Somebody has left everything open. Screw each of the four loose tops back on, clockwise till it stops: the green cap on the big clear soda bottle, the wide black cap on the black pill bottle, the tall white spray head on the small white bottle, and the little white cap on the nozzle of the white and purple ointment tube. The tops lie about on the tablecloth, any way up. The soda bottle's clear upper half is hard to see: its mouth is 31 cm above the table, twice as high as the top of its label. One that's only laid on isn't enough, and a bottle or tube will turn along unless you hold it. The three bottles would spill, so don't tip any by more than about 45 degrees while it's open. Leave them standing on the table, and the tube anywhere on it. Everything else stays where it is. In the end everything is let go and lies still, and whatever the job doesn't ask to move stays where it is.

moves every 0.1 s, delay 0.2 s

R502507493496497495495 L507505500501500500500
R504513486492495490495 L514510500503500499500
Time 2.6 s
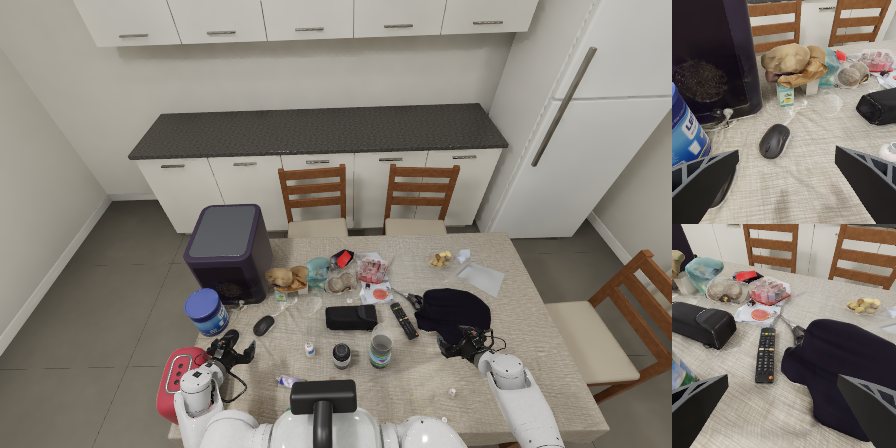C546 R591770373469556577593500538089e604706250 L409769372520556580597500476090e426759251

R506524474484489481483 L529521498505500498489
R507534463478484474486 L538530497506500498489
R506538460475480474478 L547538495506500496484
R504541458473478476484 L548542494506499496489
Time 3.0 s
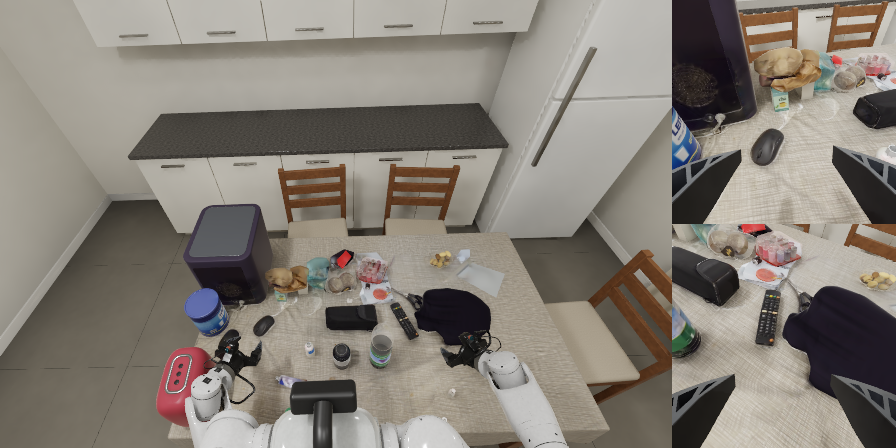C546 R594779364475575561586490549075e606702252 L416774372520550584597502476083e435758247

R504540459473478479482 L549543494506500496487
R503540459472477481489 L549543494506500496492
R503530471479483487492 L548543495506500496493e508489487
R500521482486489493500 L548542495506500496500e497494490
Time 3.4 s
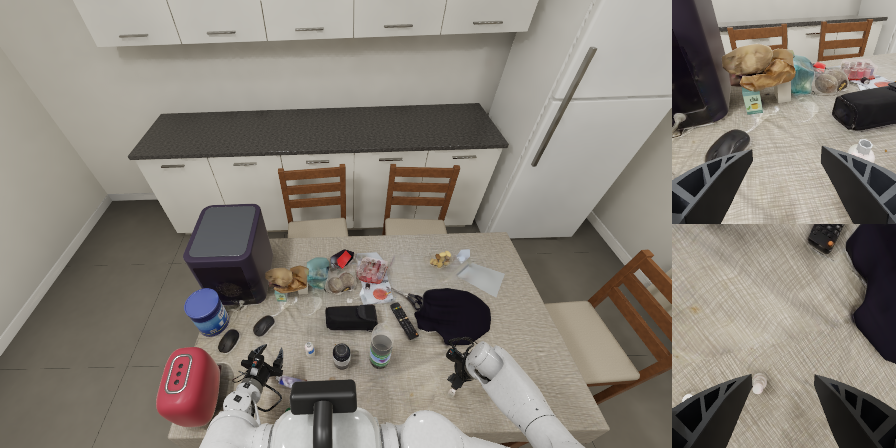C546 R596796345492598518562491578049e610696264 L435788371521539590597502476065e451753240

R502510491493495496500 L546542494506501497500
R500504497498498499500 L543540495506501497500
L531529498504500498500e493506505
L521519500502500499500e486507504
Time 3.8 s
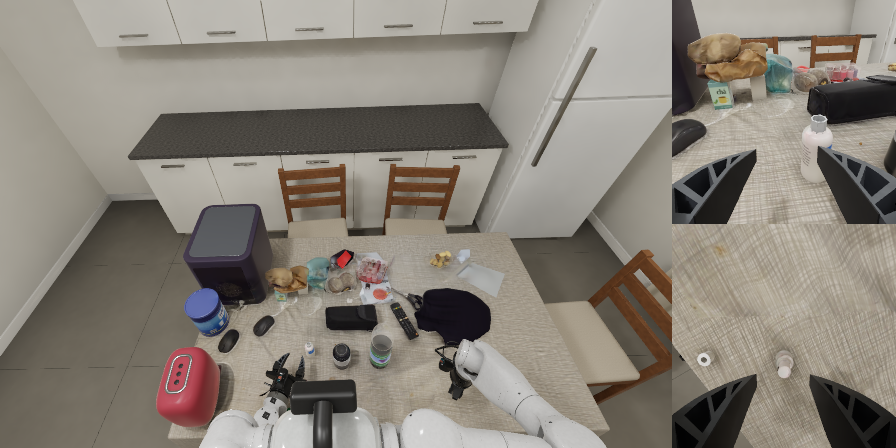C546 R597803339500600500550500587044e611697274 L454804369523528593597501476061e454750237

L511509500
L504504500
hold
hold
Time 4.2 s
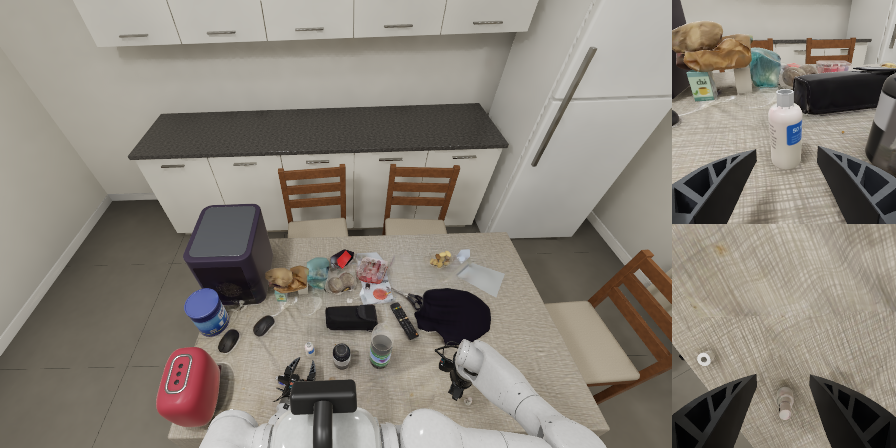C546 R597803338500600500550500587044e611697274 L461811369523525594597500476061e452752239

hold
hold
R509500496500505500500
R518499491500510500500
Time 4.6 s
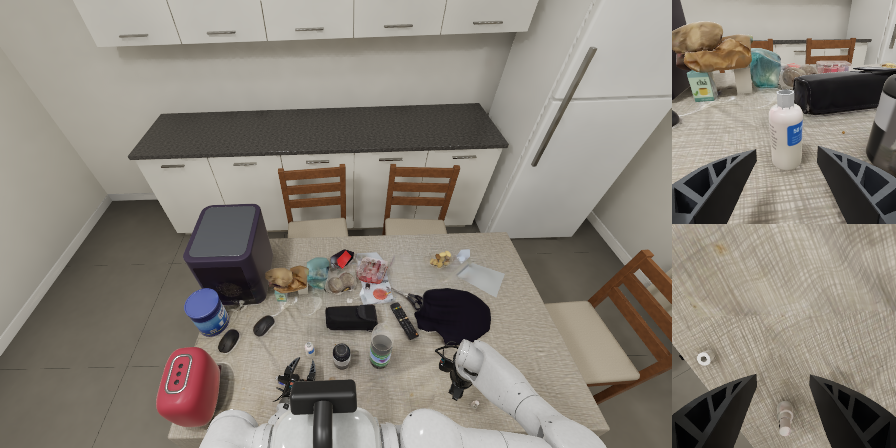C546 R597803338500600500550500587044e611697274 L461811369523525594597500476061e451752239

R534499483500518499500
R545499479500523500500
R539499481500520500500
R528499488500514499500
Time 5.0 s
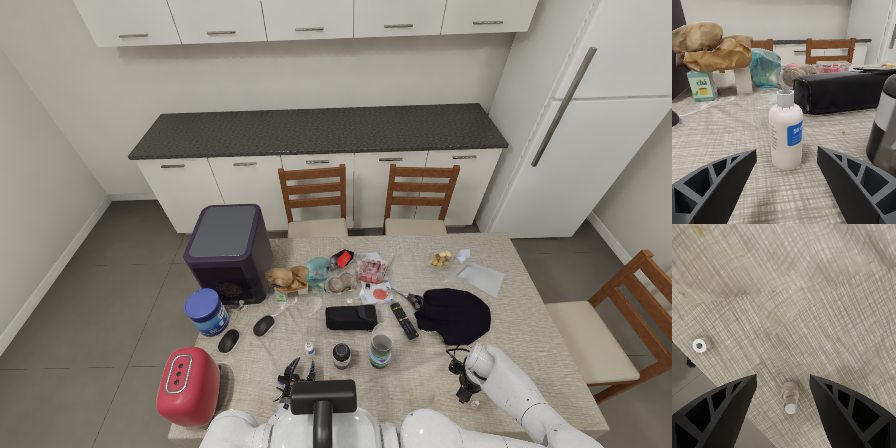C546 R606803333500600500564500577044e611696269 L461811369523525594597500476061e451752239

R513500495500507500500
R505500499
hold
hold
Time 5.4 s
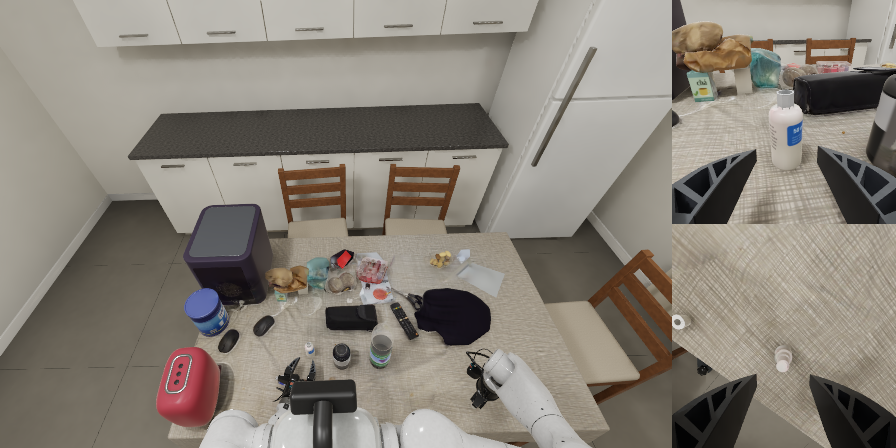C546 R615803329500600499576500565044e610695264 L461811369523525594597500476061e451752239

hold
R500504500 L501501506
R500508499 L503502511
R500517499 L505504521
R500525500 L507507529e490515523
R500529499 L507505529501500500493e489515523
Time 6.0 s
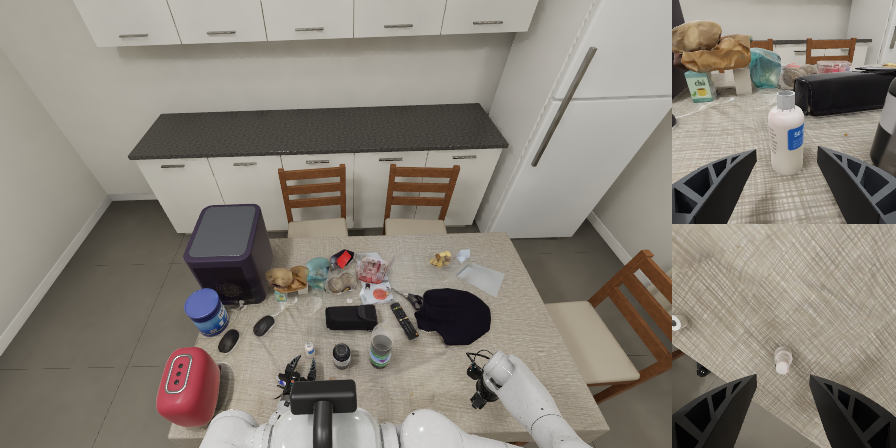C546 R616806329500600500577500564044e610696266 L462812372523525594597500476061e451754242

R500529499 L506504525501501500493
R500524499499500500494 L503503516500500500490
R500520498499499500494 L502501510500500500493
R500513499500499499494 L502501504
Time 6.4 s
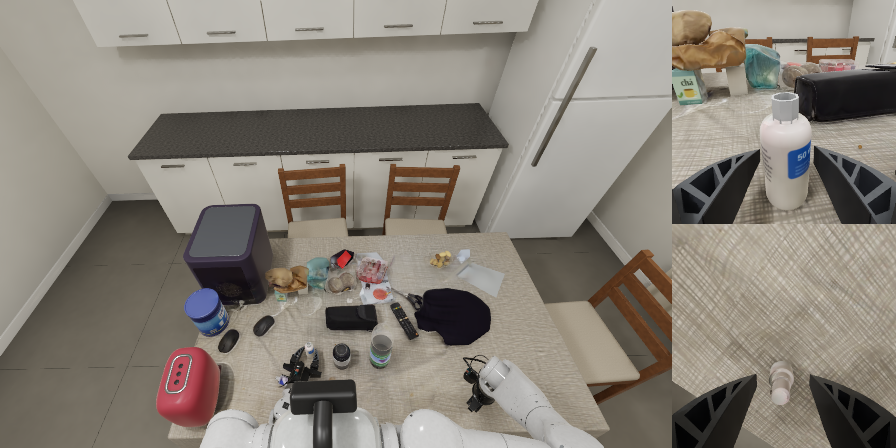C546 R616817329500600500577500564042e611697272 L464814382523524594597500476053e449759250

R500507498 Le493502501
R499503499499500500464 L501501500500500500460e493501499
R499501499499500501465 L500501499500501500460
R499500500500500500479 L500500499500500500465
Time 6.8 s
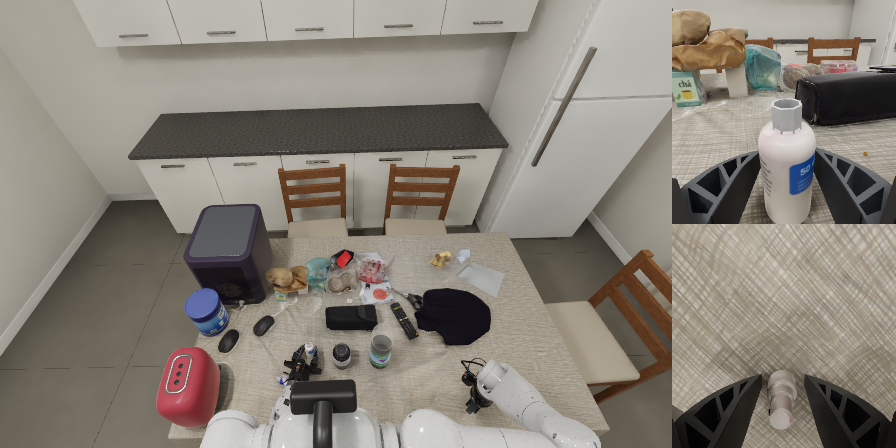C546 R616821329500600500576500565029e611698276 L465814384523524594597500476042e448760251

R500500500500500500479 L500500500500500500465
R499500499500500500479 L500500500500500500466
hold
hold
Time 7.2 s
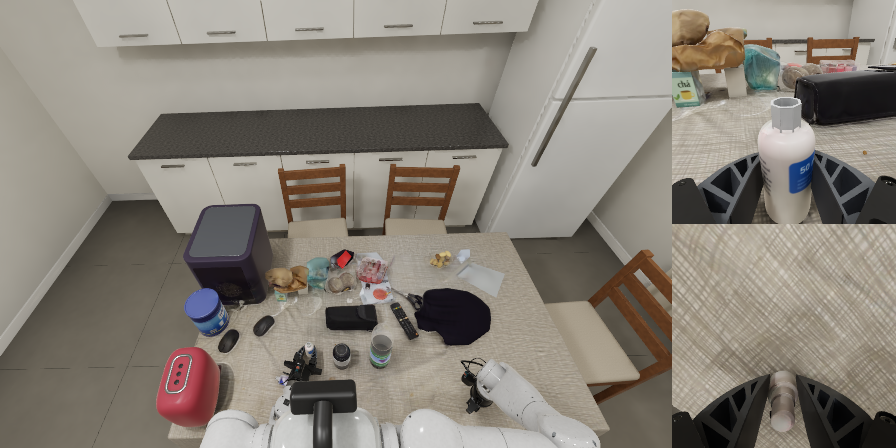C546 R615821329500600500576500565022e611698276 L465815383523524594597500476035e447760251

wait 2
R500495501 L500502500
R501489501 L500503500
R501482515503495498490 L500503500
R501478527506490496490 L499503499
R500479546510484493490 L499503499
R502482557512480490490 L499503499
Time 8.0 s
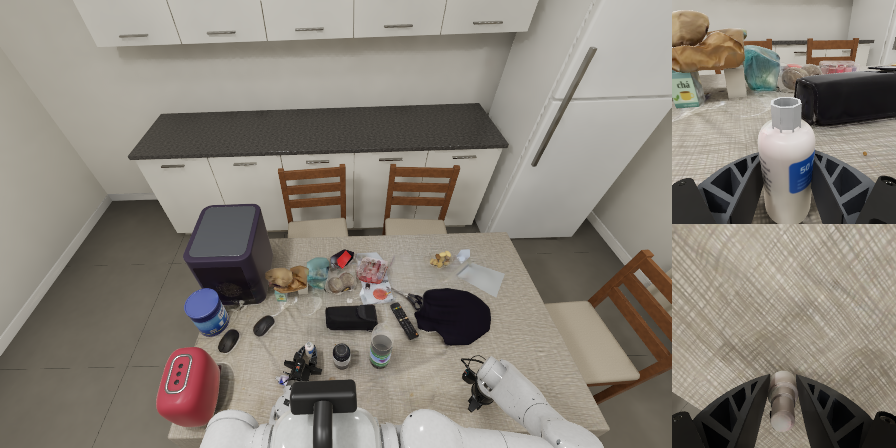C546 R616816331503600502573497568022e611698274 L465815384524523594597500476035e447760252

R500483563512478488490 L499503499
R500483563512478488490 L499503499
R493482560512478490490 L499503499
R489481557511479491490 L500503499
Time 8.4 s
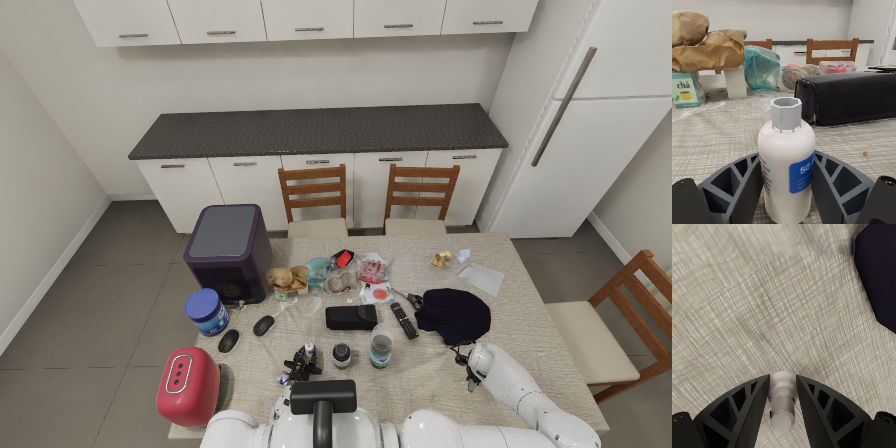C546 R619810350514597517552478582022e611698278 L465815384524523594597500476035e447760252

R480480554511480492490 L500503499e494501499
R476478554511480493490 L499503498e494501499
R474478552511480493490 L500503498
R476477553511481492490 L500503498
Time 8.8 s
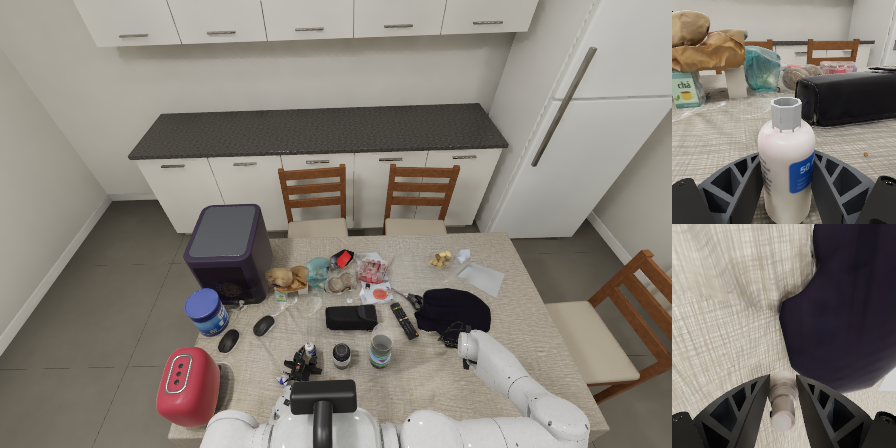C546 R614801377519589540516456589022e611699287 L465815384523523595597500476035e446760252

R471477549511481492490 L500503498
R467476547511480493490 L500503499
R459476541510479494490 L500502499
R456475539509479494490 L500502499
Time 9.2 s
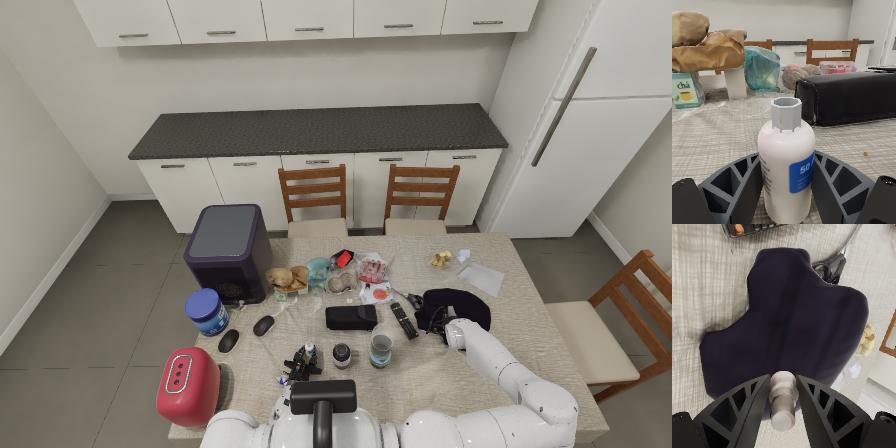C546 R603792398515580559486443581022e609699295 L465815384524523594597500476035e446760252

R452475537509479495490 L500502499
R453474538511480495490 L500502498
R453475534511480494490 L500502498
R451476530510479494490 L500502499
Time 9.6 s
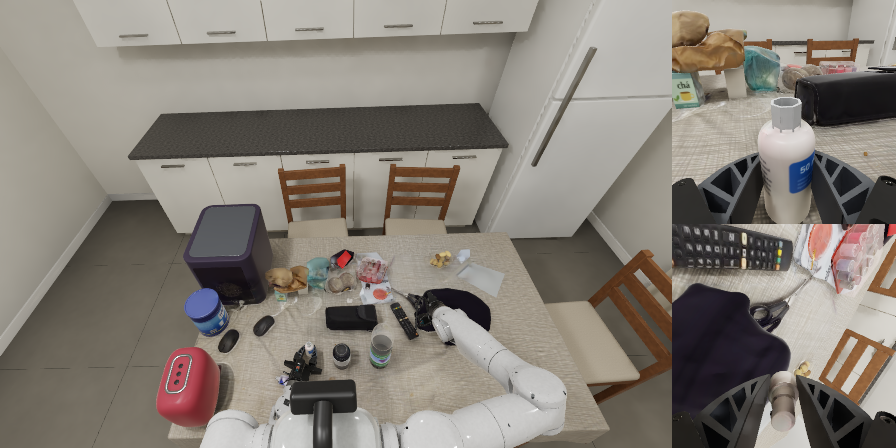C546 R588784412503571570461436566022e608699301 L465815384524523594597500476035e446760252

R448479523508479494490 L500502499
R446481517507479494490 L500502498
R442481514508478495490 L500502498
R443481512508479495490 L500502499
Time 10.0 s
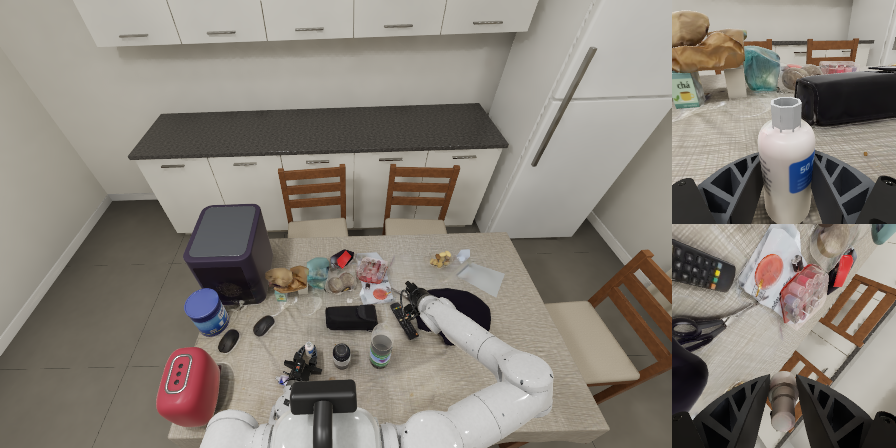C546 R565773426484560578436433538022e604698311 L465815384524523594597500476035e446760252

R443483510508479495490 L500502499
R442482509509478495490 L500502499
R442486501508478494490 L500502498
R442488495507477493490 L500502498
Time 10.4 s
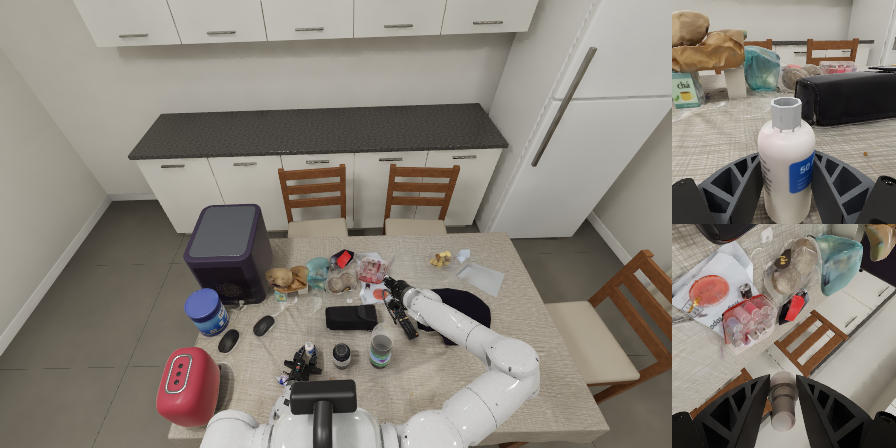C546 R541765431463553577424436507022e599696319 L465815384524523594597500476035e446760252

R440491490506476493490 L500502499
R441492488506476493490 L500502499
R441494484507476493490 L500502498
R443495483507476493490 L500502498
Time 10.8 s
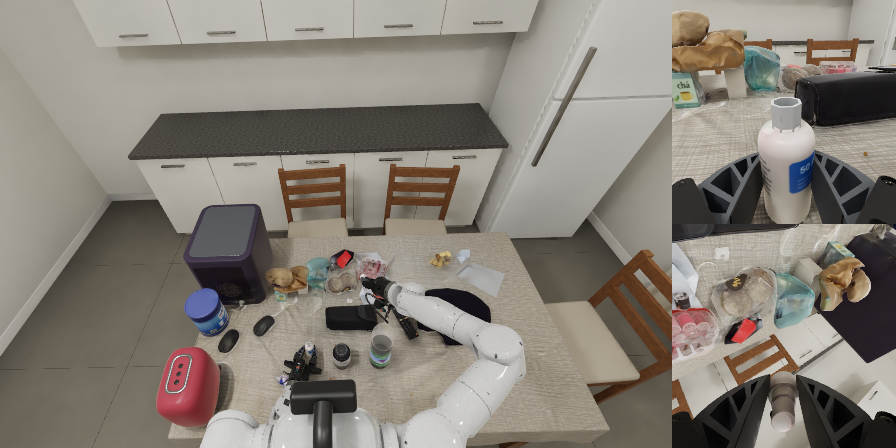C546 R519761429446550567421443478022e594694326 L465815384524523594597500476035e446760252

R445500477506474492490 L500502499
R449503473506474490490 L500502499
R452507469506474489490 L500502499
R452508467506473490490 L500502498
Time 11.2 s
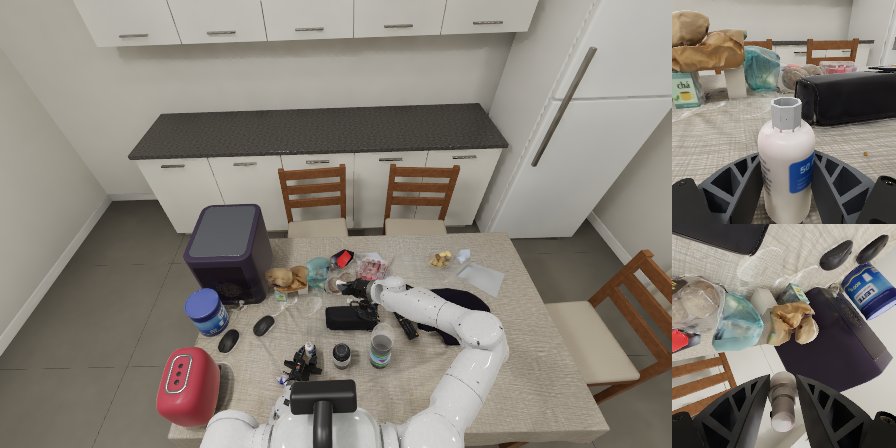C546 R492760420428552546431457441022e584691335 L465815384524523594597500476035e446760252

R457513464506472488490 L500502498
R462516463507471486490 L500502499
R467521461507470483490 L500502499
R472525459507469481490 L500502499
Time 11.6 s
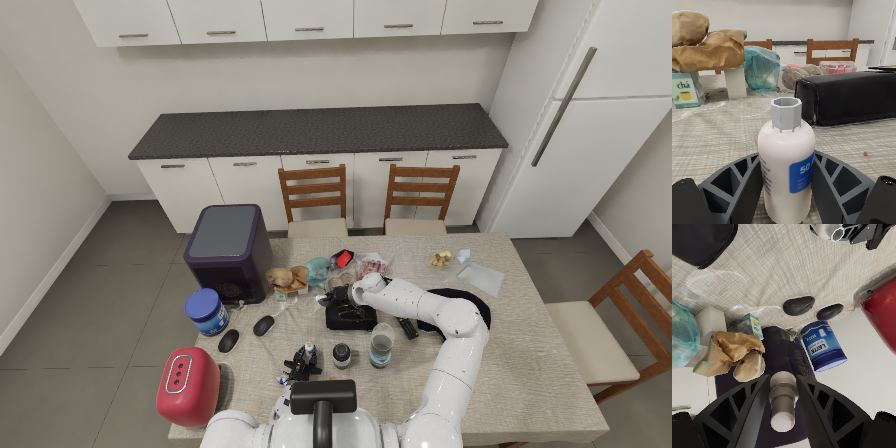C546 R473764406424562520456473415022e572687342 L465815384524523594597500476035e446760252

R479527461508469480490 L500502499
R485529465509469479490 L500502498
R492530472510470476490 L500502498
R497530477511471474490 L500502499
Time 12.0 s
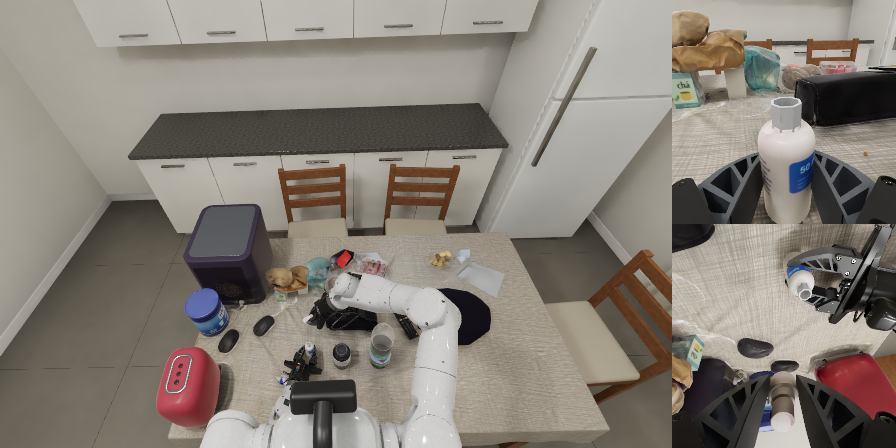C546 R463775389441581495494489401022e553682348 L465815384524523594597500476035e446760252

R501527485513472473490 L500502499
R504526491515473473490 L500502499
R504524496512479478490 L500502499
R504523498509485483490 L500502499
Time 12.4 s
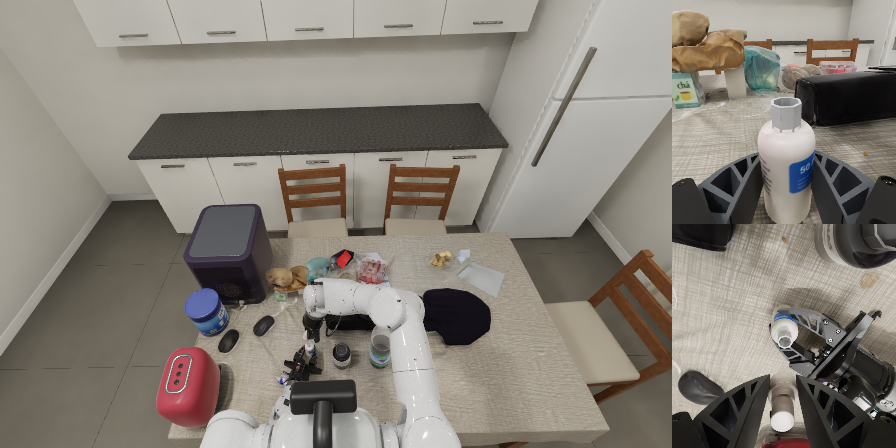C546 R462787380479597492534499406022e530679348 L465815384524523594597500476035e446760252

R503518501505493491490 L499502499
R500512499501498497490e498512502 L500502498
R501505502e505508504 L500502499
L500502499
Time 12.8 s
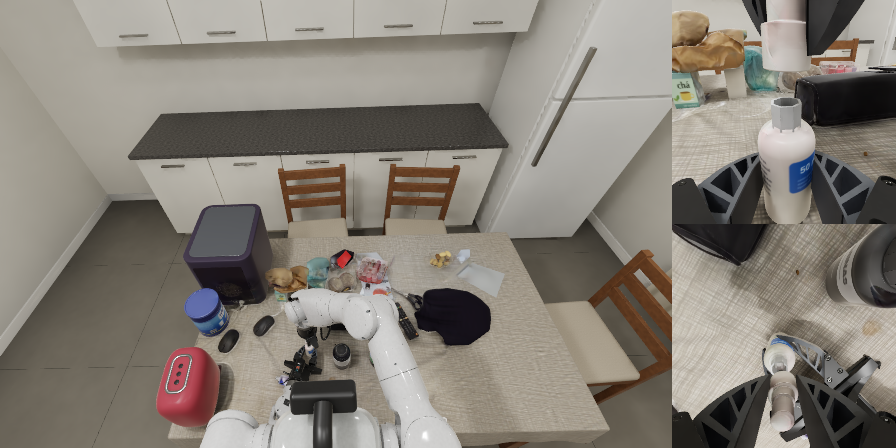C546 R463795379500600499550500413022e516680345 L465815384524523594597500476035e446760252

R499499502 L500502499
L500502499
L499502499
L500502499
L500502499
L500502499
L500502499
L500502499
L499502499
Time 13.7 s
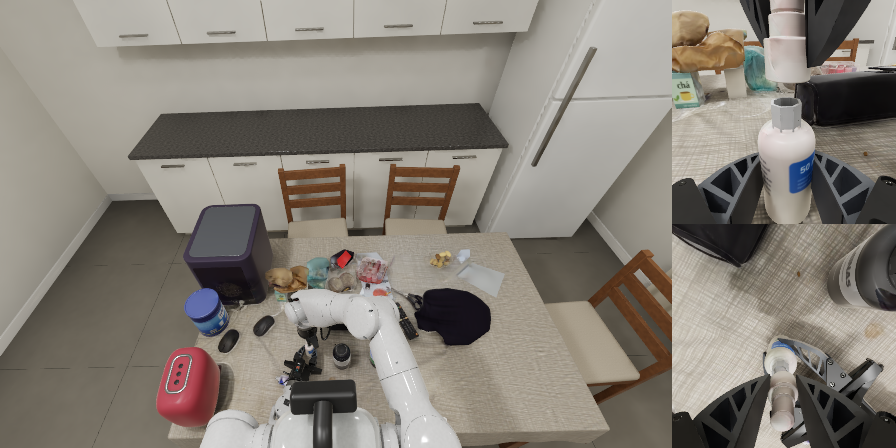C546 R464797379500600499550499413022e517683346 L465815384524523594597500476035e446760252

L500502499
L500502498
R500501499 L499502499
R500502499 L500502499
R499505499 L500502499
R499507499 L500502499
R500509500e505510503 L500502499
R501510501e506512504 L499502499
R499508499 L499502499
R500507498 L500502499
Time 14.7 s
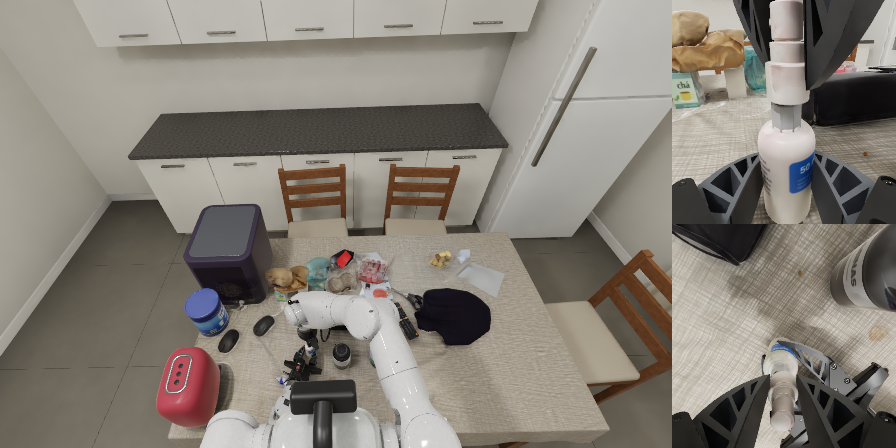C546 R464799379501600500550500414022e517686346 L465815384524523594597500476035e446760252

R500504497500500500514 L500502499
R500502497500499500511 L500502499
R500501498500499500508 L500502499
L499502499
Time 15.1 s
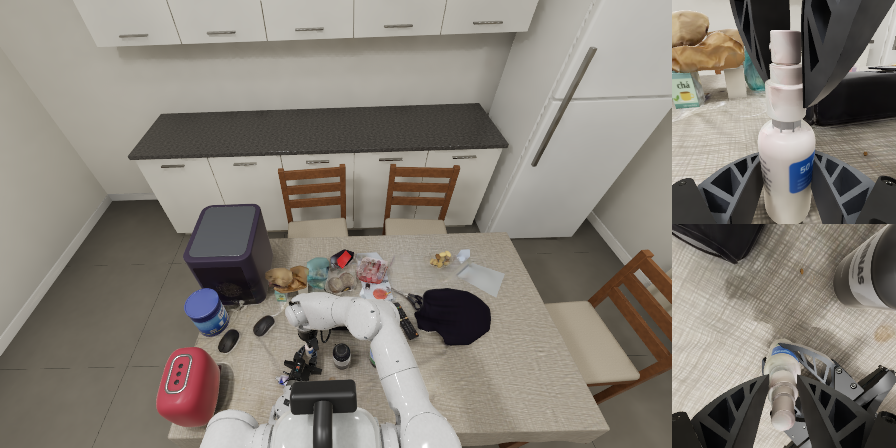C546 R464801380500600500550500413023e518688347 L465815384524523594597500476035e446760252

L500502499
L500502499
L499502499
L499502499
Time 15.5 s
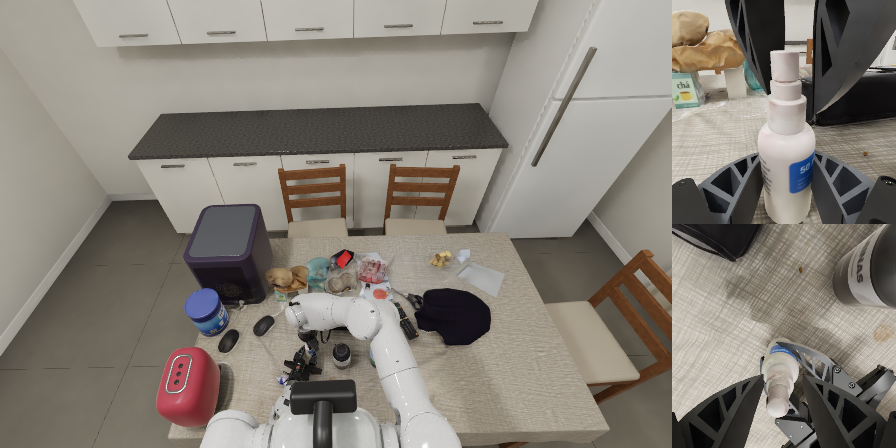C546 R463802379500600500550500414032e518688347 L465815384524523594597500476035e446760252

L500502499
L500502499
L499502499
L499502499
L500502499
L500502499
L499502499
L499502499
L500502499
L500502499
L499502499
R500503501500500500495 L499502499
R500506503500500500495 L500502499
R500505502499500500494 L500502499
R500502501499501500494 L500502499
R500500500500501500494 L499502499
R500500499500500500494 L499502499
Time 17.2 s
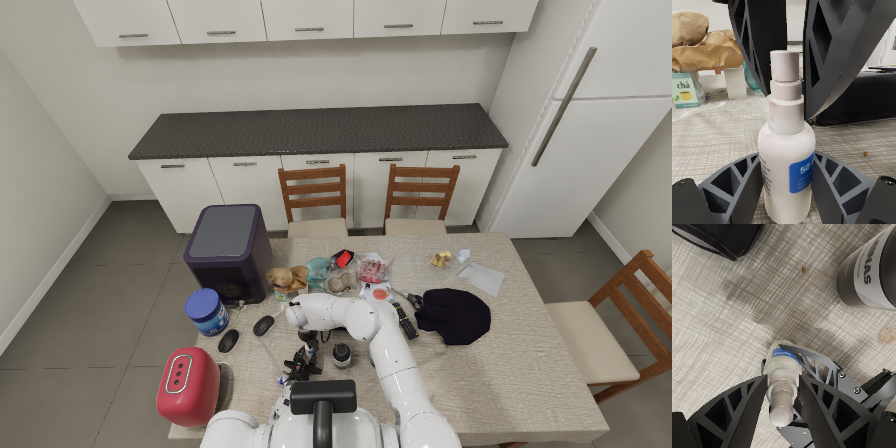C546 R463803380500600500551500414025e517689347 L465815384524523594597500476035e446760252

R500500500500500500494 L500502499
R500500500500500500495 L500502499
R500500500500500500495 L499502499
R502500499500517500507 L499502499
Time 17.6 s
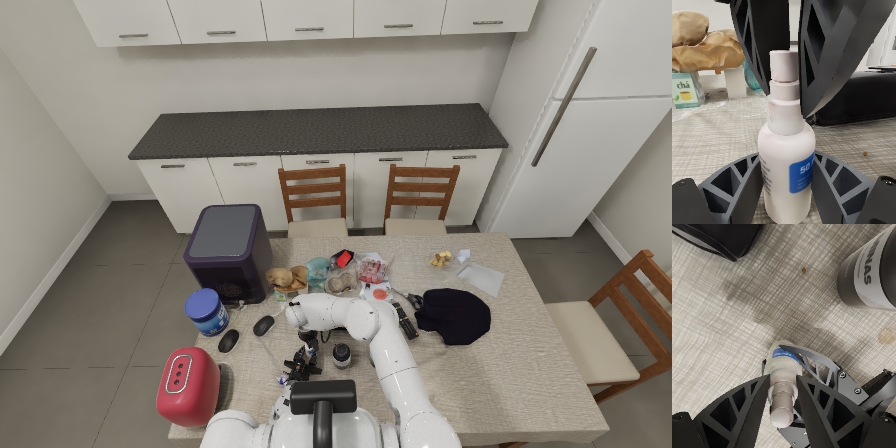C546 R463803380500600500550500414022e517689347 L465815384524523594597500476035e446760252

R503500499500533500500 L500502499
R503501498499535501500 L500502499
R503501498499533500500 L499502499
R503501498499532500500 L499502499
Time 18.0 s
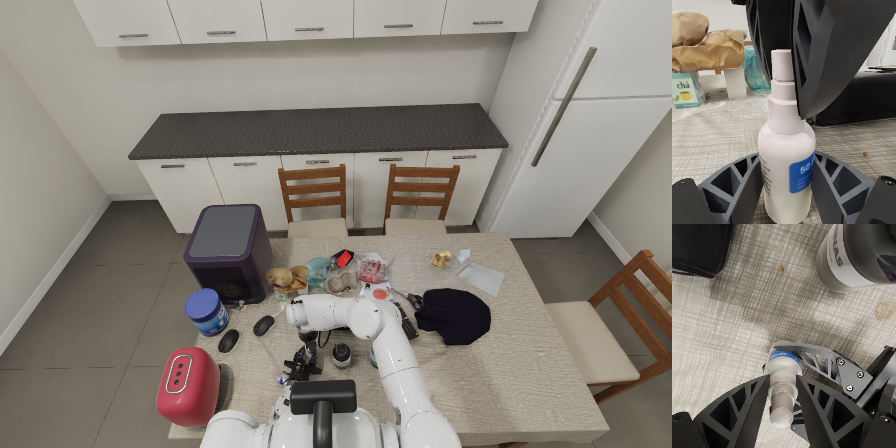C546 R464803380500600500522500402022e520691348 L465815384524523594597500476035e446760252

R503501498499532500500 L499502499
R502501498499532500500e510510502 L499502499
R502501498499532500500e503503501 L498502499
R502502498500532499500 L498502499
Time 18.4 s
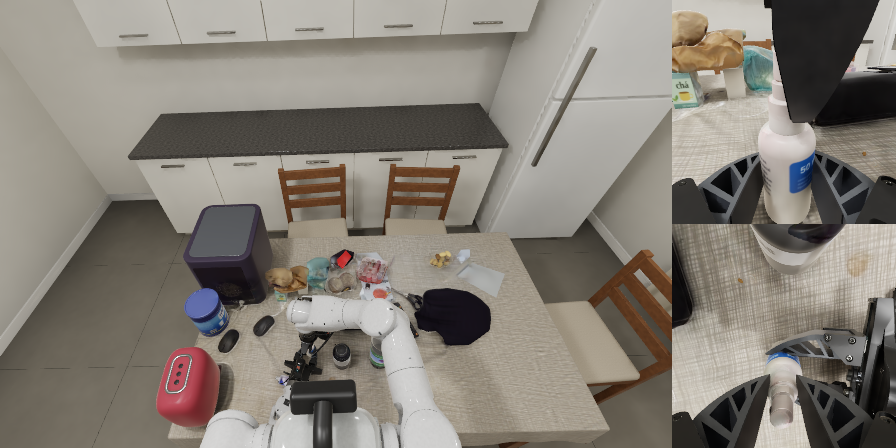C546 R464803380499600500473500404022e527697350 L465815384524523594597500475035e446760252

R502501498500533499500 L498502499
R499501500499534500500e491493498 L498502499
R497501501500535500500e487492497 L499502499
R498501501501519499500 L499502499
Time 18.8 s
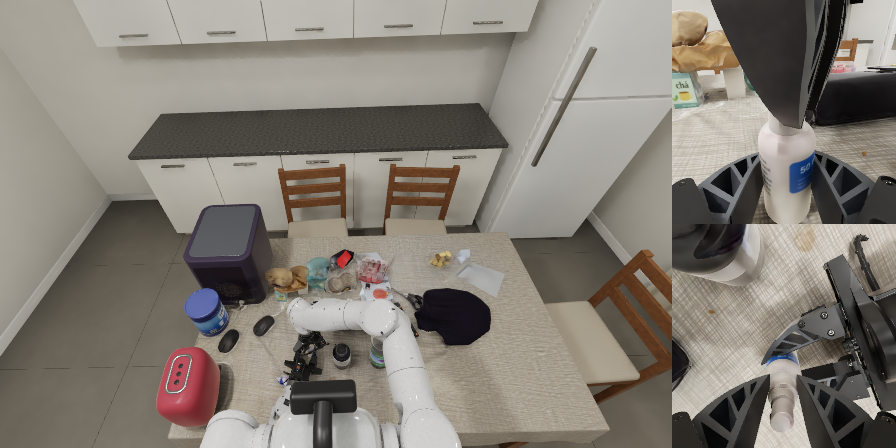C546 R464803379500600500435500424022e528698350 L465815384524523594597500475035e446760252

R499500500500504500500 L499502499
L499502499
L499502499
L499502499
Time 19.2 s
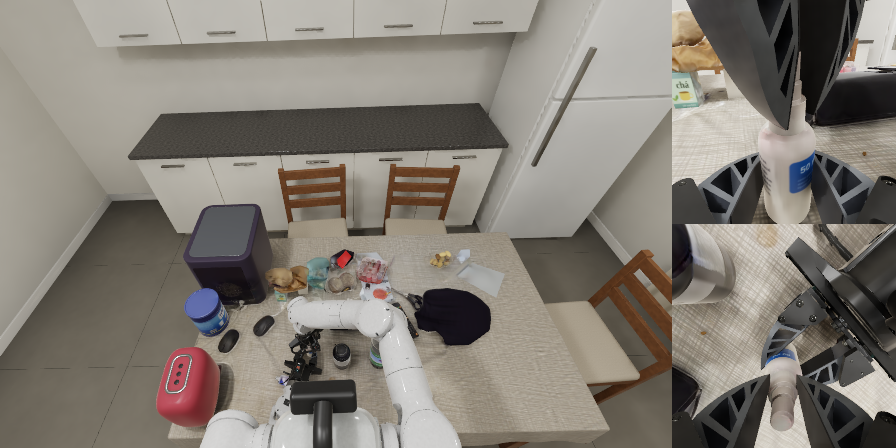C546 R464803380500600500415500447022e525696349 L465815384524523594597500476035e446760252

L499502499
L499502499
L499502499
L499502499
L499502499
L499502499
L499502499
L499502499
R499500500500500500514 L499502499499500500514
L499502499499500500506
R501500500500499499508 L499500498499500500517
R501499500 L500492500502500500511
R501490500500500499506 L499489489502500500513
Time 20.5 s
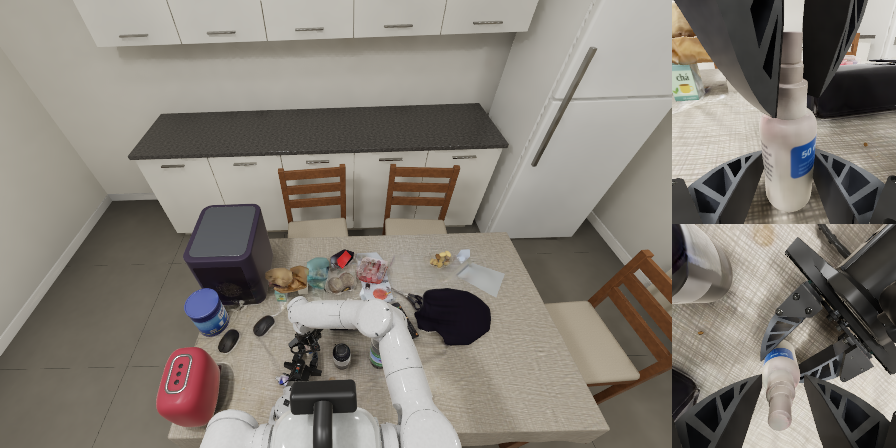C546 R463803380499600500415499447035e525696349 L464817383523526594597500476045e445760251

R501481500500500500506 L497487479501500500508
R501471500 L494478471499503496505
R503466498500501500500 L492469468498506492500
R509476486501507500506 L483455474495510486500
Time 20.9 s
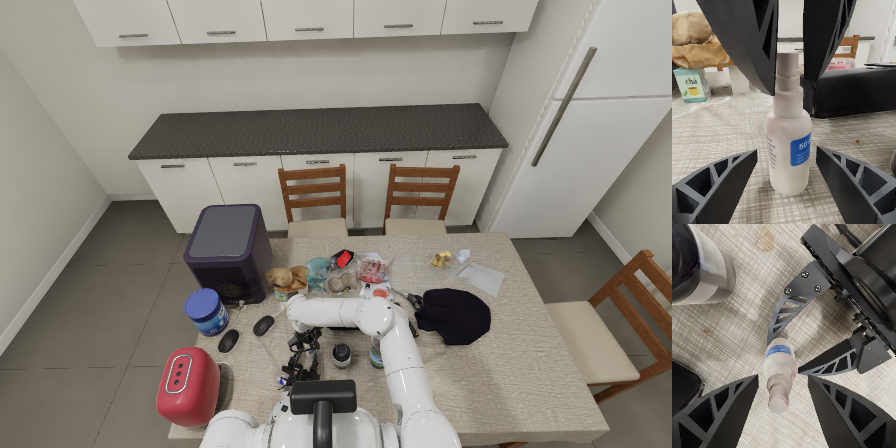C546 R463798379500600499415499447041e526692349 L463813377524525594597499475059e444757245

R514489474501512500506 L480446480491514480500
R522505458499517499511 L473437488491516480506
R525514452499522499509 L471438490489517480506
R527520446498523499513e516499501 L469437493487517480505
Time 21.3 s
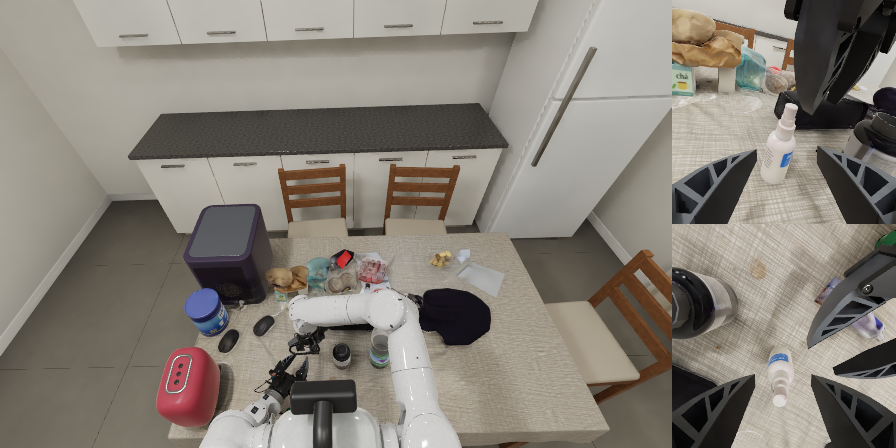C546 R467791372499600501408499460048e532684349 L457796366546529584588470462061e433752237

R527521446499523499509e514504501 L469437495487517481500
R527521446499522499509 L470438496486517483500
R527522444498523499505 L471442497483517485500
R525521446498522500500 L473443497482518486500
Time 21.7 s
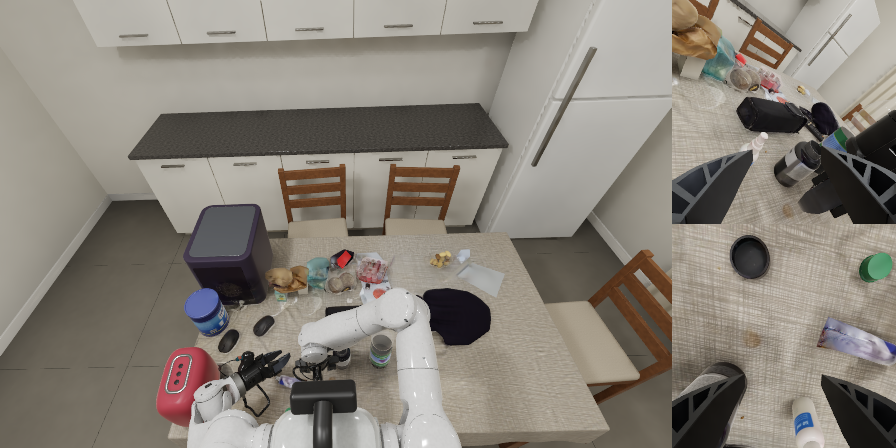C546 R475797354499600502400500492063e538684350 L447776361571528564565439455067e416752242

R523520448498521500500 L473447494481519488500
R518515461498515499500 L486468481474521489500e407394540
R512511472498509499500 L497484475472522491500e434399549
R505505487499504500500 L520510469473521495500
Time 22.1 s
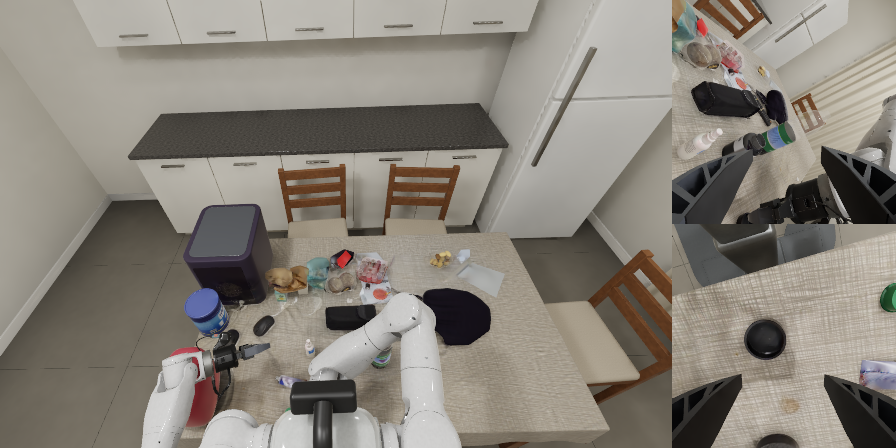C546 R484806333500600502404499526067e543693351 L436753359590522538537415462067e384737255

R502502494 L536524468475520496500
L536518476482515496500e494485540
L533508486487511497500e498493534
L522502493493507499500e499495522
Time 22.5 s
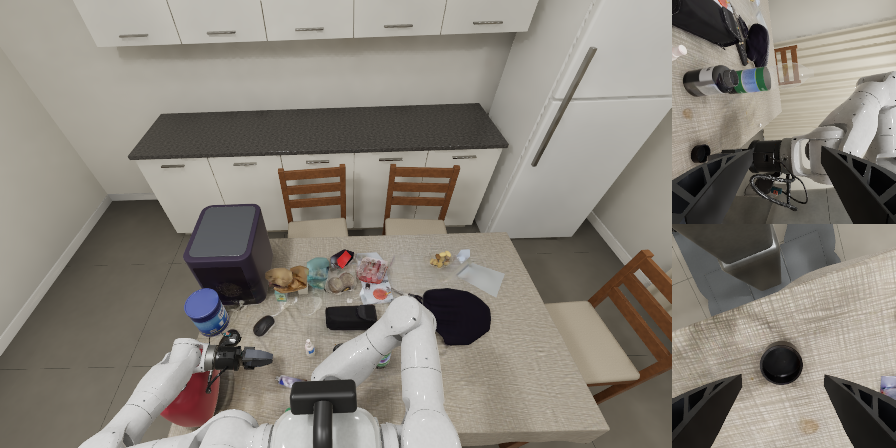C546 R486808326500600500406500534067e544697351 L442754346598519501519402492067e366707275

L512498498498504500500e500497513
L505493502
L502496501
L502498499
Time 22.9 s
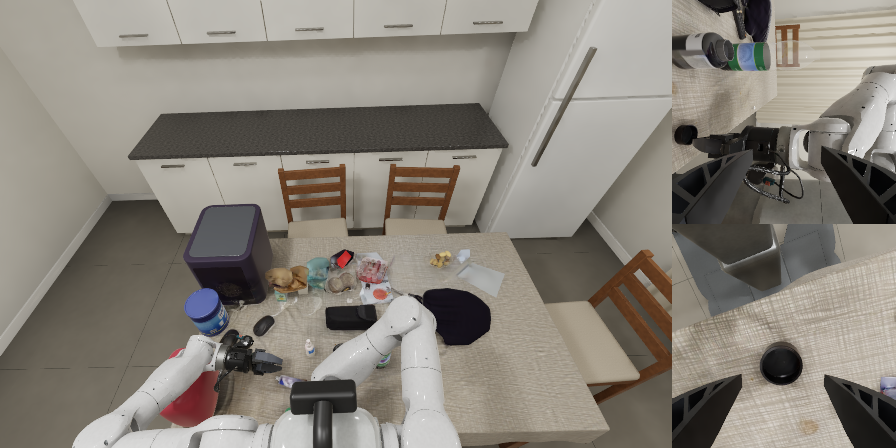C546 R486808326500600500406500533067e544697351 L448756344598518492518402499067e366706282

L502498499
L502498500
L502498500
L502499500
hold
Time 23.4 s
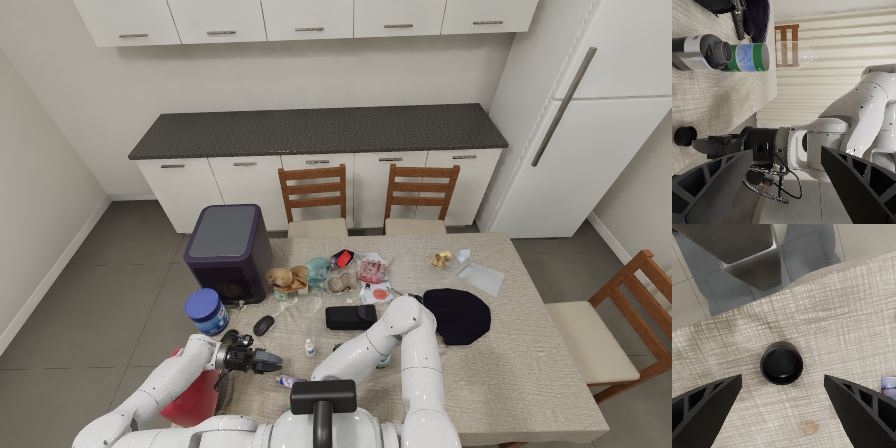C546 R486808326500600500406500533067e544697351 L449756344598518492518402498067e366706283

hold
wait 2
R501505500
R501510500
R501520499
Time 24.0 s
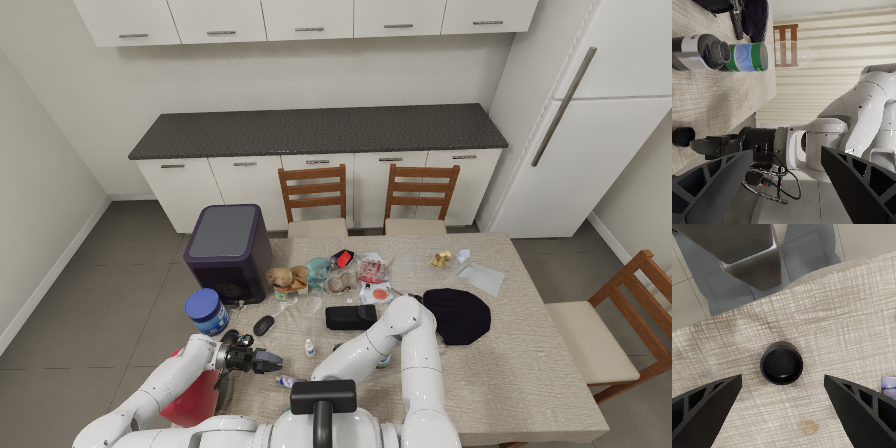C546 R486809326500600500406500534067e544698351 L449755344598518492517402498067e366706283

R500527499
R501526498500500500495
R500522499500500500495
R500514499500500500494
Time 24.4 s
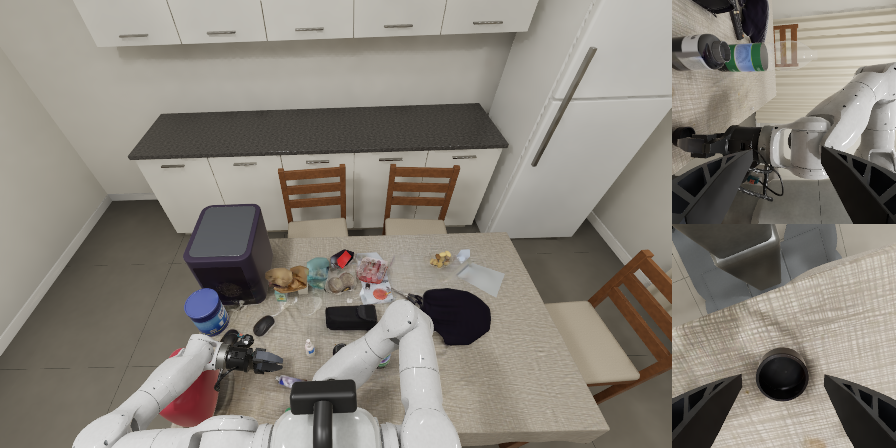C546 R487817326500600500406500534066e543702350 L449755344598518492518402498067e366706283

R500508499
R499503499500500500460
R499501500500500500460
R499500500500499500460
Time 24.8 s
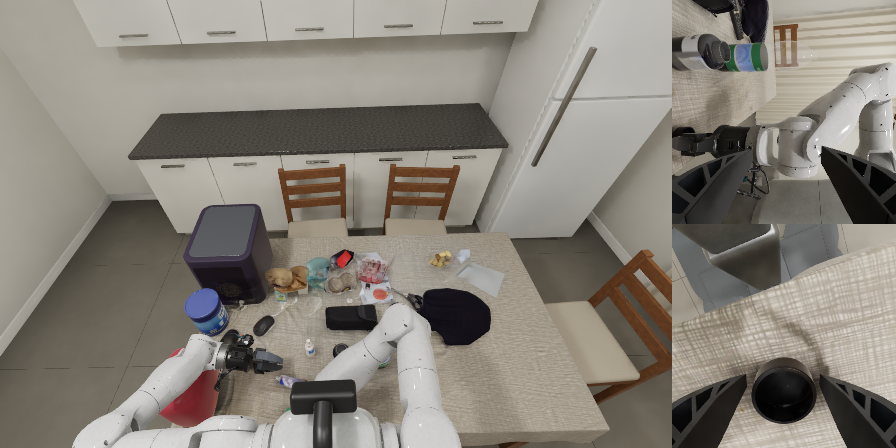C546 R487822326500600500406500534053e542706350 L449755344598518492518402498067e366706283

R499500499500499500460
R500500499500500500460
hold
hold
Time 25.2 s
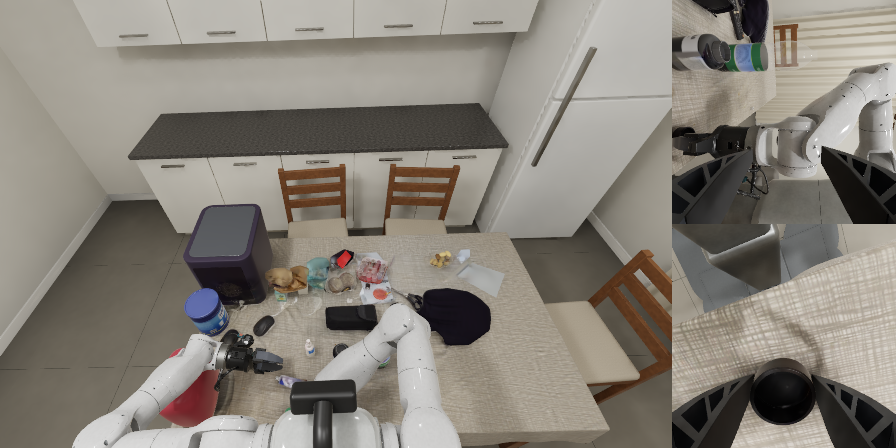C546 R487822326500600500406500534046e542706350 L449755344598518492518402498067e366706283

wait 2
R500494500
R499489500
R494476504500506507490
R491467507500511514490
R487460511498518524490
R484458512496523531490
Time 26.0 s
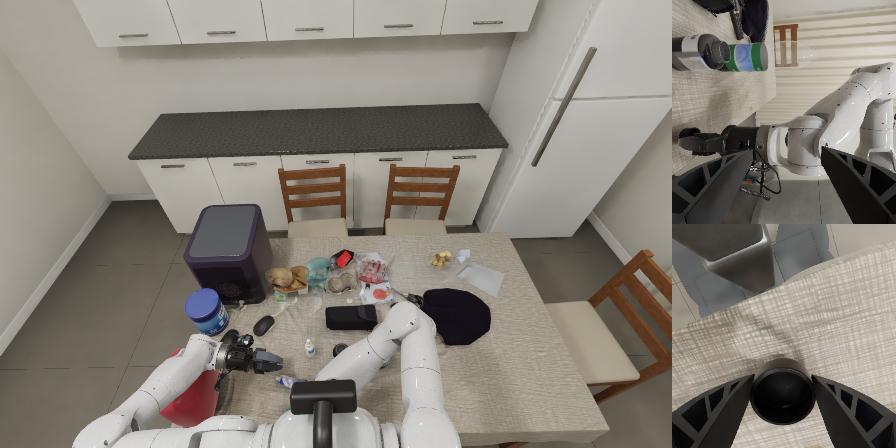C546 R485816327493600500408494539046e549704349 L449755344598518492518402498067e366706283

R484458513492525534490
R484459512489524535490
R484459514487523534490
R484460514484521534490
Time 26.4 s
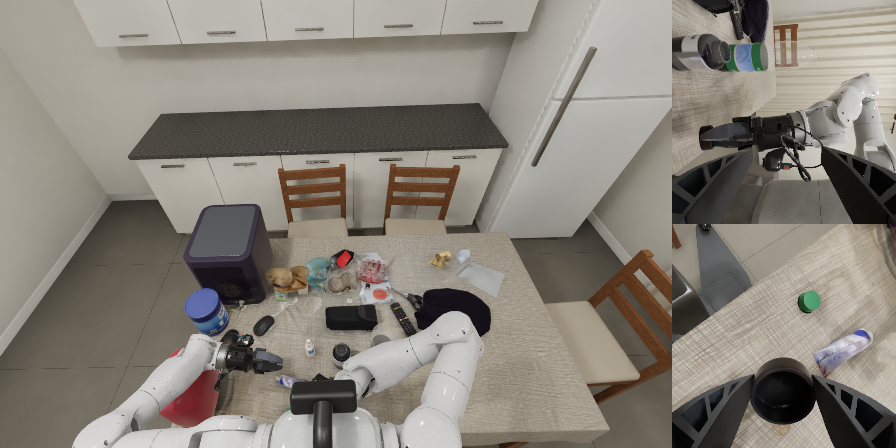C546 R478800331455589502430464562046e575704341 L449755344598518492518402498067e366706283

R484460515482518535490
R485462517480516534490
R485462517478513534490
R484462516478510534490
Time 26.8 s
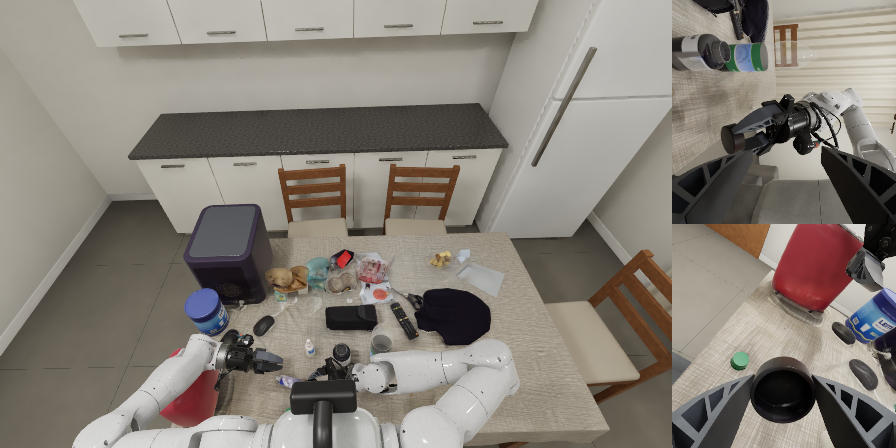C546 R469780336413549504480458588046e594711323 L449755344598518492518402498067e366706283

R484466514478506532490
R482467511478503532490
R485476507484501523490
R489486503490500514490
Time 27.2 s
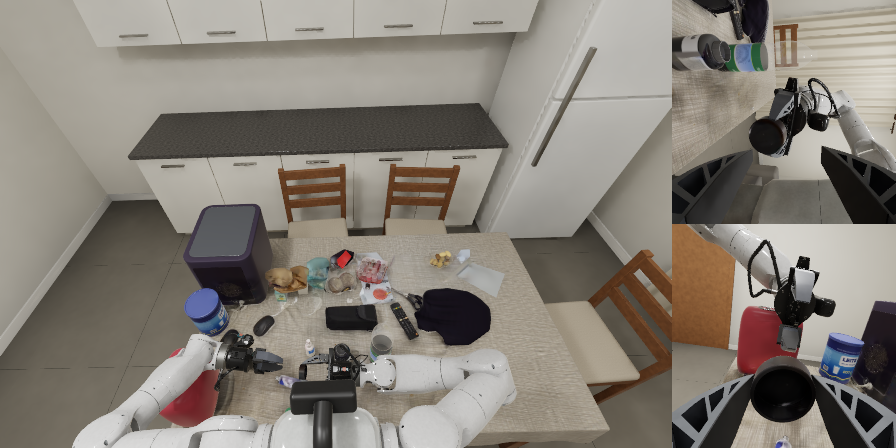C546 R462763341400501507507486599046e593719321 L449755344598518492518402498067e366706283

R494492502496500507490
R498499501
hold
hold
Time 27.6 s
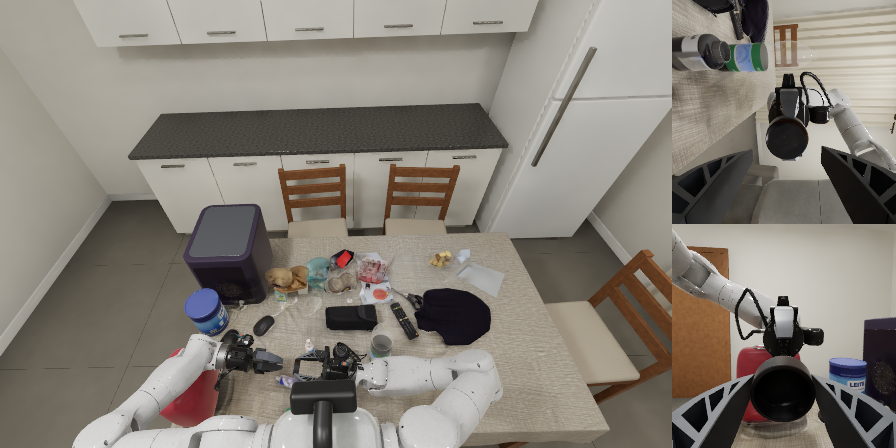C546 R459758343402483508509500600046e588724323 L449755344598518492518402498067e366706283

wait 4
L504500499
L509501499
L517503498
L524504498499501499500
L523503498500501499495
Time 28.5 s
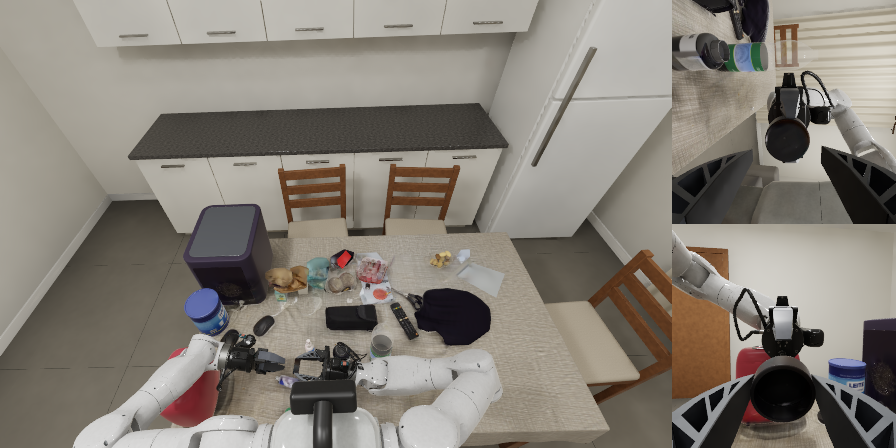C546 R459757343402483509509500600046e588724323 L451756344598518492518402498067e366706283

L519501499500501499495e501504506
L512501499500500499494e500499506
L507499501
L502499501501500501460
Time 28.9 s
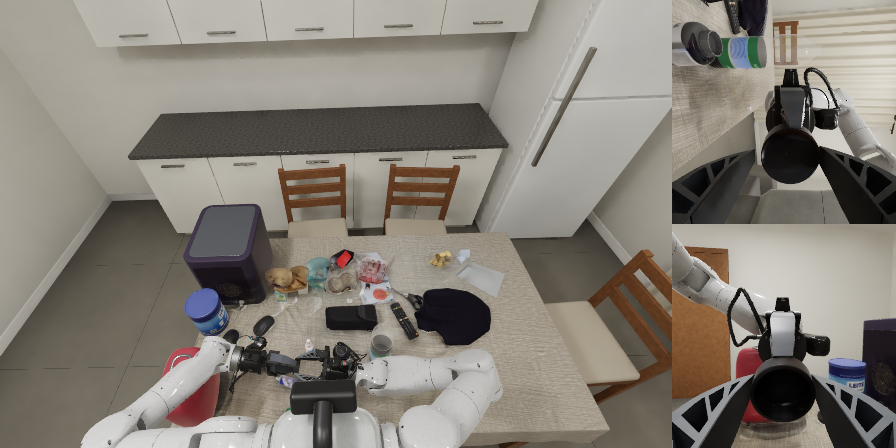C546 R459757343402483509509500600046e588724323 L460758343598517491517401499062e367710284

L500500500500500500460
L499500500500500500460
L499500500500500500460
L499500500500500500460
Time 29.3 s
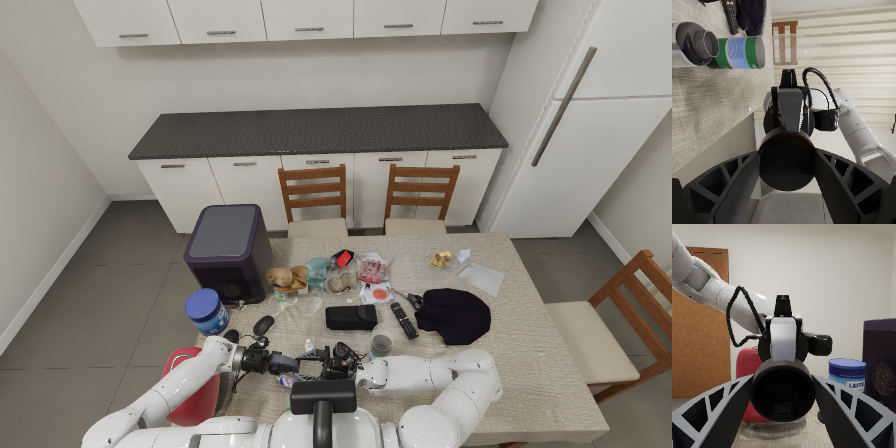C546 R459757343402483509509500600046e588724323 L461757343598517491517401499047e367710285

hold
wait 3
R500500500500500500514
hold
hold
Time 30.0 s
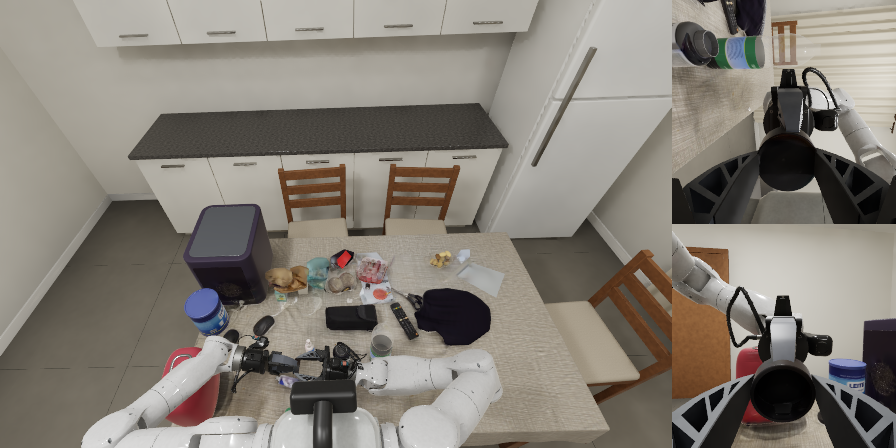C546 R459757343402483508509500600047e588724323 L461757343598517491517401498047e367710285

R500500501500500500491
R500500501500500500490
R500500500500500500495
hold
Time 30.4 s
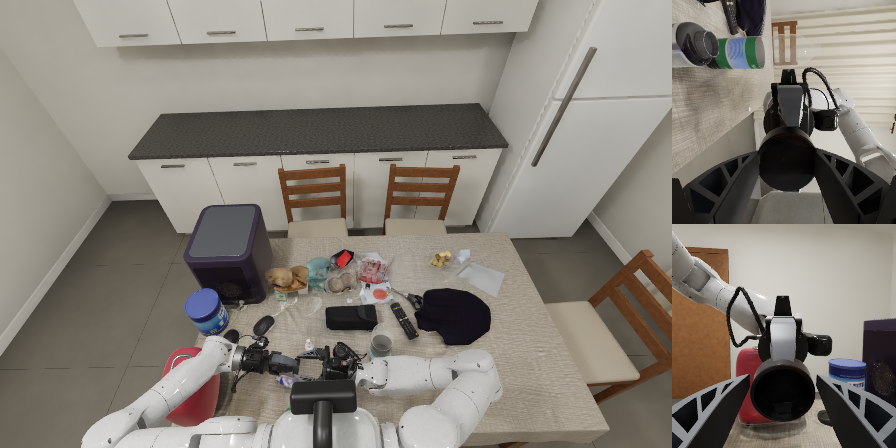C546 R459757343402483509509500600052e588724323 L461757343598517491517401498047e367710285

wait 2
R501500500500500500508
R501500500500500500508
R509503500500501500511
R517505499499501500507
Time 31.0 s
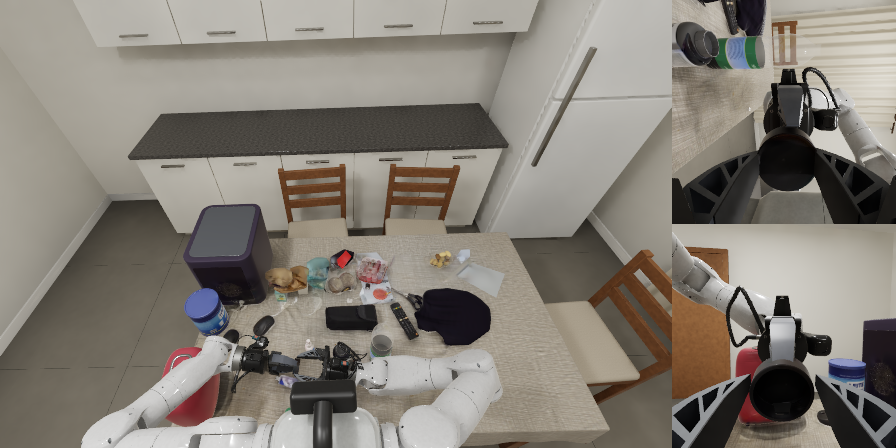C546 R459757343402483509509500600055e588724323 L461757343598517491517401499047e367710285

R528517502498508497508 L498500500501500501490
R534526506497515496505 L495500500502500501490
R537538509495522494511e519509466 L503501499511503506490
R536545512494528493509e513514467 L511503497519505512490e497484501
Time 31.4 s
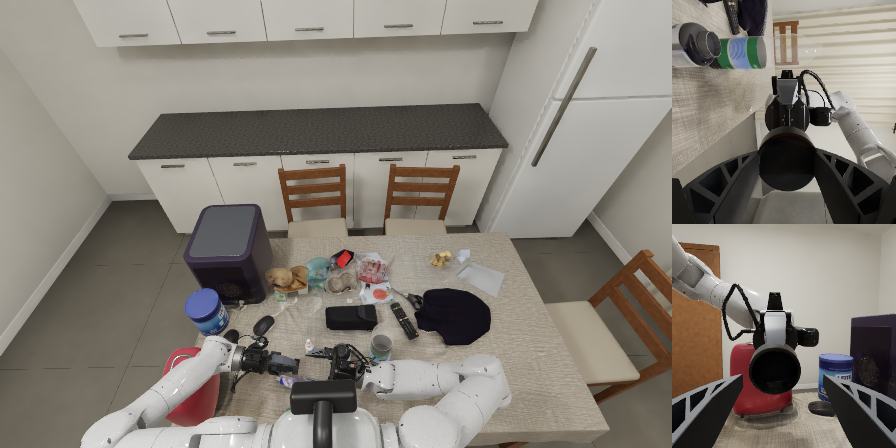C546 R467761344403485517517500599067e592724318 L460757343598518491518402498047e367709285

R535547513493530492512 L526503493528510518490e498487503
R533548512493529492508 L535507491535514522490
R533547512494529493509 L539506496536519521490
R532549512494530492506 L538508501533522522490
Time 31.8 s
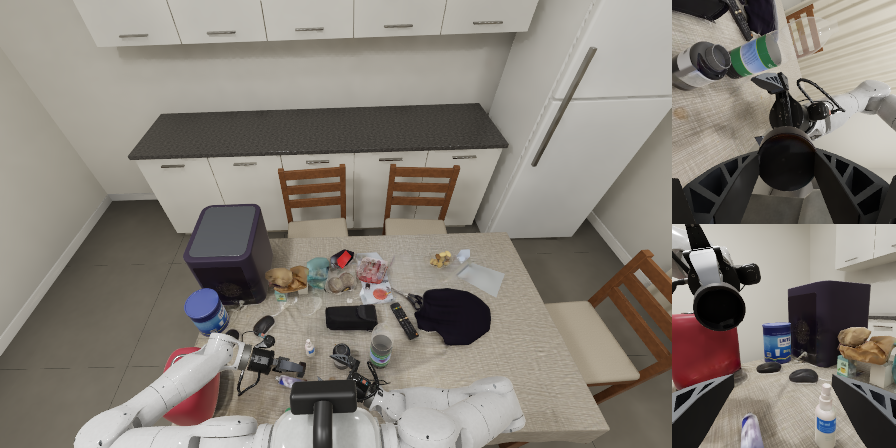C546 R482780350417497555555504583082e596729306 L466762341590542491536414464047e366707286

R529546512494528492500 L532510516531525521490
R526542512494526493500 L526513525530528520490
R519531510496519495500 L524513534527530520490e525481581
R512521506498512497500 L521512538525533523490
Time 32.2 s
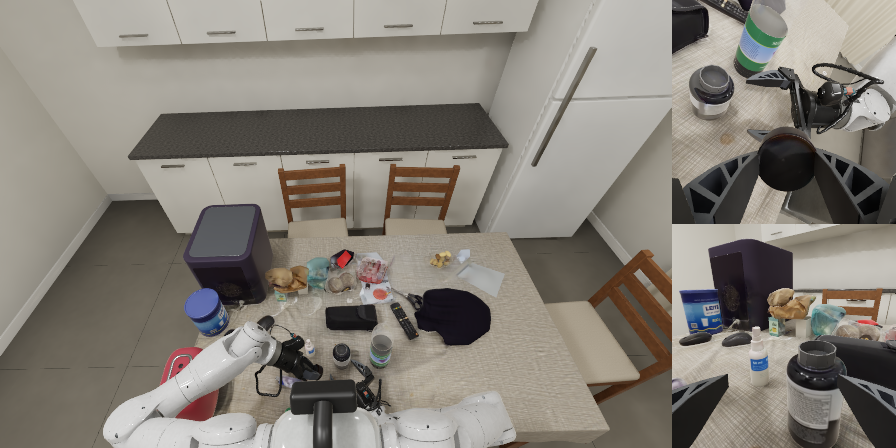C546 R496799356449511585586502552089e591739301 L477770343567573492538456419047e373717299

R507511504499506499500 L520514545524537527490e551453592
R502504501 L522512544522539527490e565446585
L524511541517538525490
L523514536512537525490
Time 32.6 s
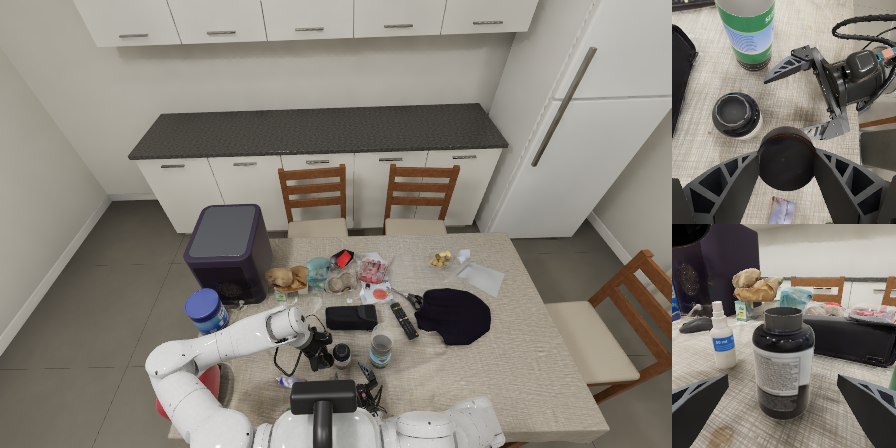C546 R501806358462516591592500538089e587745300 L484777354542591493508488401047e385709326

L520517528508530521490
L516519520505522516490
L509516509502511508490
L504511502501504503490
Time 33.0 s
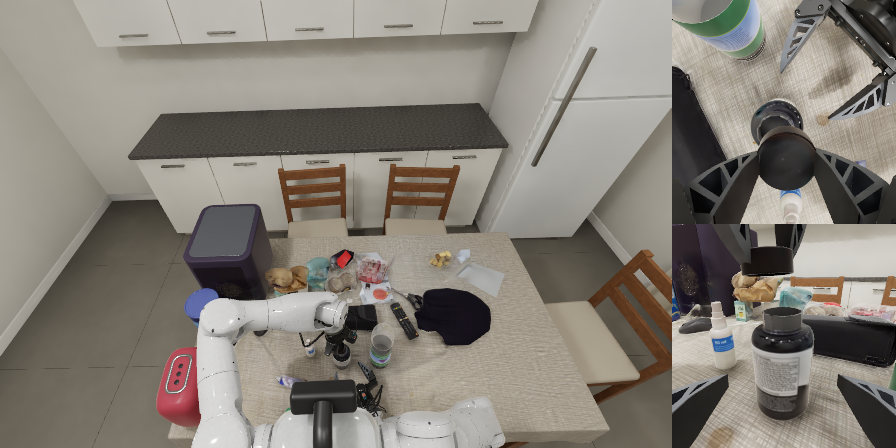C546 R501806358463516591593500538089e587745300 L493784368508600498460502409047e417691348

L501507499
L501503498
hold
hold
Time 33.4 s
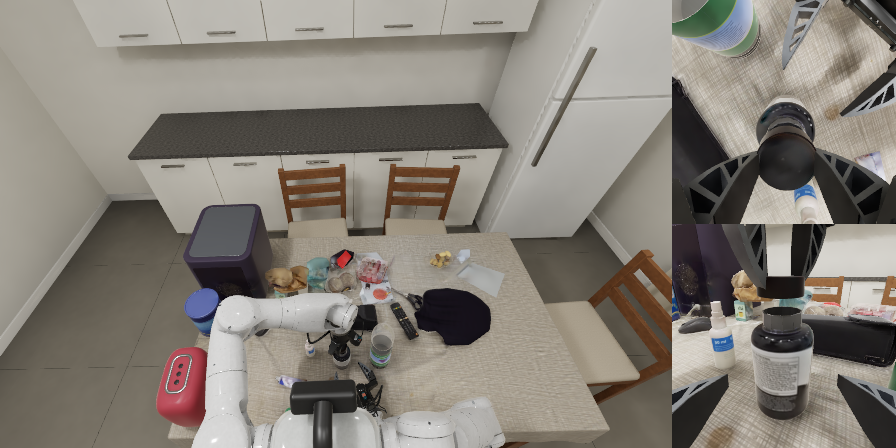C546 R501806358463516591593500538089e587745300 L495789371500600500451500413047e426691350

R498501503
R496502507
R492502516
R489503523
R488502526
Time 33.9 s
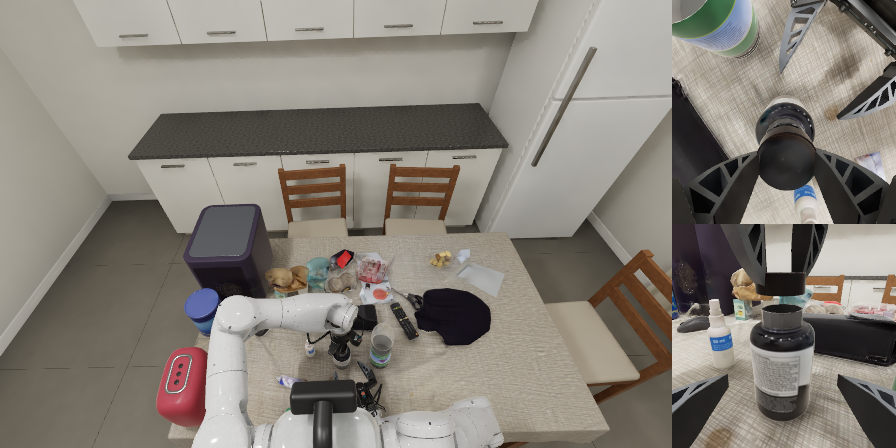C546 R500807360463516591593501538089e586746301 L495789370500600500450500413047e426691350

R488503526
R490502522501500499494
R492501518501500499494
R494501511500500500493
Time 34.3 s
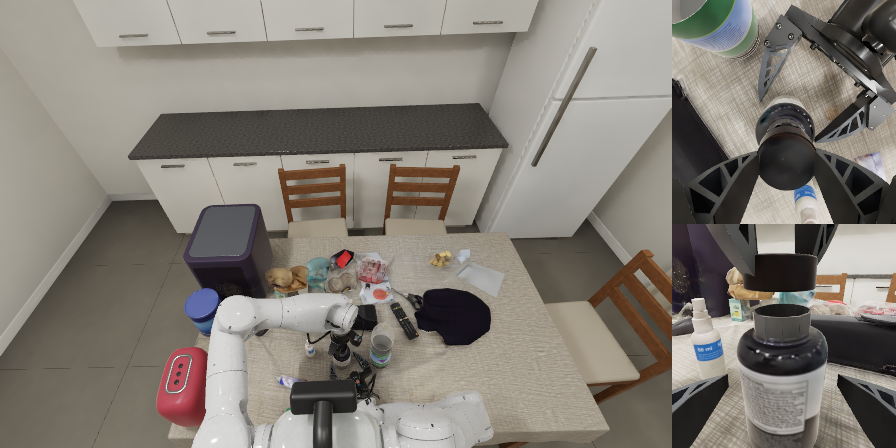C546 R497809369463516591593501538089e582747304 L495789370500600500450500413047e426691350

R496500507
R498499503500500500460
R499499501501500500460
R499499500501500500460
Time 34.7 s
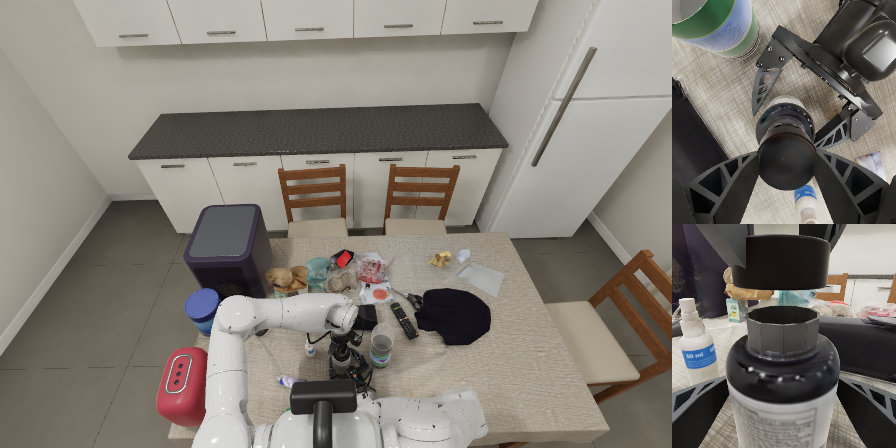C546 R495810374463516591593500537074e580748307 L495789370500600500450500413047e426691350

R499499500500500500460
R499499500500500500460
R499500500
R500501500
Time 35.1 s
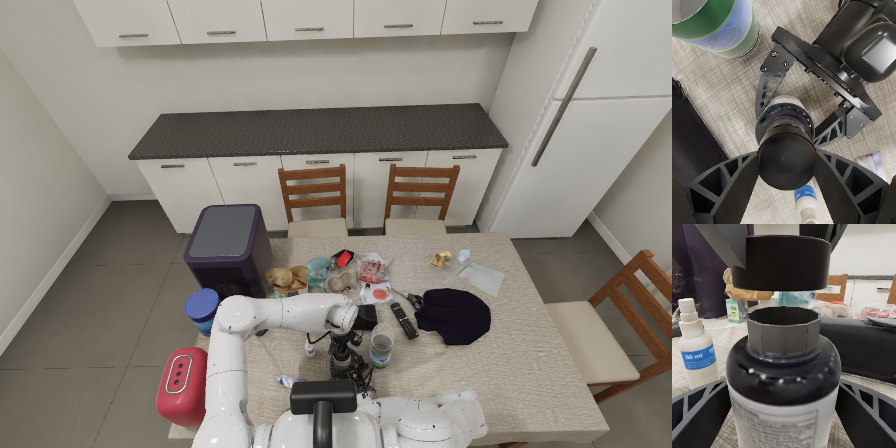C546 R494810374463516592593500537068e579748307 L495789370500600500450500413047e426691350

hold
hold
hold
hold
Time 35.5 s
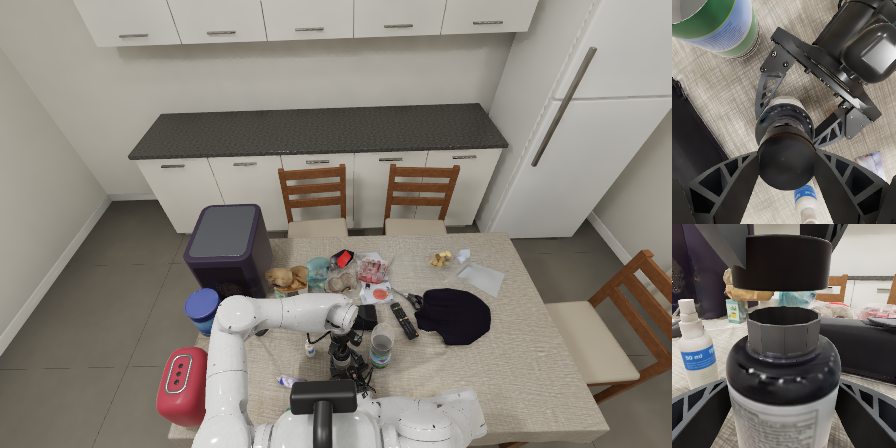C546 R494809374463516592593500537068e579748307 L495789370500600500450500413047e426691350

L500502500
L500504501
L500507501
L500509501
L500510500
L500510500
L499509501
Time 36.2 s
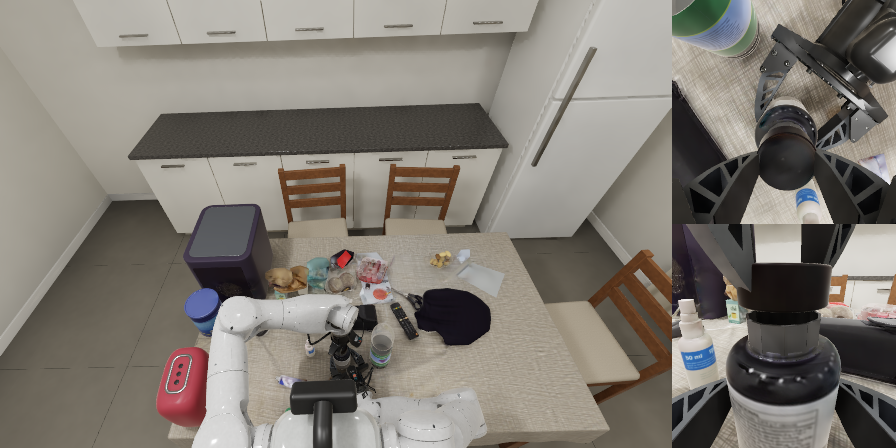C546 R494810374463515592593500537068e579748307 L496791371500600500450500413047e427692350

L499507501
L499504501500499500514
L499502501500499500511
L499501501500499500509
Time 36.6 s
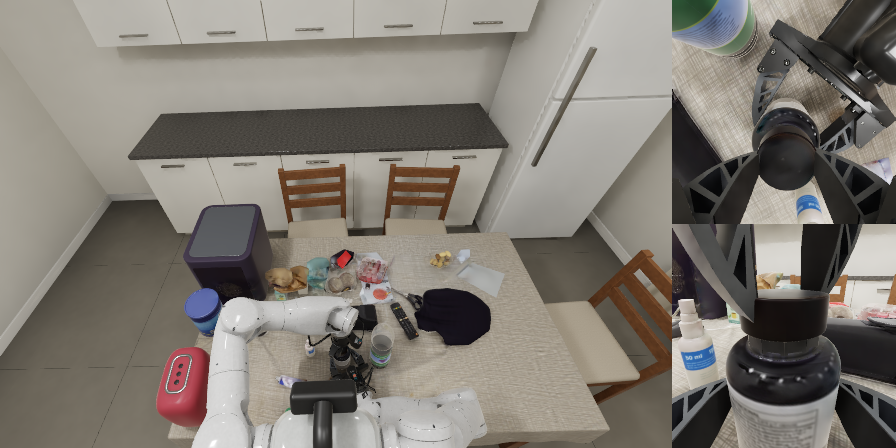C546 R494810374463515592593500537068e579748307 L496794371500600500450500414047e427694350

hold
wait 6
L501500499500500500495
L502500499500500500495
L502500499499501500488
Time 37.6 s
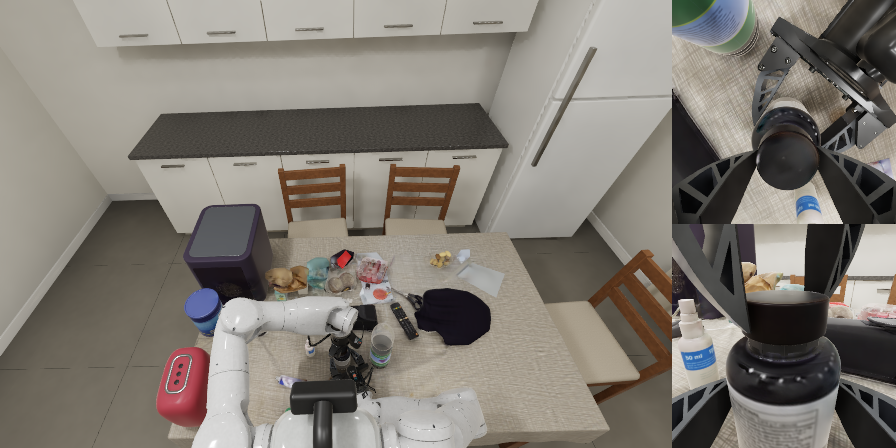C546 R494810374463515592593500537068e579748307 L496795371500600500450500413056e427695350

L502500499500501500488
L501500499500500500490
L501500499500500500491
L501500499500500500494
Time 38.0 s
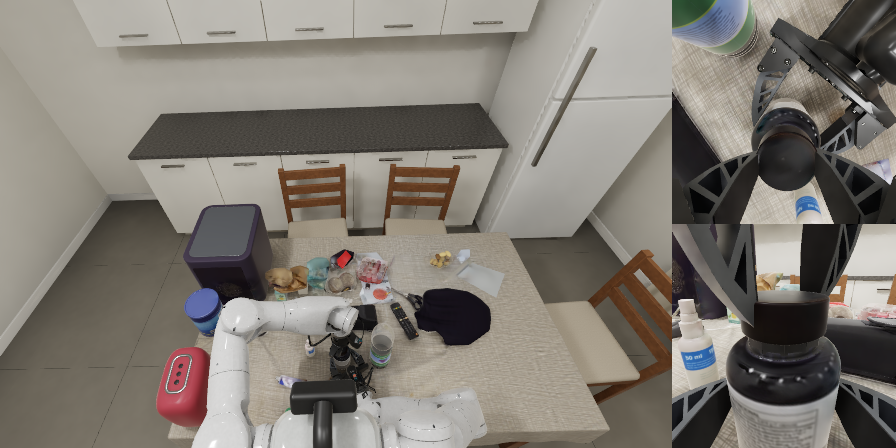C546 R494810374463515592593500537068e579748307 L496795371500600500450500413047e427695350

L501500500500500500494
L501503499500500500504
L500507499
L499507499500513500500
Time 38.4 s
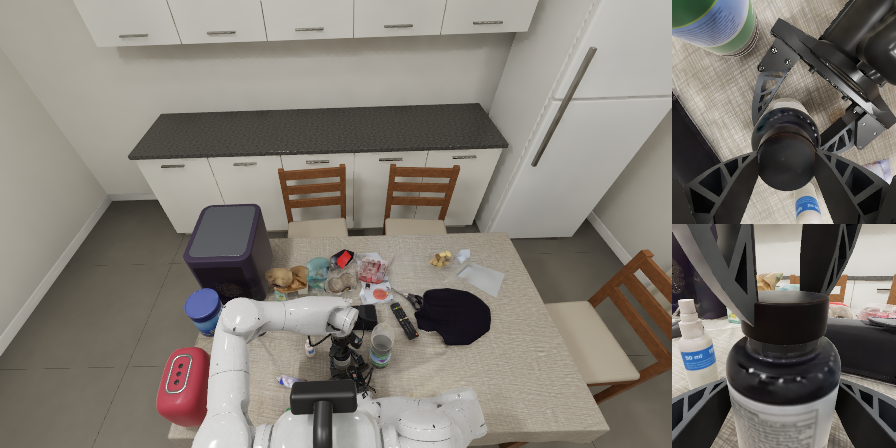C546 R494810374463515592593500537068e579748307 L496795371500600500451500413047e427695350

L498507498500526500500
L496504499501541501500
L495503499501551501500
L495502499501553502500
L496502499501553502500e502499500
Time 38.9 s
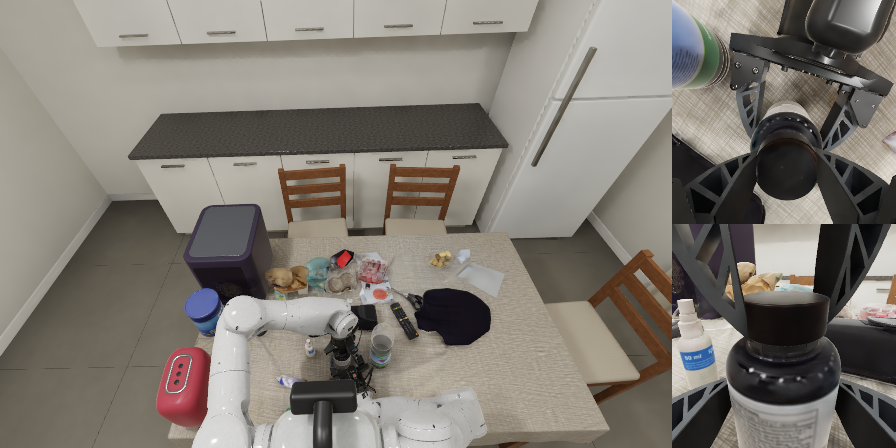C546 R495810374463515592593500537068e579748307 L496796370502600500416501446046e429692350

L496503499500550502500e499503500
L496503499500547501500
L497503500500545500500
L497503500500543501500
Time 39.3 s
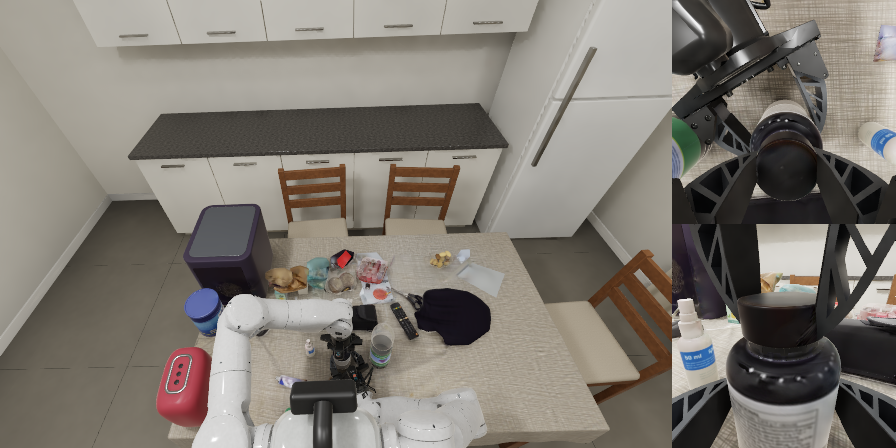C546 R494810374463515592593500537068e579748307 L496796370500600500401500513046e431690350

L500502501500540501500e498508500
L502501502500537501500e498511500
L503501501500519500500
L503500501500503499500
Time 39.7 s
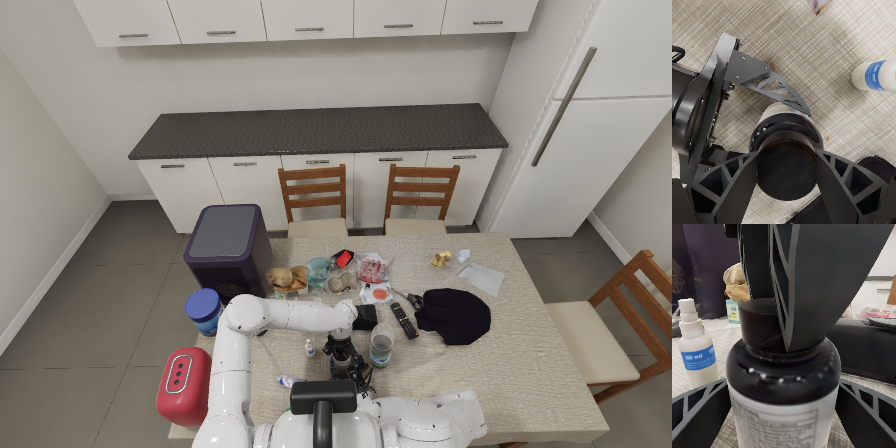C546 R494810374463515592593500537068e579748307 L495797370499600500436499577046e431690350

L503499501
L503498501
L503498501
L502498501
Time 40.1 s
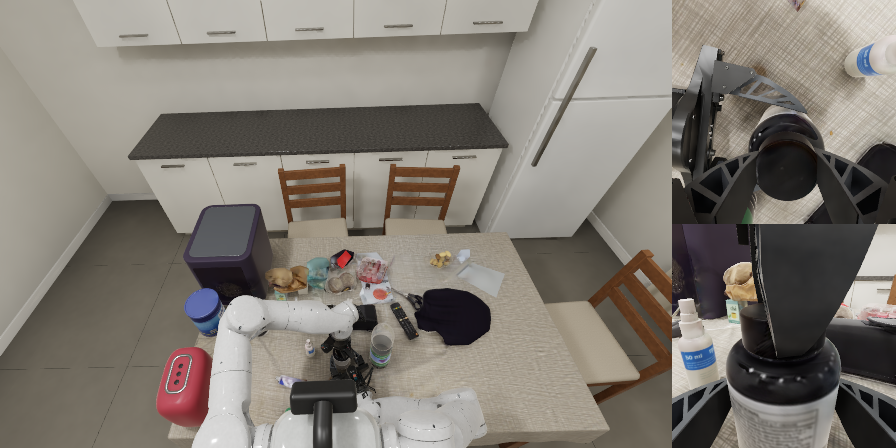C546 R494810374463515592593500537068e579748307 L495798370499600500444499583046e431692350

L502499501
L502499501
L502499501
L502499501
L502499501
L502499501
L502499501
L500498500501514499507
L498496499500528499500
L498497499500530499500
L497497499500530501500e514475500
L499498500500530501500e523468499
L499497500501531502500
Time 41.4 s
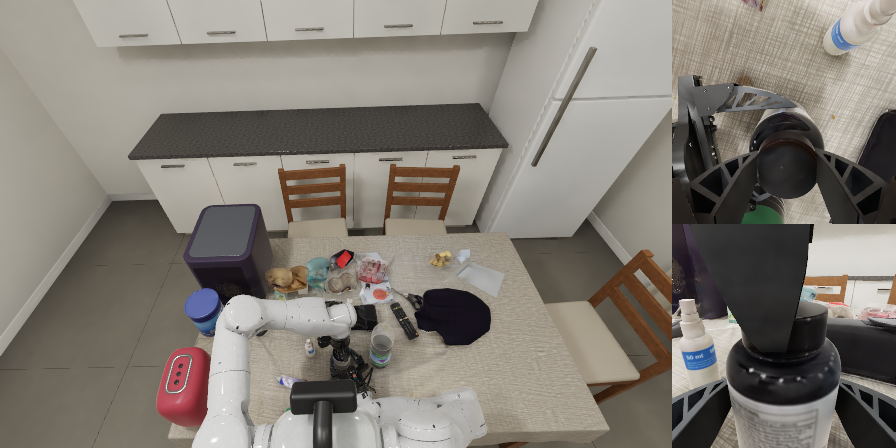C546 R494810374463515592593500538068e579748307 L495797370501600500478500598046e430689350

L500497500501532501500
L500497500500532501500
L500497500500534501500
L501497500501536501500
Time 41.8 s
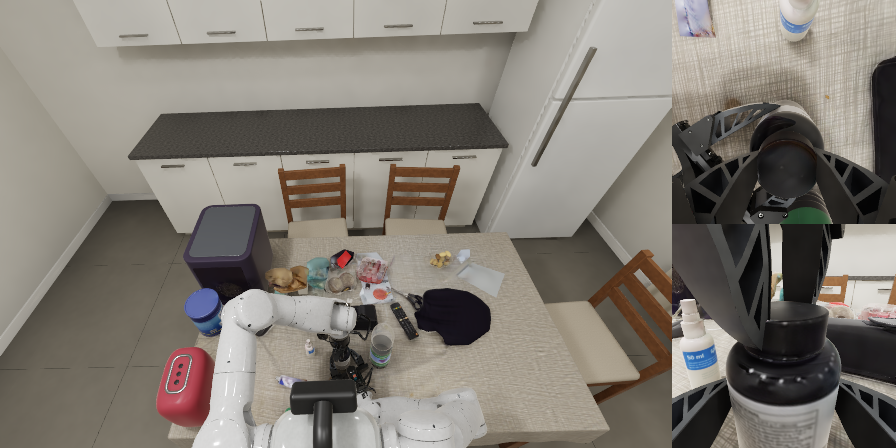C546 R494809374463515591593500538068e579748307 L495797370501600500524500597046e438679349

L502497501501539500500
L504497501500541500500
L503498501500523501500
L501499503501506501507
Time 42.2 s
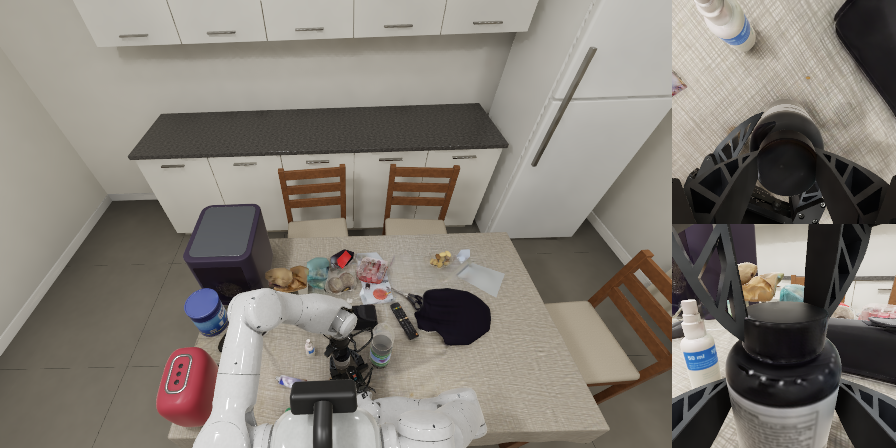C546 R494809374463515592593500538068e579748307 L496797370500600500573500569047e444674347

L501499503
L500499503
L500499503
L500499503
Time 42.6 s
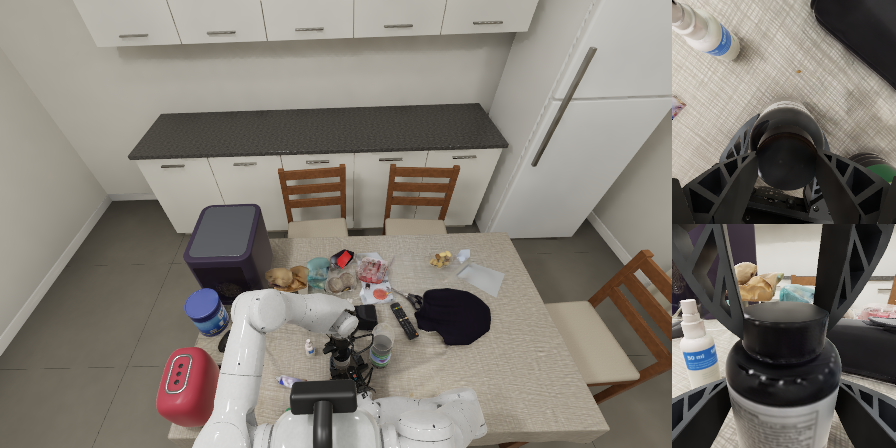C546 R494809374463515592593500538068e579748307 L496797370499600499581501559047e446673347

L500499503
L500499503
L500499503
L500499502
L500499502
L500499502
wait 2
R500501501500500500514 L501500501500499499514
R500500501500500500505
R501499500500500500515 L499500499500500500507
R501494501501500501509 L497501495
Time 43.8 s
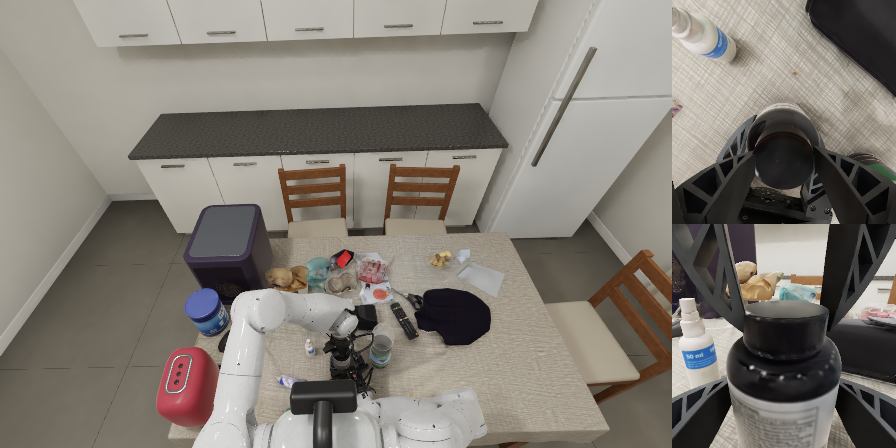C546 R494810373463516591593500538072e579748307 L497796371501600501581499559056e446673346

R506493490501500501512 L498493495499500501506
R510491480501500501507 L499485497499500501506
R516487469 L494478492
R520481464 L488474486499499500500
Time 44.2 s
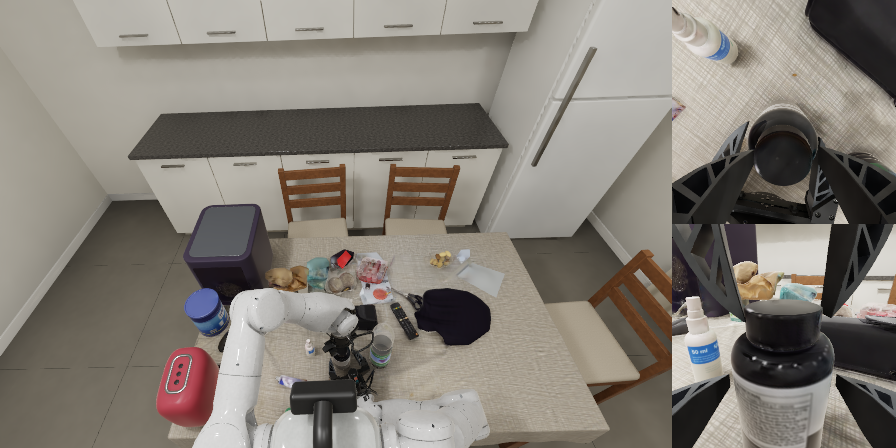C546 R496809370462516591592500538088e582747305 L496794371500600501581500559063e445671346

R525471464 L476477475500498500496
R528461467501501501500 L468481467
R530454470502501502500 L461485459499499500493
R530453469 L459487460499498500495
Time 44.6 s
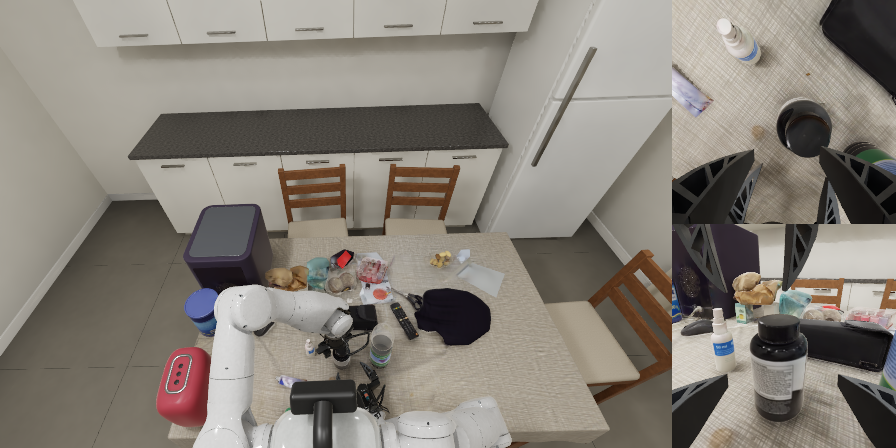C546 R504800355462516591592500538089e591740298 L490785364500600501580499560063e438662342

R533454475502501501500 L459497460499498500494
R534455481 L461505462
R536458502502501501500 L462520461499498500500
R538460520 L465531463
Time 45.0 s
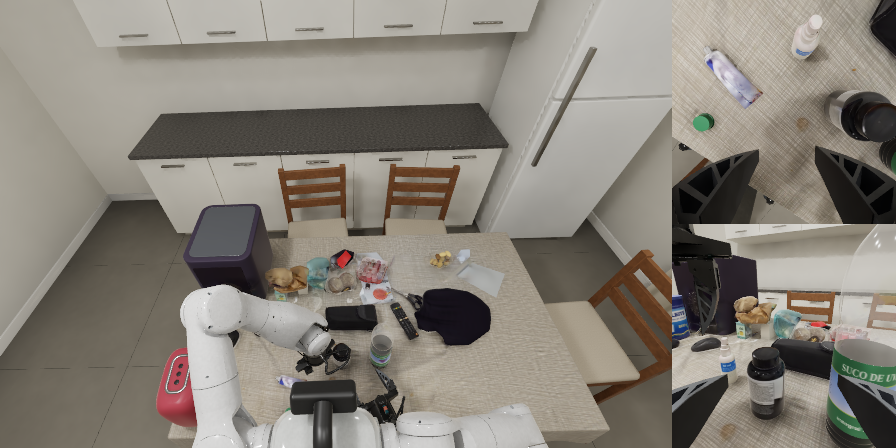C546 R516782343462513592593500538089e604725290 L474782349500600501579499561056e426654337

R540463534503501501500 L466538461497498501500
R539465539504501501500 L466540461497498501500
R529473532504500500500 L468539462497499500500
R519480523504500500500 L469537462497498500500
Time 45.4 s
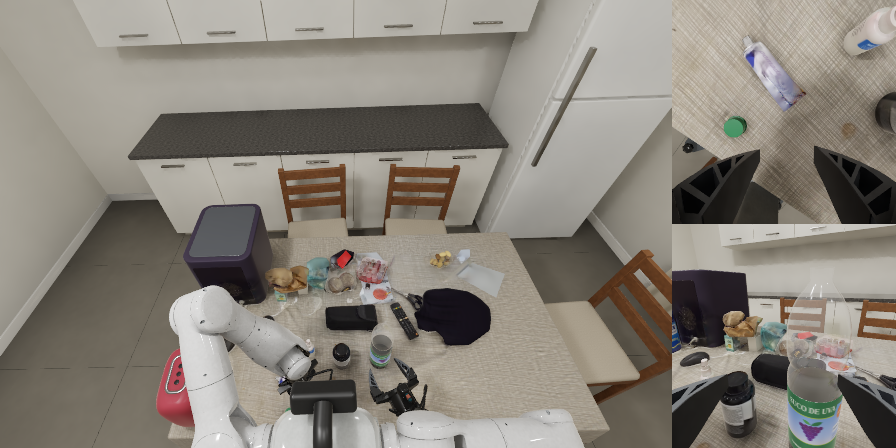C546 R532769349462512592593501538089e611704282 L459794338500600503578498563055e419659338

R509488512 L477528470497498501500
R503493506 L484520476497499501500
R500496503 L493510487
R500496503 L496504492
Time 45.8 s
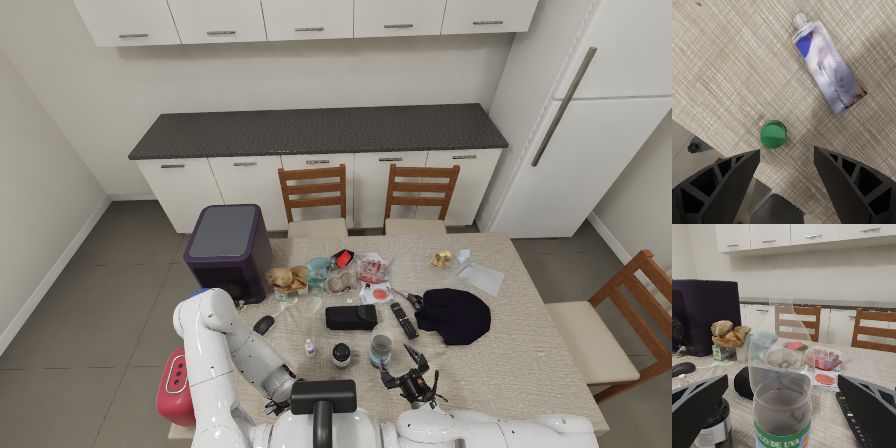C546 R539763356462510592593500538089e611695278 L449806327500600502577499564055e416669342

R500496503 L499501496
R499496503 L499500496
R500497502 L500500496
R500498501 L500500496
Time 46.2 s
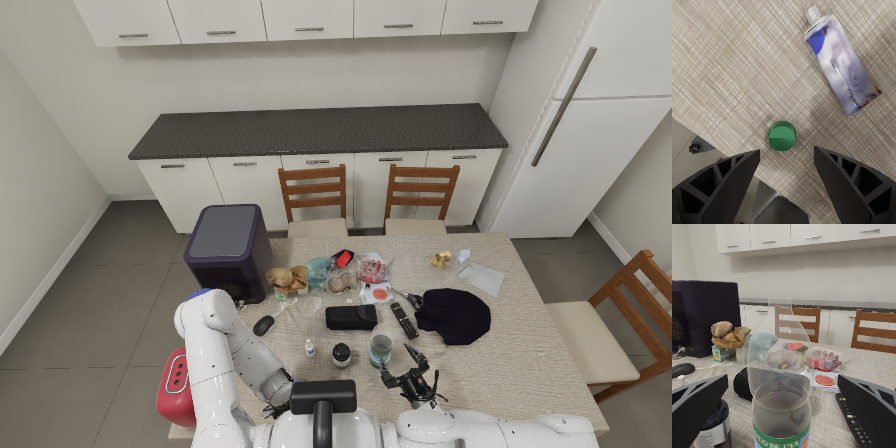C546 R539763357462509592593500538089e611695278 L447808326500600501577499564055e416671343

L500500496
L500501497
hold
hold
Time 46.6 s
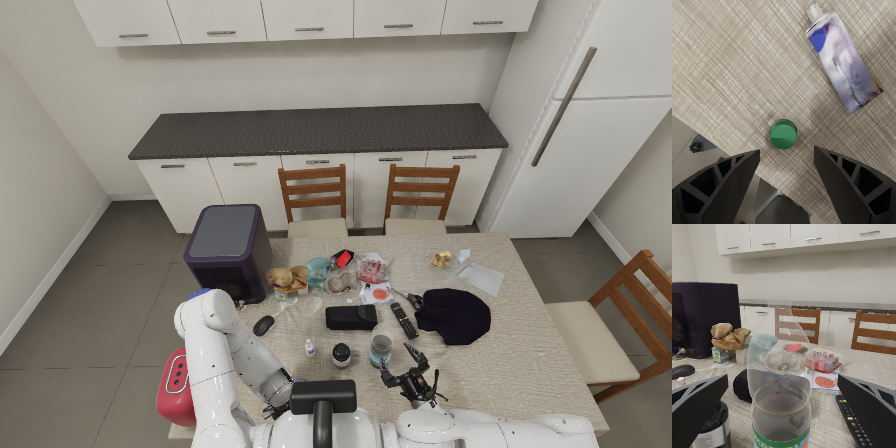C546 R539762357462509592593500538089e611695278 L447808325500600501577500564055e415671343

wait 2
R497501503 L499505500
R495501507 L499510500
R491502515 L499520499
R488503520 L499527500
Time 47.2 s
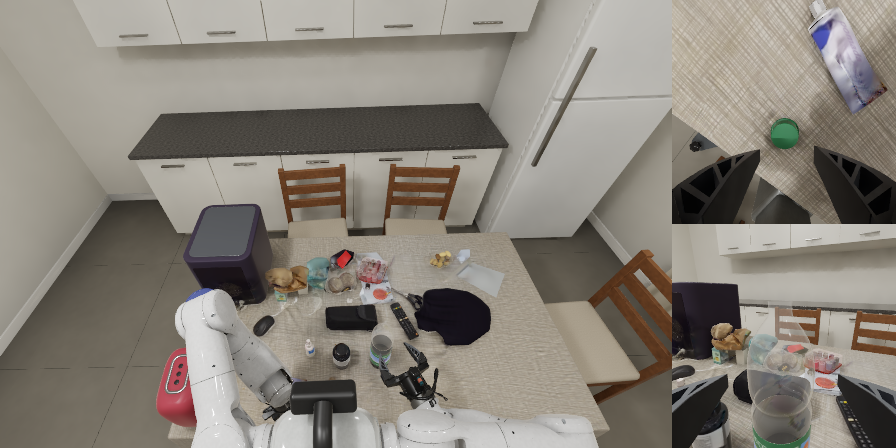C546 R538762358462509592593500538089e611696279 L447809325500600500576500565055e416673344

R487502523 L499526498499500500492
R488502524 L499523498499500500492
R490502521 L500515499500501500492
R492501516 L500508499
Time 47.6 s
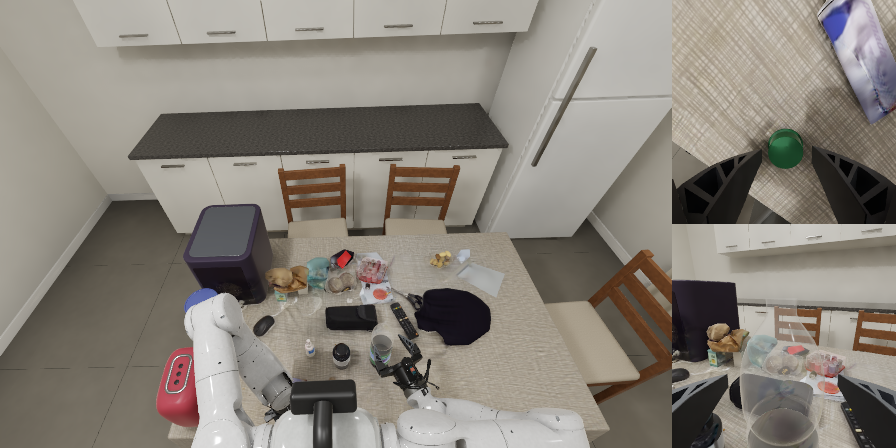C546 R534763366463509592593500538089e611701283 L447819325500600500576500565050e417681346

R495501510500500500496 L500503500
R497501506 L500502501
R498502502500500500460 L500501502500500500460
R499501500500500500460 L500500502500500500460
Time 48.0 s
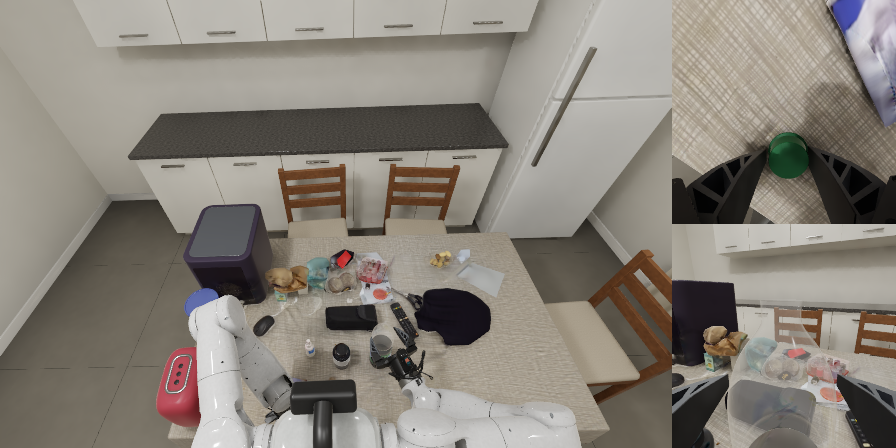C546 R532764372463508592593500538087e610705286 L447822324500600500576500565044e418685347

R500501500499500500460 L500500501500500500470
R500501500499500500460 L500500501500500501470
R499501499500500499460 L500500501500500501470
R499501499500500500460
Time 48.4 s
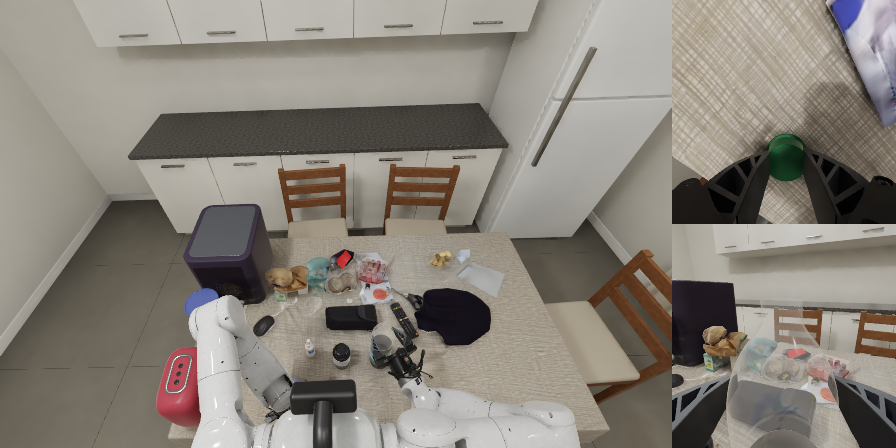C546 R532764373463508592593500538074e610705286 L447822324500600500576500565031e418685347

hold
hold
hold
hold
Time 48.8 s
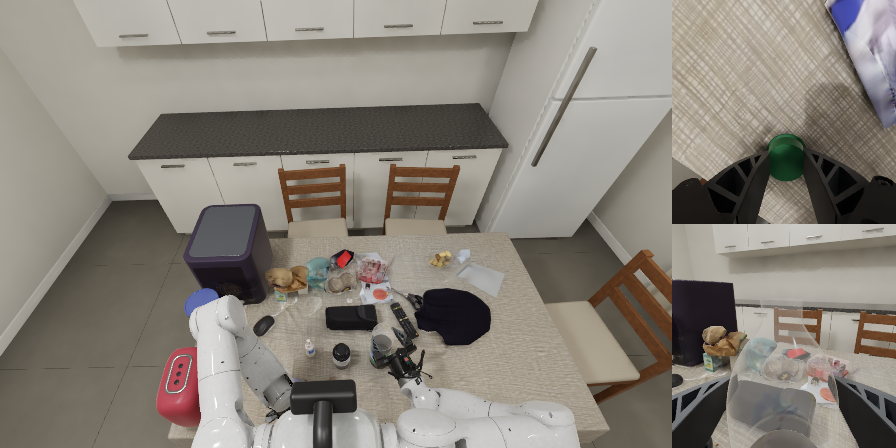C546 R532764373463508592593500537074e610705286 L447822325500600500576500565031e418684347

R500503499 L500494500
R500506499 L500489500
R499505499 L509477504500498499490
R500505499 L516468508500496499490
R501505498 L529462517501494499490
R501505498 L538460523501492499490
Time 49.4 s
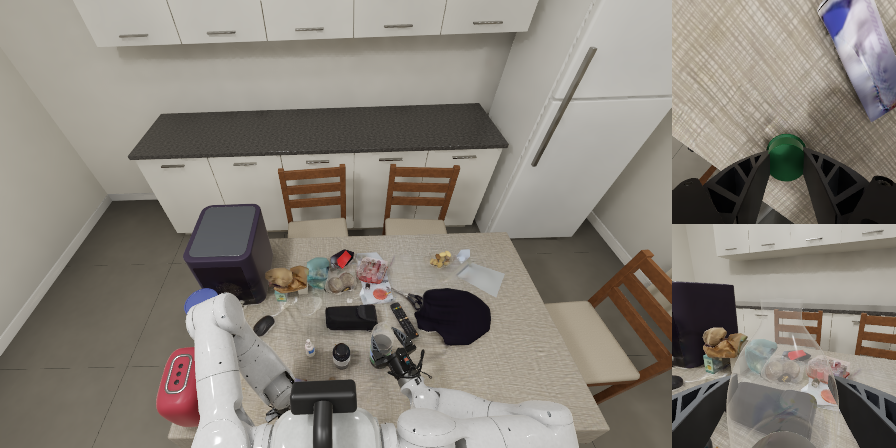C546 R532764373462507592593500538074e610706287 L449816325499600499575501566031e418679346

R501505498 L544459526502492499490
R501505498 L543460527502492499490
R501505498 L544460527502492499490
R501505498 L543460528502491499490
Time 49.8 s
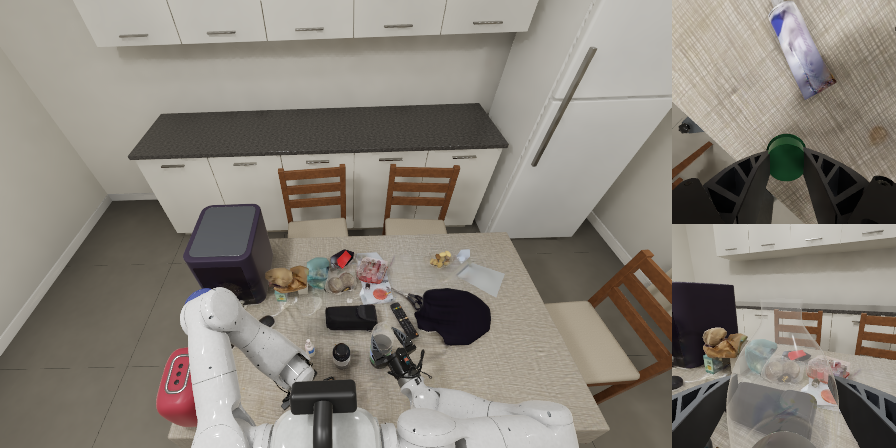C546 R532764373462507592593500538074e610706287 L461802331499600499567502574031e418670344

R501505498 L544460527501491499490
R501505498 L543461527501491500490
R501505498 L544461527502492499490
R501505498 L543461527502492499490
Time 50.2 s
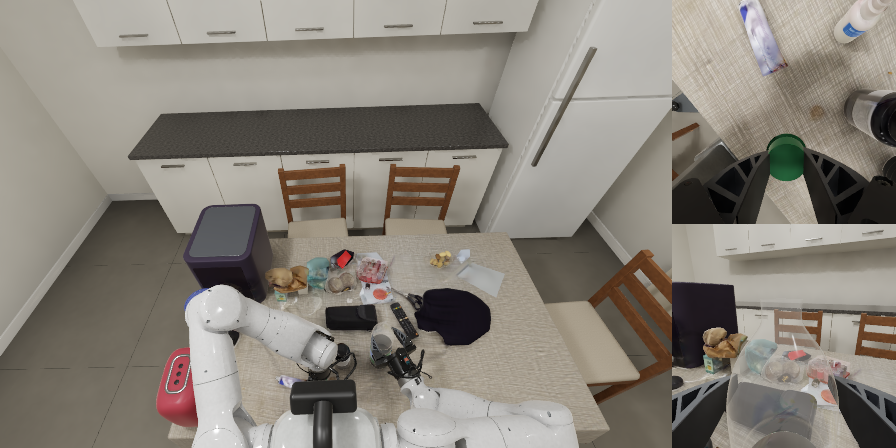C546 R532764373462507592593500538074e610706287 L481784342499600499555502584031e425662342

R501505498 L542460527501491500490e532480491
R501505498 L543460526501491500490e536479489
R501505498 L543460528503491500490
R501505498 L542461527502491500490
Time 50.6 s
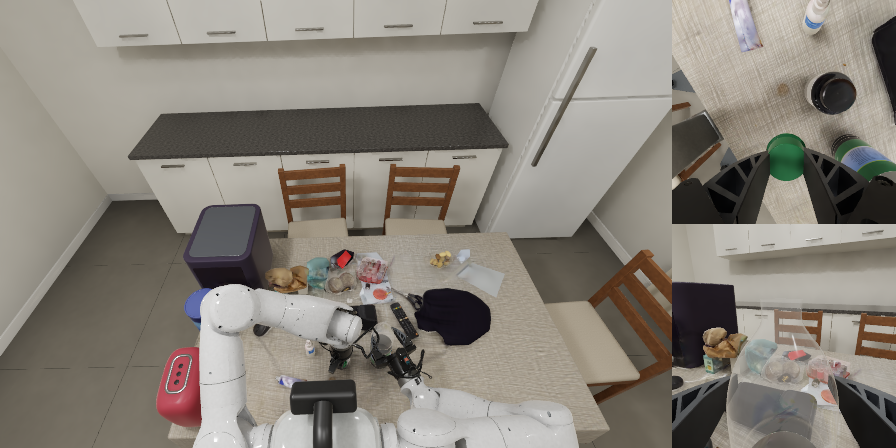C546 R532764373462507592593500538074e610706287 L499768351500600498542502591031e435656339

R501505498 L543461525501491499490
R501505498 L543461526502491499490e542490484
R501505498 L542462525501492500490e546493483
R501505498 L539463527502492501490
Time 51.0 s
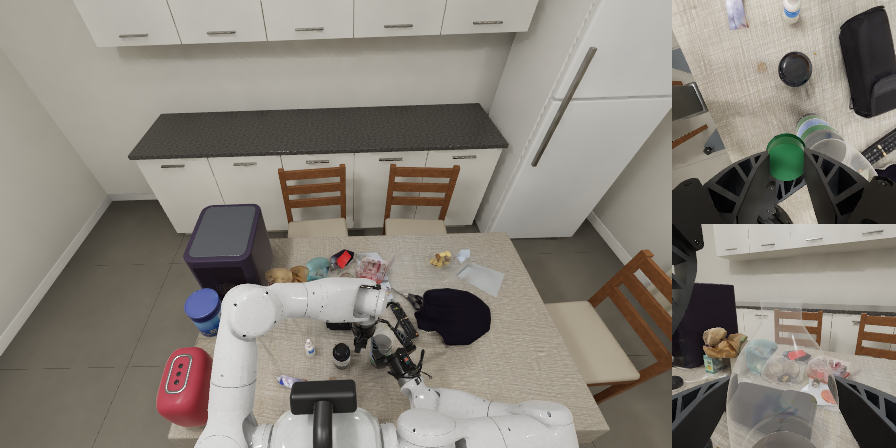C546 R532764373462507592593500538074e610706287 L516752360500600499529501596031e449652335

R501505498 L531477523502493500490
R501505498 L522490517502495500490
R501505498 L510502509
R501505498 L503507503
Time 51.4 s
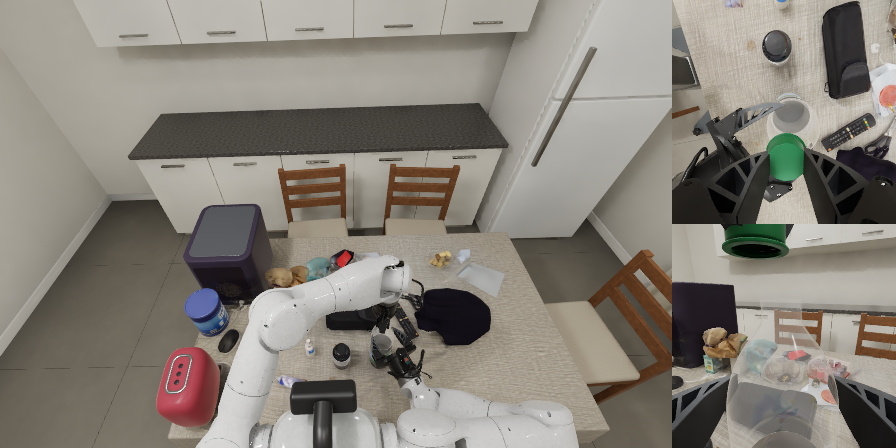C546 R532764373462507592593500538074e610706287 L531739369500600499519501598031e464653330

R501505498 L499506501
R501505498 L499503501
R501505498
R501505498
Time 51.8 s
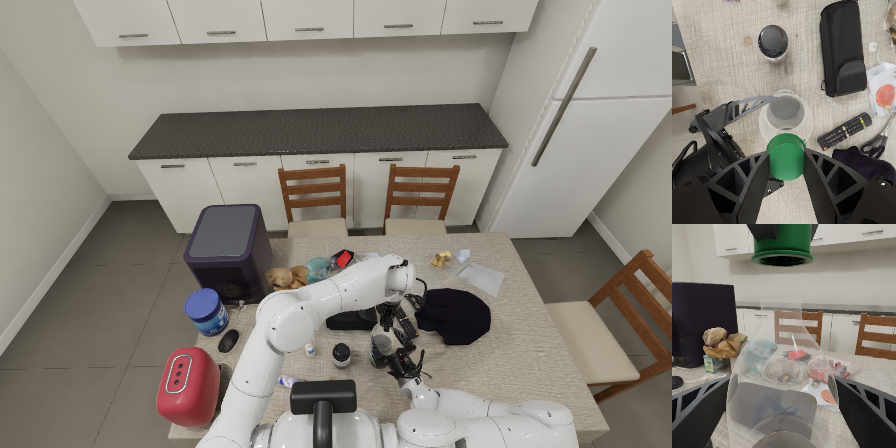C546 R532764373462507592593500538074e610706287 L533741370500600500517500598031e467655331

R501505498
R501505498
R501505498
R501505498
R501505498
R501505498
R501505498
R501505498
R501505498
R501505498 L500501500
R501505498 L500503500
R501505498 L500506499
R501505498 L500509499
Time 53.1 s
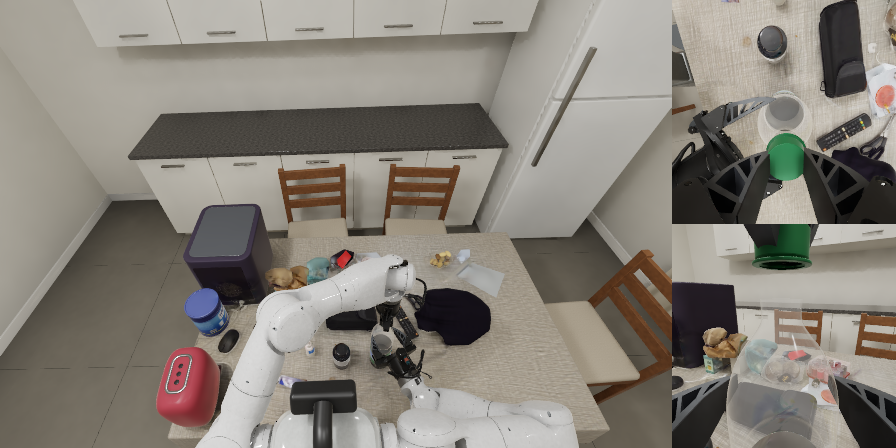C546 R532764373462507592593500538074e610706287 L533741371500600500517500599031e467655331

R501505498 L500510498
R501505498 L499510498
R501505498 L499508498
R501505498 L500506499
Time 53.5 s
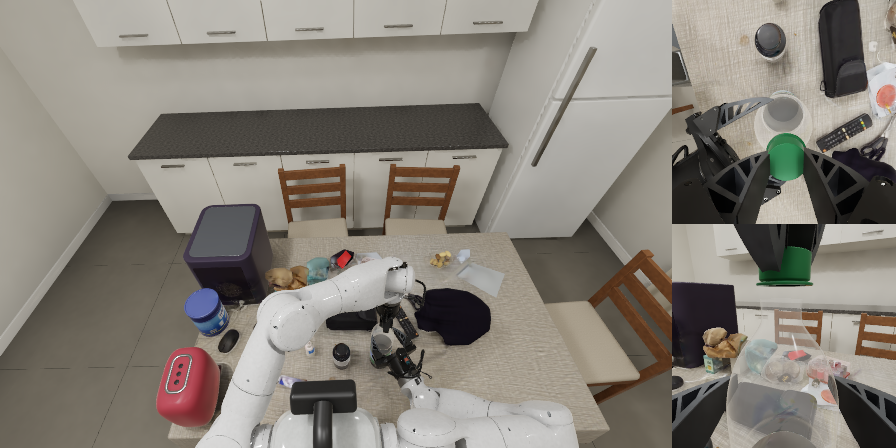C546 R532764373462507592593501538074e610706287 L533744371500600500517500598031e467656332

R500505498 L500503499500500500514
R500505498 L500501499500500500512
R501505498 L500501499500500500509
R501505498
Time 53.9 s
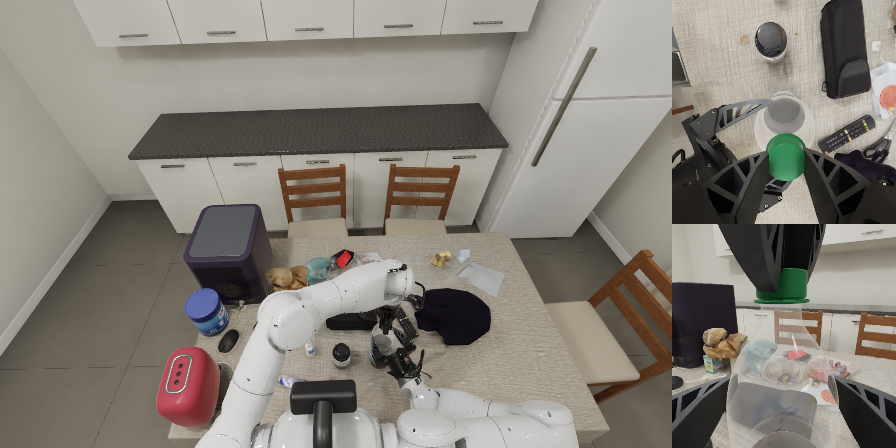C546 R532764373463507592593501538074e610706287 L533746371500600500517500598036e467657332

R501505498
R501505498
R501505498
R501505498
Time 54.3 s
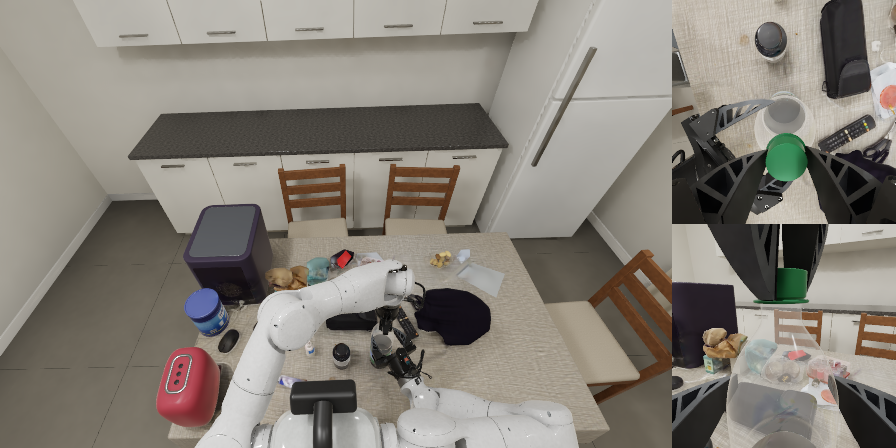C546 R532764373463507592593501538074e610706287 L533746370500600500518500598041e467657332

R501505498
R501505498
R501505498
R501505498
R501505498
R501505498
R501505498
R501505498
R501505498
R501505498
R501505498
R501505498 L499500500500500500495
R501505498 L499499500500500500495
R501505498 L499499500500500500488
R501505498 L500499500500500500488
R501505498 L500500500500500500490
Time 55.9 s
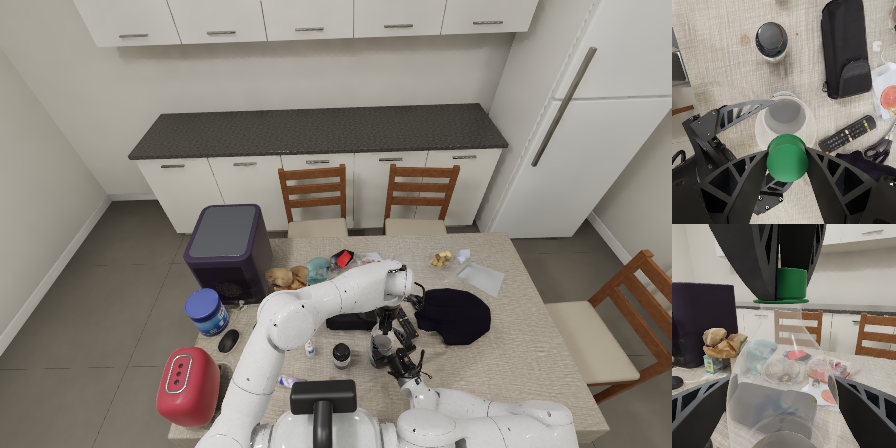C546 R531764373462507592593501538074e610706287 L532746370500600500517500598037e467657332

R501505498 L500500500500500500492
R501505498 L500500500500500500494
R501505498 L500500500500500500494
R501505498 L499503499500500500504
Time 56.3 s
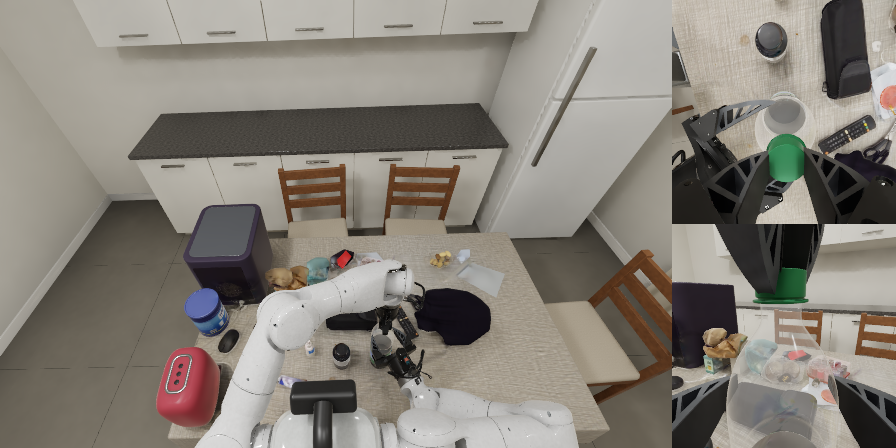C546 R531764373462507592593501538074e610706287 L532746370500600500517500598031e467657332

R501505498 L499506499
R501505498 L498506499500512500500
R501505498 L497505499500524501500
R500504499 L496505499500538501500
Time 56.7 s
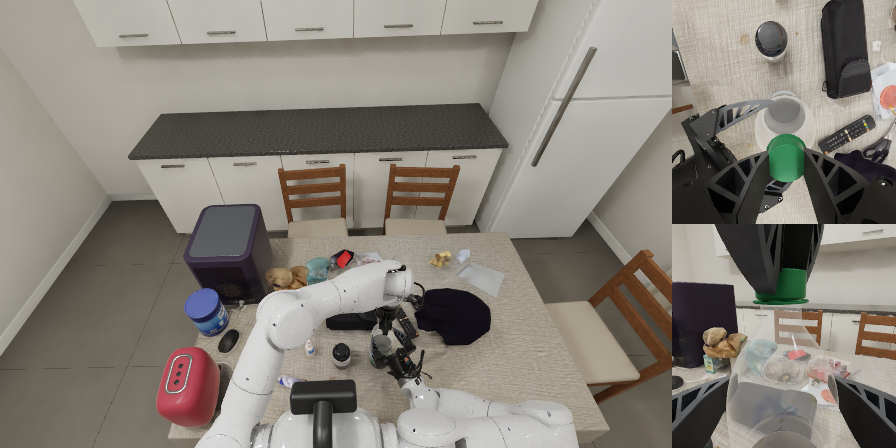C546 R532764373463507592593501538074e610706287 L533747370501600501521499598031e466657332

R500504499 L496506499500549502500
R501504499 L497506499500552502500e495508508
R501504498 L497506499500552501500e493510510
R501504498 L498506498499551500500
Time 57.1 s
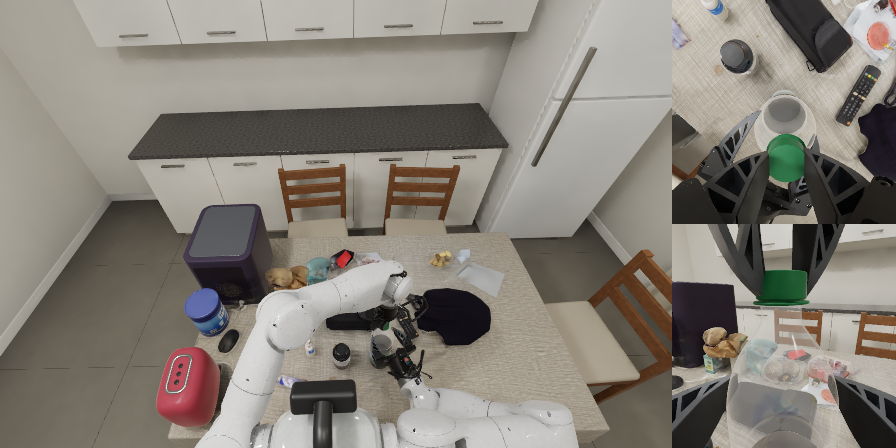C546 R532764373463507592593501538074e610706287 L532747370501600501574499567031e466657332

R501504498 L498506498500550501500
R501504498 L498507498500547501500
R501504499 L498506498499545501500
R501505499 L499504499499541501500e492516513
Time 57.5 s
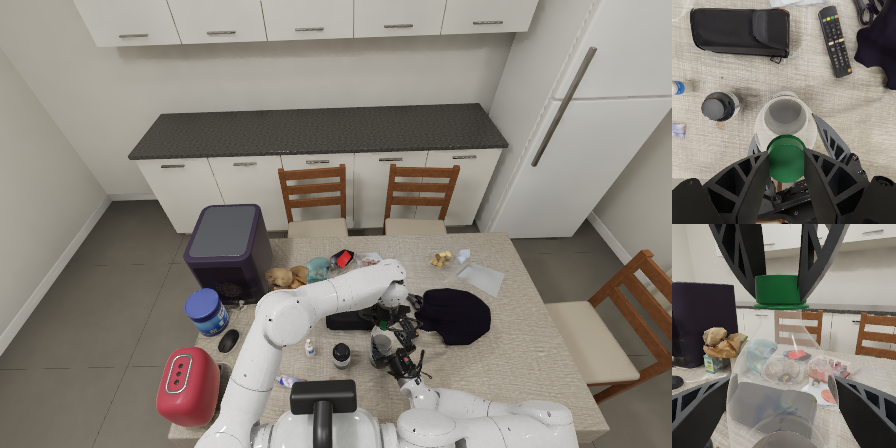C546 R531764373462507592593501538074e610706287 L532748370501600501600499496031e464660335

R501505499 L501503500499537500500e491521515
R502505499 L502503500499520499500
R502504499 L502503500499503499500
R501504498 L500502499
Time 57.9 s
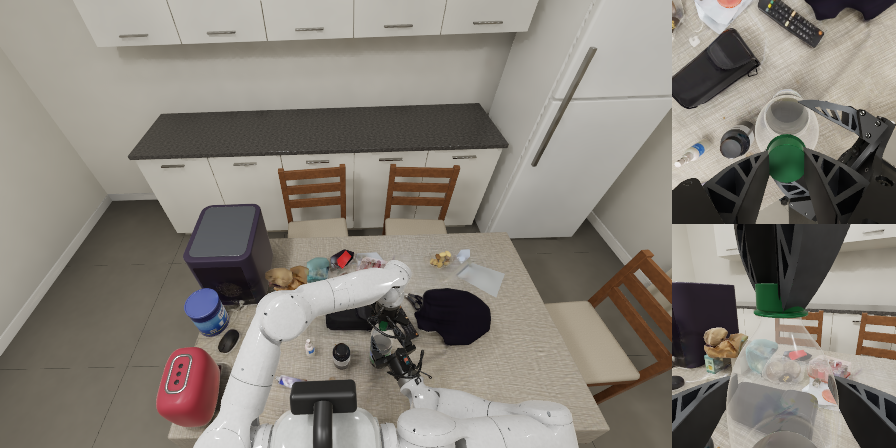C546 R531764373462507592593501538074e610706287 L532748370500600501582500443031e462664339

R501504498 L500502499
R501504498 L500502499
R501504498 L500502499
R501504498 L500502499
R501504498 L500502499
R501504498 L500502499
R501504498 L500502499
R501504498 L500502499
R501504498 L500502499
R501504498 L500502499
R501504498 L500502499500500500516
R501504498 L500502499500500500516
R501505498 L500502500500500501511
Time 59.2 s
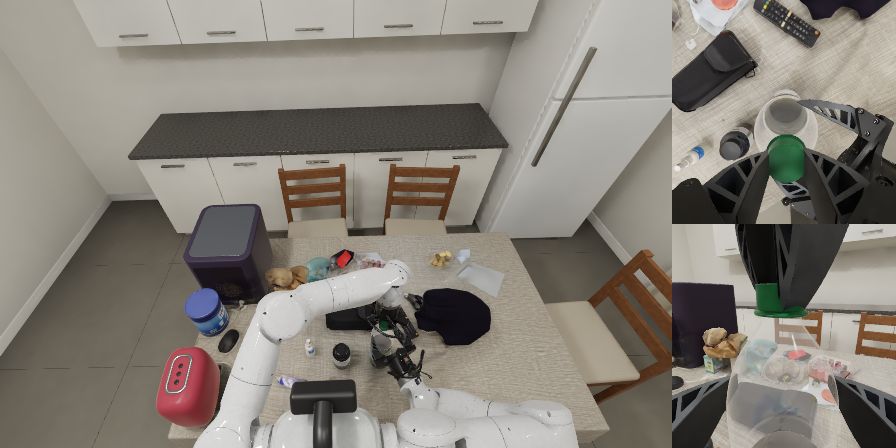C546 R531764373462507592593501538074e610706287 L532748370501600500581500442033e462665339

R501505498
R501505499
R501505499
R501505498
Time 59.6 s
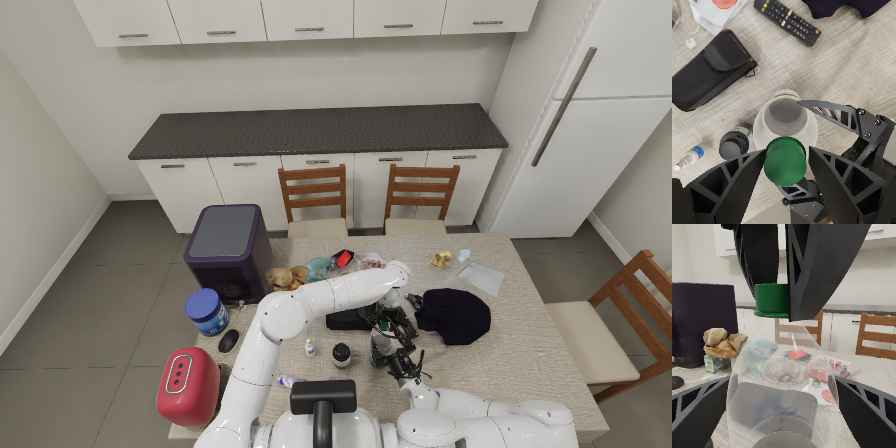C546 R531764373462507592593501538074e610706287 L532749370500600500581500442046e462665339

R501505498 L499497500500484500500
R501505499 L498494499500467500500
R501505499 L497495501501463501500
R501505498 L499498500501463501500e500498499
R501505498 L499500500500463500500e499501501
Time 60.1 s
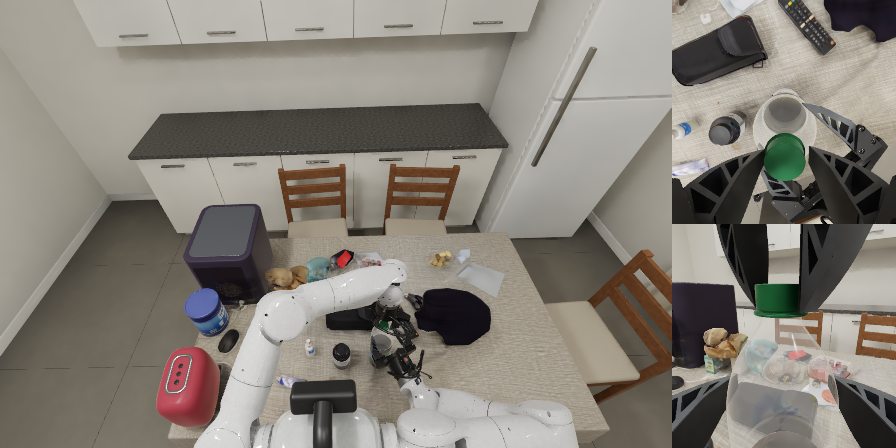C546 R531764373462507592593501538074e610706287 L532748370501600500596499471046e463663338

R501505499 L501500498499464499500
R501505499 L499500500499463500500
R502505498 L499499500500463501500
R502505498 L499499500500463501500
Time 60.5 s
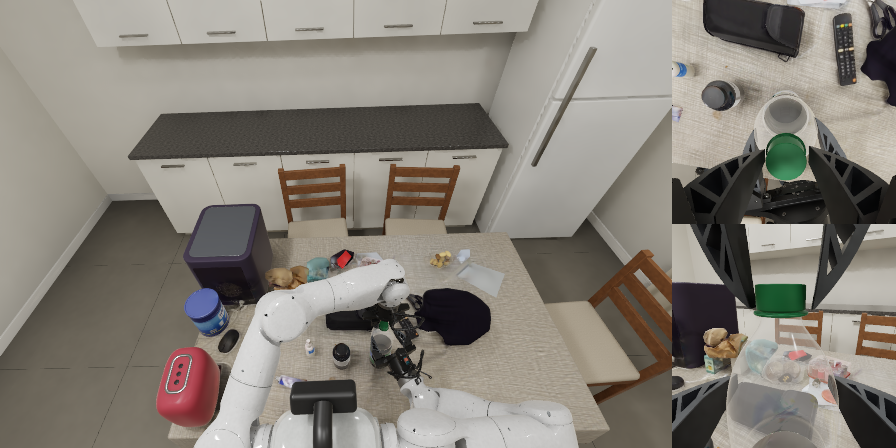C546 R531764373462507592593501538074e610706287 L532748370501600500596499527046e463662338

R501505499 L500499500500463500500
R501505499 L500499501501462500500
R502505498 L499499500500463500500
R502505498 L500499500500463500500
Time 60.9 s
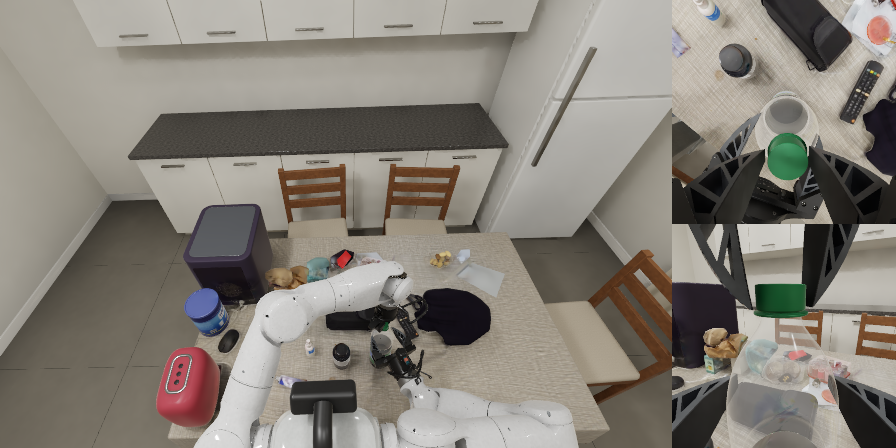C546 R531764373462507592593501538074e610706287 L532748370500600500571500571046e463662337

R502505499 L502500500500463500500
R502505499 L503500500500480499495
R502505498 L502499500500496499495
R502505498 L500499500500499500495
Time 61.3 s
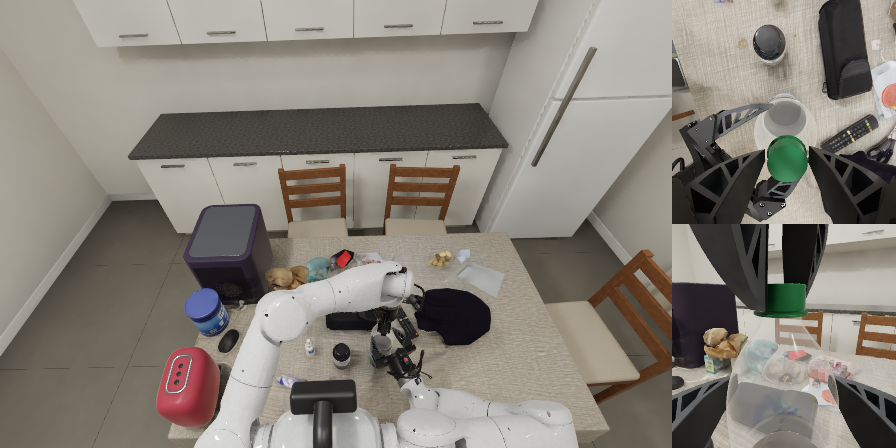C546 R531764373462507592593501538074e610706287 L532748370499600501519500598046e463663338

R502505499 L500500499500499500495
R501505499 L501500499500500500495
R502505498 L501499499499500500495
R502505498 L500499500499500500495
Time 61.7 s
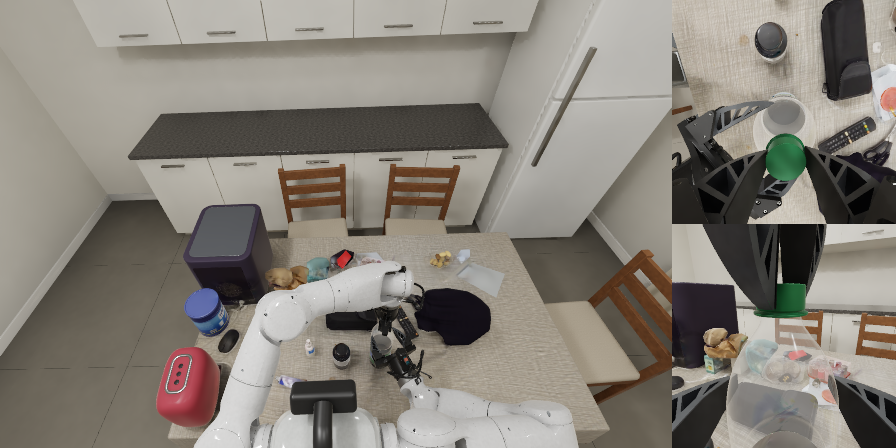C546 R531764373462507592593501538074e610706287 L532748371500600501517499599040e462663338

R502505499 L500500501501500500495
R502505499 L500500500500500500495
R502505498 L500500499499500500495
R502505498 L500500500500500500495
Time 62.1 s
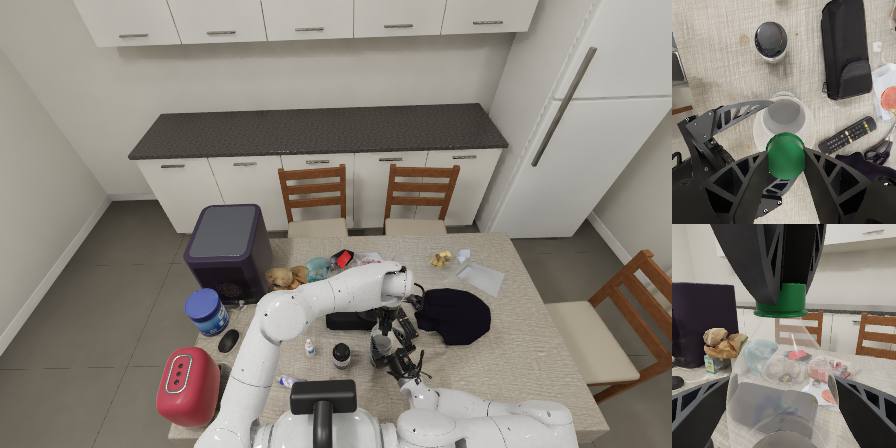C546 R531764373462507592593501538074e610706287 L532748370500600501517500599032e463663338

R502505499 L500500500500500500495
R502505499 L500500500500500500495
R502505499 L498501500500522500508
R502505499 L496501499500544500500
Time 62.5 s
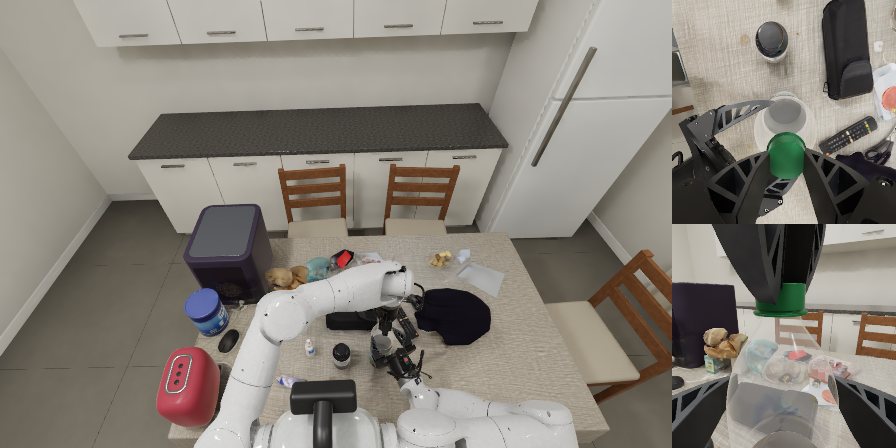C546 R531764373462507592593501538074e610706287 L532748370500600500517500599031e463663338

R501504498 L496501500501551501500
R501504498 L497501500500553501500
R502505499 L499501500500552501500
R502505499 L500502500500550501500
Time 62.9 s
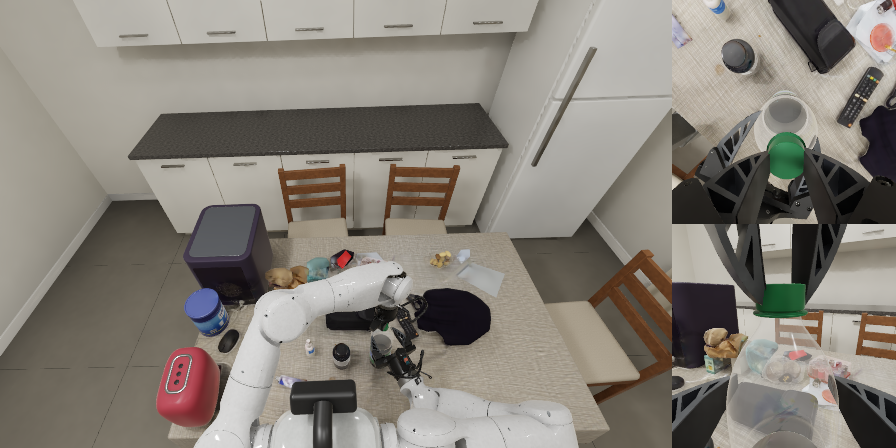C546 R531764373462507592593501538074e610706287 L532748370501600500573499568031e463662337

R502505499 L501502499500547500500
R502505499 L502502499500545500500
R502504499 L502501499499525500500
R502504499 L501501499499505500500
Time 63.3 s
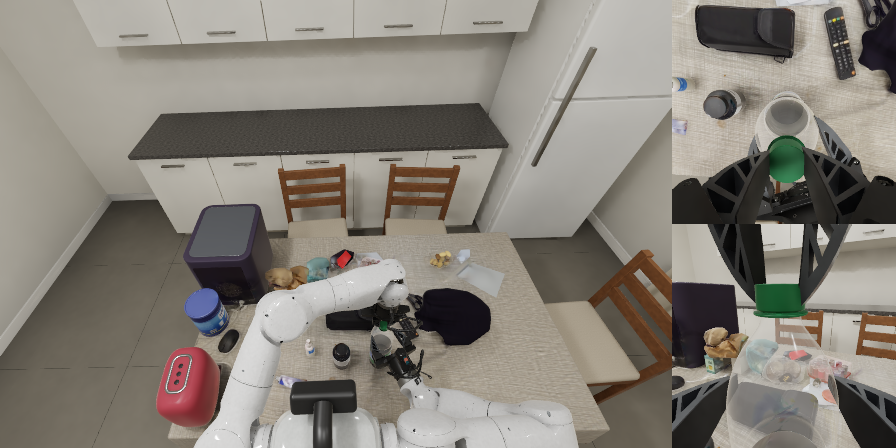C546 R531764373462507592593501538074e610706287 L532748371500600501600500508032e463663338

R502505499 L501501499
R502505499 L501501499
R502504499 L501501499
R502504499 L501501499
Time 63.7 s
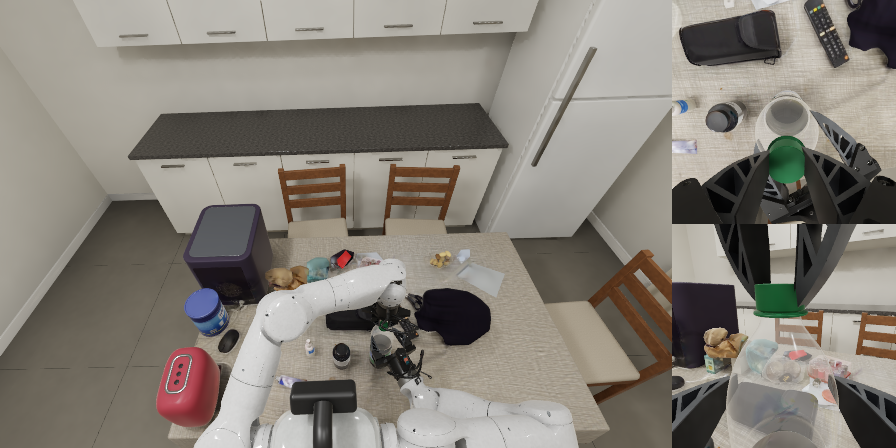C546 R531764373462507592593501538074e610706287 L532748371500600500599500486032e463663338

R502505499 L501501499
R502504499
R502504499
R502504499
R502504499
R502504499
R502504499
R502504499499500499514 L501500499500500499514
R502504499
R502503498499500498510 L499498500500500500509
R502496498 L498496502
R506493487 L498486502501499500506
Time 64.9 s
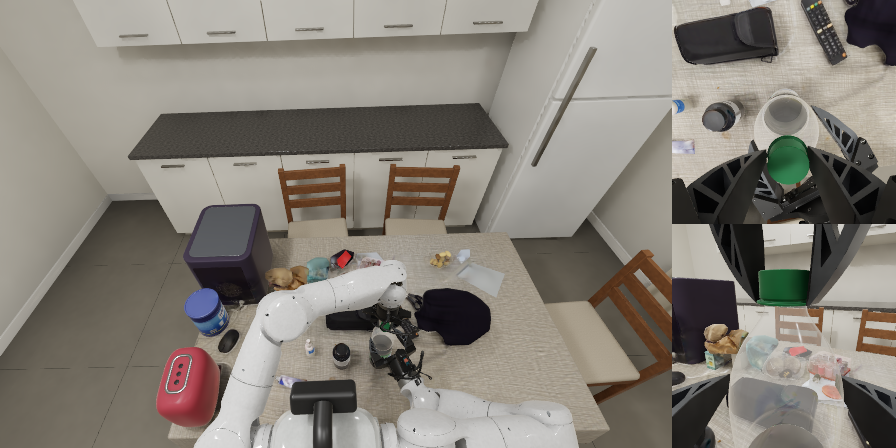C546 R531766372462509592593501538086e610706287 L533749370500600500599500486044e463664338

R511493477 L498477501501499500505
R520500467498499499500 L488468497501495500505
R526505461497498497500 L478464493501491500500
R535517462493494493483 L462467487501486499505
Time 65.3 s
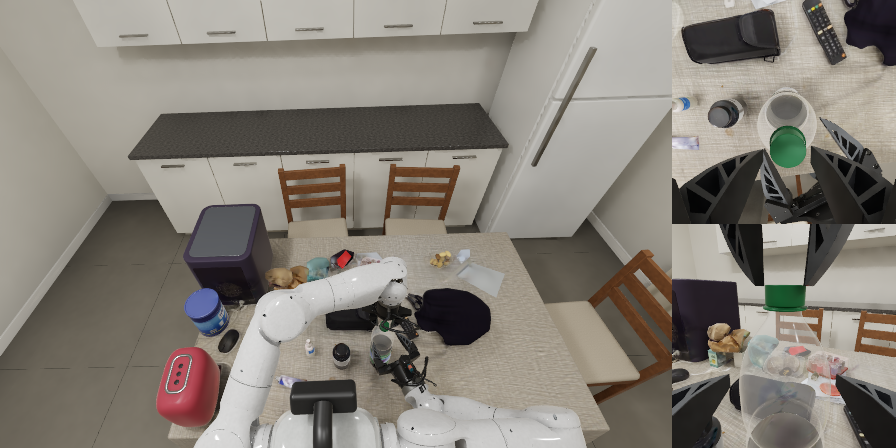C546 R534764365461509592592500539086e611701283 L531743369500600499599500487050e460660337

R540527465490491491483 L451472481501482499500
R548532469490491488474 L448491483501481500505e454466480
R547534469489490488482 L451508486501481500500e461475481
R547534471490489488479 L450528491501480501500
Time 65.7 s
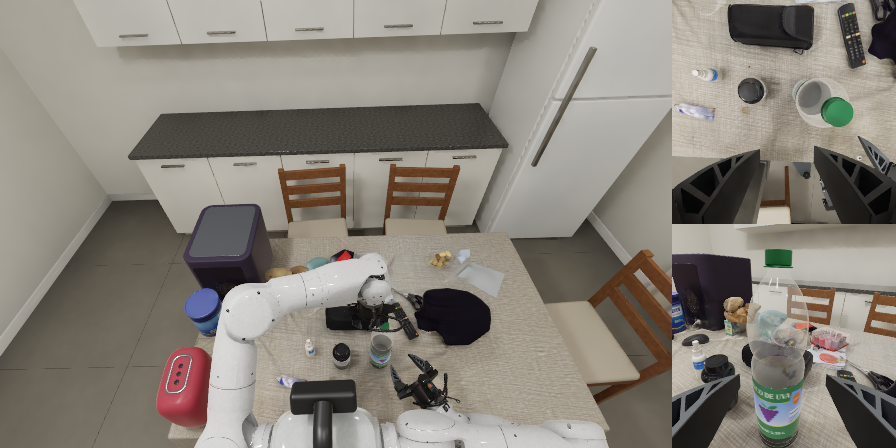C546 R547772349453523585587497549066e611687274 L516733362501600499600500510055e445649334

R546534472490488488487 L453539493501480500500
R546534472490488489491e499497494 L453546492500480501500
R546534472490487490500e500503496 L455547492499480501500
R546534471491487490500 L455548492499480500500
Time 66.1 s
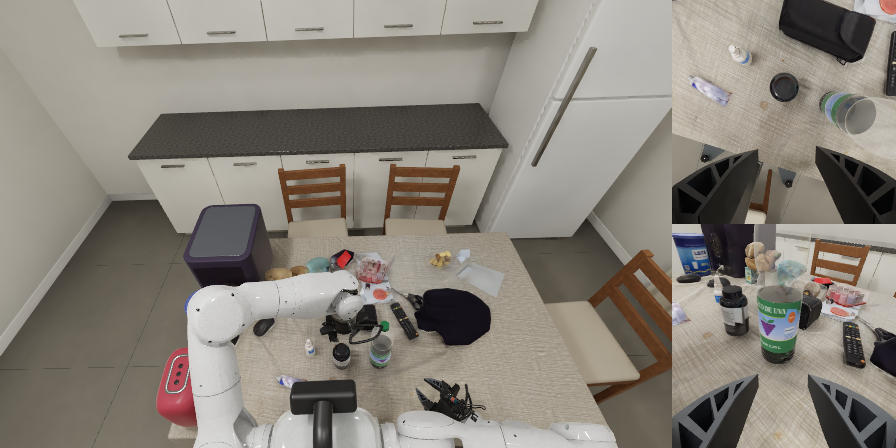C546 R564788334444545569576494565040e609681272 L497746359500600501592499538058e432645331

R544534472491487490500 L455548491499480500500
R541534472490487491500 L455548490499480500500
R540533474491487492500 L455549490499480500500
R530524482494490494500 L455549489498480500500
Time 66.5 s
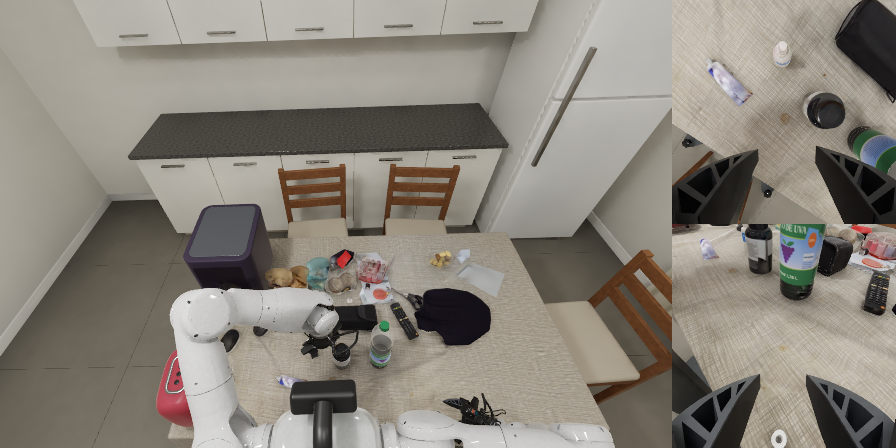C546 R582802320439562549561497579038e610684273 L479766357500600501577499563058e422650333

R520516489496493496500 L455549489498480500500
R509507496499497498500 L456549489499480500500
R503501501 L456549488499479500500
R500499502 L458548488498480500500
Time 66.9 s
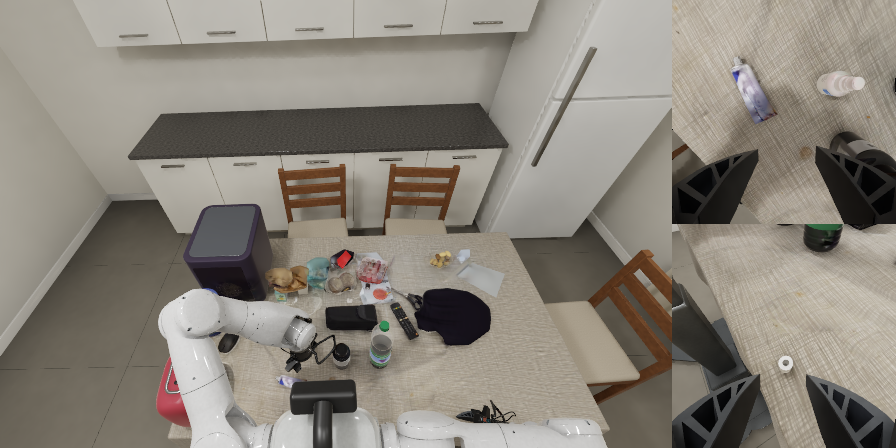C546 R592811312439571535550501586038e611689276 L461786355500600502556499583058e411660336

L459547490498481500500
L469535494499485500500
L478524495499489500500
L490511499500495500500
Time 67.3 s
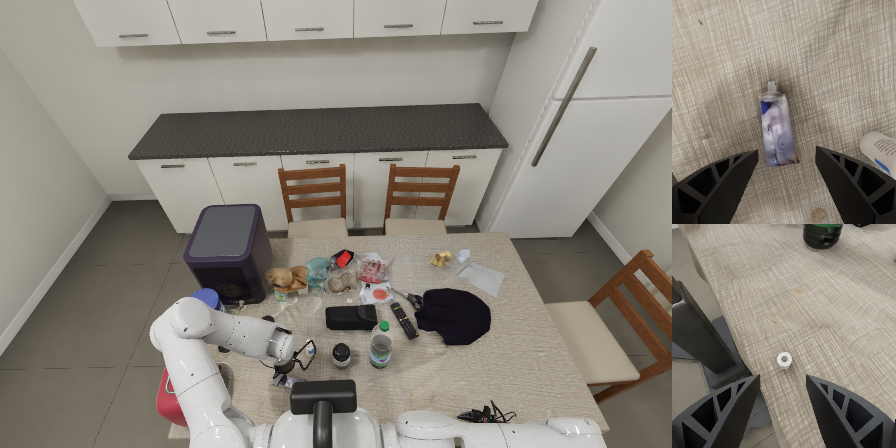C546 R593812312439571535550500586038e611689276 L445804352500600501532500595058e402673338

L495503499
L499499501
L499499501
L499499501
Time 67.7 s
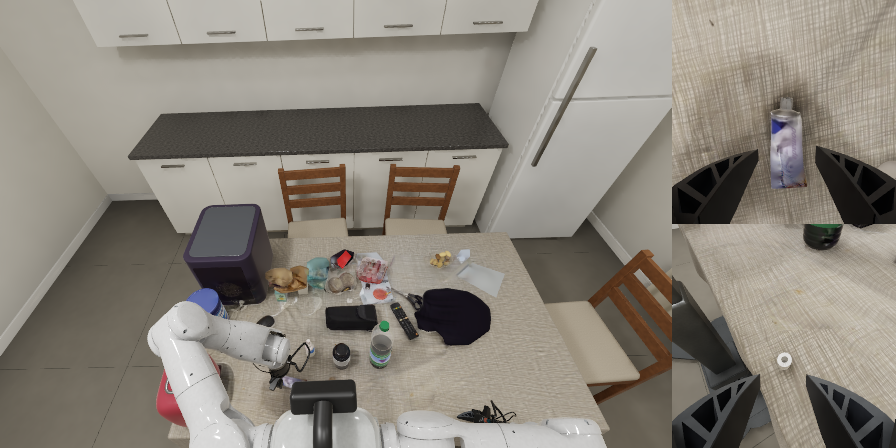C546 R593811312439571535550500587038e611690276 L442809352500600500526500597058e399677337

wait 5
R497503502 L499505500
R493507504 L499511500
R486514507 L499521499
R482519509 L500528499
R482519509500499501494 L501527498499500500495
R485516507500499501494 L501523498499500500495
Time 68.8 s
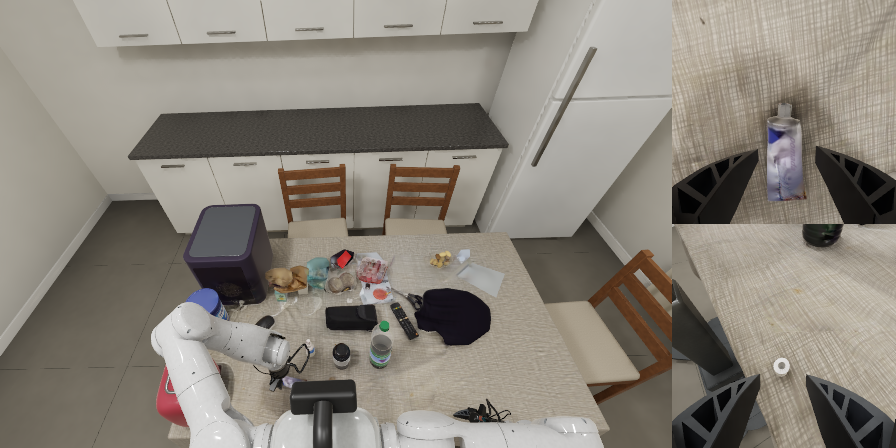C546 R589815315439571536550500586038e611692277 L441814352500600501525499597058e399681338

R492511504499500500493 L502515499500500499492
R495507502 L502509499500501499494
R498503501500500500470 L502504500500501500460
R500501501500500500471 L501501501500500500460
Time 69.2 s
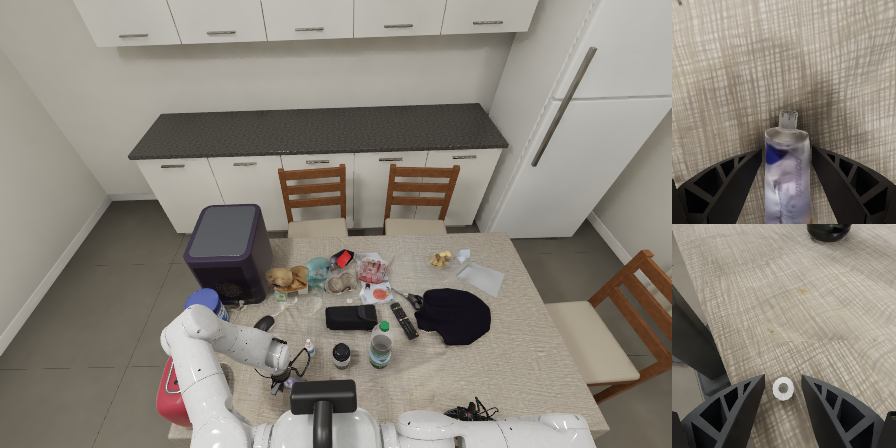C546 R585820317438570535550500587031e611697280 L441821352500600500525500597051e401687341

R501501500500500499484 L501500501500500500465
R500501499500500499484 L501500501500500500465
R500501499500500500484 L501500501500500500465
hold
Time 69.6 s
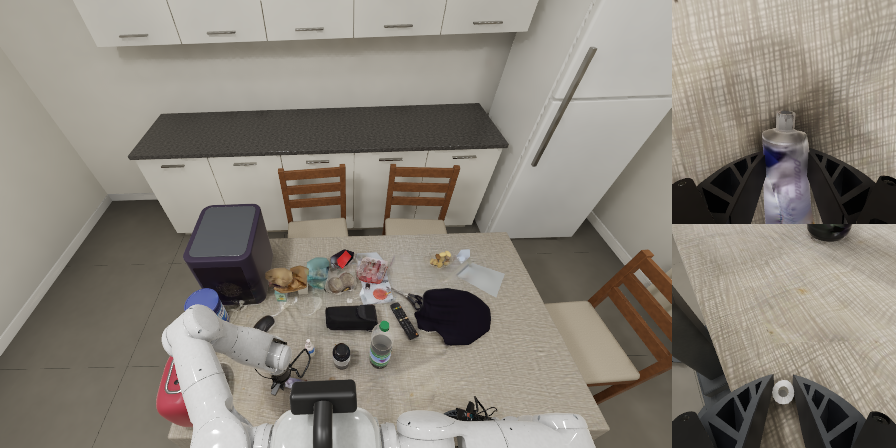C546 R584821318438571535549500587016e611697280 L441822352500600500526500597036e401687341

hold
hold
hold
hold
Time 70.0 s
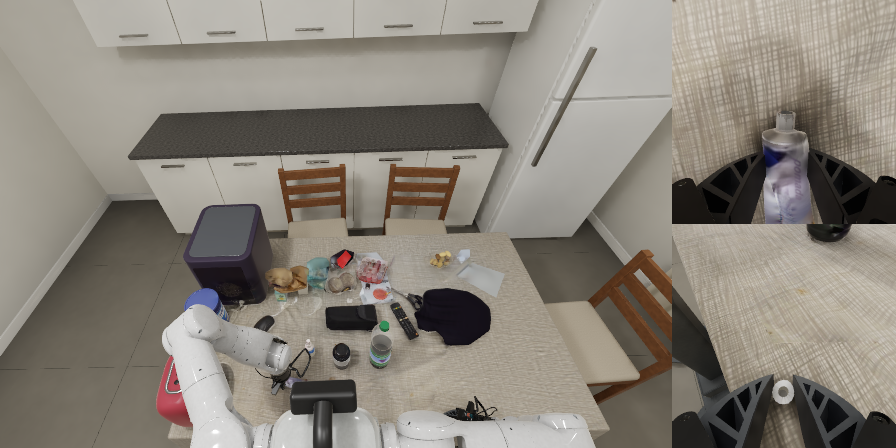C546 R584821318438570535550500587016e611697279 L441822352500600500526500597036e401687341

R500495500500500499490 L500494499
R499489501501499498490 L501487499
R494484508509494491490 L501474500501496498490
R490483514516490485490 L500466501501491497490
R483486515521485479490 L500464503503479492490
R482491515524481473490 L501466504504469487490
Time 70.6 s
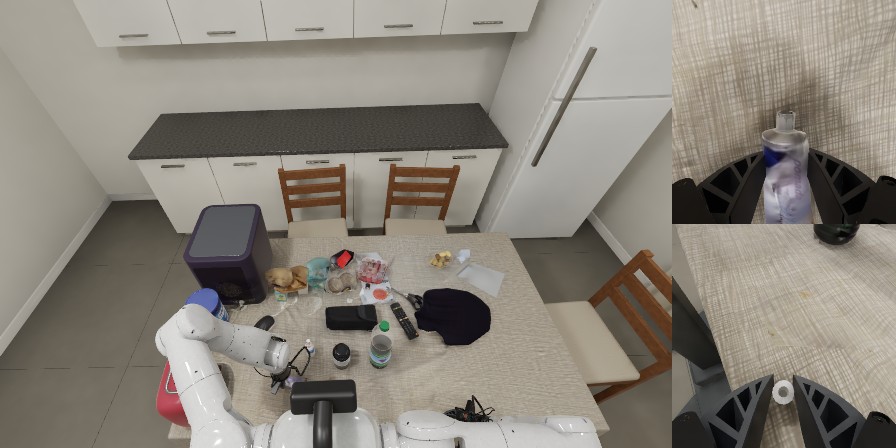C546 R583818319444574537543488589016e611692277 L441815351501600500522500598036e397683337

R478494513523479472490 L500469502503463483490
R480497511521479470490 L501470503502460481490
R480497511517478469490 L502470502499459480490
R478497511514478469490 L503470502497459479490
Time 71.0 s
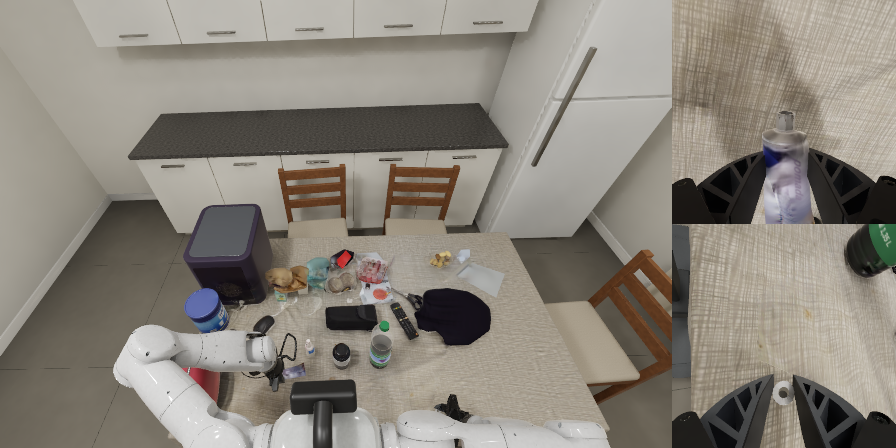C546 R579816324467581549502449586016e611687275 L442802352518598507476497597036e380682320

R479497512512478467490 L504470503495460478490
R478498511510477466490 L506470502493461477490
R477499511507477466490 L502471503491463476490
R477500510505479466490 L498472503489464474490
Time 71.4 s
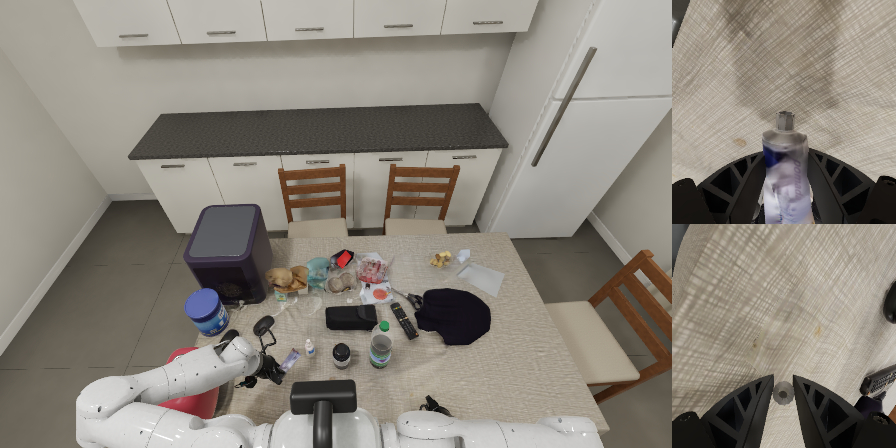C546 R573816329493582557446449567016e611693278 L443791351540590517428520566036e367690294

R478502509503480466490 L503480505487465474490
R477505508502480465490e487555526 L509488504486466474490e503509475
R481509506502485473490e485548524 L517497500483469473490e500497495
R485512506502490481490e485539519 L523506494479472472490
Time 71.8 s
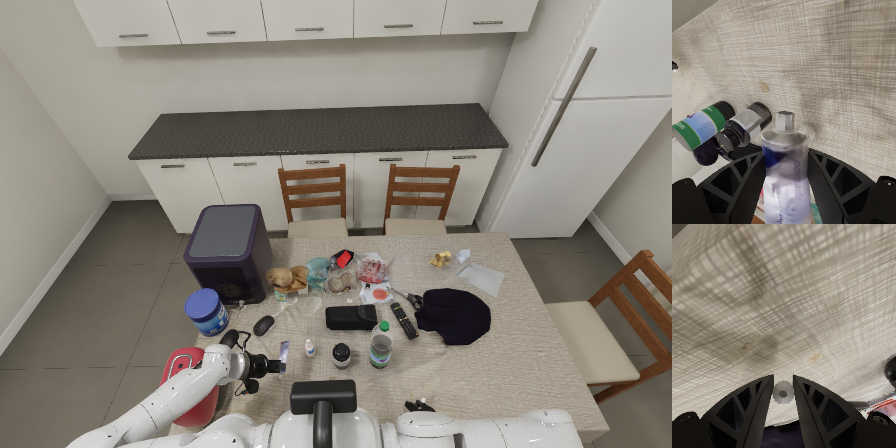C546 R567817331513579560413481545016e610707284 L446781353560575527420558517036e365700274

R491511502500496493490 L527508493477476472490
R497508501 L528507493476478471490
R501503502500500500514 L528506494475480471490
R500501502500500500513 L528508493474482471490
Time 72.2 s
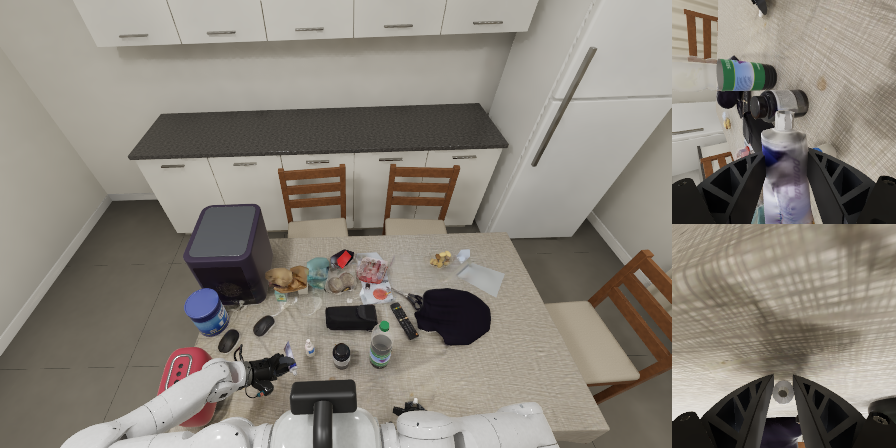C546 R563821332523575562406500534016e606721290 L456780353576555536456583466036e365698279

R501499502501500500510 L528508492473485470490
R500499502 L528510490472488469490
R499499501494500502500 L528510491471490469490
R499499501488500504500 L529510490470492469490e518533536
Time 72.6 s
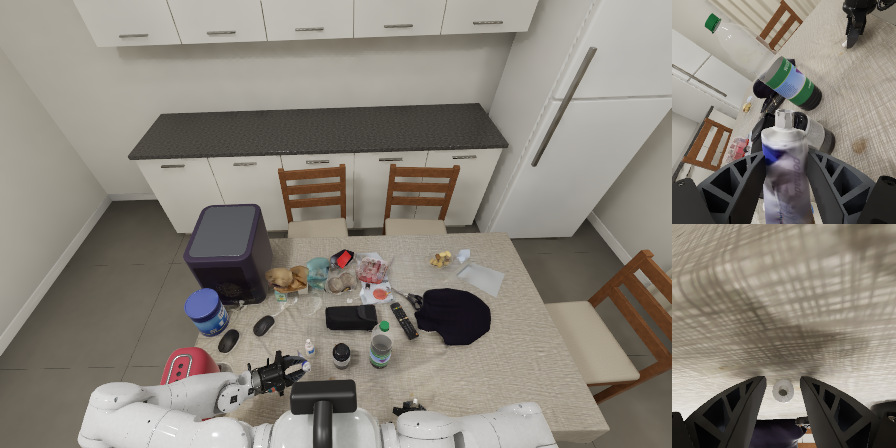C546 R563822332523575563406500534028e606720290 L467780352585532541508571430036e368697299

R499495505485500506500 L528509491471495469490e519537529
R500495505481500507500 L526509492472497470490
R500494506480500507500 L520509493480499479490
R501494508481500507500 L515507493487500486490
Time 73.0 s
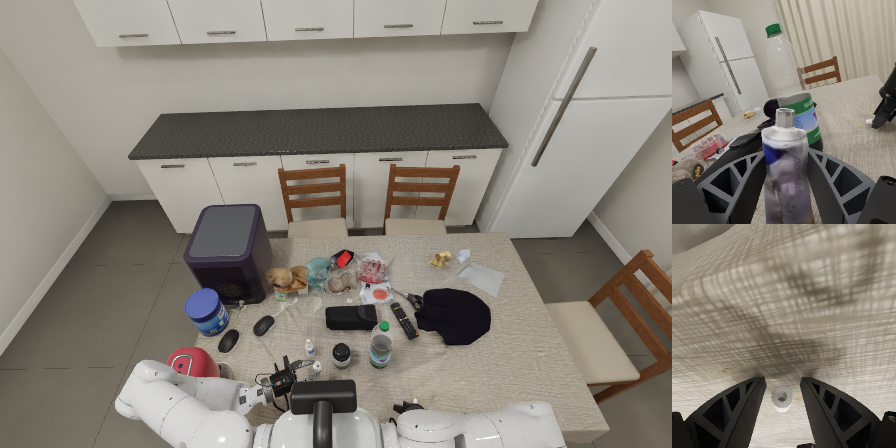C546 R562823331516588545406501534028e608714289 L478781351590508543540523411036e376708314

R501495510482501507500 L508504496493500493490e503515496
R504496510481501506500 L504503497e495509488
R504497509481500506500 L498501500
R503497510482500507500 L498501499
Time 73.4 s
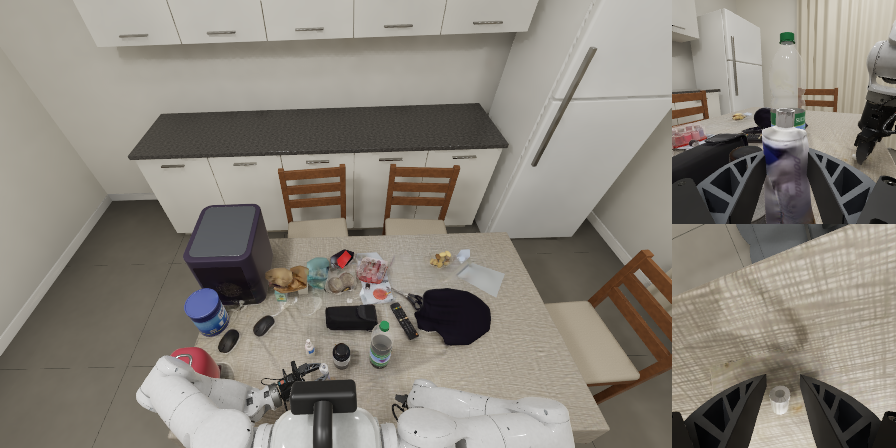C546 R561822330505599514406500534028e609708289 L483783349591500542542500409036e381716319

R503499508484501505500
R505500508487501504500
R502500505494500502500 Le496503491
R503500505 Le496504491
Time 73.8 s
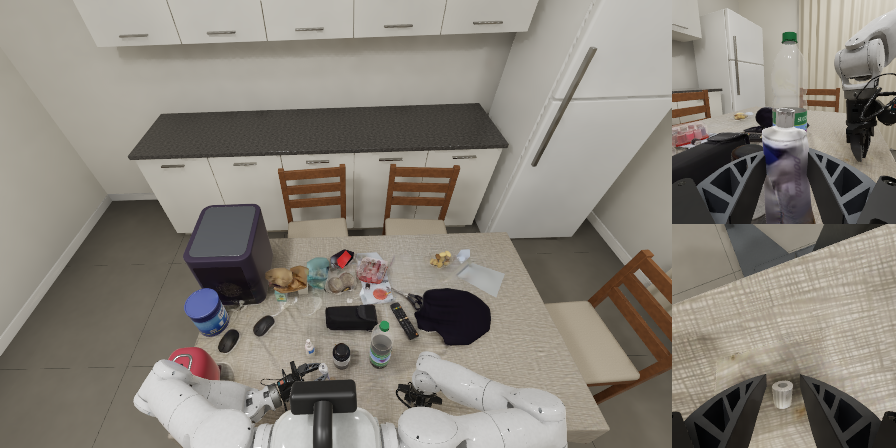C546 R562821331495599486406500534028e609709293 L483783349590500543543500410036e380716317

hold
hold
hold
hold
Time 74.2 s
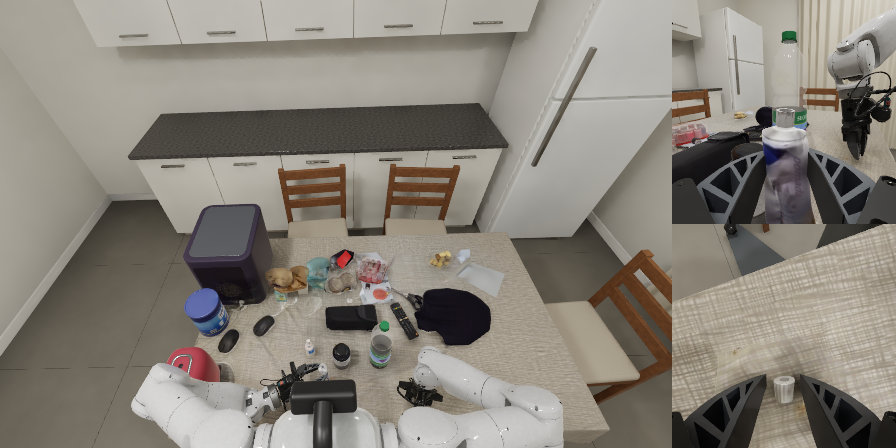C546 R563821332494598484406500534028e608710295 L482784349590500543543500410036e379717315

hold
hold
hold
hold
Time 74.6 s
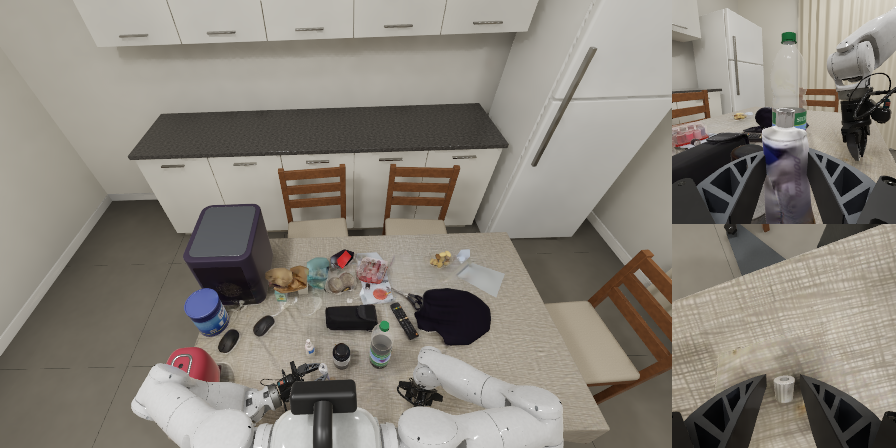C546 R563821332494599484406500534028e608710295 L483783349590500543543500410036e379717315

hold
R499501501
R499502500
R500502500500500500472
R501501500499500500472
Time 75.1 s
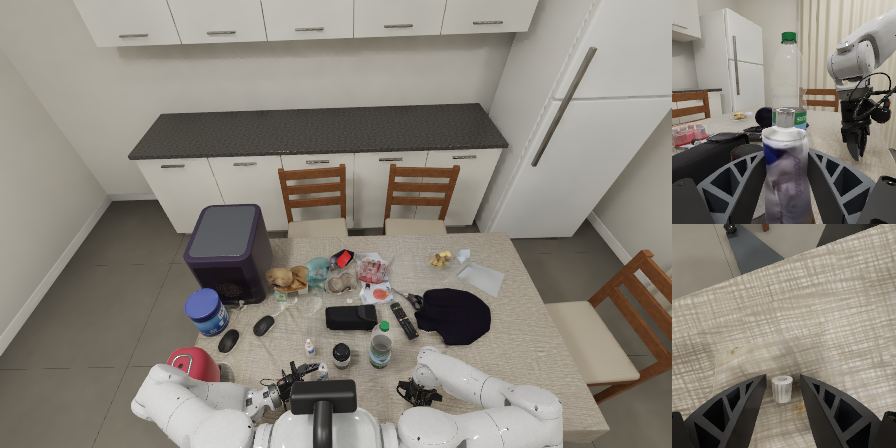C546 R562822332494599484406500534028e608710295 L483783349590500543543500410036e379717315

R501501500499500500485
R501501499500501500485
R501500499500501500485
R501500499
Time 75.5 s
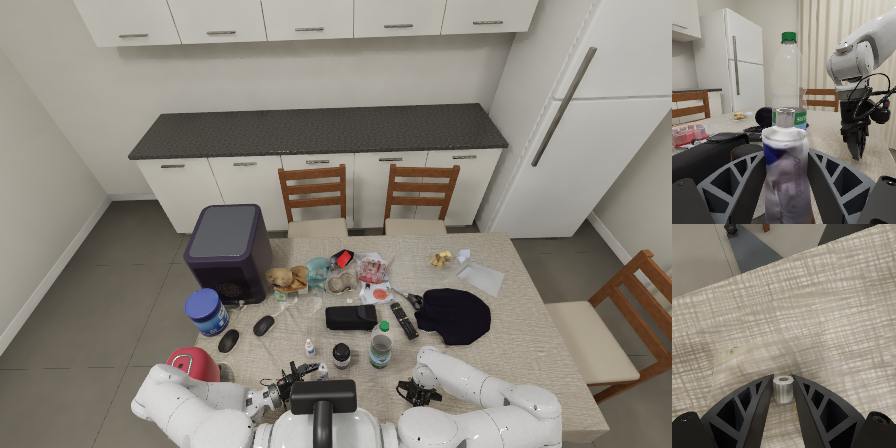C546 R562822332494598484406500534016e608710295 L483783349590500543543500410036e379717315

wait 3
R500495499
R499489499500499501490
R487477502504495506490
R476468504507491511490
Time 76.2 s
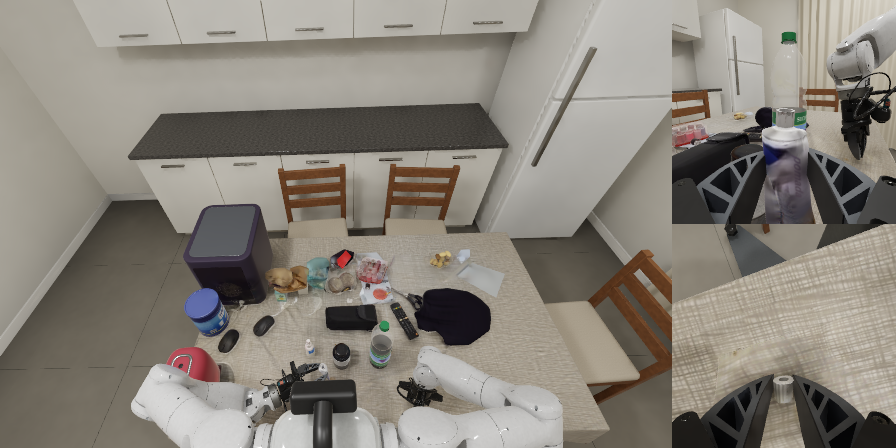C546 R563821332494598483406500534016e608709294 L483783349590500543543500410036e379717315

R460463506513485517490
R450463508517481521490
R446462506519480521490
R447462508521480520490
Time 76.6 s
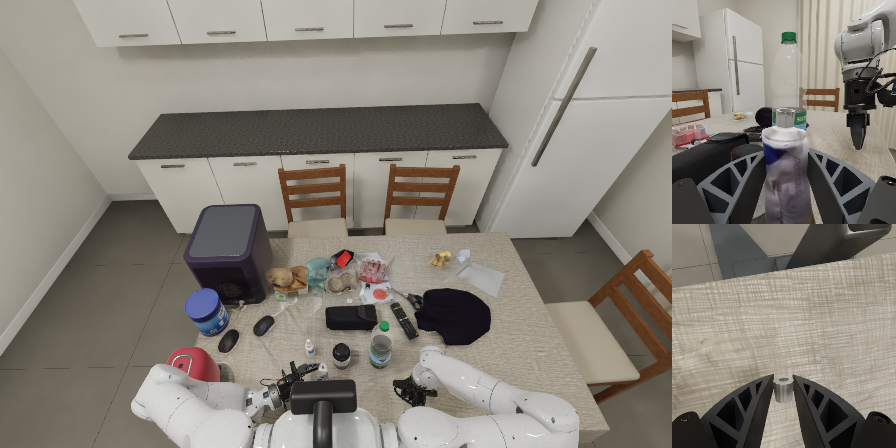C546 R550808334477597495404478516016e610703288 L483783349590500543543500410036e379717315

R448462508523481519490
R450463507524482519490
R449463504525483517490
R448464504527484516490
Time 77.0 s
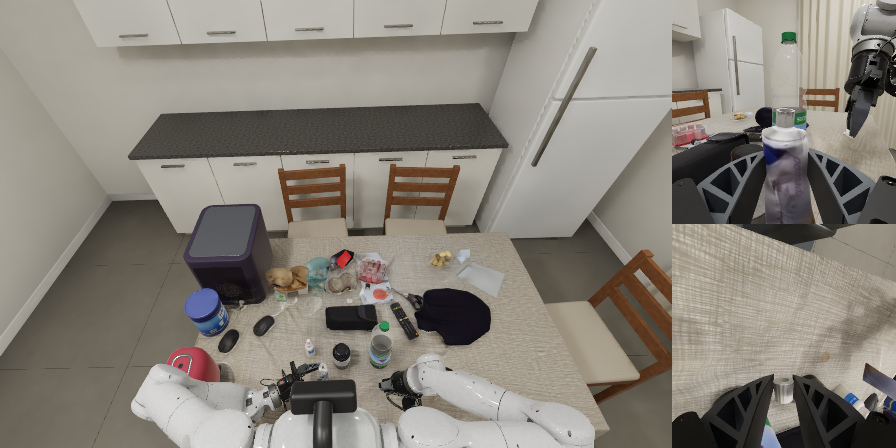C546 R528793339449585516415453476016e611698282 L483783349590500543543500410036e379717315

R445462503528485515490
R444463502529487514490
R442461502530489514490
R443462502531490513490
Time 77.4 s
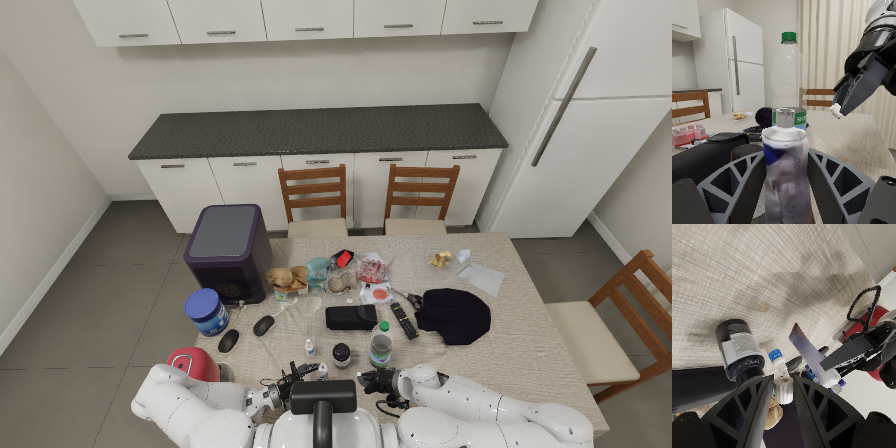C546 R507777343428561534434457439016e611699283 L483783349590500543543500410036e379717315

R448469503532492512490
R453478504531495511490
R469499503523497508490
R482514502517498506490e483528524
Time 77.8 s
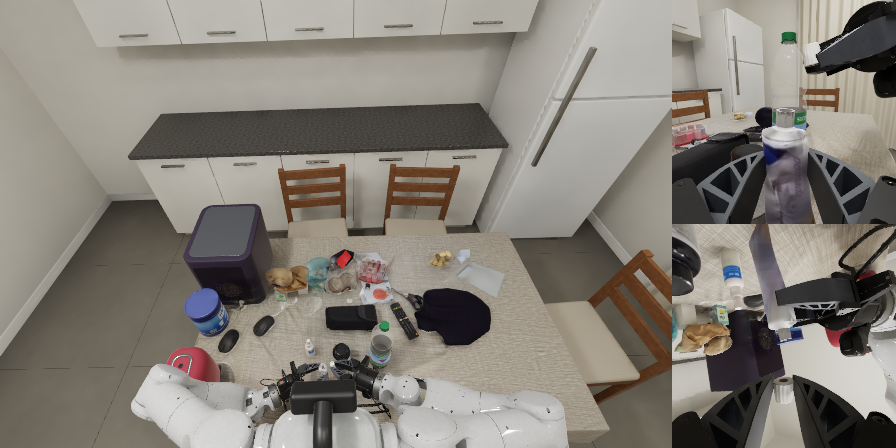C546 R488764346417532545447480417016e609709292 L483783349590500543543500410036e379717315

R493519502509500502490e488516516
R497515499
R499505500
hold
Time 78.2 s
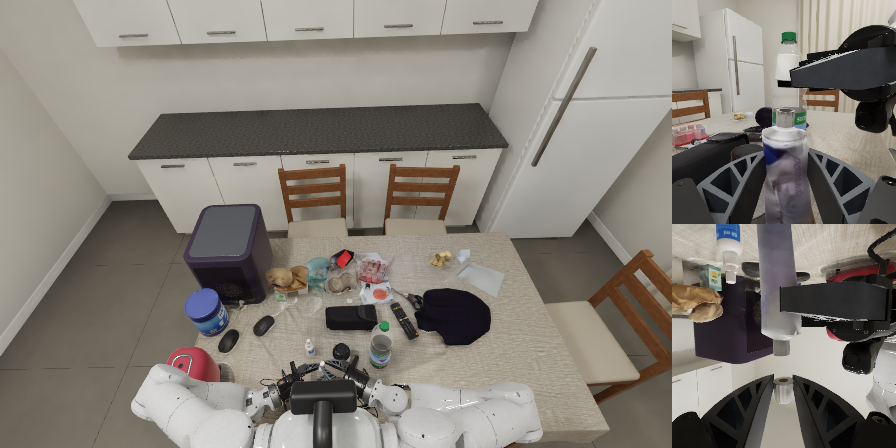C546 R479767348414513550450500414016e602721301 L483783349590500543543500410036e379717315

R499498499
R499498500
R499498500
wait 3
R499500500
R499502500
R500506501
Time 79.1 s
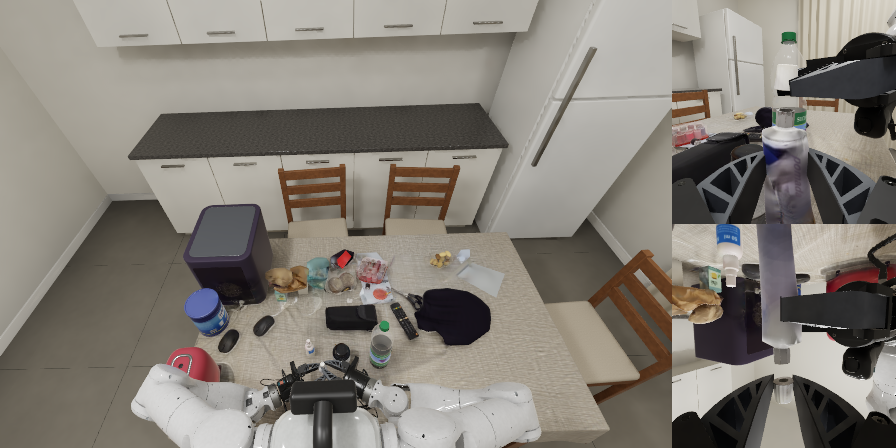C546 R479768348414513550450500413016e602722302 L483783349590500543543500410036e379717315

R501509501
R501511501
R500512500
R500510499
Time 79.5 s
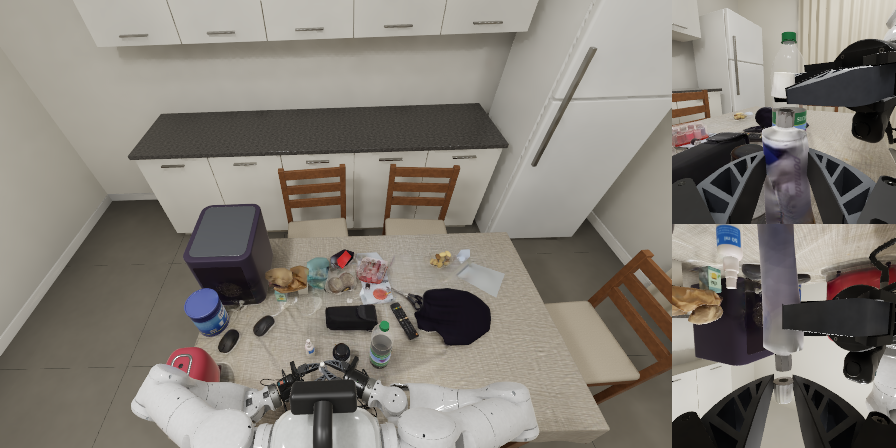C546 R479770349414512550450500413016e601723302 L483783349590500543543500410036e379717315

R500509499
R501508499500500499522
R501504499500500500522 L502499499
R501501499500500500517
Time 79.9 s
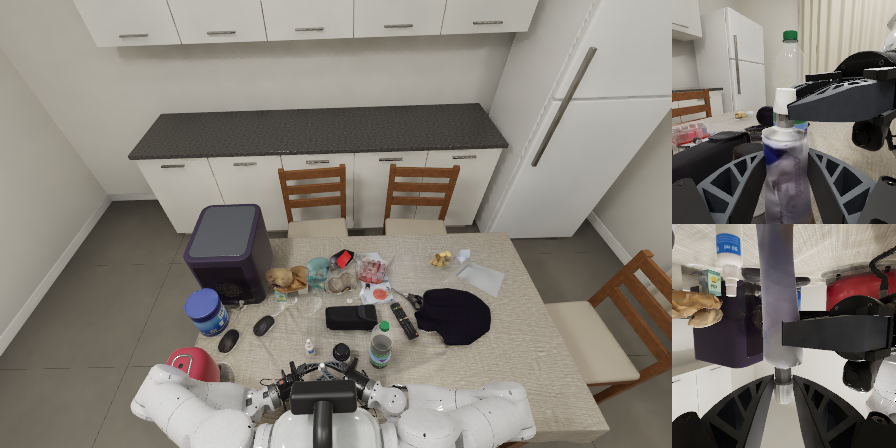C546 R479773349414512549450500413018e600724303 L482784349590501543543500410036e379717314

R501503499
R501503499
R501502500
R500502500
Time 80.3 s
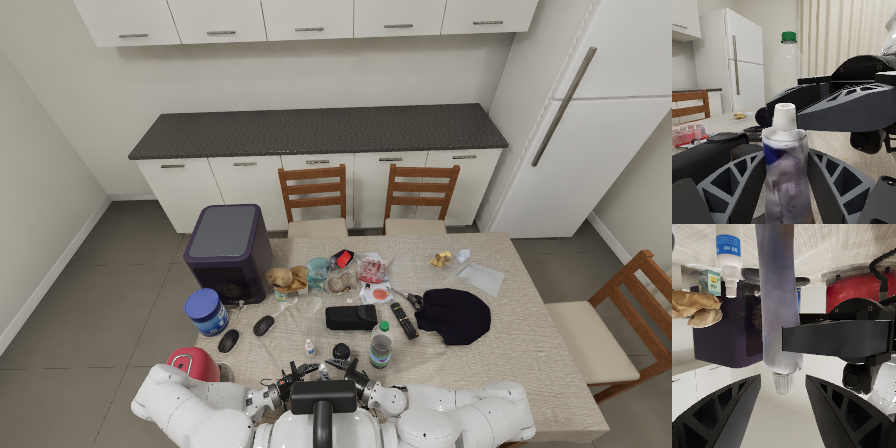C546 R479773349414512549450500413037e600725303 L483783349590500543543500410036e379717315

R501502499498500494500
R501501498497499488500
R500495498496498482500
R500495499496497478500
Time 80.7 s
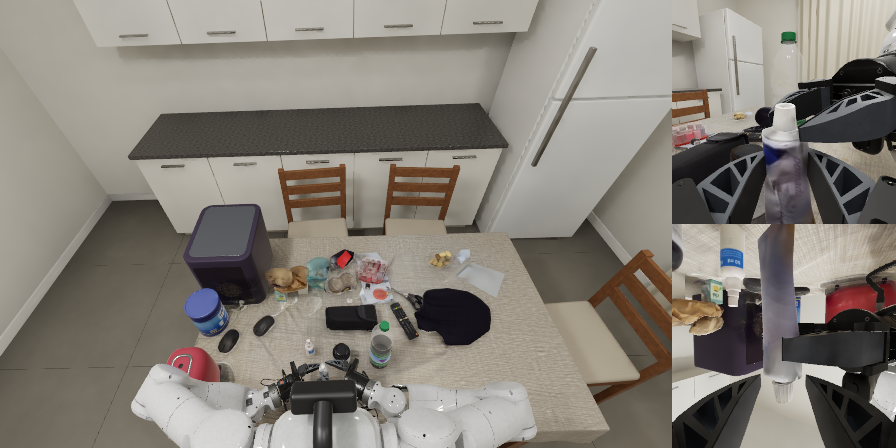C546 R479775348415519549451502413037e601723303 L483783349590500543543500410036e379717315

R498490500496496478500
R498492501495496477500
R496490501495495477500
R495490502496495477500
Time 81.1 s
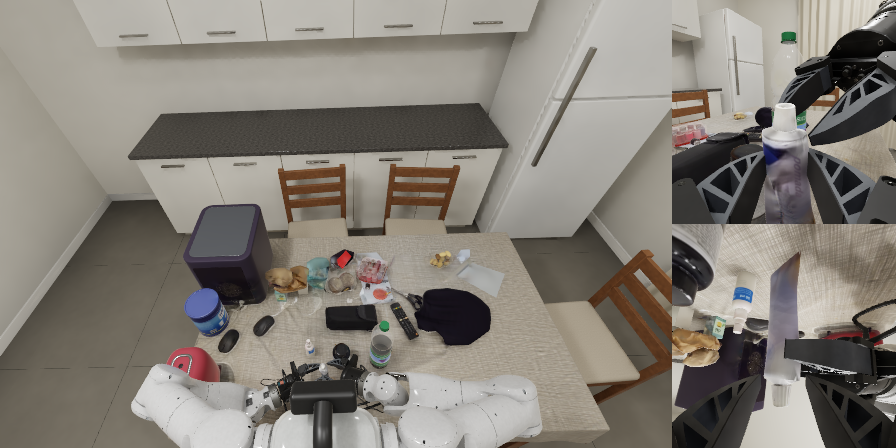C546 R480776348424548543455509411037e603718304 L483783349590500543543500410036e379717315

R495490503495494478500
R495492503494493478500e468488548
R497493508495493479500e465480548
R499495508495492480500
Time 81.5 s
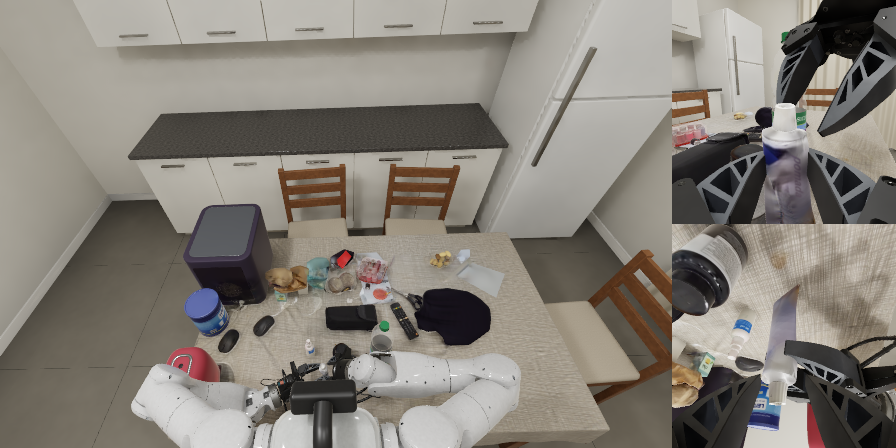C546 R481775347447580529467512406037e594715319 L483783349590500543543500410036e379717315

R498496506494493481500
R498497506495493481500e451428538
R499498504496492482500
R500499503496491483500
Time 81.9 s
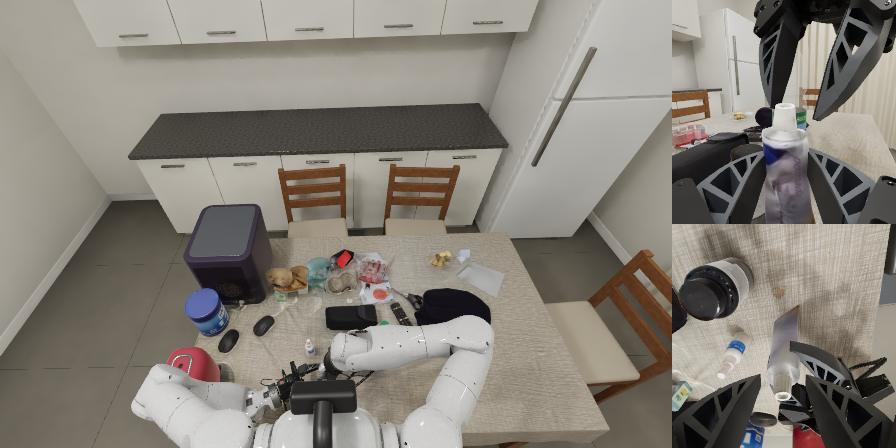C546 R481774348467593515479509403037e581702337 L483783349590500543543500410036e379717315

R500500501496487485500e450443506
R502499503497484487500e454452500
R503500504499480490500
R501500503500478492500
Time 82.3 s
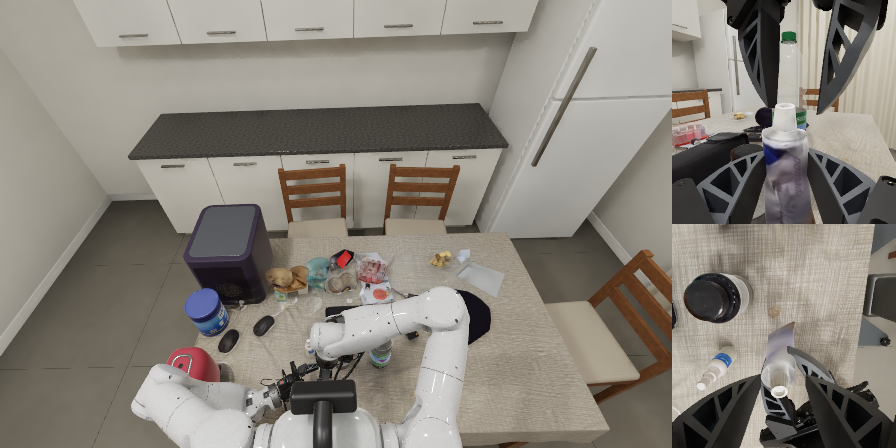C546 R480774347491600502499502400037e560675345 L483783349590500543543500410036e379717315

R499500500500476495500e468468490
R498499501500474498500e469464486
R502500504501479498500
R501500503501484499500
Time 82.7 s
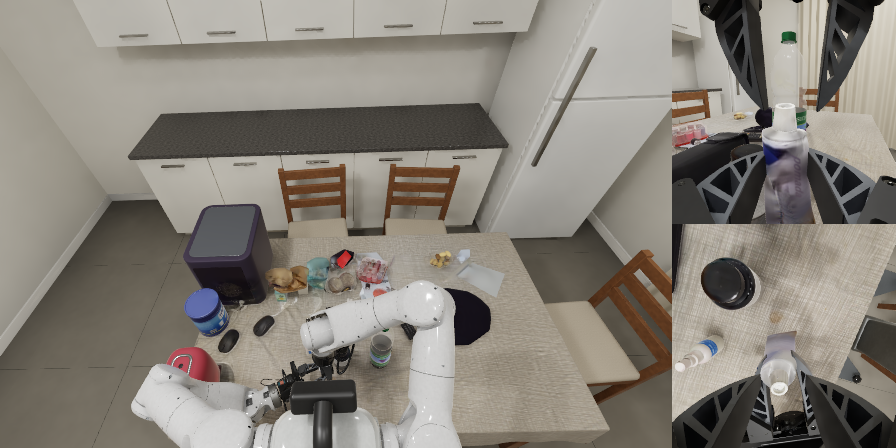C546 R480774347498600499533500406037e547664343 L483783349590500543543500410036e379717315

R500500501500492499500
hold
hold
hold
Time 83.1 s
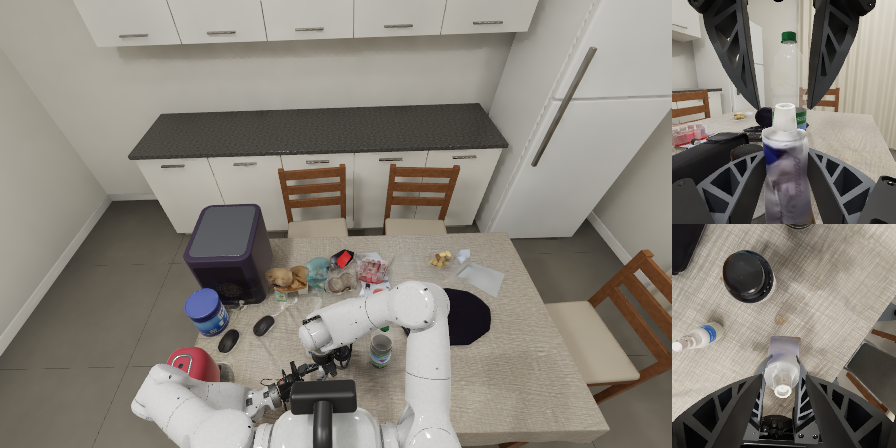C546 R480774348500600500550500413037e542659341 L483783349590500543543500410036e379717315

hold
R500503499500500500495
R499505499500500500495
R499504499500500500493
R499502500500500500493
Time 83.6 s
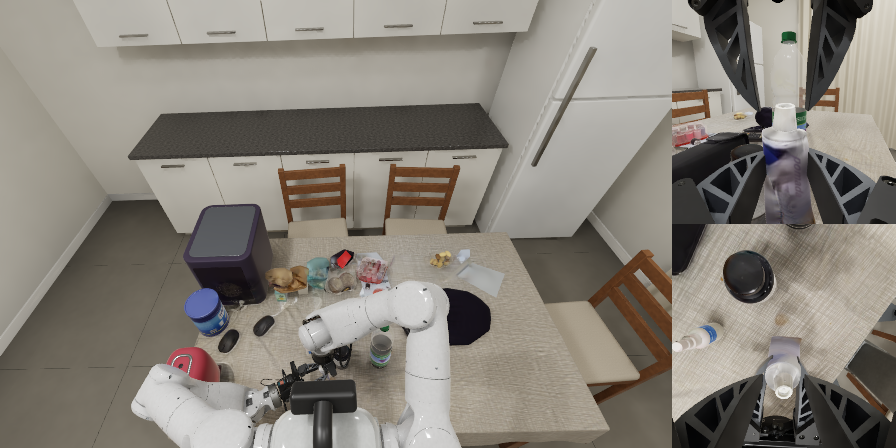C546 R480774348500600500550500413034e542659341 L483783349590500543543500410036e379717315

R500501500500500500493
R500500500500500500493
R500500500500500500493
R500500500500500501493
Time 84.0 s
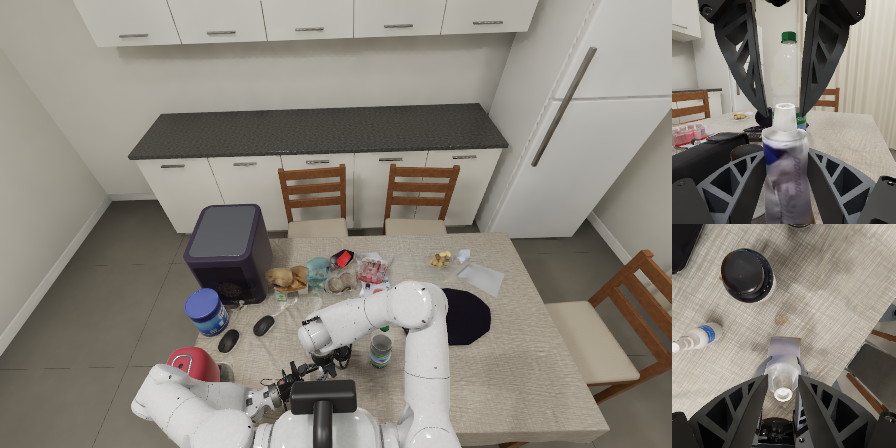C546 R480775348500600500550500413024e541659341 L483783349590500543543500410036e379717315

R500500500500500501493
R500500500500500500493
R500500500500500500493
R500500500500500500495
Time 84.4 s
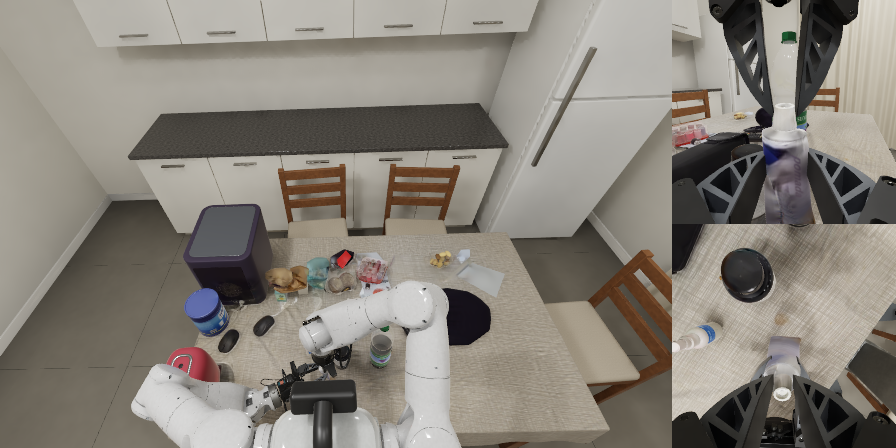C546 R480775348500600500550500413016e542659341 L483783349590500543543500410036e379717315

R500500500500500500495
R503501500500517500506
R505501499500534500500
R504501500500537500500e509507503
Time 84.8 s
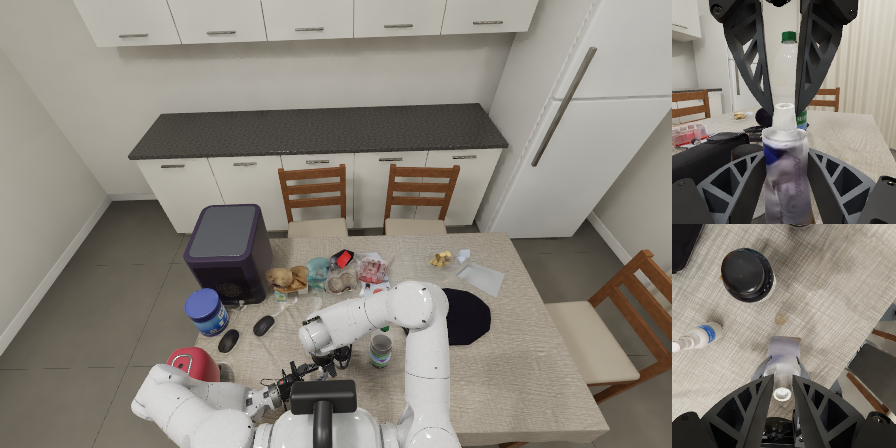C546 R480775348500600500550500413016e542659341 L483783349590500543543500410036e379717315

R502501500499536500500e498496498
R502501501500536499500
R502501502500536499500
R502501501500537499500e479479489
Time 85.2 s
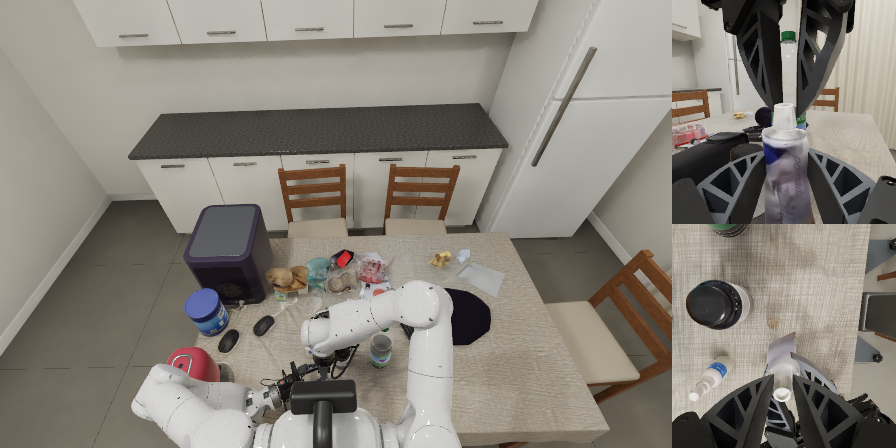C546 R480775348499600499493499400016e545662342 L483784349590500543543500410036e379717315

R502501500501537498500e476477487
R503501500501538498500
R503502499500540499500
R501502499500541499500
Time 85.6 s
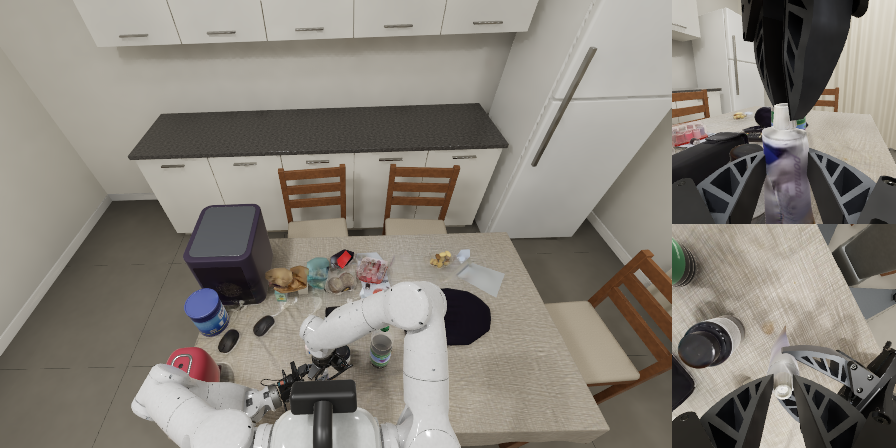C546 R480775348499600500439499421017e539656339 L483783349590500543543500410036e379717315

R500502498500542499500
R499501498499523499500
R500501498499504499500
R500501498
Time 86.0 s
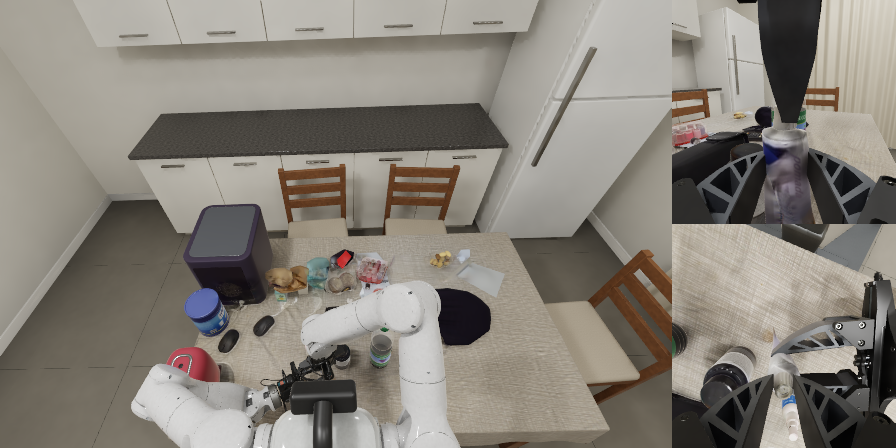C546 R480775349500600501406500467016e535653337 L483784349590500543543500410036e379717315

R500501498
R500501498
R500501498
R500501498
R500500498
R500500498
R500500498
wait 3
R500500498500500500514
hold
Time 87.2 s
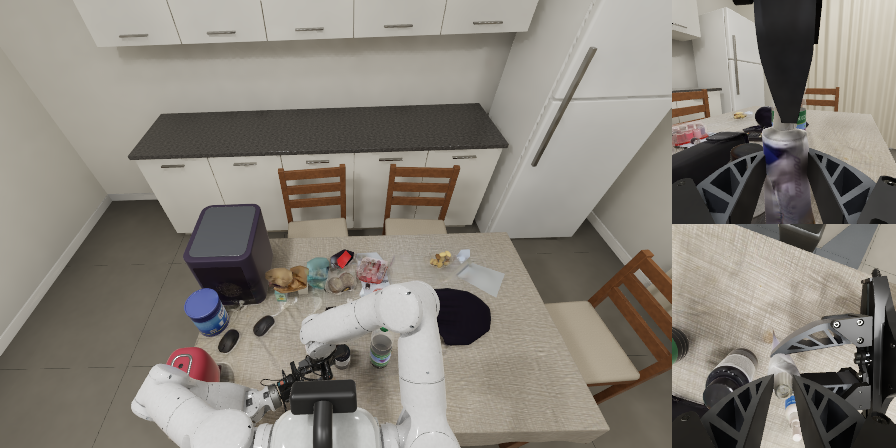C546 R480775349500600500405500469016e534654337 L483784349590500543543500410036e379717315

R499500501500500500496
R499499503501500501491 L499503497
R499499503 L499503497
R499499502 L500502497
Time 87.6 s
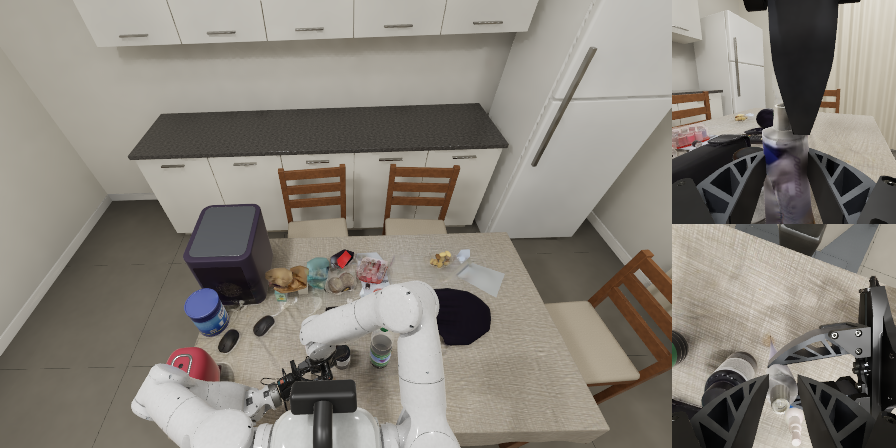C546 R480776347501600499405500469024e534654337 L483783350590499543543500410036e379717315

R500499502 L500501498
hold
R500499501500500500510
R500499500500500500510
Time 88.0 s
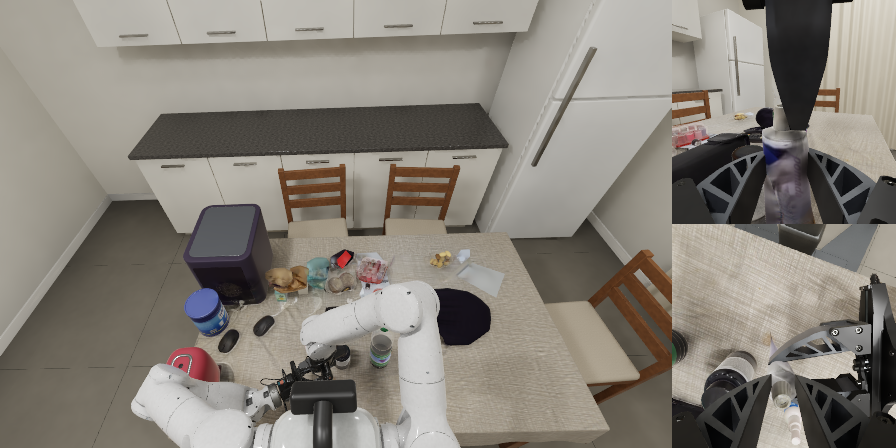C546 R480776348500600500405500469020e534654337 L483783349590500543543500410036e379717315

R500491500500500500511
R500484499500500500506
R507478499 L496505500500501507490e490495485
R515474499 L492509499499501514490e485487479
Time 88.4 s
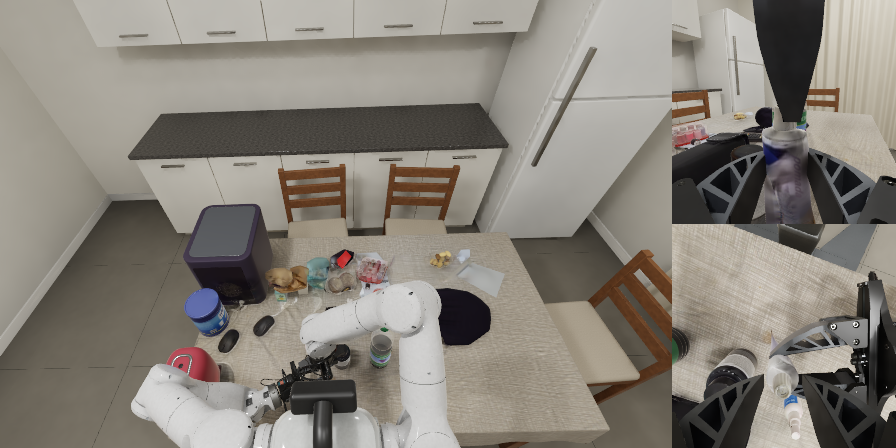C546 R480773348500600500405500469033e536652336 L483783349590500543543500410036e378716314

R526476501 L482514502498500526490
R534481501 L479519501497503537490
R532489501 L477516505497505539490
R523493500 L478515506496507540490
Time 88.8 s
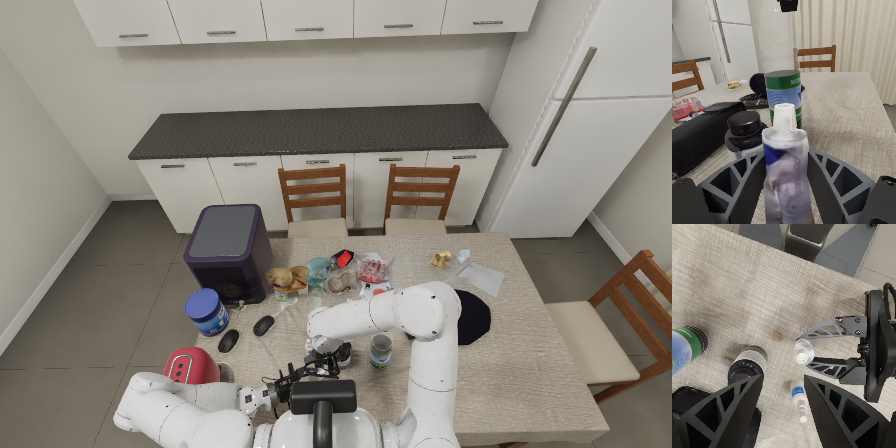C546 R487764348499600500405500468034e544646331 L478792346587531538537510408036e373710308

R512497499 L482516506495510540490e503490512
R504499499 L487515506494513539490e515498536
L491518504491515538490
L493521502488517537490
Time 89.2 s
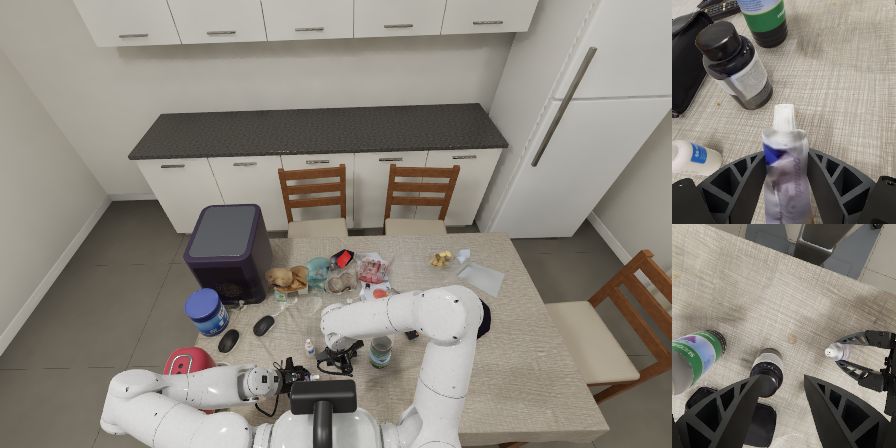C546 R494761348500600501405500469034e552644328 L467803347554581525515519403036e373702309

L493523506490515531490
L495524506492513525490
L496524502495508514490
L500522502498504505490
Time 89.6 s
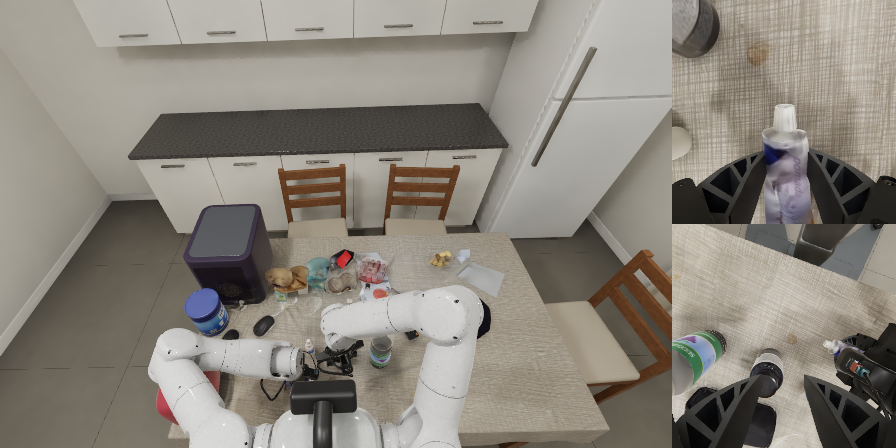C546 R495761348500600500405500469034e552644328 L461812346514599505490507401036e388701331

L499518500
L501512500
L501506501e507498505
L500502501e506495505
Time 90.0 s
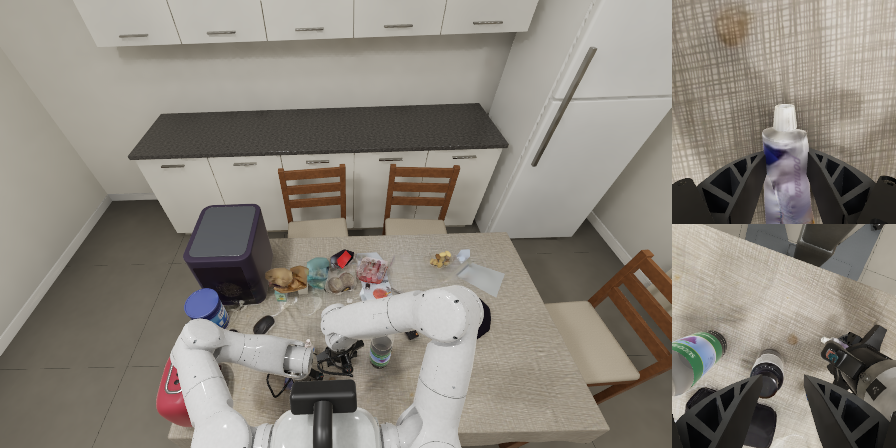C546 R495761348500600500405500469034e552644328 L460821347500600499483500402036e399704339

L500499503
L501500503
L501500502
L501500502
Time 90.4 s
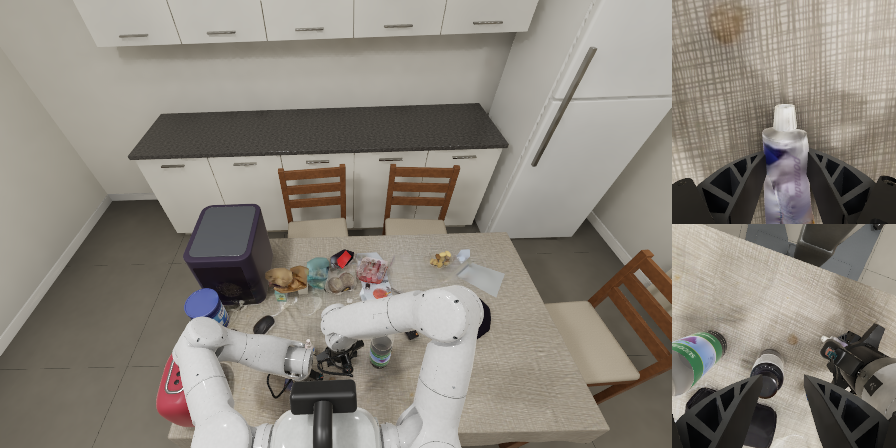C546 R495761348500600500405500469034e552644328 L460822346500600499483499402036e401703340

L501500502
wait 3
L500500501500500500514
hold
hold
L500500499500500500492
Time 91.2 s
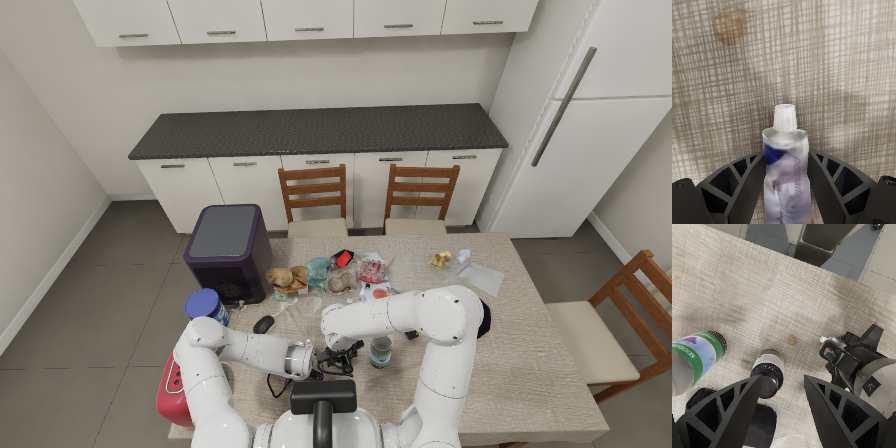C546 R495761348500600500405500469034e552644328 L460822347500600500483500402042e401703340

L500500499500500500491
L500500499500500500495
hold
hold
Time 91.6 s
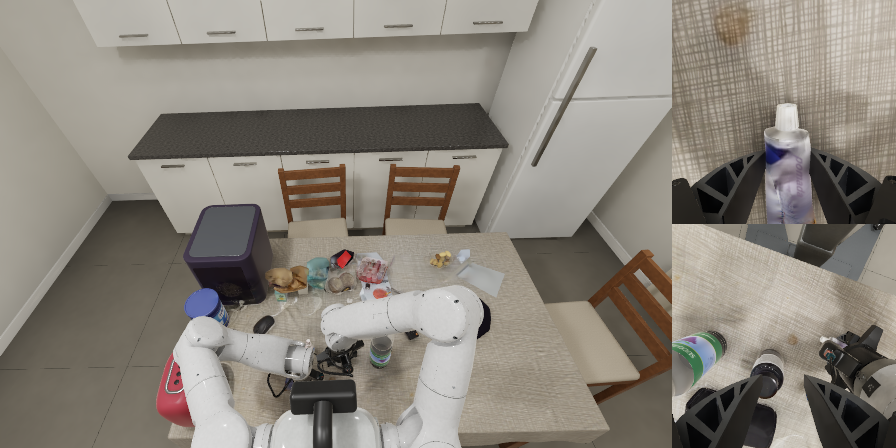C546 R495761348500600500405500469034e552644328 L460822347500600500483500402040e401703340

hold
L500499499500500500509
L500499500500499500509
L500491500500499500512
L500484500500500500508e501482503
L500469501500500500505e499471502
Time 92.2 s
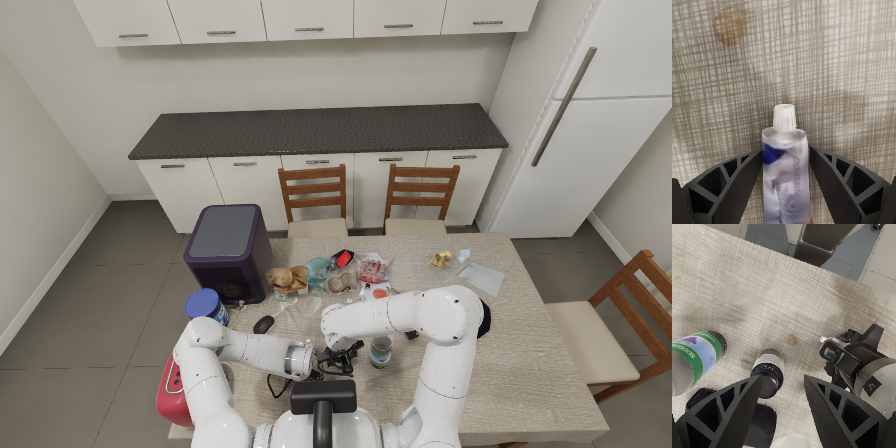C546 R495761348500600500405500469034e552644328 L460821347500600500483500401050e401702340

L499459503
L500454504
L501453504
L501463505
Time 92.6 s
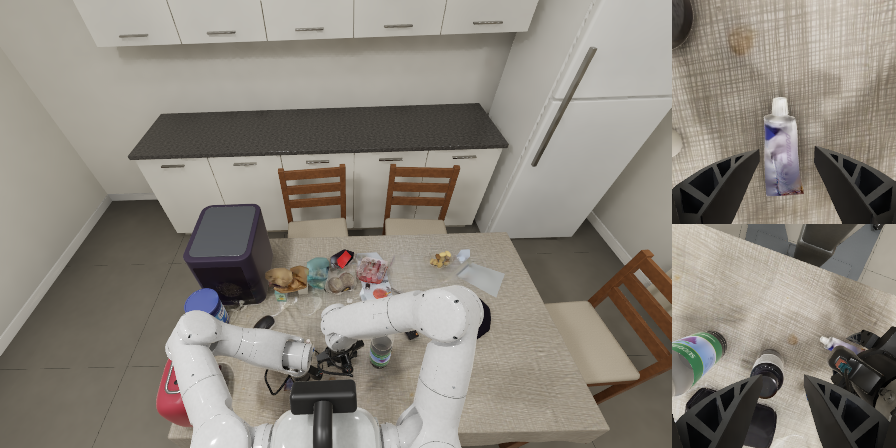C546 R495761348500600500405500469034e552644328 L460809346500600499483499401056e399693340

L500475504e503471497
L500488502e505480500
L499495504
hold
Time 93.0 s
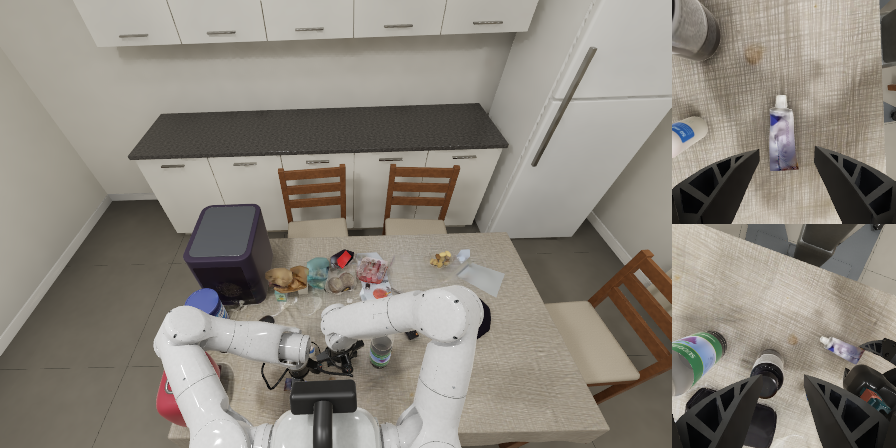C546 R495761348500600500405500469034e552644328 L460796346501600499484499401056e397683338

hold
hold
hold
hold
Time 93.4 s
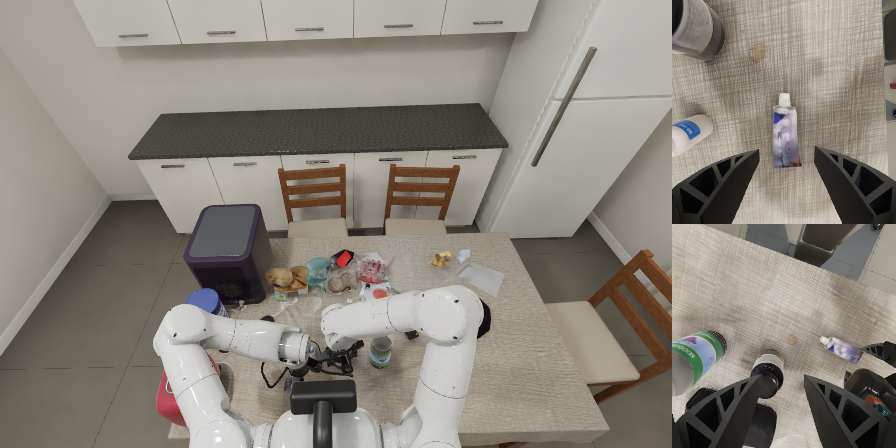C546 R495761348500600500405500469034e552644328 L460796347500600500483500401056e398681338

hold
hold
hold
hold
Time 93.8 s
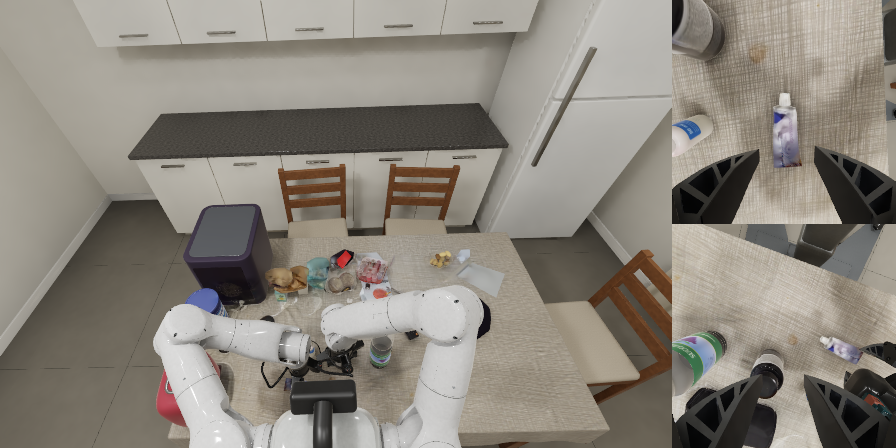C546 R495761348500600500405500469034e552644328 L460796347500600500483500401056e398681338

hold
hold
hold
hold
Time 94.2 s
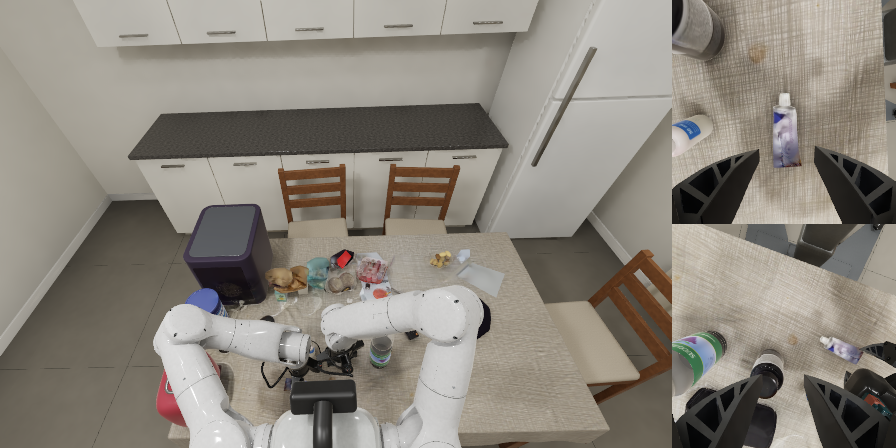C546 R495761348500600500405500469034e552644328 L460796347500600500483500401056e398681338

done
